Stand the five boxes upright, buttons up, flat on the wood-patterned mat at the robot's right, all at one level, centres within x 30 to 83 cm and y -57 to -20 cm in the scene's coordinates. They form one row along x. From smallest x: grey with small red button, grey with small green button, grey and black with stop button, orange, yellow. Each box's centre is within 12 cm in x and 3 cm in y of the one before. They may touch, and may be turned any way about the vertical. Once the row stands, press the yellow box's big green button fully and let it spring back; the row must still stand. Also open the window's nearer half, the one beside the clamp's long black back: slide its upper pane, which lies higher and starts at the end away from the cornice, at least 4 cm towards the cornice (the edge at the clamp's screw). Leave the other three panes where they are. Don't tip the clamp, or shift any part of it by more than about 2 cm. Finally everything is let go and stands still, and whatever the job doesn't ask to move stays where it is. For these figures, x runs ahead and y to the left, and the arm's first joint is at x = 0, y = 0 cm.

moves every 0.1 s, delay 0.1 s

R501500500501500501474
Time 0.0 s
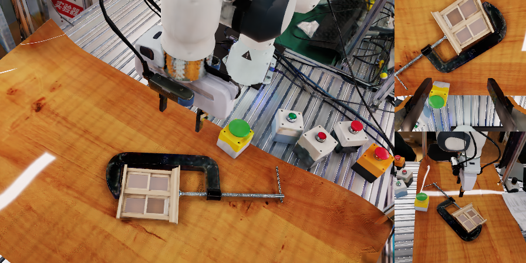C552 R507638363503600503415501552080e560531457

R502500501501500502474
R511503503501500502487
R520506505
R533508508
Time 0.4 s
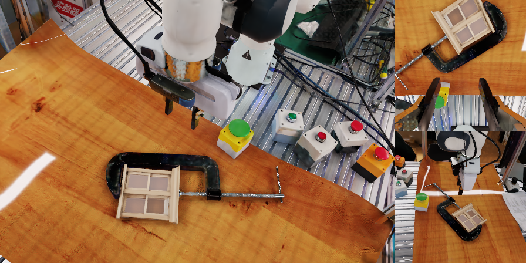C552 R508638363504600503414501552055e560531457

R541509511
R547508513
R549508515498501503500
R549507516498501502500
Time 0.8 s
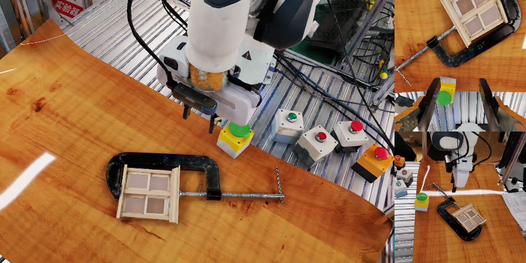C552 R519643364503600506414500551055e563531459

R549507517497501502500
R549507517497501502500
R549508516496501501500
R549508516496501501500
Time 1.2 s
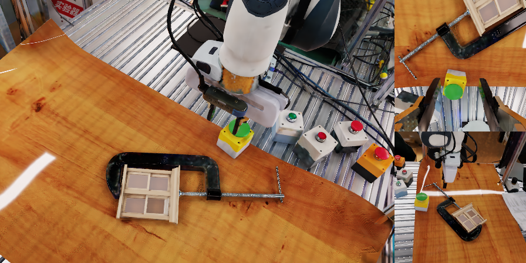C552 R533646368502600506413499550055e567530464

R549508515496501501500
R548508515497501501500
R548508515497501501500
R548508515497501501500
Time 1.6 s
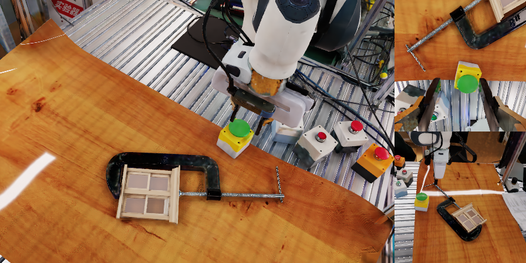C552 R547650371502600505413499549055e570530469

R547508514496502502500
R547508514496502502500
R547508515496501501500
R546508515497501501500
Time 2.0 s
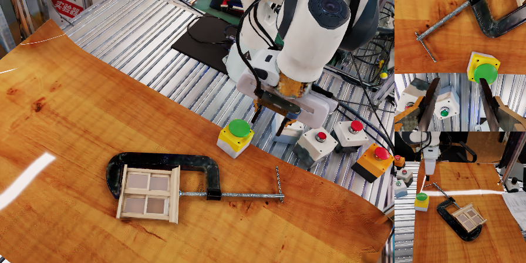C552 R562653374501600504413499549055e573530473

R546508514497501501500
R546508514497502501500
R546508513497502501500
R546509513497502501500
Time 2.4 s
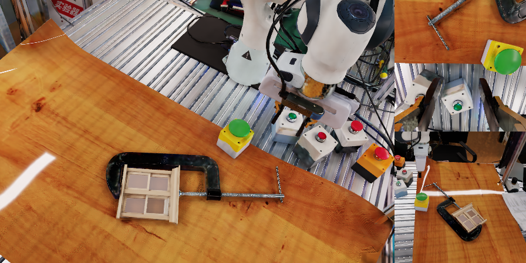C552 R576657378500600503412498548055e575531475

R546509513497501500500
R545509513497501500500
R544510512497502500500
R541510511498502500500
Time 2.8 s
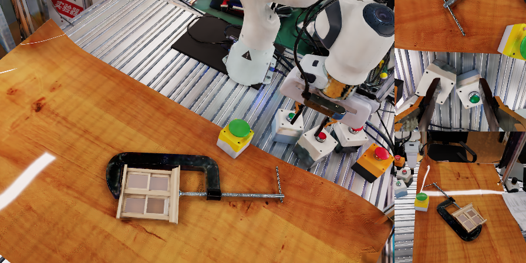C552 R589660381499600502412499547055e576531476

R532508508
R527509506
R523510505
R522510504
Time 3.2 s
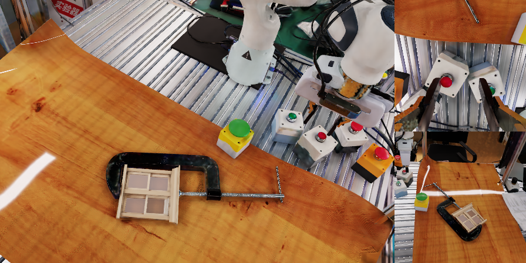C552 R599662384499600501412498547055e577531476

R518508503
R516508503
R514507502
R513507501
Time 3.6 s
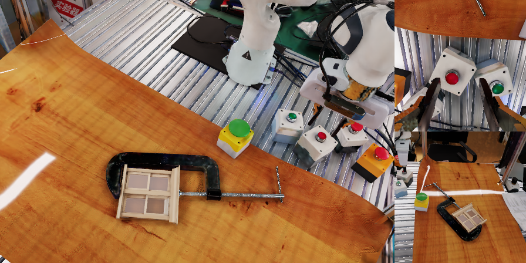C552 R603664385499600501412498548055e578531474

R513507501
R511506501
R510507501
R509508500
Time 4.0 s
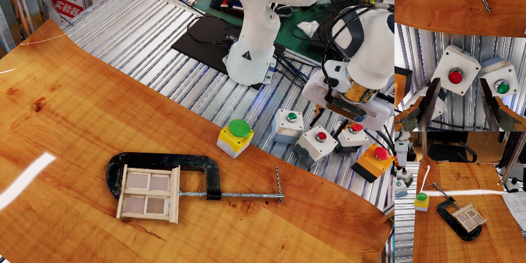C552 R605666386499600501412499548055e578531472

R508506500
R506504500
R505502500
R504501499
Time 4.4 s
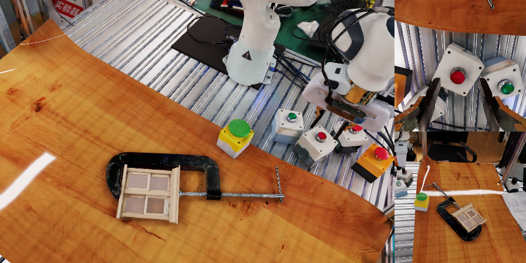C552 R606668386499600501412499548055e578531470

R504500499
R504500499
R503500499
R502500500
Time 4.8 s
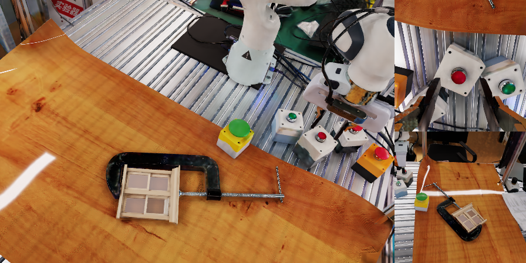C552 R606668386499600501413499549055e578531470

hold
hold
hold
R500506500
R500510500
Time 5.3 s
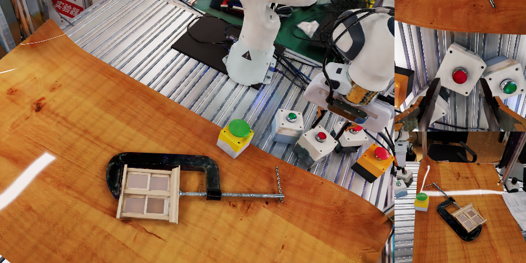C552 R607668386500600500413499549055e578531470

R499513501
R498512501
R496511501
R495511500
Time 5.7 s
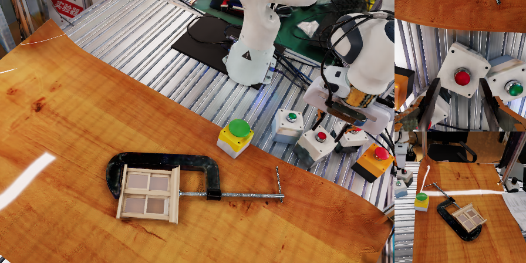C552 R608670386501600500413500549055e578531466

R494511500
R493510500
R493509500
R493506499
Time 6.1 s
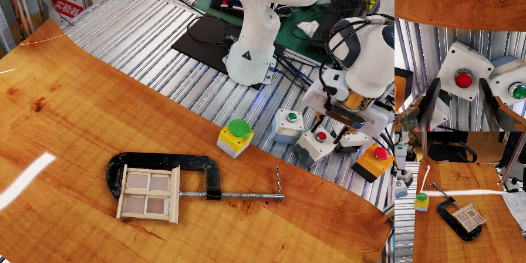C552 R608673386501600501413501549055e578531463

R493504499
R492502499
R492501499
R492501499
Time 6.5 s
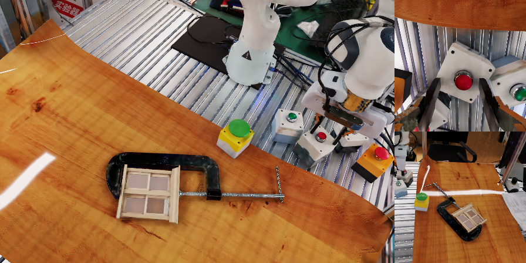C552 R608674386501600501413500549055e577531462

R494501499
R496501500
R498500501
hold
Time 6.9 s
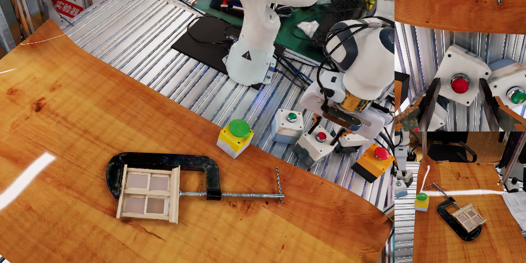C552 R607674386500600500413500549055e577531462

hold
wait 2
R500499500500500500460
R500499500500500500460
R500499500500500500460
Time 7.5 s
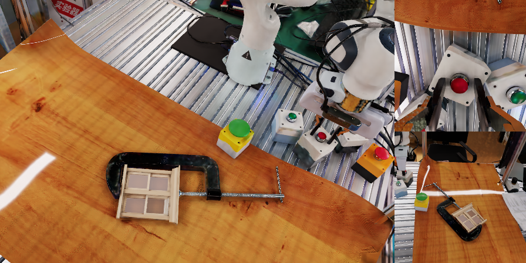C552 R607675386500600500413499549033e577531462

R499500500500500500474
R500499500500500500474
R500499500500500500474
hold
R500498500
R499489500
R499480500
R497458499
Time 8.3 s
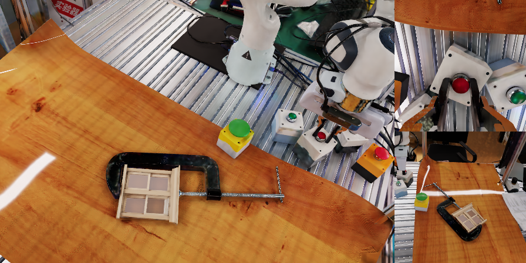C552 R607674386499600500413499549027e578531463

R495439497
R490425493
R486419491
R480429491499497498490
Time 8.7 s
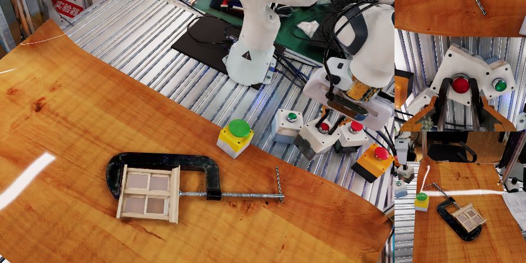C552 R603661384497600501414497551027e578531476

R477442491500497497490
R472458491501497497490
R466469490501496497490
R460480489502495498490
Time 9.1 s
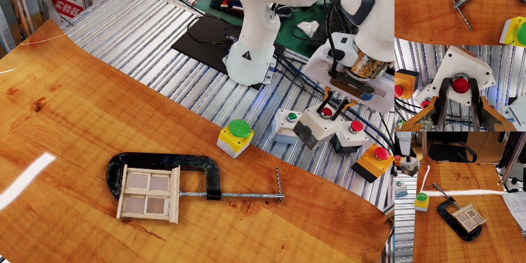C552 R595645382498600499414499552027e577533488

R455486489502493498490
R453492491502492498490
R452495493502492498490
R452498495502491499490
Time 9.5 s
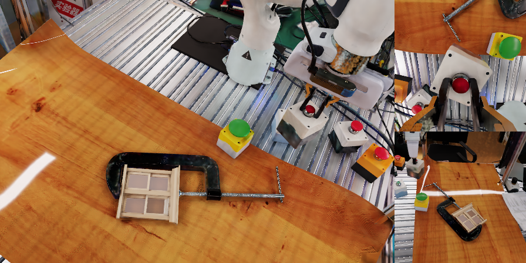C552 R582641379498600499413499549027e577533489

R452500500502491499490
R452503503502490499490
R452504504501490499490
R452504507501490499490
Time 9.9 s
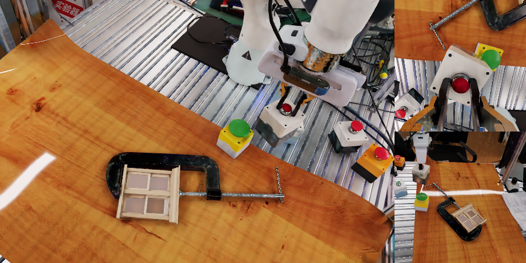C552 R567642379498600500410499544027e576533488

R452503508500489499490
R452503509500489499490
R452503511499489499490
R452503513499489499490
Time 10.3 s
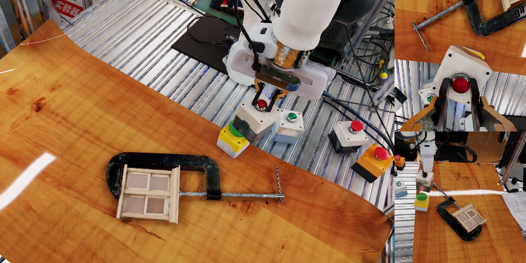C552 R553643382499600501407499537027e575533488

R453503514499489499490
R454502516498489500490
R454502517498488500490
R455502519498488500490
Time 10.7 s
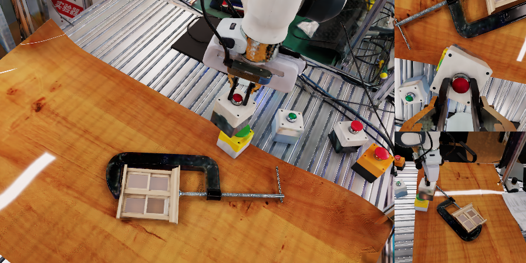C552 R539644386499600502405499530027e574533488

R455502521498489500490
R455502522498489500490
R456502522498489500490
R456502523498489500490
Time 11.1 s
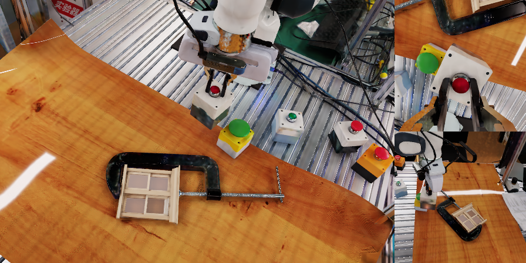C552 R526646393499600501403499522027e573533489

R456502524498490500490
R456502524498490500490
R457502525499490500490
R457503525499491500490
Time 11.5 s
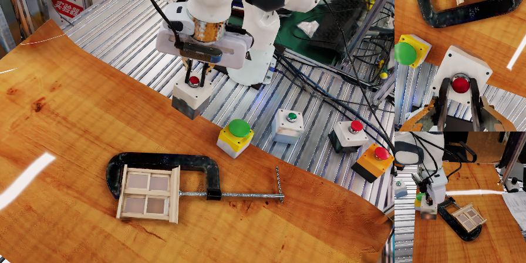C552 R513646400499600501401499516027e573533490

R456504525499491500490
R455505525499492500490
R453505525499493500490
R453505525500493500490
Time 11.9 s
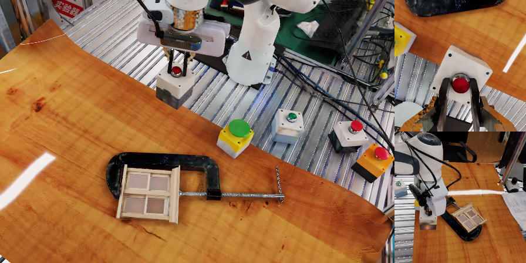C552 R502647408499600500401499510027e572533490

R451507524500494500490
R450510524501495500490
R450512524501496500490
R451518523501497500490
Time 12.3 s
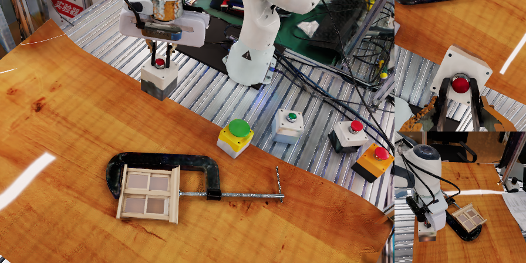C552 R491649416500600499400500508027e570532488

R451523522501497501490
R453527522502497501490
R457533519502497500490
R462535516502497500490
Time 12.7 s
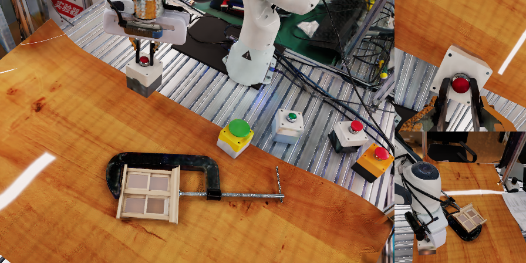C552 R481656423500600498400500507027e564531482

R470529510502497500490
R476527506501497500490
R480524502
R482521501
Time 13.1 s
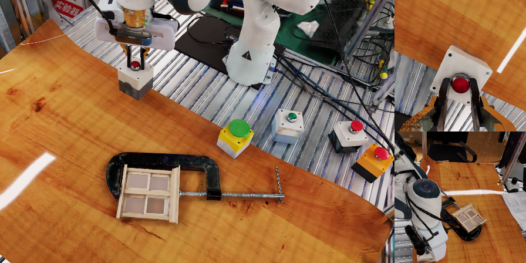C552 R475664427500600500400500507027e557531473

R484516500
R485514499
R486512499
R487511499
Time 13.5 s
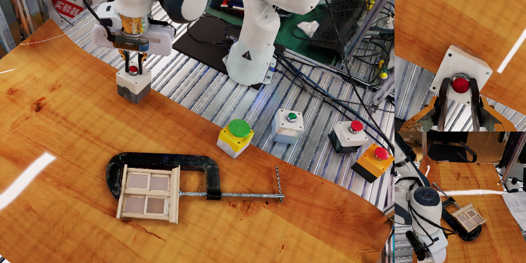C552 R474669427500600500400500506027e553531468

R488511499
R488509499
R489509499
R489510499
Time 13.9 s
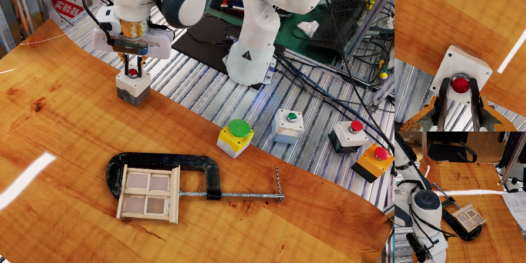C552 R473672427500600500400500506027e551531465

R489507499
R489505499
R489503499
R489501499
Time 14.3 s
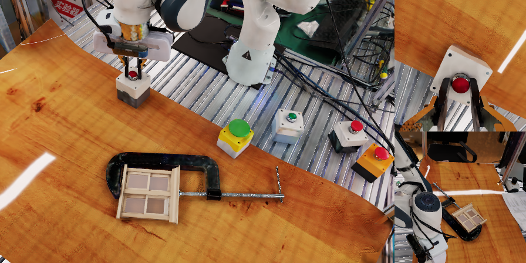C552 R473674427500600500400500506027e549532464

R489501499
R489501499
R491501500
R494501500
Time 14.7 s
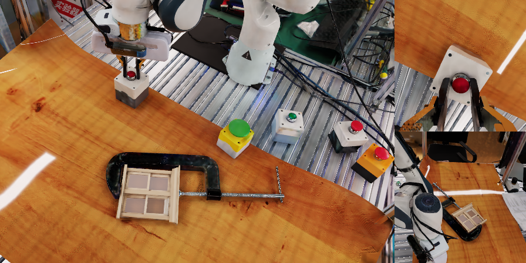C552 R472674427500600499400500505027e549532463

R497501500
hold
hold
hold
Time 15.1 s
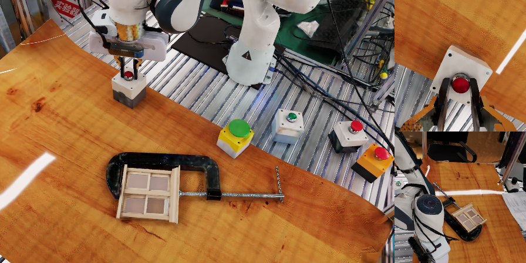C552 R470674427500600500400500504027e548532461

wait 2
R501499500500500500528
R501499500500500500528
R501499500500500500522
hold
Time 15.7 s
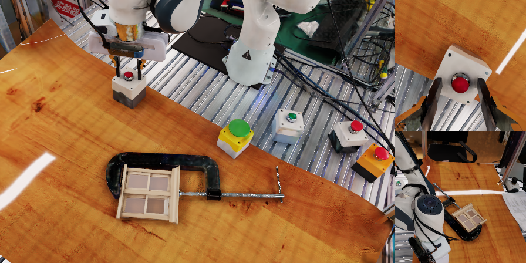C552 R470674427499600500400499504051e548532461

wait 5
R502492500
R502485500
R508475496
R515468492
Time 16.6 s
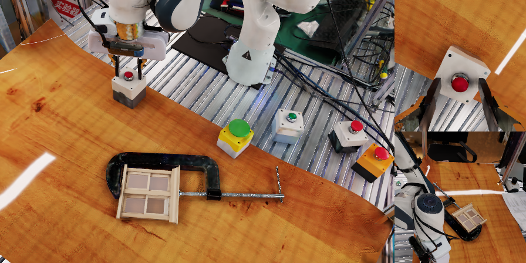C552 R470673426499600500400499503053e549532463

R526472485
R536479479
R543487476
R547494476
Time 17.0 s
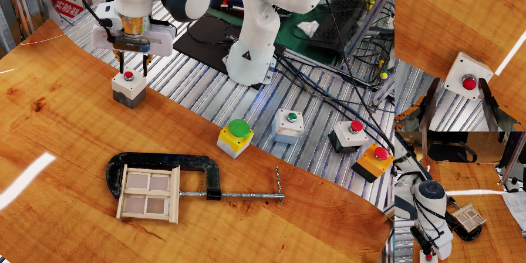C552 R476665421499600499400499503053e555531470

R548498477502502499500
R547499478503502500500
R547500479504502500500
R546499480504502500500
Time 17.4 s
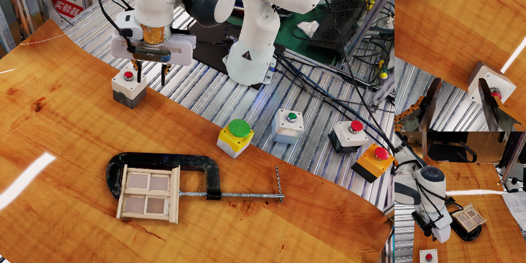C552 R489664413500600500400500503053e559530474

R546499481504502500500
R546499482504502500500
R547499483504502500500
R547500483504503500500
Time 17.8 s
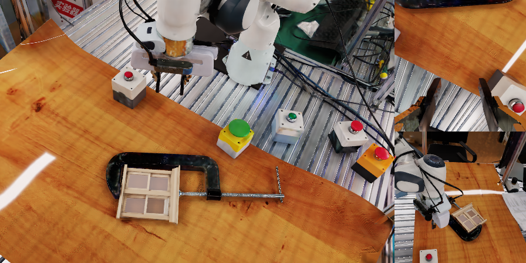C552 R502664406500600502400500502053e562530475

R548500484504503500500
R549500485504503500500
R549500485504503499500
R550500487504503499500
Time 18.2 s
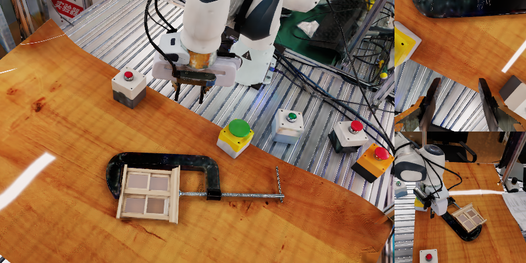C552 R515664400499600505400499502053e564530476

R551500488504503499500
R551500489504503499500
R552500491504503499500
R552500493504504500500
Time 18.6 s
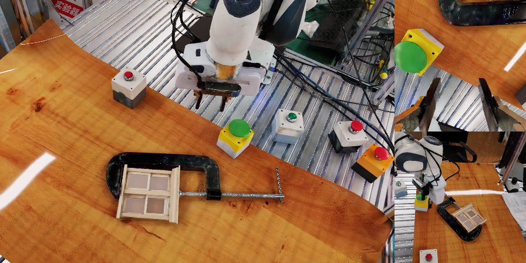C552 R529664394500600508400499501053e566530476

R552500495504504500500
R552500498504503500500
R552500500504503500500
R552500502504503500500
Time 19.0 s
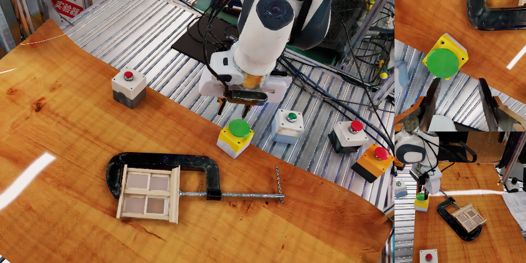C552 R543664391499599511400499502053e568530475

R552500505504503500500
R552500508503503500500
R552500510503503500500
R551500514503503500500
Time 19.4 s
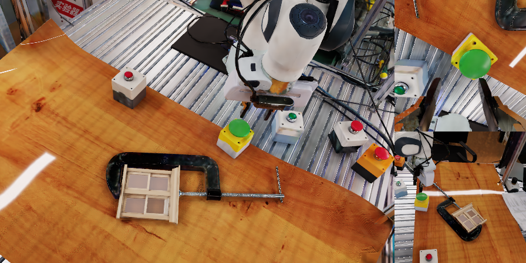C552 R558664391500599513400499501053e569530476

R550500517502503500500
R549500520502504500500
R547500523502504500500
R543500524502503501500
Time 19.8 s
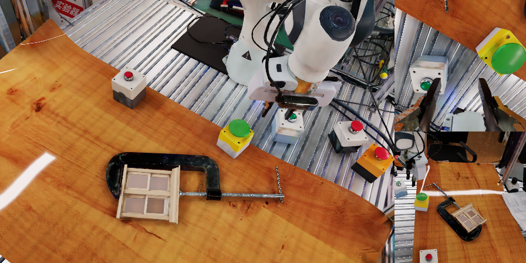C552 R573664394500599514400500502053e570531479

R532500521501503501500
R526502520501503501500
R521503519501503501500
R519504518501503501500
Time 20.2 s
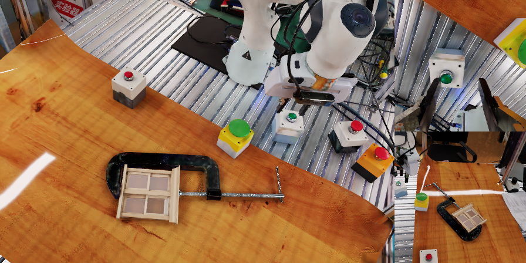C552 R583664398500599515400500502053e570531483

R515503515501503501500
R512505513501503501500
R510506511501503500500
R509508511501503500500
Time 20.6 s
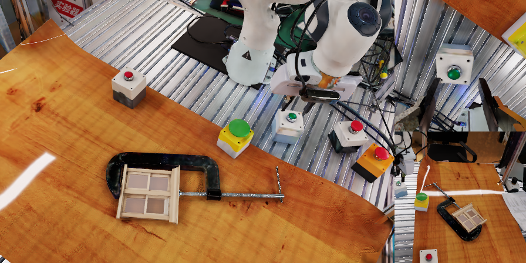C552 R587665401500599515400500502053e570532484

R509509510500503500500
R508508508500503501500
R507509507500503501500
R506511505500503501500
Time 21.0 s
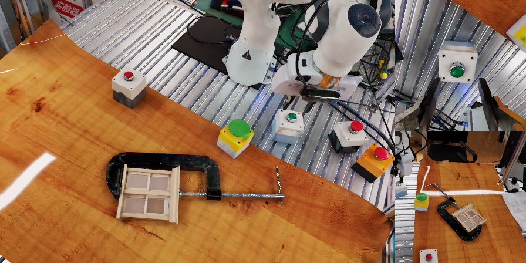C552 R588666403500599516400500502053e570532485

R505510504500503501500
R505509504500503500500
R505508504501503500500
R505507504501503500500
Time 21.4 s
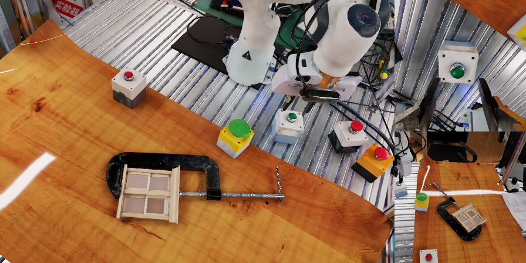C552 R588667403500599515400500502053e570531484

R505506503
R505506503
R504505503
R503504502
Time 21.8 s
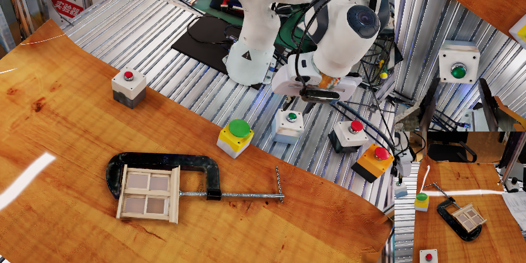C552 R589668404501599515400500503053e570531484

R501502501
hold
hold
hold
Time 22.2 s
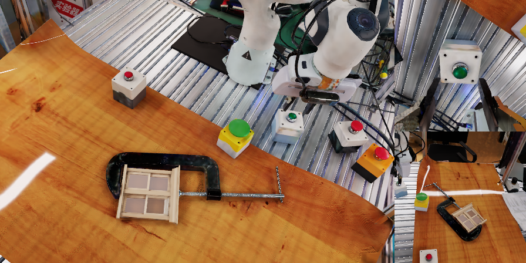C552 R590669404500599516400500505053e571531482

hold
R500505499
R500511500
R500515501
R500514502
R500513501
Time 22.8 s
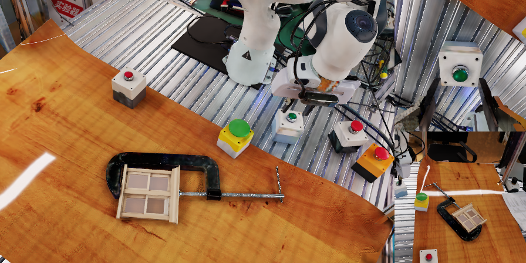C552 R590671404500599515400500505053e571531480

R500511500
R500511500
R500510500
R500509501
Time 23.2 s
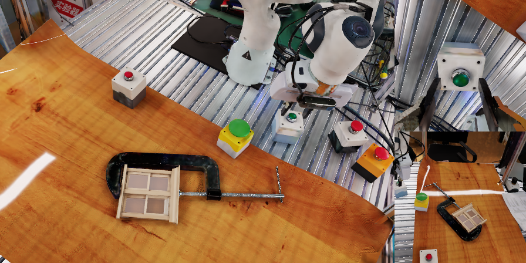C552 R590674404501599515400500504053e571530476

R499509501
R499506501
R499504500
R499502500
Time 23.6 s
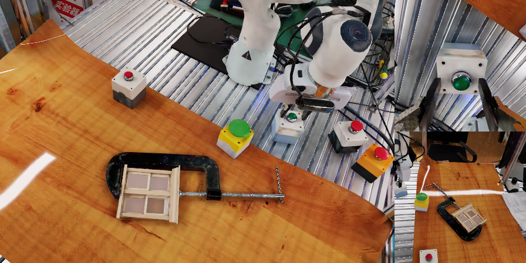C552 R590676404501599515400500504053e572530473

hold
hold
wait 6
R499500499500500500460
R499500499500500500460
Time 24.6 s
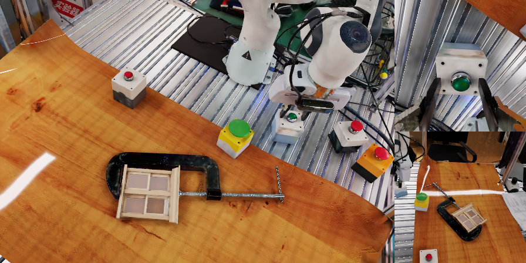C552 R590677404500599516400500505046e572530473

R499500500500500500461
R500500500500500500472
R500500500500500500472
R500500500500500500472
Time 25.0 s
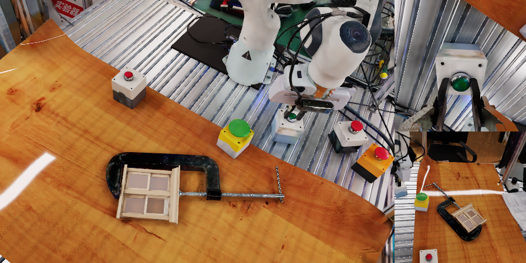C552 R590677404500599516400500505029e572530474

R500497500
R500494500
R499482499
R498470498
R495456496
R492446494
R482436490
R472430487
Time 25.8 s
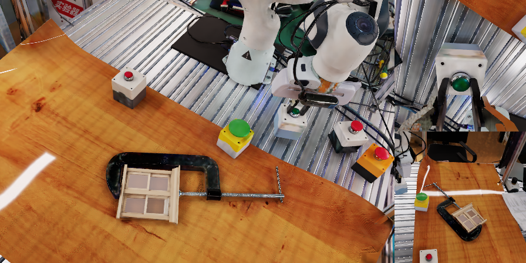C552 R589668403501599517400500506029e571531481

R458432483
R448437482
R445451484499499500490
R447462488500500500490
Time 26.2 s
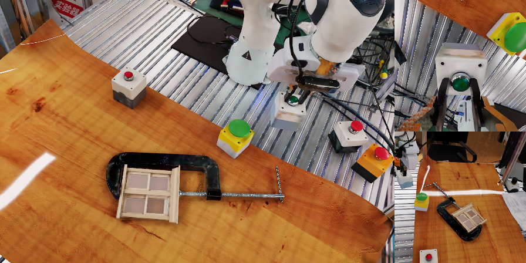C552 R579651397501599515400500508029e571534493

R450471491
R451477493502500501490
R450480494502501501490
R449483494502502500490
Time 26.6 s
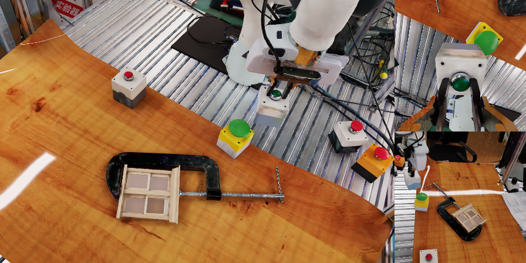C552 R565645394502599514401500512029e571534494

R448486495502502500490
R447489495502502500490
R447491496503502500490
R447492497503503500490
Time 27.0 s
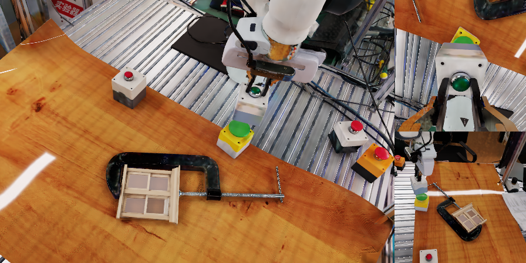C552 R550642392502599513402500518029e572533492

R446493497503503500490
R446493498502503500490
R445494499502503500490
R445494499502503500490
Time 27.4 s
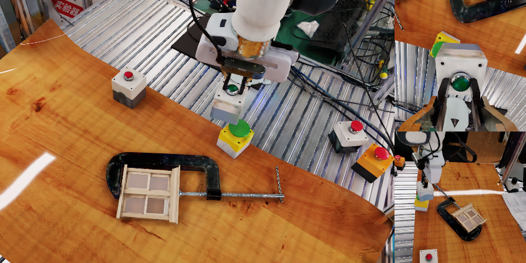C552 R536642392504599514403500525029e571532487

R444495499502503500490
R444495500501503501490
R443496501501503501490
R444496502501503501490
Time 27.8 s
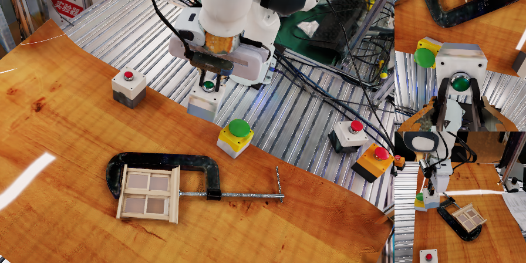C552 R522641392505599514405501531029e568531481

R443496503501503501490
R443496504501503501490
R443496505502502501490
R443498507502502501490
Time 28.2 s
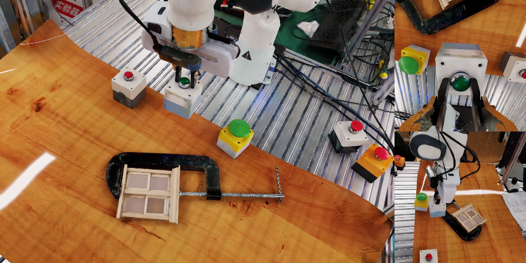C552 R507641394506599513407501538029e565530476

R443500508502501501490
R443501509502501501490
R443504510
R444507511502499501490
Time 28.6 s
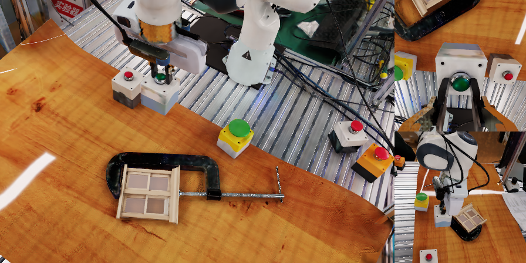C552 R493642396507599513410501543029e561530470

R445509512
R447514513
R449518513501497501490
R451520513501497501490
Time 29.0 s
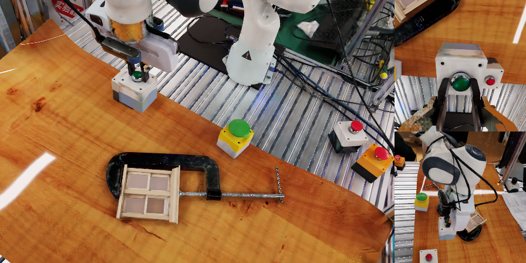C552 R479646400507599513410500544029e555531463

R456525513
R460530512
R464533510
R470536508
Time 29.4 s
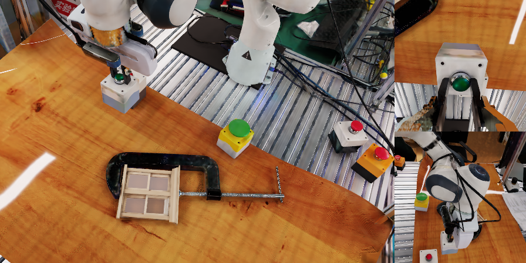C552 R468655404506599514410499544029e549533455

R475535506
R481526503
R484522502
R487518501
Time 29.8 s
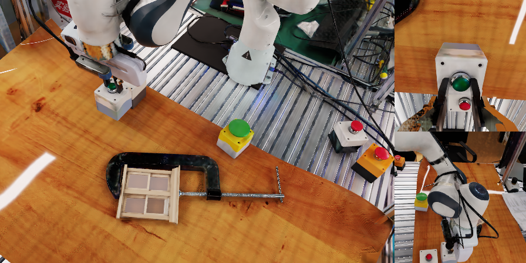C552 R463667407506599514410499544029e542536448

R488515500
R490510500
R491507500
R491506499
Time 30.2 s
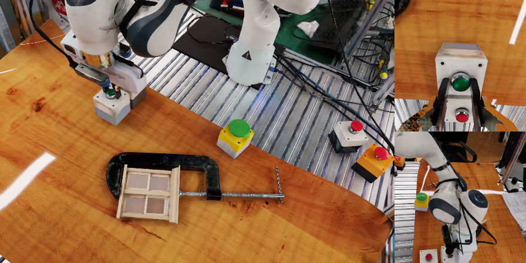C552 R462673407506599515410499544029e540538444

R492505499
R492505499
R493503499
R493503499
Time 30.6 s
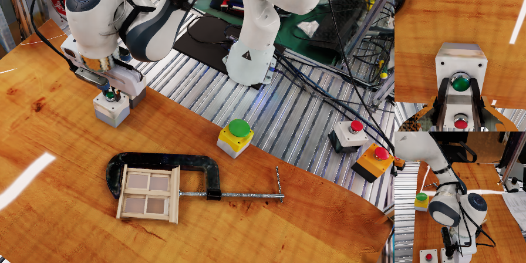C552 R461675407506599515410499544029e538539442

R493504498
R493502498
R494500498
R494500498
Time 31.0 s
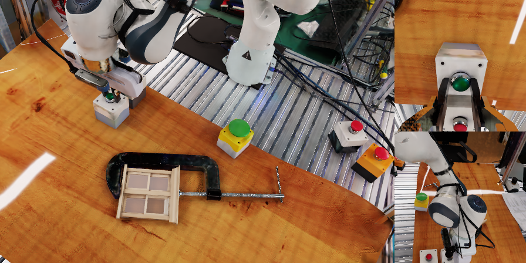C552 R461677407506599515410499544029e538540442

R494500498
R494500498
R494500498
R494500498
R496500499
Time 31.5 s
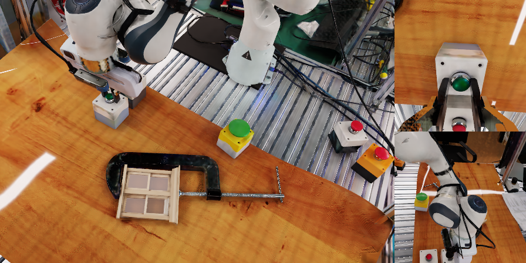C552 R460677407506599514410499543029e537540441

R497500500
hold
hold
hold
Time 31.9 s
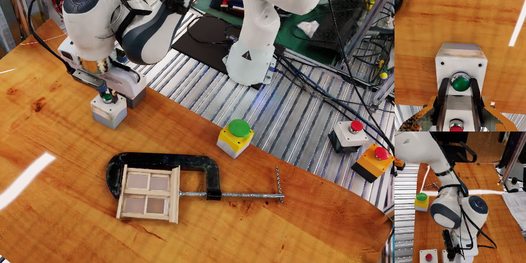C552 R459677407506599514409499542028e537540441

hold
R501500501500500499532
R501500501500500499532
R501500501501500500526
R501499500501500500506
R501498500
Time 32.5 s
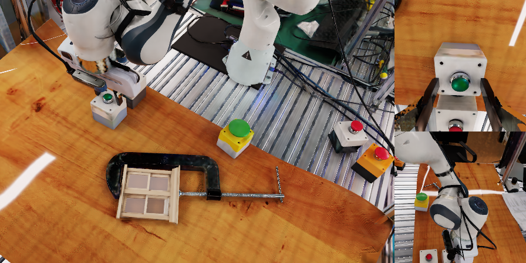C552 R459677407506599514409500542059e537541441

R501499500
R502499500
R502496500
R502493500
R502481500
R503469500
R513462496
R523459494
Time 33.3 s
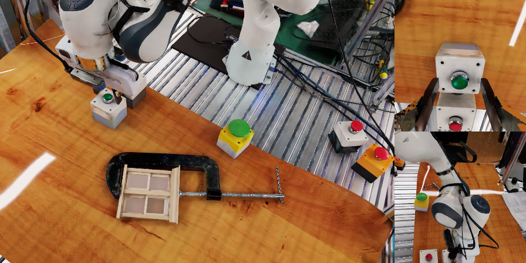C552 R459674406506599514409500541059e538540442

R536467490
R546477488
R553488488
R557494489
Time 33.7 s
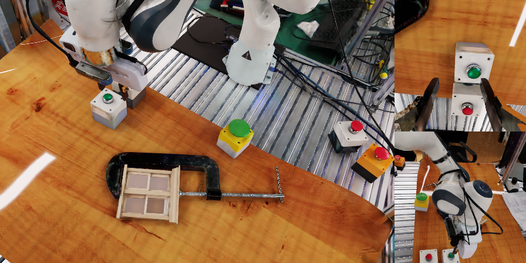C552 R465665401506599514409500540059e543536447

R556496490
R555495491499502501500
R554495492499502502500
R553494492498502503500
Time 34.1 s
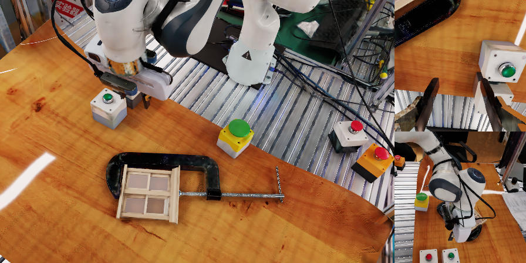C552 R480666396508599515409501540059e548534450

R554495492498502503500
R554495492497502503500
R553496492497502504500
R552496493497502504500
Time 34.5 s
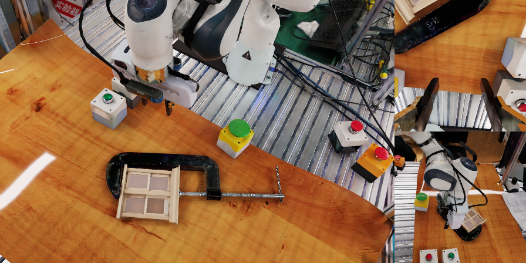C552 R495665391508599514409501541059e553532454

R552496494497502504500
R552496494497502503500
R552497495496502503500
R552497495496502503500
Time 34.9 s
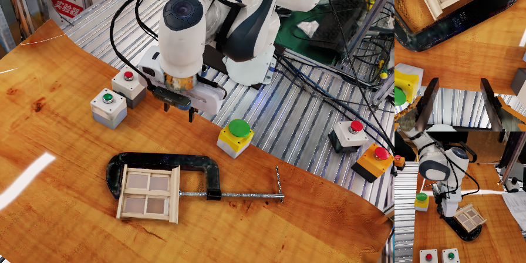C552 R509665388506599513409500540059e557531458

R553497496496502503500
R554497496496503502500
R555497496495503502500
R554497497495503502500
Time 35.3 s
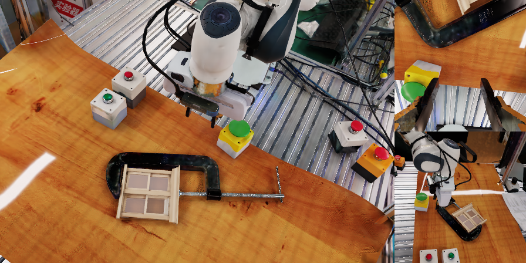C552 R523665385504599512408499540059e561530461

R554497498495503502500
R554497500495503502500
R553498500495503501500
R553498502495503501500
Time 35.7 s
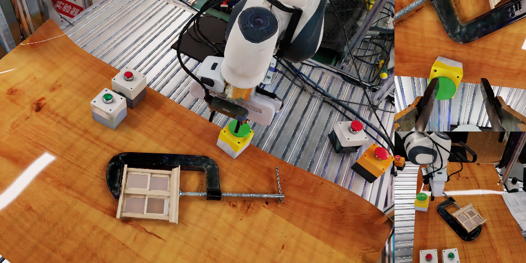C552 R538665382503599510408499539059e564530464

R552498503495503501500
R551498503496504502500
R551498504496504502500
R551498505496503502500
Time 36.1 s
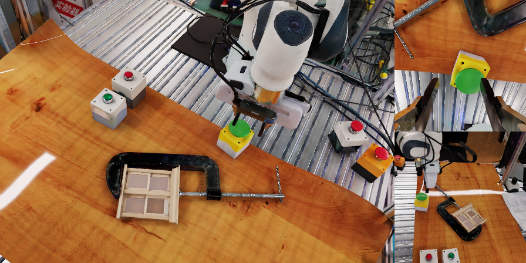C552 R553665381502600508408499539059e567530467

R551498506495503501500
R550498507495503501500
R550498509496503501500
R548498509496503501500
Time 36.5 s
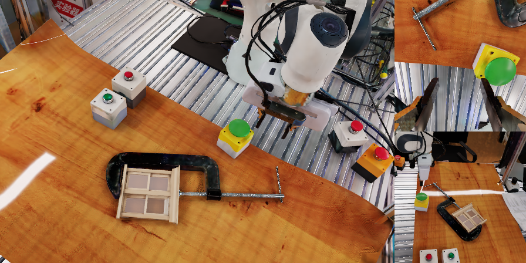C552 R569664380501600506408499539059e570530469

R548499510496504501500
R548499511496504501500
R547499512496504501500
R546499513496503501500
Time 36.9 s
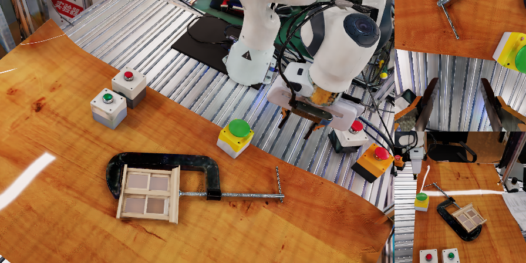C552 R584664382501600504408499540059e572530471

R546499514496503501500
R545498514496503501500
R545498514497503501500
R546498514497503501500
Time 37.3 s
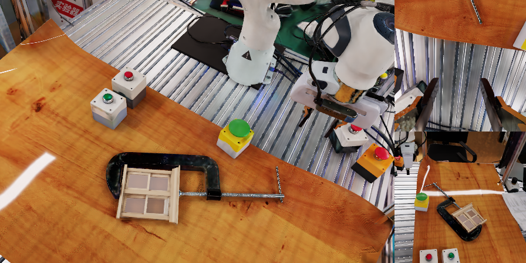C552 R599665385500600503408499539059e573530472

R546497513497504500500
R547498514498504500500
R547499515498504499500
R547500515499503499500
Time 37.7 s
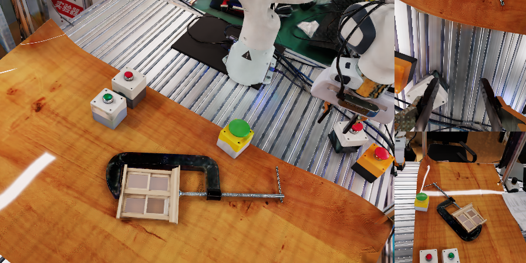C552 R612664389499600501408499539059e575530473

R546501516499503499500
R543502515500503499500
R533503512500504499500
R528504510500504499500
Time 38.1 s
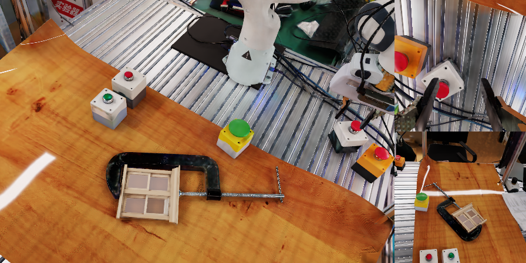C552 R625664394499600500408499539059e577531473

R524505509500504499500
R522506508500503499500
R517505507
R514507506
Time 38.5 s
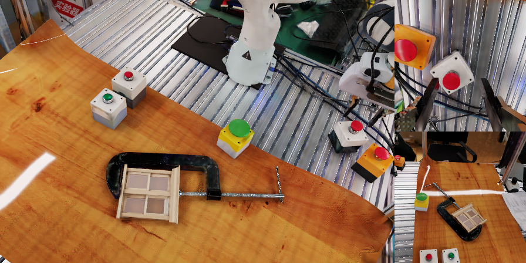C552 R632664396499600500408499540059e578531471

R511508505
R510508504
R509509504
R507507503
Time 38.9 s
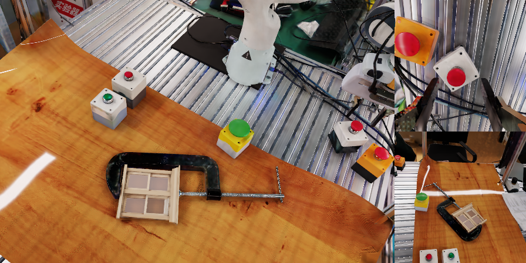C552 R635666398500600501408500540059e579531469

R505508502
R504509501
R502507500
R501506500
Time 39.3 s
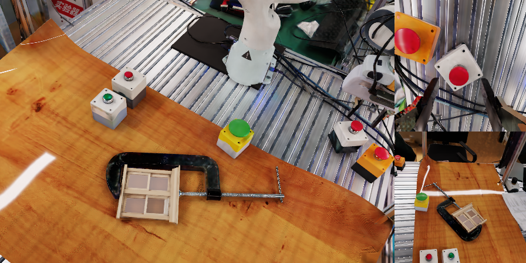C552 R636668399500600501409500540059e579531467

R501504499
R500502499
hold
hold
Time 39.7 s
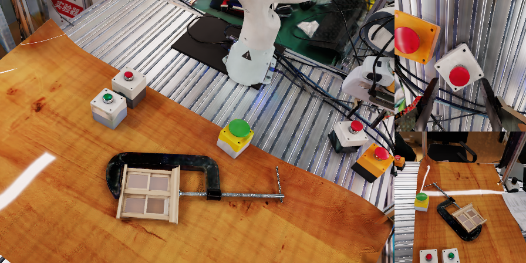C552 R636669399500600501409500541059e579531466

hold
hold
hold
hold
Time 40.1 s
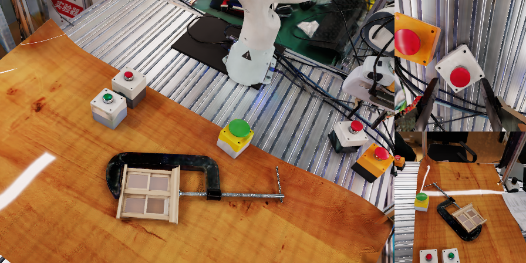C552 R637669398500600500409500542059e579531465

hold
R499506500
R499511500
R499514501
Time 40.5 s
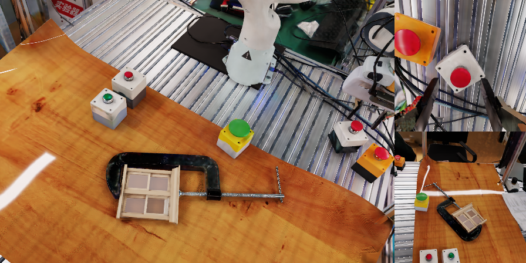C552 R637669398500600500409500542059e580531465

R498514501
R497513500
R497511500
R497511499
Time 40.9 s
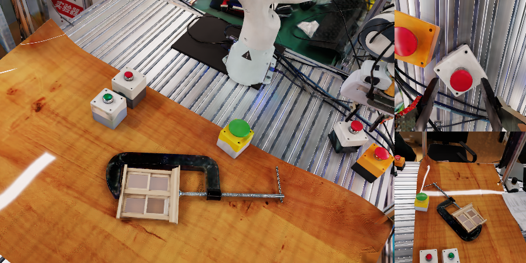C552 R637673399500600500409500542059e580531461

R497509500
R497508500
R497507500
R496505499
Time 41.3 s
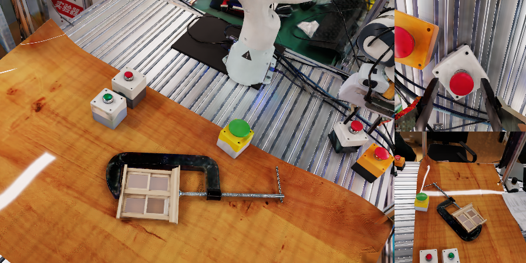C552 R637675399500600500409500542059e581532458

R496503499
R496502499
R496501499
R496501499
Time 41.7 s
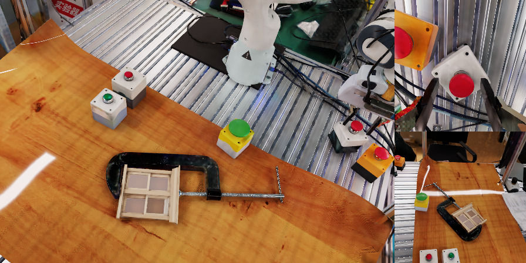C552 R637676399500600500409500542059e581532456

R497501500
R497501500
hold
hold
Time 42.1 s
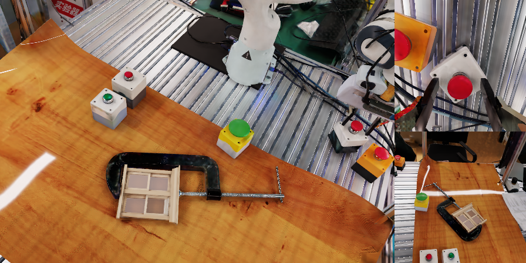C552 R637676398500600500409500542059e581532456

hold
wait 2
R500499500500500500460
R500499500500500500460
R500499500500500500460
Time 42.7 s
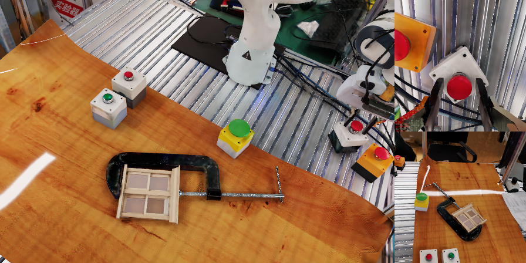C552 R636677399500600500409500542038e581532456

R500499500500500500468
R500499500500500500468
R500499500500500500468
R500498500
R500496500
R499486500
R498476499
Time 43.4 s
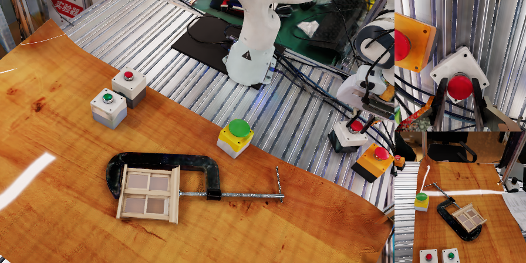C552 R636676398500600500409500542032e581532457

R493462498
R490452496
R483448494
R479447492
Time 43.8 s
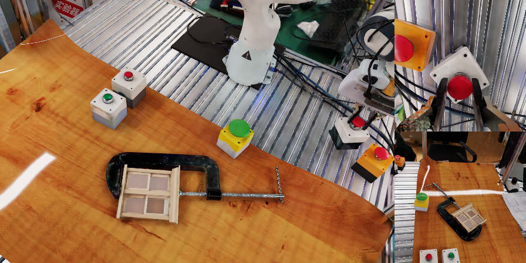C552 R634669397499600500410499544032e579531465

R471453491
R467460491
R464466492
R460474493501496498490
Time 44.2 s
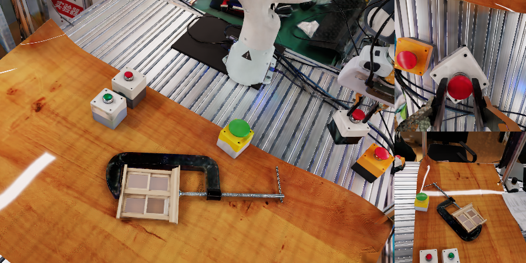C552 R625657393498600499410499544032e576531478

R457480494502495498490
R456484494502494498490
R454487493501493498490
R453489493501492499490
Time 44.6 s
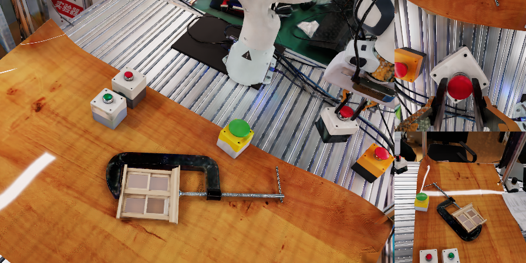C552 R612653389499600499409499542032e573532484

R452490493501491499490
R451490493501490500490
R450491493501489500490
R450491494500488500490
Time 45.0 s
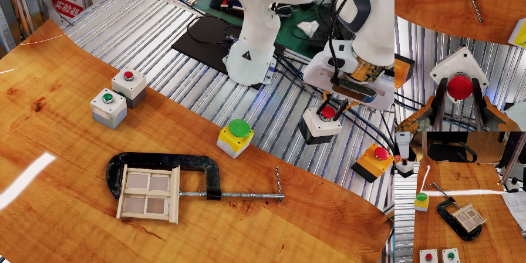C552 R598651386499600500407499536032e572532486

R450491495500488499490
R451491496501487499490
R451491496501487500490
R451491496501487500490
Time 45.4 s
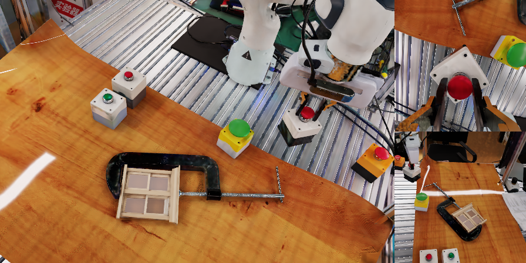C552 R584650383499600499404499527032e571532487

R451492496501487500490
R451492496501486499490
R451491496501486499490
R451491496501486499490
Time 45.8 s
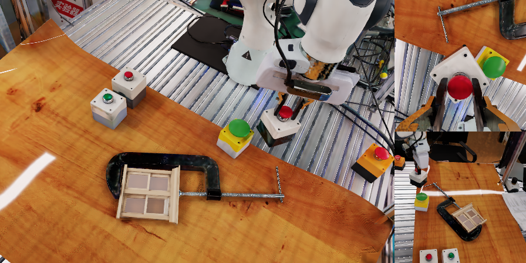C552 R569649381499600499401499516032e570532487

R452491494501486499490
R451490493501486499490
R450490492501485499490
R450491492501485499490
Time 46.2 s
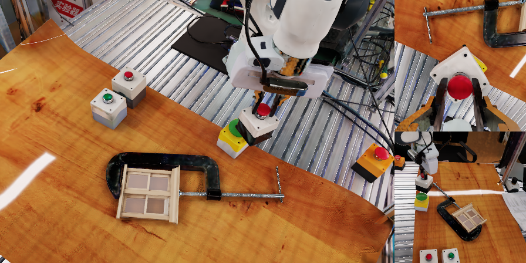C552 R555648381499600499400499505032e568532487

R449493492502486500490
R449494491502486500490
R448494491502486500490
R447495491502486499490
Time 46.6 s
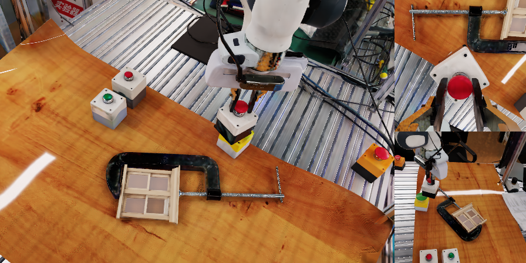C552 R541646380499600498400499493032e567531485

R446495492502486499490
R446495492502486500490
R445495493502487500490
R445495493503487500490
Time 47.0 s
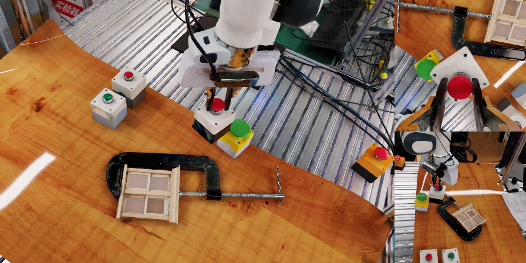C552 R526645379500600498402499481032e564531481

R445495494503487500490
R444495495503488500490
R444496495503488500490
R444496496503488500490
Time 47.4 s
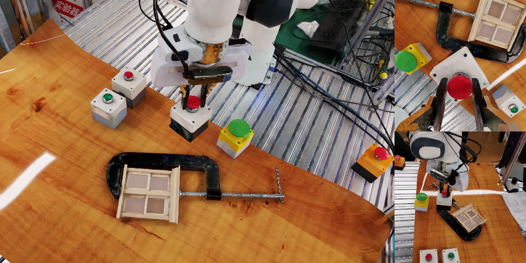C552 R512644378500600497404499471032e561530475

R444496497503489500490
R444496498503490500490
R444496498502490499490
R444497499502491499490
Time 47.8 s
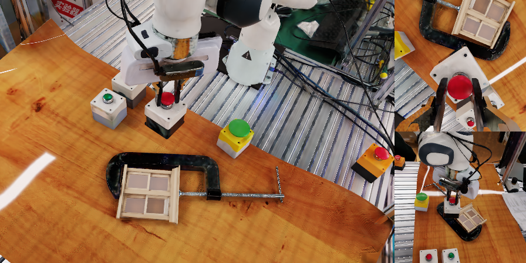C552 R497643378499600498407498463032e558530469

R445499499502492498490
R446500499502494498490
R447504499502495498490
R447507499501496498490
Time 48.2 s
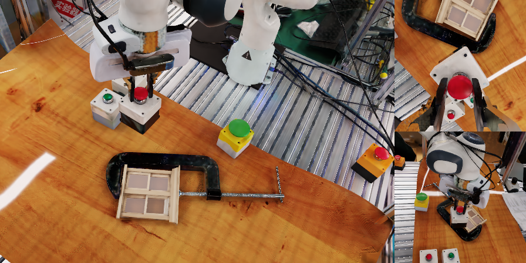C552 R482643380498600499409498458032e555531463

R447509500501497498490
R448513501501498498490
R448517502
R449520503
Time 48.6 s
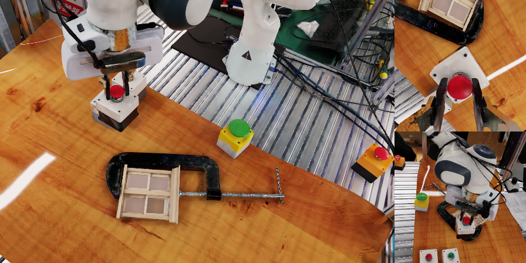C552 R469645382499600499410499457032e551533454

R452527503
R455533503
R459537503
R465540502
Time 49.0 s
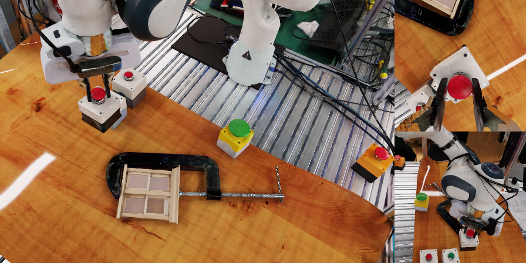C552 R457653385501600500410500457032e545536445

R470540500
R477531497499497501490
R482527495499497501490
R486522493499497501490
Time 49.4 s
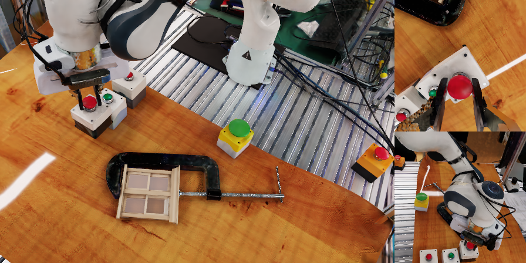C552 R451665387500600501410501457032e540541437

R487519493
R489514494
R489512494
R490511494
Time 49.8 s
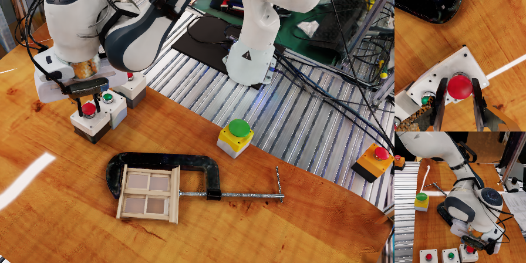C552 R450670387500600502410501457032e538543434

R490510494
R490510494
R491508494
R491508495
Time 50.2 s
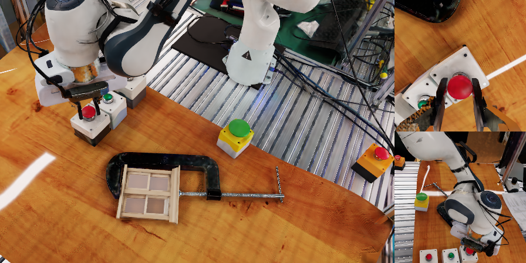C552 R450673387500600501410501457032e537544432

R491509494
R491507494
R491505494
R491502495
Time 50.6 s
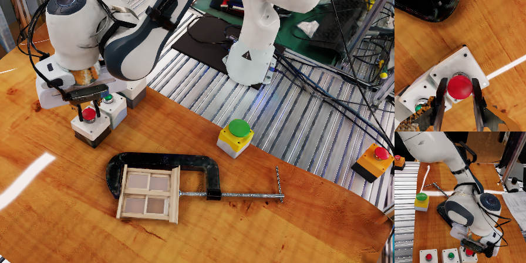C552 R450675387500600502410501457032e536545431

R492501494
R493500496
R495501497
R498501498
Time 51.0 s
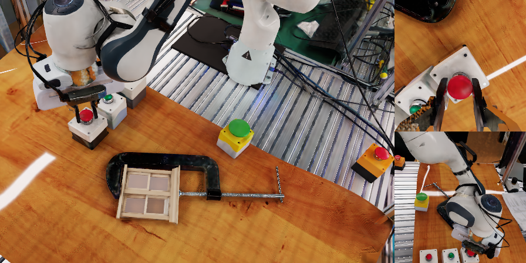C552 R448675386500600500411500455032e535546431

hold
hold
hold
hold
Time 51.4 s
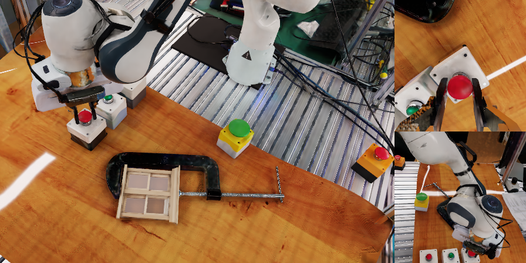C552 R447676386500600500411500455032e535547430

hold
R501499501500501500532
R501499501500501500532
R501499501500501500526
R501500501500501500507
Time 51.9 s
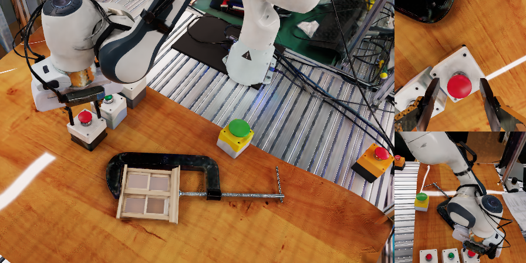C552 R447676386500600500411500455060e535547430

R501500502
R501500502
R501500502
R502499501
R502499501
R502491501
R502482501
R508471501
R516463501
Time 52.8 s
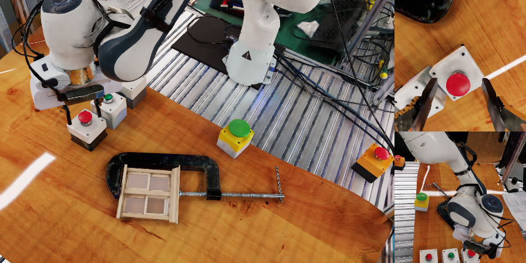C552 R447674385499600499411499455063e536546431

R532467502
R545475502
R556486503
R560493504
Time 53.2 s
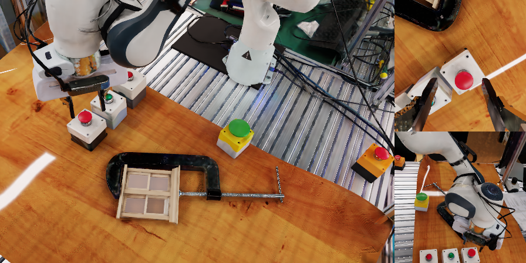C552 R452666384499600498410498456063e540541437

R559497505
R556497505
R555497505501501501500
R554496504500502501500
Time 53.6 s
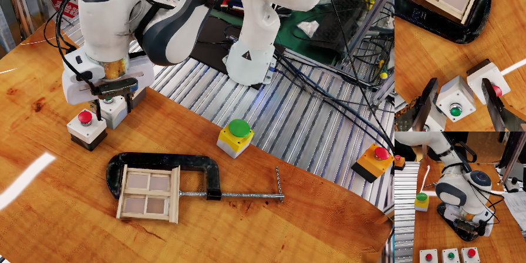C552 R468665384501600500410500456063e546536443

R555496503500503501500
R555496502500503501500
R554496501500503501500
R554496501500503502500
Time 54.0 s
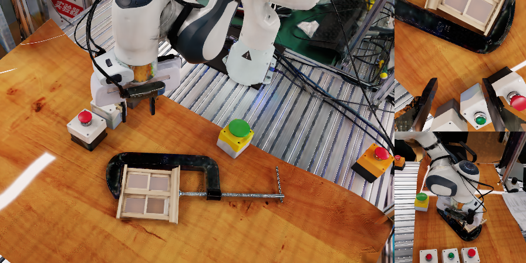C552 R483665383501600500409501459063e551533450

R553496501500504502500
R553496502499504502500
R552496502499504502500
R552496502499504502500
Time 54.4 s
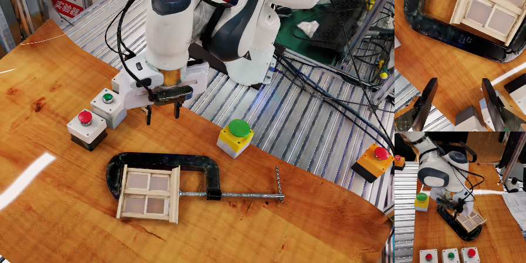C552 R499665383501600500407501463063e555531457

R551496502500504502500
R551497501500504502500
R551497501500505502500
R550497501500505502500
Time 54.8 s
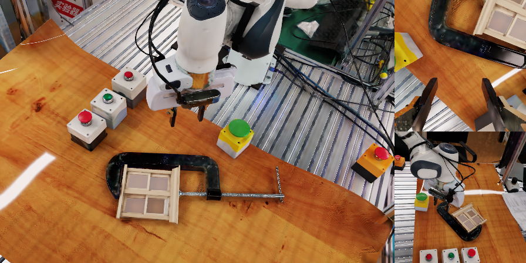C552 R514665382501600500406501467063e558530463

R550497501499505502500
R550497502499505502500
R549497502499505502500
R549497501500505501500
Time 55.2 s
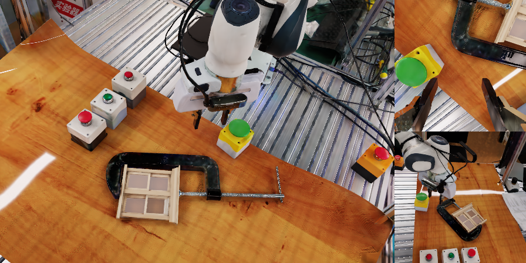C552 R529665382501600500404501472063e561530467

R550497501500505501500
R550498500500506501500
R551498501500506500500
R552498501500506500500
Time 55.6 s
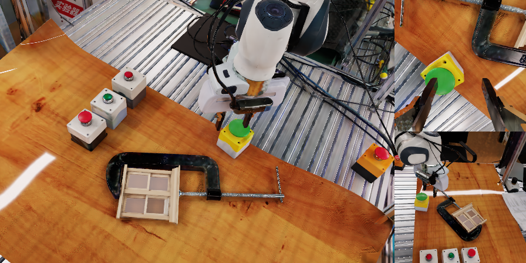C552 R543665381500600500403500477063e564530470

R551498501500506500500
R552498501500506500500
R552498501500506500500
R551498501500506500500
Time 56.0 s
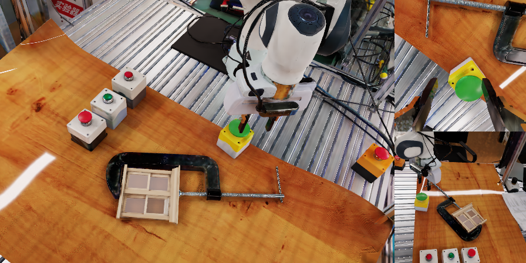C552 R558665380500600500402500482063e566530472

R551498501500506500500
R551498502500506500500
R550498501500506500500
R551498500500506500500
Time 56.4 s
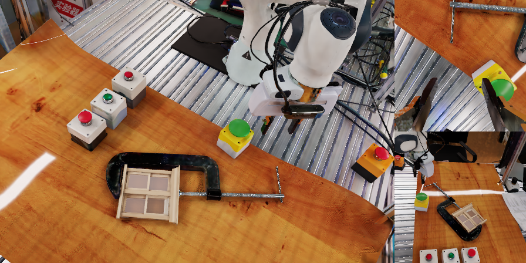C552 R573665380500600500401500488063e568530472

R551497498500505500500
R551497496500505500500
R552498495501505500500
R553500494502505500500
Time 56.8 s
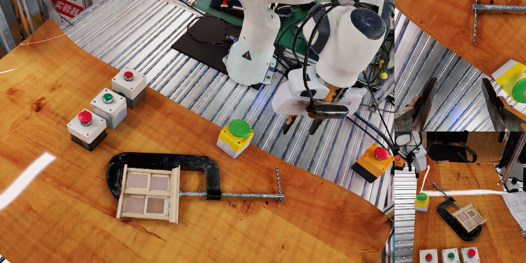C552 R587664381500600498400500492063e570530472

R554502494502504500500
R555503494503504500500
R555504495503504500500
R555504495503504500500
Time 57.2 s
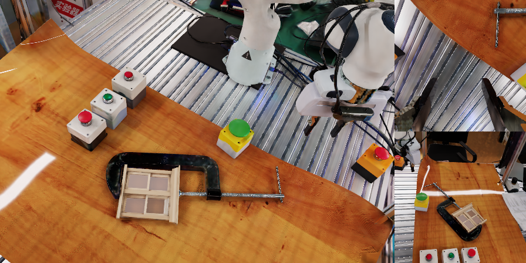C552 R601663380499600497400499496063e572530469

R555504496503503500500
R555503496503502500500
R555503496503501500500
R554503495503500501500
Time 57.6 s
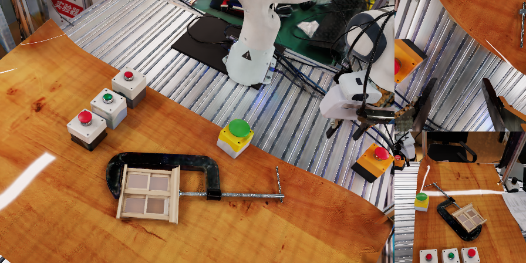C552 R616663379501600497400500499063e575530464

R553504495503500502500
R552504495504500502500
R552505495504500502500
R548505495503500502500
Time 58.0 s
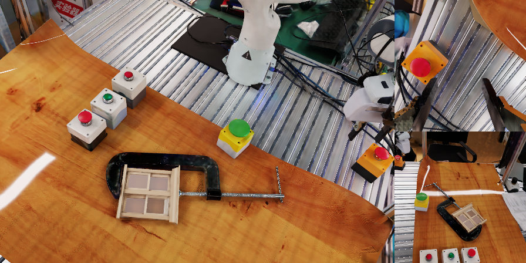C552 R631663379501600497400501499063e577531458

R537505496503500502500
R531507497503500503500
R526509497503500503500
R523509497502500503500
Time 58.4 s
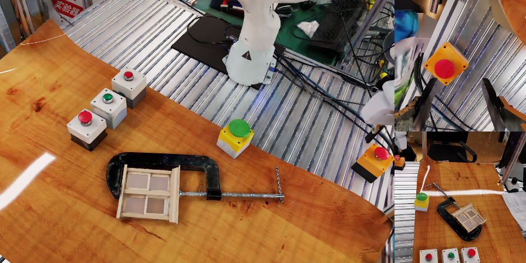C552 R642664378502600498400502499063e580533451

R519508498502500503500
R515510498502500503500
R511510498502499503500
R510511498502499503500
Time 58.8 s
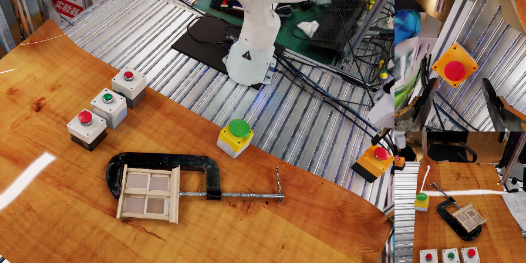C552 R647665378502600499400502500063e581534447

R509512498501499503500
R508510499
R507511499
R506511498
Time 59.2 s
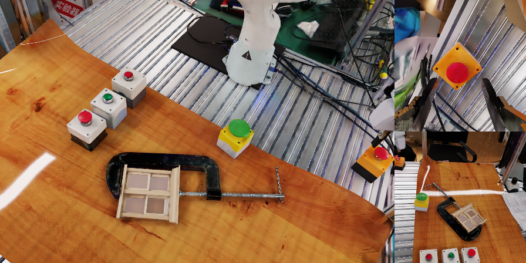C552 R648668378501600499400501499063e582535444

R505509498
R505507497
R505505497
R505504497
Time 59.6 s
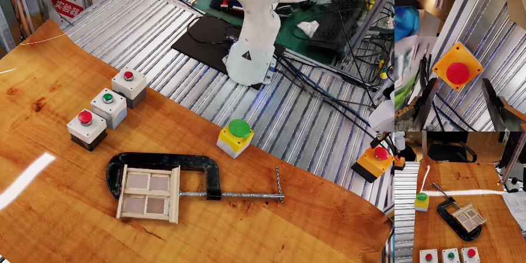C552 R648669378500600500400500499063e582536443

R505504497
R504504497
R504504498
R502503498
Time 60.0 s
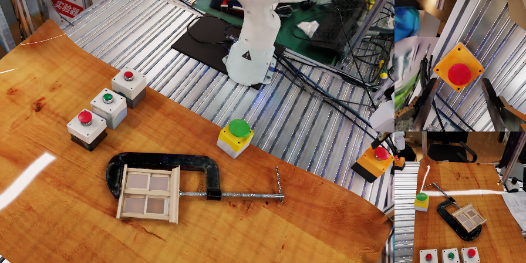C552 R649670378500600499400500499063e583536442

R500502498
hold
hold
R499499501
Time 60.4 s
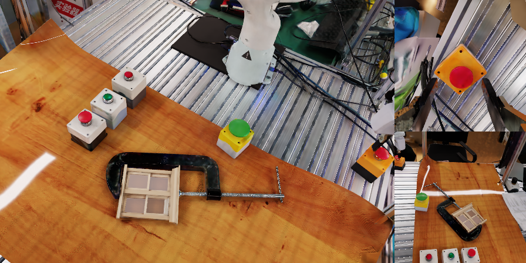C552 R650671377500600499400500499063e583537441

R499498502
R499499502
R499499501
R498498501
R498498501
R499498500
R499498500
hold
R499504500
R499509500
R499512500
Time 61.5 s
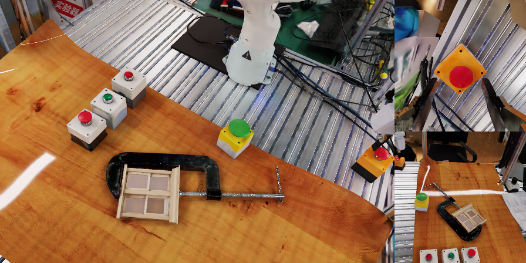C552 R650671377499600500400499499063e583537441

R500514501
R501516501
R502516501
R503517500
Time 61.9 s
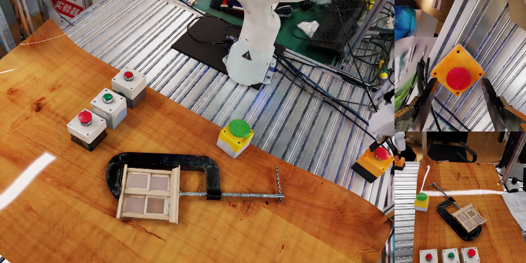C552 R649672377498600500400497499063e584537439

R504515500
R504514500
R504513499
R504510499
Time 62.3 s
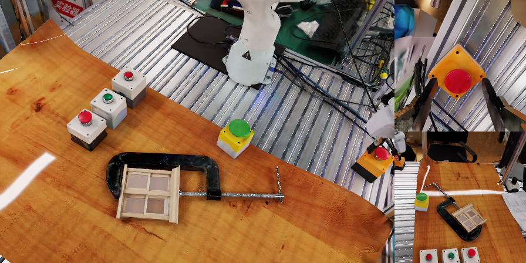C552 R649675377497600500400497499063e584538438

R504509499
R504507499
R504507499
R504507499
R504507499
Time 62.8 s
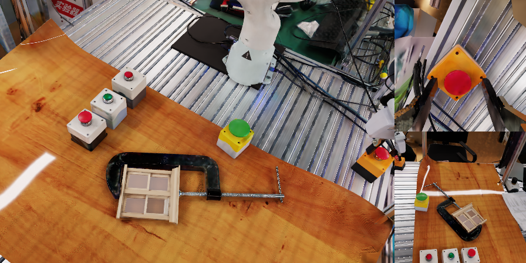C552 R649676377497600500400497499063e584538437

R503506500
R502505501
R501502501
hold
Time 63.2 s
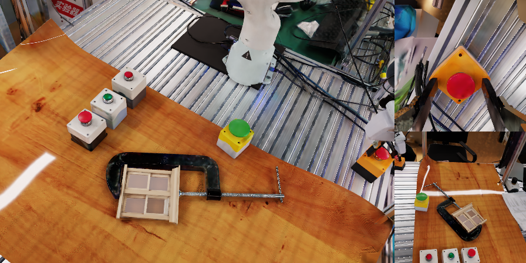C552 R650677377499600500400499499063e585539436

hold
hold
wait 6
R499499500500500500460
R499499500500501500460
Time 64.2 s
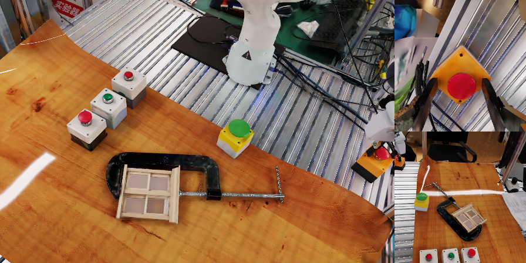C552 R650678377499600500400499499056e585539435

R499499500500500500460
R499499501500500500463
R499499501500500500463
R499499501500500500463
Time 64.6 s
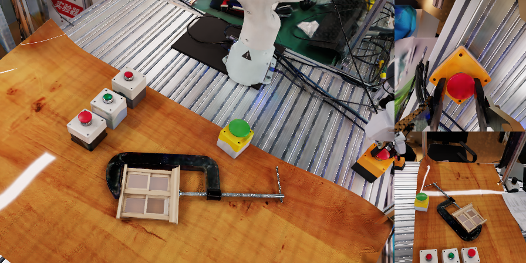C552 R650678377499600500400499499037e585539436

R499497500
R499495500
R498484500
R497473500
R491462500
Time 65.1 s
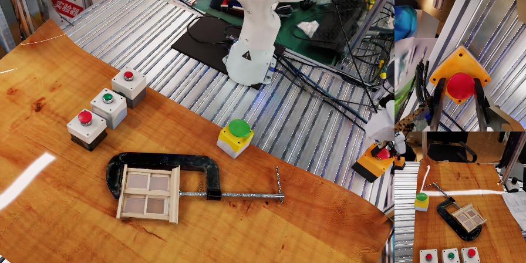C552 R650676377499600499400499499037e584538437

R486454502
R477452502
R470454503
R462462502
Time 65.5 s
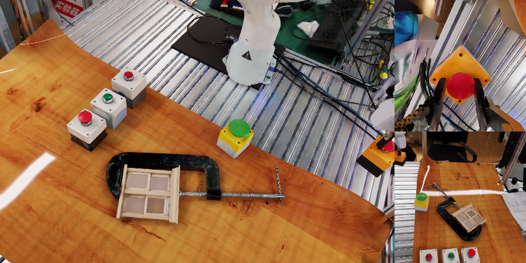C552 R646665376499600498400499501037e582535446

R457468502502498500490
R455474502502498499490
R453480501502497499490
R452484500502496499490
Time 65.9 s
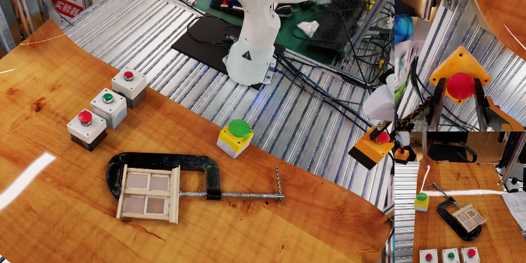C552 R634656375499600498400499502037e578531457

R452487500502496499490
R452489499502496499490
R452491499502496499490
R453492498502496499490
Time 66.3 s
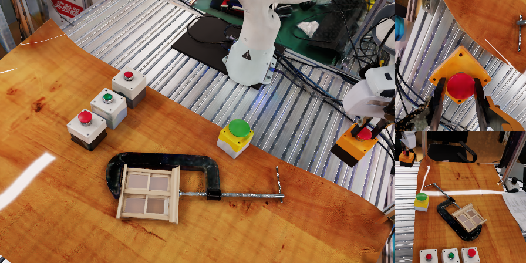C552 R620653373498600498400498500037e575530465

R453493498502495498490
R453493497502495498490
R453493497502495498490
R454493497502495498490
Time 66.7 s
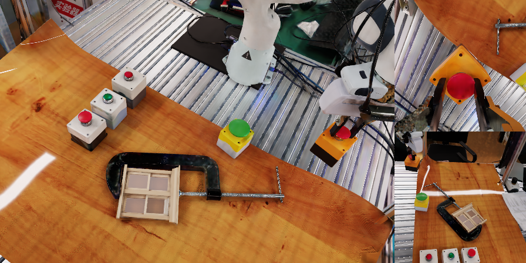C552 R605652372498600498400498499037e572530469

R454493497502494498490
R454494496501494499490
R453494496501494499490
R452494495501494499490
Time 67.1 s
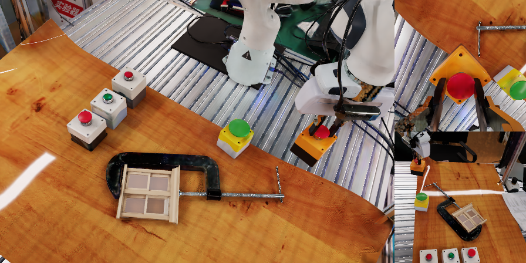C552 R591651370499600499400499496037e570530472

R451493495501494500490
R450493494501493500490
R449493494501493501490
R449494494501493501490
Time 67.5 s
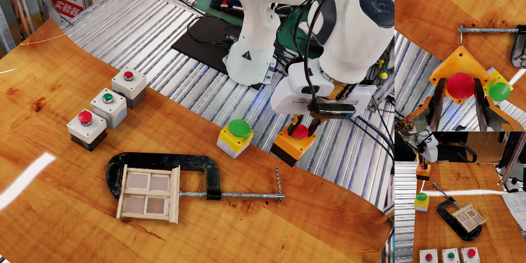C552 R577650368500600499400500494037e569530473

R449494494502493501490
R449493493502493500490
R449493492502493500490
R449492490502493500490
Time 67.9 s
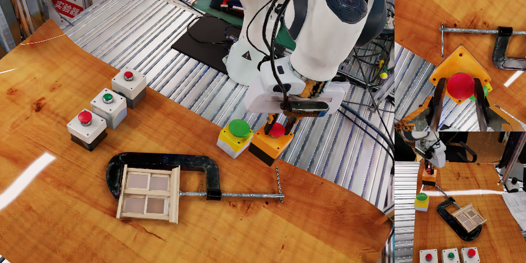C552 R562649368500600498400500491037e567530473

R448492489502493501490
R448493488502493501490
R447495487502493501490
R447496486503493500490
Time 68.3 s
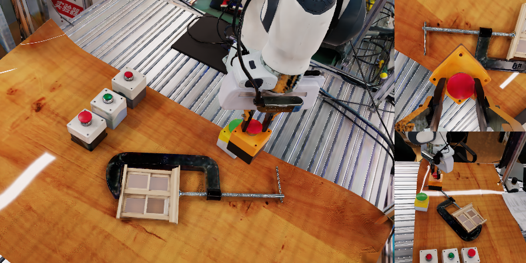C552 R548647367500600497401499487037e566530472

R446497486503493500490
R445497486503493500490
R444498486503493501490
R444498487503493501490
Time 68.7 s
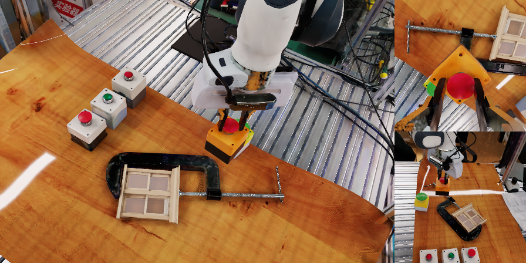C552 R534646365500600497401500484037e564530469

R444498487503493501490
R443498487503493500490
R443498487504493500490
R443498488504494500490
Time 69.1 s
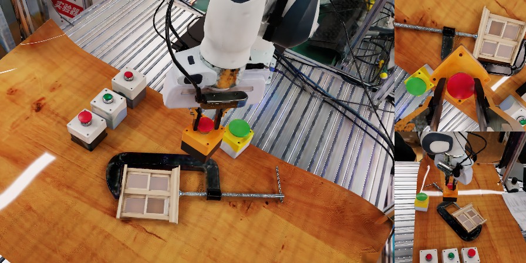C552 R519645364500600497402499481037e561530464

R443498488503494500490
R444499488503494500490
R444499488503494500490
R444499488503494499490
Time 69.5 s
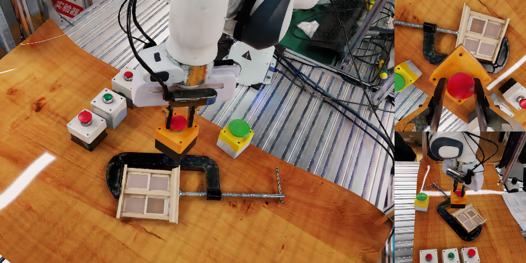C552 R504644363499600498402498478037e558531458

R444499488502494499490
R444500488502495498490
R444500488502495498490
R445501489502495498490
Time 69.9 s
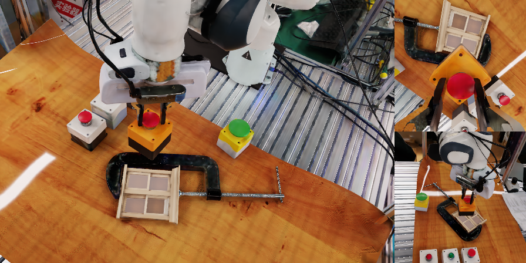C552 R489643362497600498403497476037e555532453

R445503489502495498490
R445505490502496497490
R445506490502496497490
R444509491501496497490
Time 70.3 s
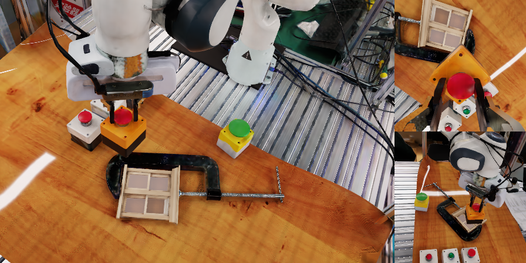C552 R475642362497600499403497474037e550535446

R444512492501496498490
R445515493501497498490
R447520494501497497490
R448524495501497497490
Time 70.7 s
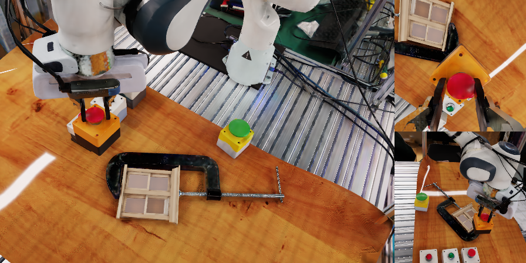C552 R460644363497600499403497474037e544538440

R449527496501496497490
R454534497501496497490
R458539498501496498490
R461543498500496498490
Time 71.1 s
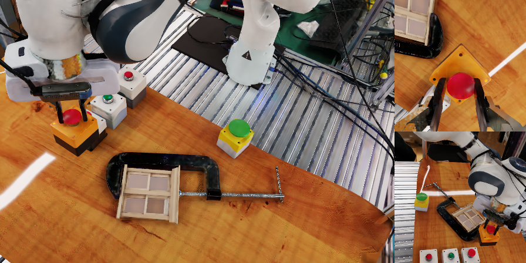C552 R448650365498600500403498474037e538544433

R466547497500496498490
R471547496499497498490
R478539493498497499490
R484535491498496499490
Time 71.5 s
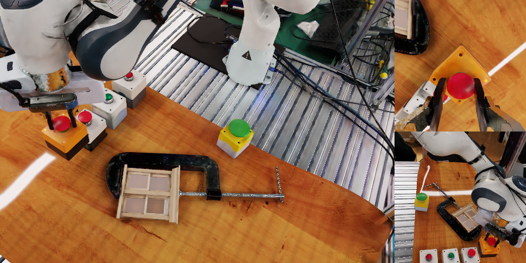C552 R440661368499600502403499474037e532549428

R488531490498496499490
R489528490498496499490
R490523491498497498490
R490522491497497498490
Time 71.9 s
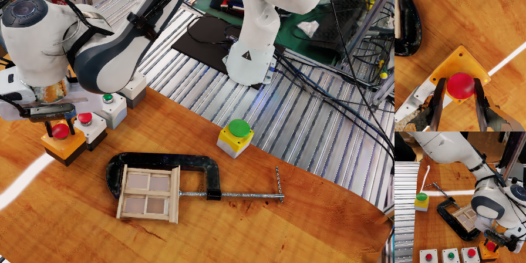C552 R439668368498600502403499474037e529553426

R491520492497497498490
R491520492497497499490
R492520492498497499490
R493518491498497499490
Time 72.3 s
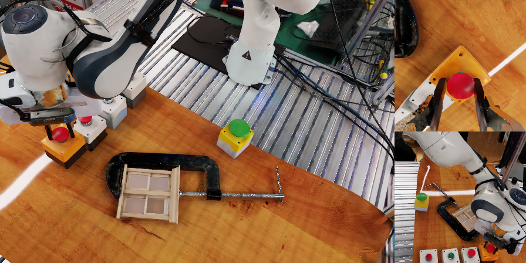C552 R438671368499600502403499474037e528554425

R494518491498497498490
R493518492497497498490
R493516492497497498490
R493514492497497499490
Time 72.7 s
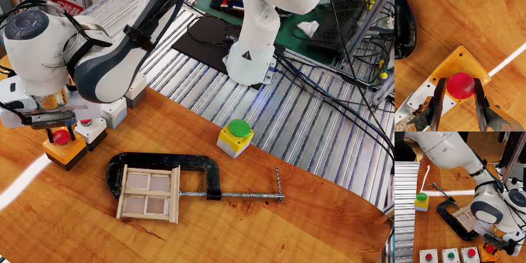C552 R438674368499600502403499474037e527555424

R493512492498497499490
R494511492498497499490
R494510492498497499490
R494510492498497499490
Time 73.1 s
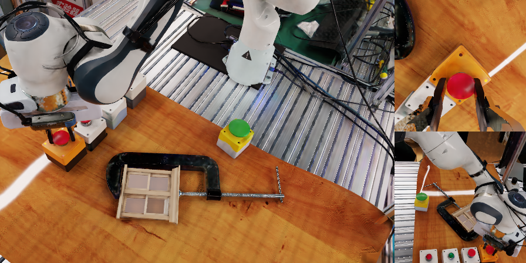C552 R438674367499600502403499474037e527556423

R494510493498497499490
R495508496
R496504498
R498501499
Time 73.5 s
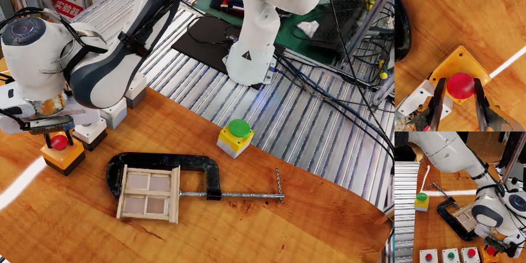C552 R436677366499600500404499471037e525558423

R500498499
R502497500
R503498500
R503498501
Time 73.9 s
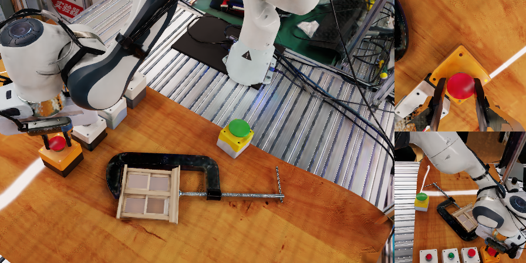C552 R435677365499600500404499471037e525558422

R503498502
R502498502
R502498502
R502498502
R502498502
R502498502500500499540
R502498502500500499540
R503499502500500499536
R503501503501500499516
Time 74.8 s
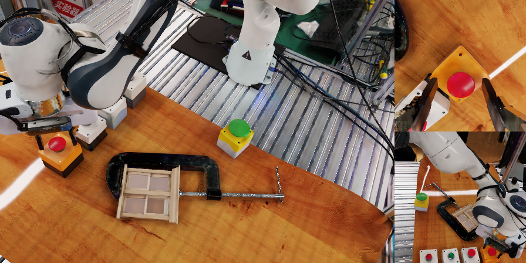C552 R435676365499600499404499471070e525558423

R503503503
R503503502
R502503502
R501502501
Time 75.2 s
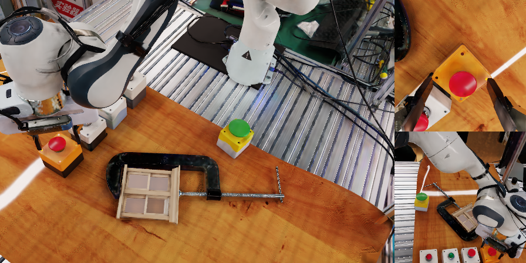C552 R436677365500600500404500471079e525558423

R500499500
R499495500
R499483499
R500472500
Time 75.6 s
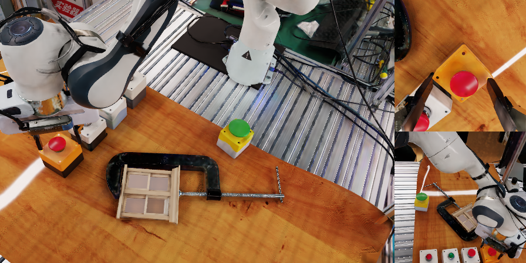C552 R436677366500600500404500471079e525557423

R509465502
R518462504
R531471508
R542481512
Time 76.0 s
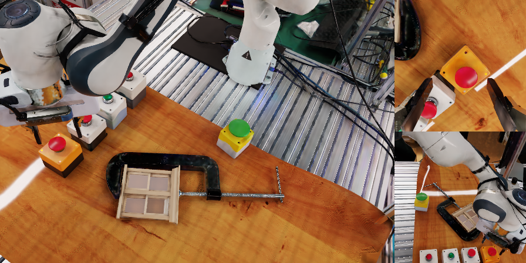C552 R439668365501600498404501470079e528553426

R549491514502503502500
R551496515502504502500
R549498515501505503500
R548498515501506504500
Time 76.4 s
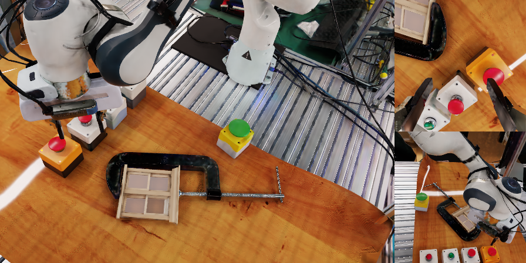C552 R453665368503600499404503471079e535546431

R547497515501507504500
R547496514501507504500
R546495513500507504500
R546494513500507505500
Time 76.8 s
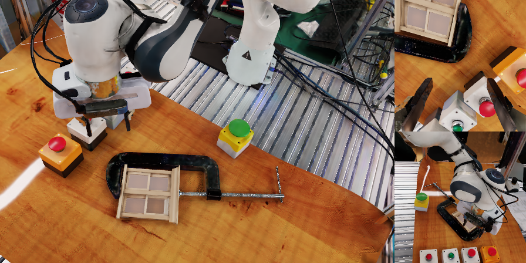C552 R468666371504600500403504475079e542540437

R545494513500508505500
R546494512499508504500
R546494511499508504500
R545494510499508504500
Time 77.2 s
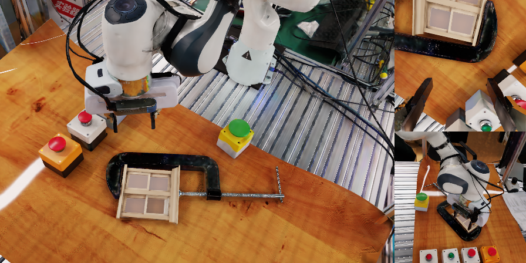C552 R482666375503600501402503480079e548536444

R545494509499508504500
R545494508498508504500
R544494508498508504500
R544494508498508504500
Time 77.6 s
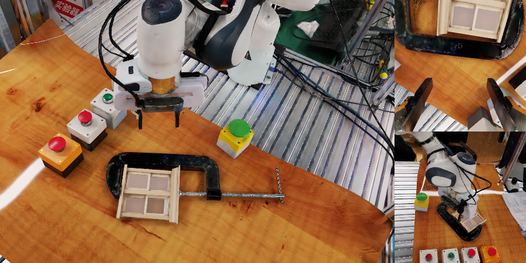C552 R497666378503600502401503486079e553533451

R545494508498508504500
R545493507498507504500
R545493507498507504500
R544493506498507504500
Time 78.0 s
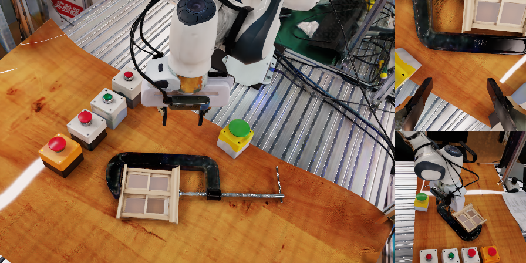C552 R511666382503600502400503492079e558531459

R544493506497506504500
R544493505497505504500
R544494505497504504500
R544494505497504504500
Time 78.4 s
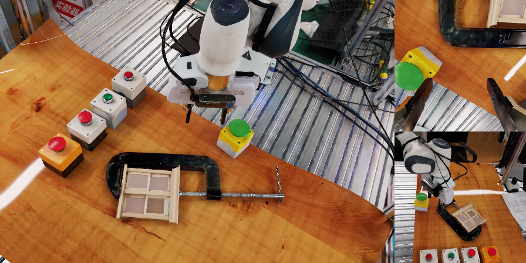C552 R526666385503600503400503496079e563530467

R543494505497504504500
R540494504497503503500
R529494501497503503500
R525496499496503502500
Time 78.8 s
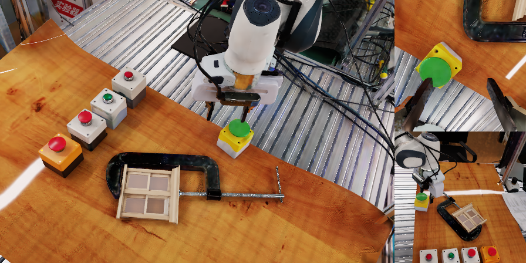C552 R539666388501600503400501496079e566530473

R521498497496503502500
R520499496496503501500
R516499495497503501500
R513501493497503501500
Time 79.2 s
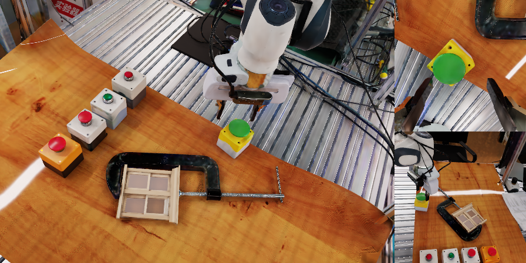C552 R545667391500600503400500496079e568530477

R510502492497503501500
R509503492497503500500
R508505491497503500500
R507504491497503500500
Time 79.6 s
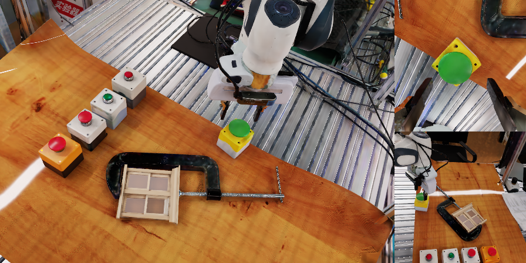C552 R547668391500600502400500496079e568530477

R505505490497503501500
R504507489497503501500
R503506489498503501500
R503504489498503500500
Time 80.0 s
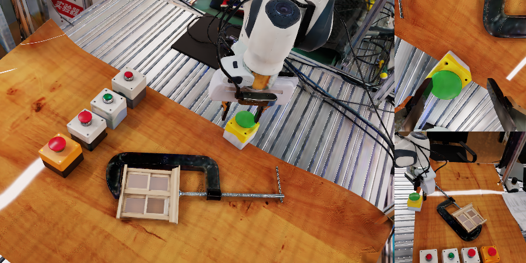C552 R548669392500600501400500496079e568530476

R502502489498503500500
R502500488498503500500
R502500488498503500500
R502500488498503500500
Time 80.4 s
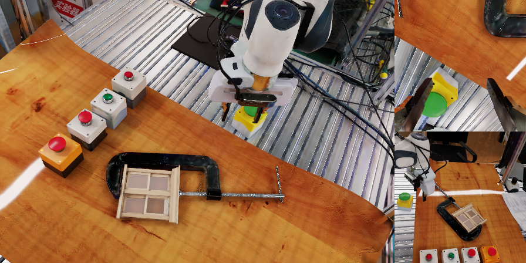C552 R548670392500600501400500496079e568530475

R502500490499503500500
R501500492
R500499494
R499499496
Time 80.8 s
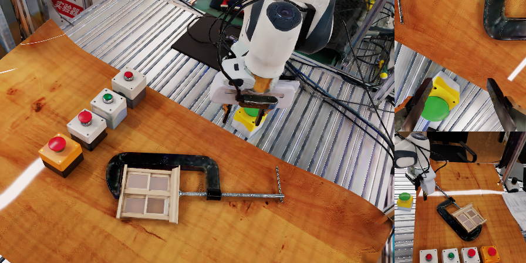C552 R549670390500600500400500499079e567530474

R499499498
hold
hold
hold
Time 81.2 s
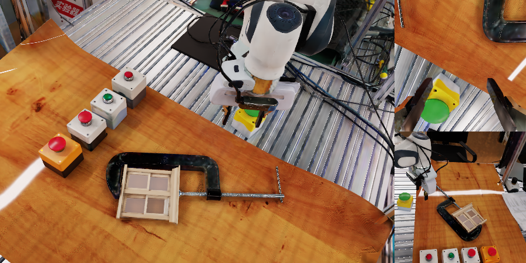C552 R549670389500600500400500499079e567530473

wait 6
R502500504
R504499506
R509499515503495501500
R514498523507491501500
R516497527511486501500
R515496528513482502500
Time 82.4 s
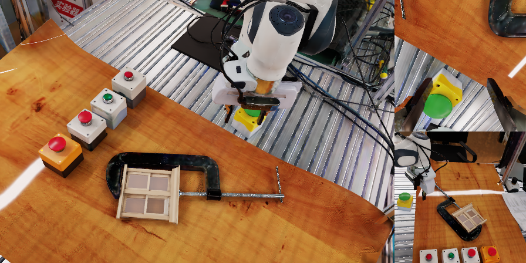C552 R552671392501600506400501497079e567530474

R512496527514479504500
R510495524515477505500
R511495525514478505500
R512495525513480505500
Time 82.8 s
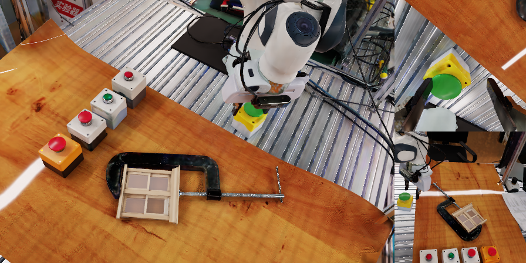C552 R557671401497598521402501480079e568530476

R507495518509485504500
R504498514504489503500
R502500511501493502500
R500505510500494502500
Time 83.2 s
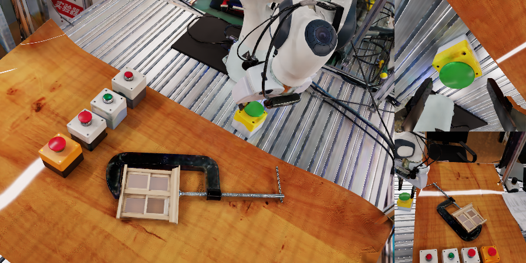C552 R561670406492595529405501469079e569530476

R499509510500495502500
R498509508499496502500
R497511504499496502500
R497512502498496502500
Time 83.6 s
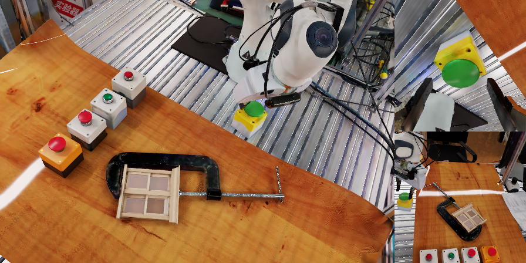C552 R562672409491595530405501468079e569530476

R497514500498496502500
R496514500498497502500
R496514500499497502500
R496513500499498502500
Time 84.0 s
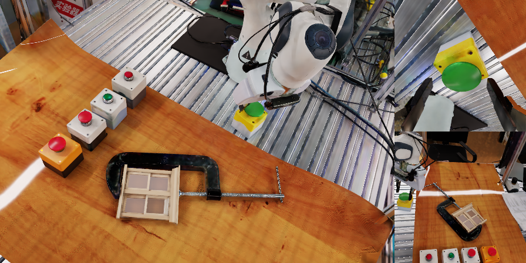C552 R562674409491595530406501467079e569530474

R496511500499498502500
R495508499499498502500
R495506499498498502500
R495505498498498502500
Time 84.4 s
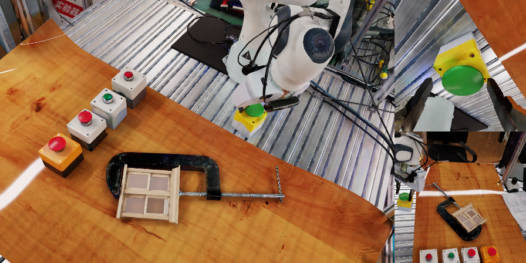C552 R562676409491595530406502466079e569530471

R495504498498498502500
R495504499498498502500
R495504500
R496503501
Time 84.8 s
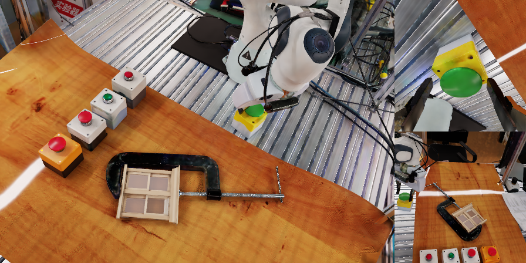C552 R562677409490595529406501465079e569530471

R498501501
hold
hold
hold
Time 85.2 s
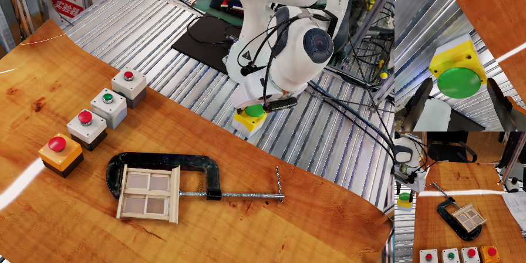C552 R561677409489595529407500464079e569530470

R500499500500500500460
R500499500500500500460
R500499500500500500460
R500499500500500500460
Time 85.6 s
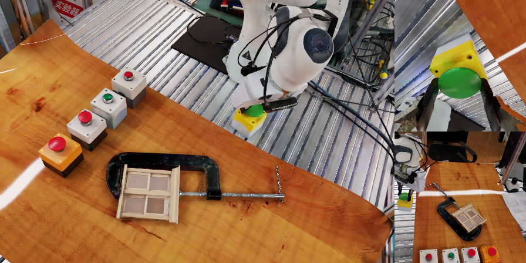C552 R561677409489595529407500465057e569530470

R500499500500500500460
R500499500500500500460
R499496500
R499492500
R496480498
R493468497
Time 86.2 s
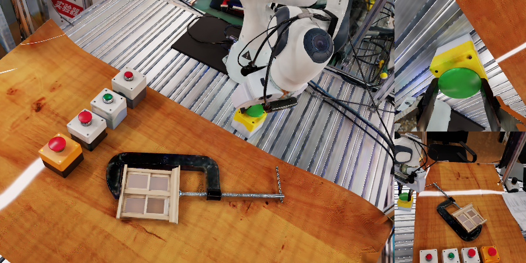C552 R561677409489595528406500465057e569530471

R485459493
R478454487
R470458482
R464464479
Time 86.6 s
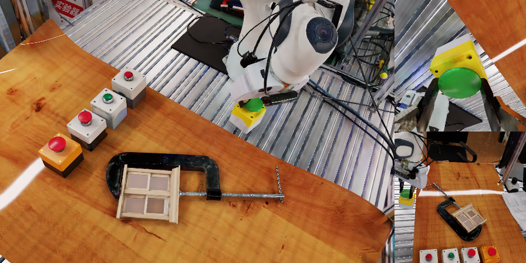C552 R557668407488595528406498466057e570531478

R460473477501498498490
R459481475502497498490
R459486474503496498490
R458490472504496497490
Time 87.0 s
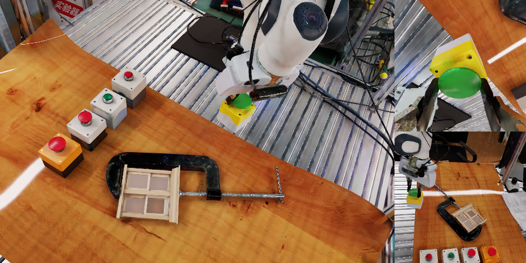C552 R546661401487596525406496466057e570531480

R458493470504496497490
R457494469504495497490
R457495468504495497490
R456496467504495498490
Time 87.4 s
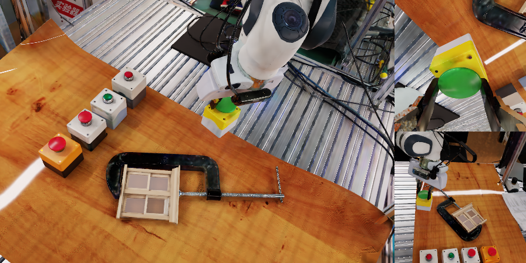C552 R534658393487596525407496465057e567530472

R456496467504495498490
R455496467504494498490
R455496467504494498490
R455496468504494498490
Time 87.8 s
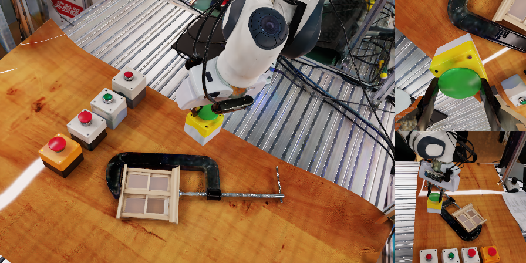C552 R522657385486596525408496462057e563530463

R455496468504494498490
R454496469504494498490
R454496469504494498490
R454496470504494498490
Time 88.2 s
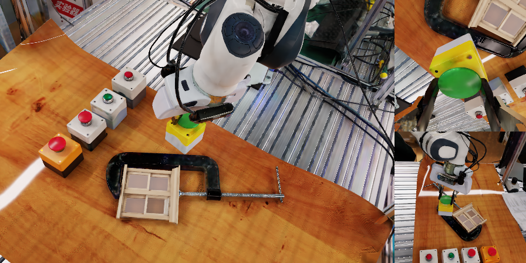C552 R510655376485596525409496459057e559532454

R453497470504494498490
R454497470504494498490
R453497470504493498490
R453497470504493498490
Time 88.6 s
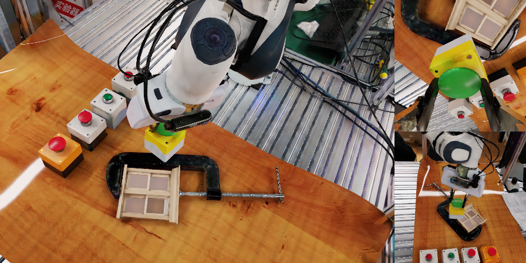C552 R498654368484596524410497456057e555534446

R453497470504494498490
R453497471503494498490
R453497471503494498490
R453497472503494497490
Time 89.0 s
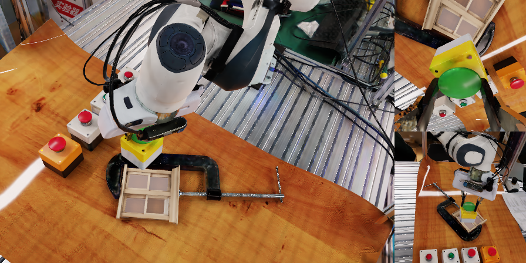C552 R485652361482595524412496452057e550538438

R453498472503495497490
R453498472503495497490
R454499472503495496490
R454499472503495496490
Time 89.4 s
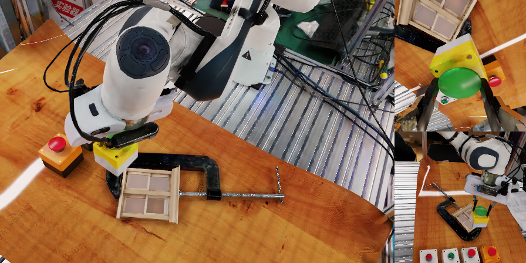C552 R471650355480595524414495449057e544542431

R454500473502496496490
R454500474502496496490
R454500476502497495490
R453500477502497495490
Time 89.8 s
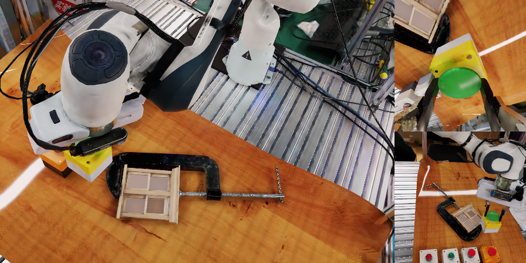C552 R457649349480595525415496447057e538549425

R452500478501497496490
R452503481501497496490
R452506483501497496490
R455515488501497496490
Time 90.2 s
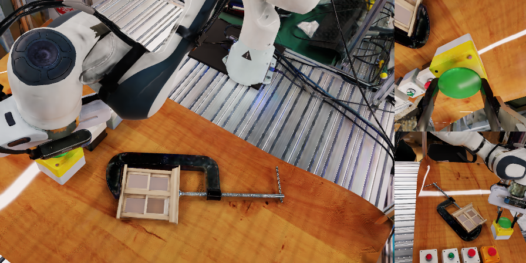C552 R443648346480595525415496447057e531557419

R456523490501497496490
R463533493501497496490
R469541495501497496490
R478546495501497496490
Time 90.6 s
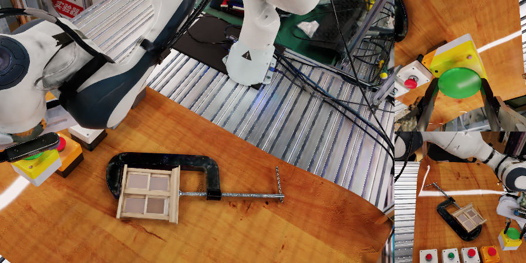C552 R430653347480595526415497447057e524566416

R485546494500496496490
R491536491499496497490
R494530490499496497490
R497525490498496498490
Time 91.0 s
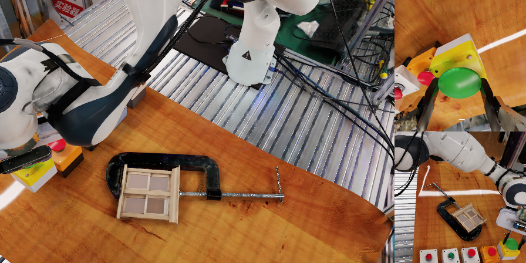C552 R425665348482594527415499448057e519574413

R498522490498496498490
R499518491498496498490
R500517493499497497490
R500516493499497497490
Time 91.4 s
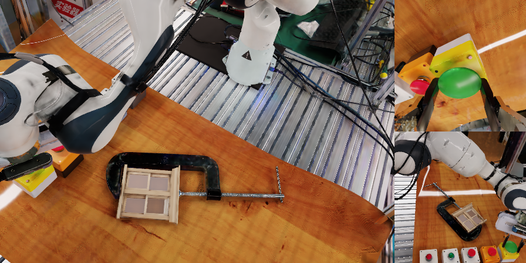C552 R424670348481594527415498447057e518576413

R500516493499497497490
R500516492499497498490
R500513491498497498490
R500513491498497498490
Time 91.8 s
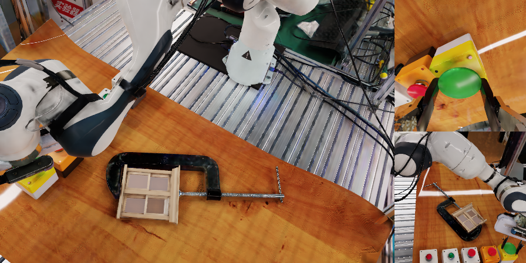C552 R424673348482594527415499447057e518578412

R500513492499497498490
R501512492499498498490
R501510492499498498490
R501508492499498498490
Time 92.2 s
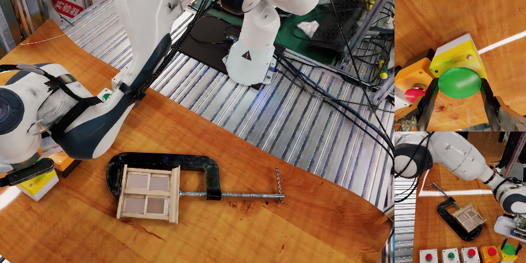C552 R424675348482594527416499446057e517579412

R501506492498498498490
R501505492498498498490
R500505493499498498490
R500503496
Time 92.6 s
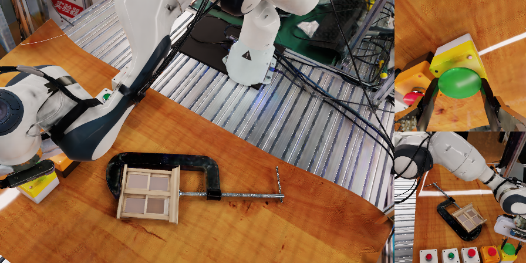C552 R424676347483595526416499446057e517580412

R499502498
hold
hold
R502500501
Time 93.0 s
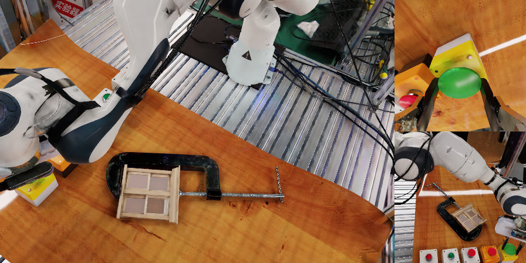C552 R424677345483595525417499445057e517581411

R503499501
R503499502
R502499502
R501499502
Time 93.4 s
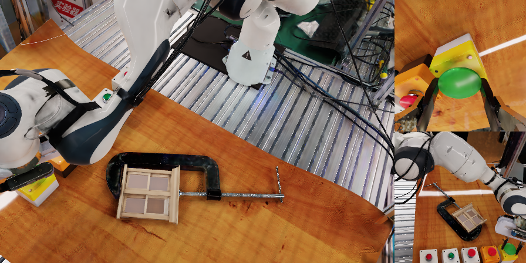C552 R424677345483595525417500445057e517581411

hold
hold
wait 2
R501499500500500500516
R501499500500500500516
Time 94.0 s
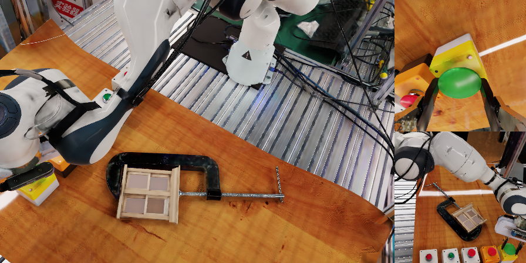C552 R424677346483595526417500445058e517581411

R501499500500500500513
R501500501
hold
hold
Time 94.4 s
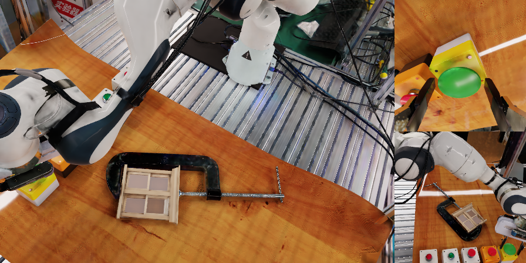C552 R424677346483595526417500445071e517581411

hold
R501496500495500497500
R501492500490500493500
R501488500485500490500
R501486501482499489500
R501485501481499489500
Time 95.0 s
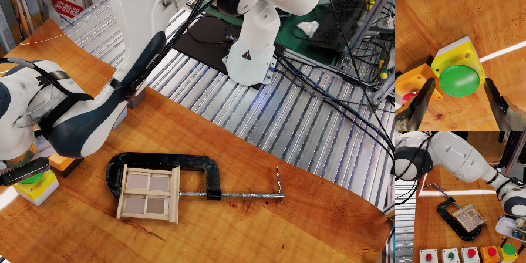C552 R424675345489598519416501446071e515580413

R504486500481499489500
R505491499486499492500
R505495499491499496500
R505500498495498498500
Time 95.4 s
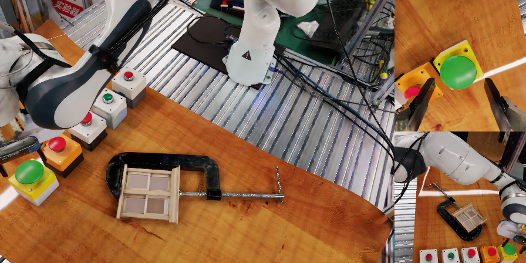C552 R423671346499600504416501446071e512575419

R506502497496498500500
R505503497497499500500
R503502499497499500500
hold
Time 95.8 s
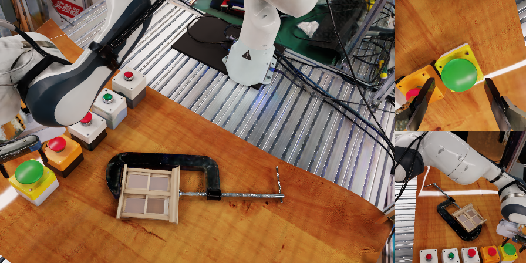C552 R424671345500600502416501445071e512574420

hold
R499499502
R500499500
hold
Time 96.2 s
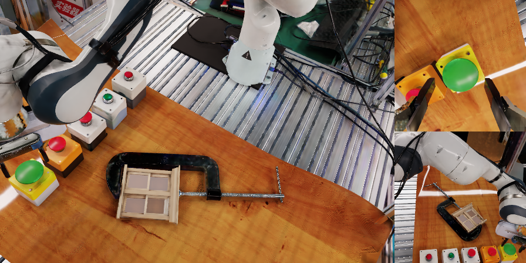C552 R425671345500600500417500445071e512573421

hold
hold
hold
hold
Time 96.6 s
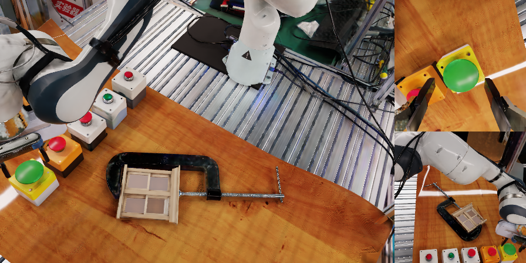C552 R425671345500600500417500445071e512573421

hold
R499502500500500500460
R499503500500500500460
R499505500500500500460
R499507500500500500462
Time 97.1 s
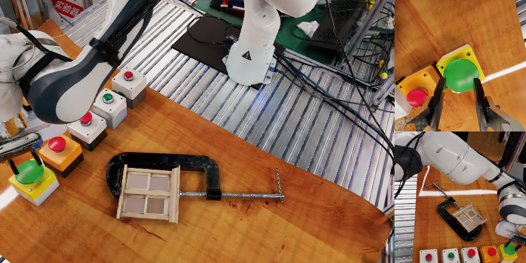C552 R425671345500600500417500445031e512573421

R499509499500500500475
R498511499500500500494
R498511499
R497512498
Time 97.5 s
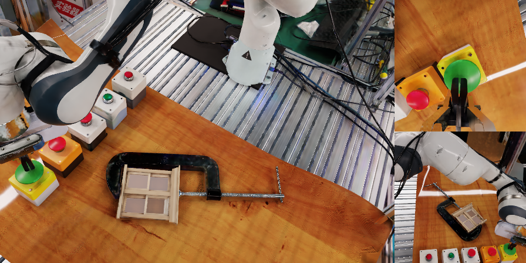C552 R425672345501600500417500445000e512573421

R497512498
R497512498
R497511498
R497509498
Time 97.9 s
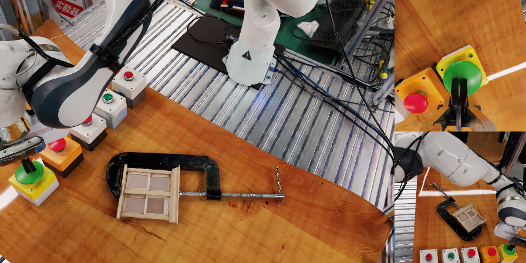C552 R425674345501600500417500445000e512574421

R497508498
R497507498
R497506498
R497506498
R498506498
R498506498
R498506499
R498506499
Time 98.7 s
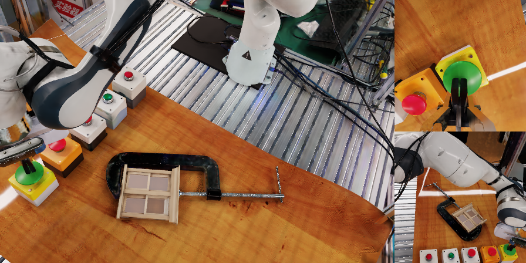C552 R425675345500600500417500445000e512574421

R498506499
R498506499
R498506499
R498506499
R498504499
R498502499
R499490499
R499479499
R511472500
R523466502
R539469506501504500500
R552474510501509499500
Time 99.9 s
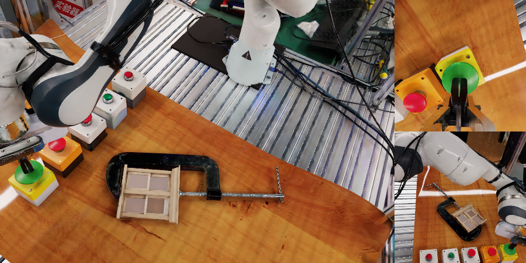C552 R426671344500600499417499444000e513572421

R559480513501515499500
R562484515501519500500
R562486518502522500500
R562487520502524500500
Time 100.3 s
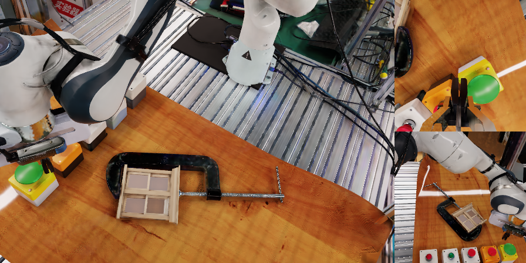C552 R439669344501600498411500454000e519563423

R561487521502526501500
R560486521501526501500
R559486520501525501500
R559486520501525501500
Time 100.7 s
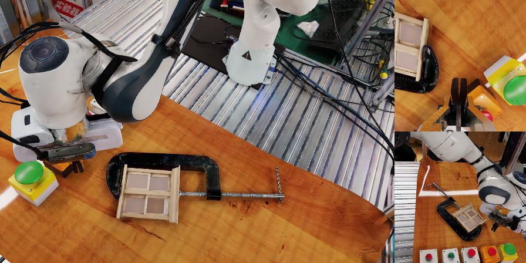C552 R455670346501600499403500475000e527555424

R558489520501521501500
R557492519500517501500
R556494519500514501500
R551501519500511501500
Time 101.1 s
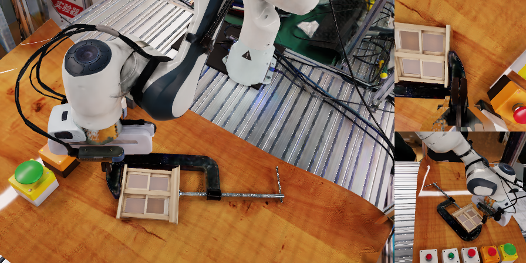C552 R470671348501600500400501493000e535549427

R545506518500508501500
R533505515500505501500
R524507513501504501500
R517506511501503501500
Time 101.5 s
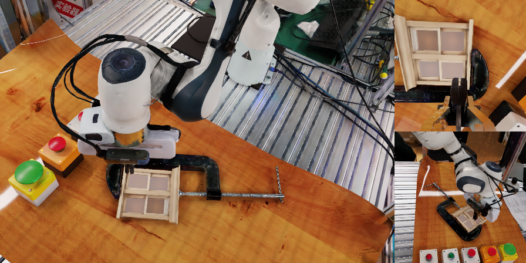C552 R481676350501600500400501498000e539546428

R514506508500503501500
R510503506500503501500
R509503505500503501500
R507503503
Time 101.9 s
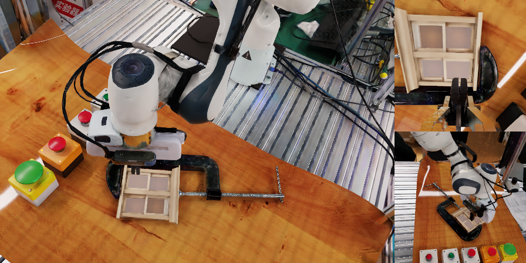C552 R484680352501600500400501498000e539546428

R507504502
R506504501
R506503501
R506502501
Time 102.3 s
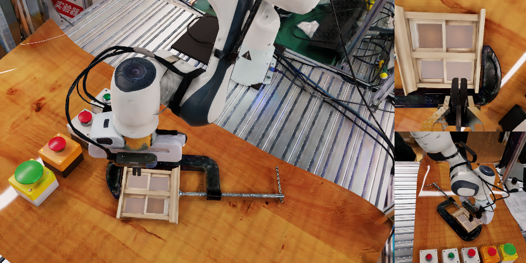C552 R484682353500600499400500499000e539547427

R506503501
R506500501
R506498501
R506495501
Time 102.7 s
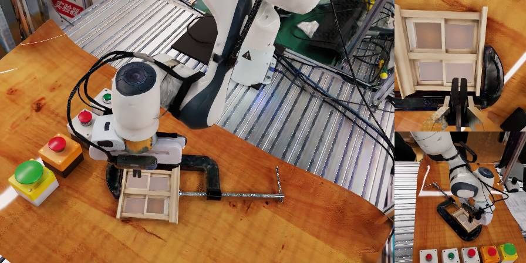C552 R484685353500600500400500499000e538548426

R505494500
R505493500
R505494501
R504494502
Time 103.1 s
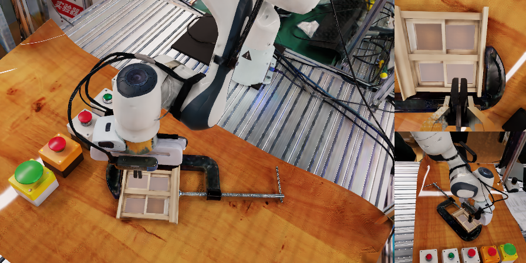C552 R485685352500600499400500500000e538548425

R502494503
R501495504
R500496504
R500498503
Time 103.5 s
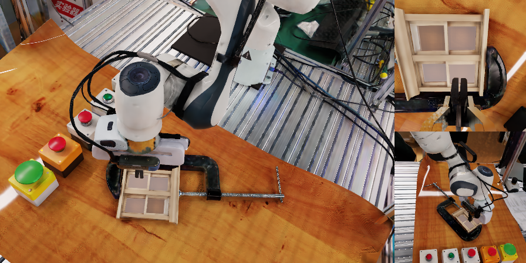C552 R486684352500600499400500501000e539547426

R499500503
R499501502
R498501501
hold
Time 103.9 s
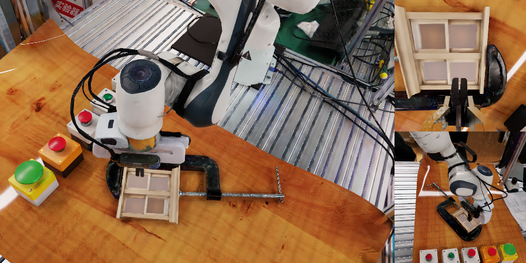C552 R486683353500600499400500501000e539547427

hold
hold
hold
hold
R500509499
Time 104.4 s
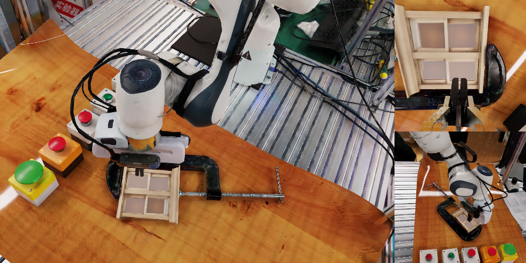C552 R486683353500600499400500501000e539547426

R500516499
R499518499
R499521498
R498521496
R497520495
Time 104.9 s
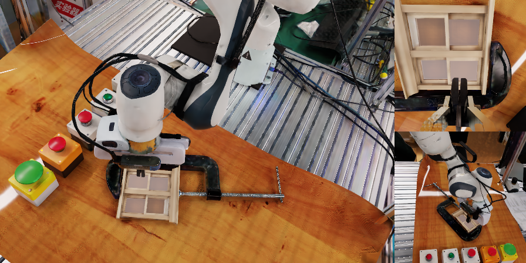C552 R486686354501600501400501501000e538548425

R496516494
R496515493
R496514493
R496514493
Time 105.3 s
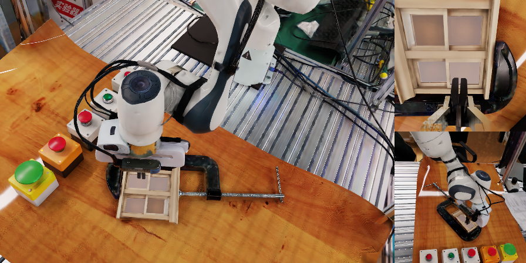C552 R487690355501600501400501501000e537550424

R496514492
R496513492
R496511492
R496509492
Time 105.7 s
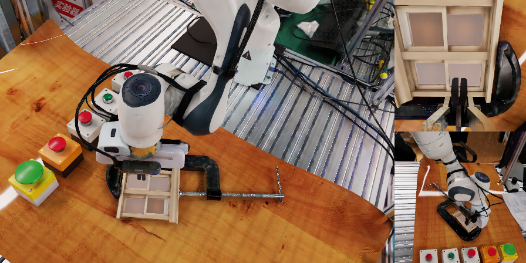C552 R487692355501600501400501501000e537550423

R496507491
R496506491
R496506493
R498505495
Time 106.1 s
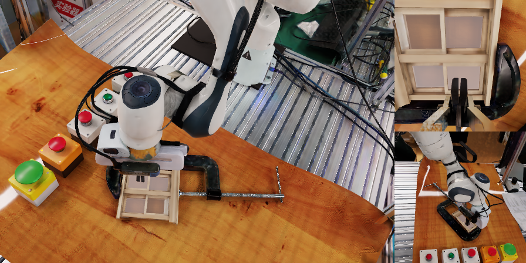C552 R486693354500600500400500501000e536551422

R499504497
R500504498
R501504499
R501504499
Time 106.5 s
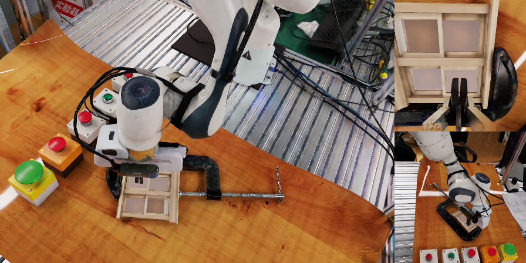C552 R485693353499600500400499501000e536552422

R501504500
R501504500
R501504500
R501504499
R501504500
R501504500
R501504499
R504503499
R507503499
R513503499
R520503499
R526503499
R532502499
R535503499
R536503501
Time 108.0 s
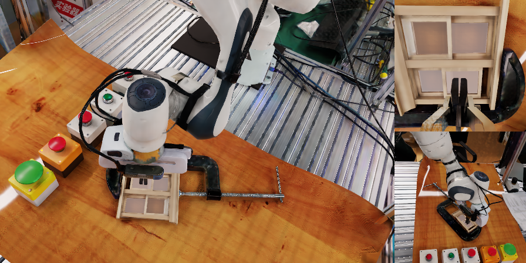C552 R489693352500600500400500501000e537551422

R532503505
R529503507
R525503508
R522503508
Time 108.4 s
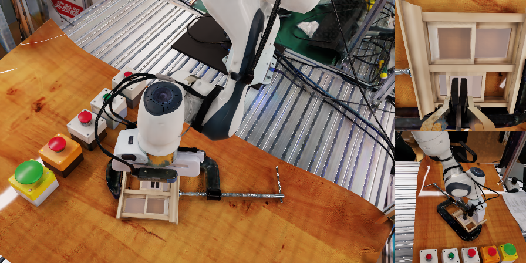C552 R496693351500600499400500501000e540550422

R517502508
R513502508
R510497508
R509493508
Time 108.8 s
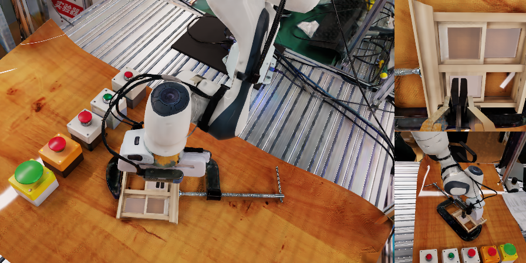C552 R499693351500600499400500501000e541549422

R509485508
R509478509
R508478509
R507479510
R507482512
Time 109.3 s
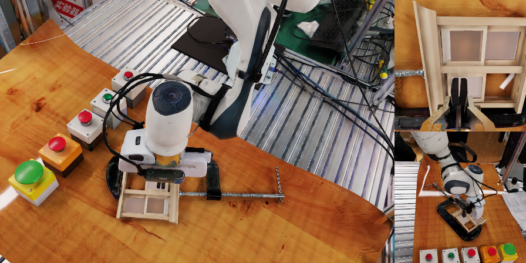C552 R499692349499600498400500501000e542549422

R508484513
R508486514
R506486511
R504488507
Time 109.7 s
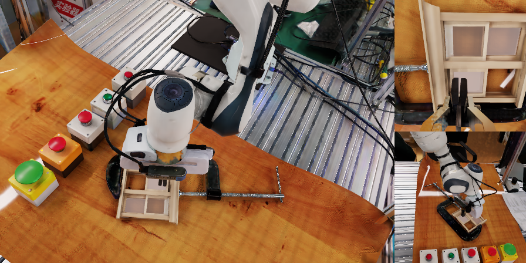C552 R500690351500600500400500501000e542547424

R501491503
R500496501
hold
R498503499
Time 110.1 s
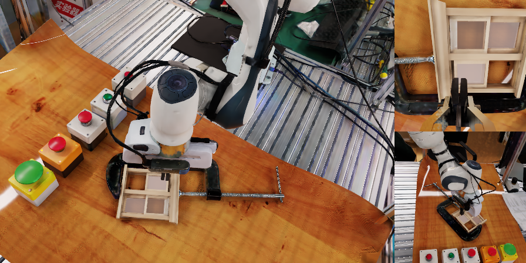C552 R502686353500600500400500501000e544545427

R498504498
R498503498
R498503498
R498503498
R498503498
R498503497
R498503497
R498502497
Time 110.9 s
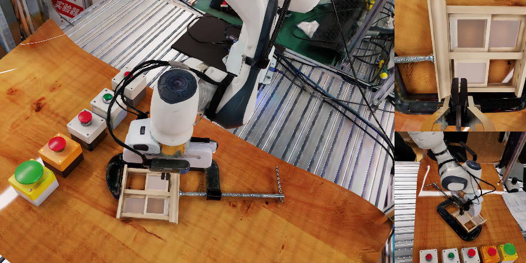C552 R502687354500600500400500501000e544545427

R498501496
R498500496
R498500497
R499500498
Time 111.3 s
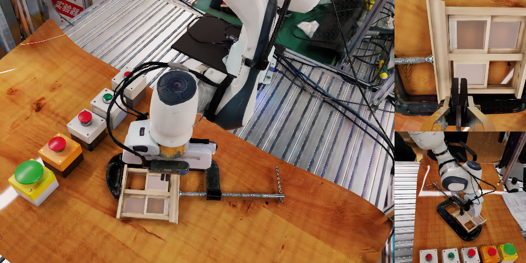C552 R501687353500600500400500501000e544545426

hold
hold
hold
R500493500500500500540
R500486500500500500540
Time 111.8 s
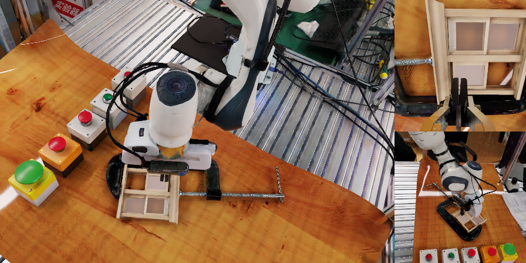C552 R501687353500600500400500501006e544545426

R500472501500500500540
R501459503501500500540
R503449505501500500534
R504443506501500499518
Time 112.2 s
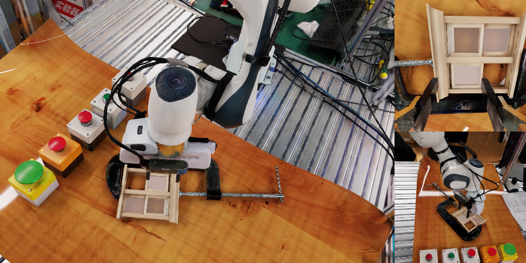C552 R500682351499600499400499501068e545544428

R505446508501500499505
R505451509
R505467509
R505480509
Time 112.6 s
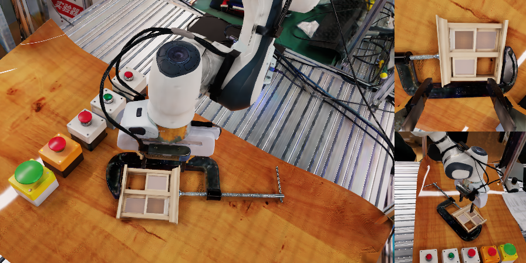C552 R500668350499600498400499501079e548539435

R505490509
R505495509
R505496508
R505496508
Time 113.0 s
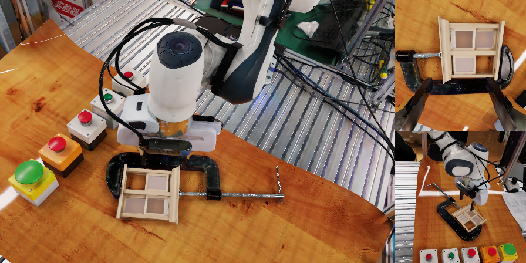C552 R500666351499600499400499501079e549538437

R504496507
R503496505
R503496504
R502498503
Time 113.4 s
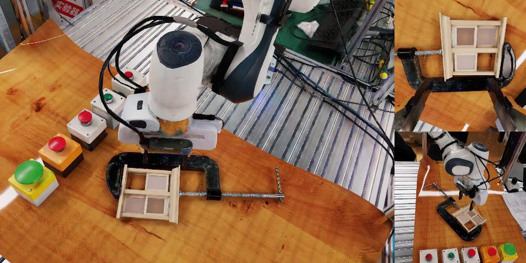C552 R501665352500600500400500501079e550538438

R502500502
R501501501
hold
hold
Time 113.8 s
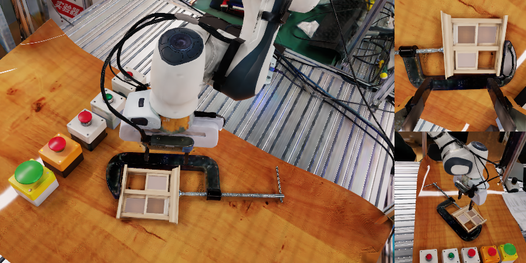C552 R501665353500600500400500501079e550537439

hold
hold
hold
hold
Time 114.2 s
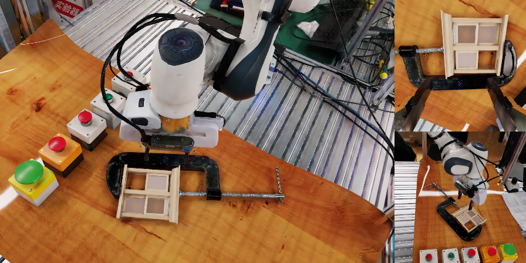C552 R501665353500600500400500501079e550537439

hold
hold
hold
hold
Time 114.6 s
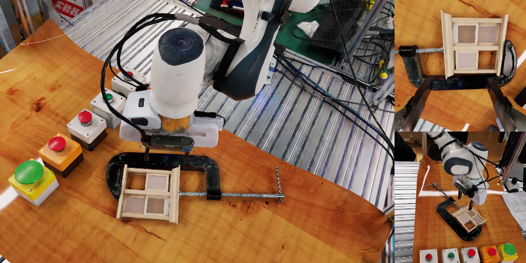C552 R501665353500600500400500501079e550537439

hold
hold
hold
hold
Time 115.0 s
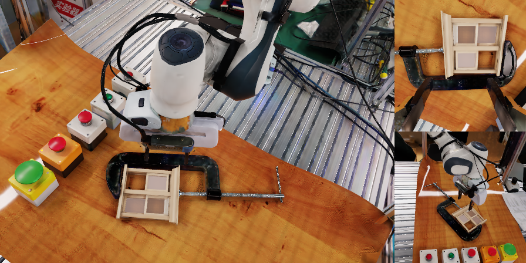C552 R501665353500600500400500501079e550537439

done
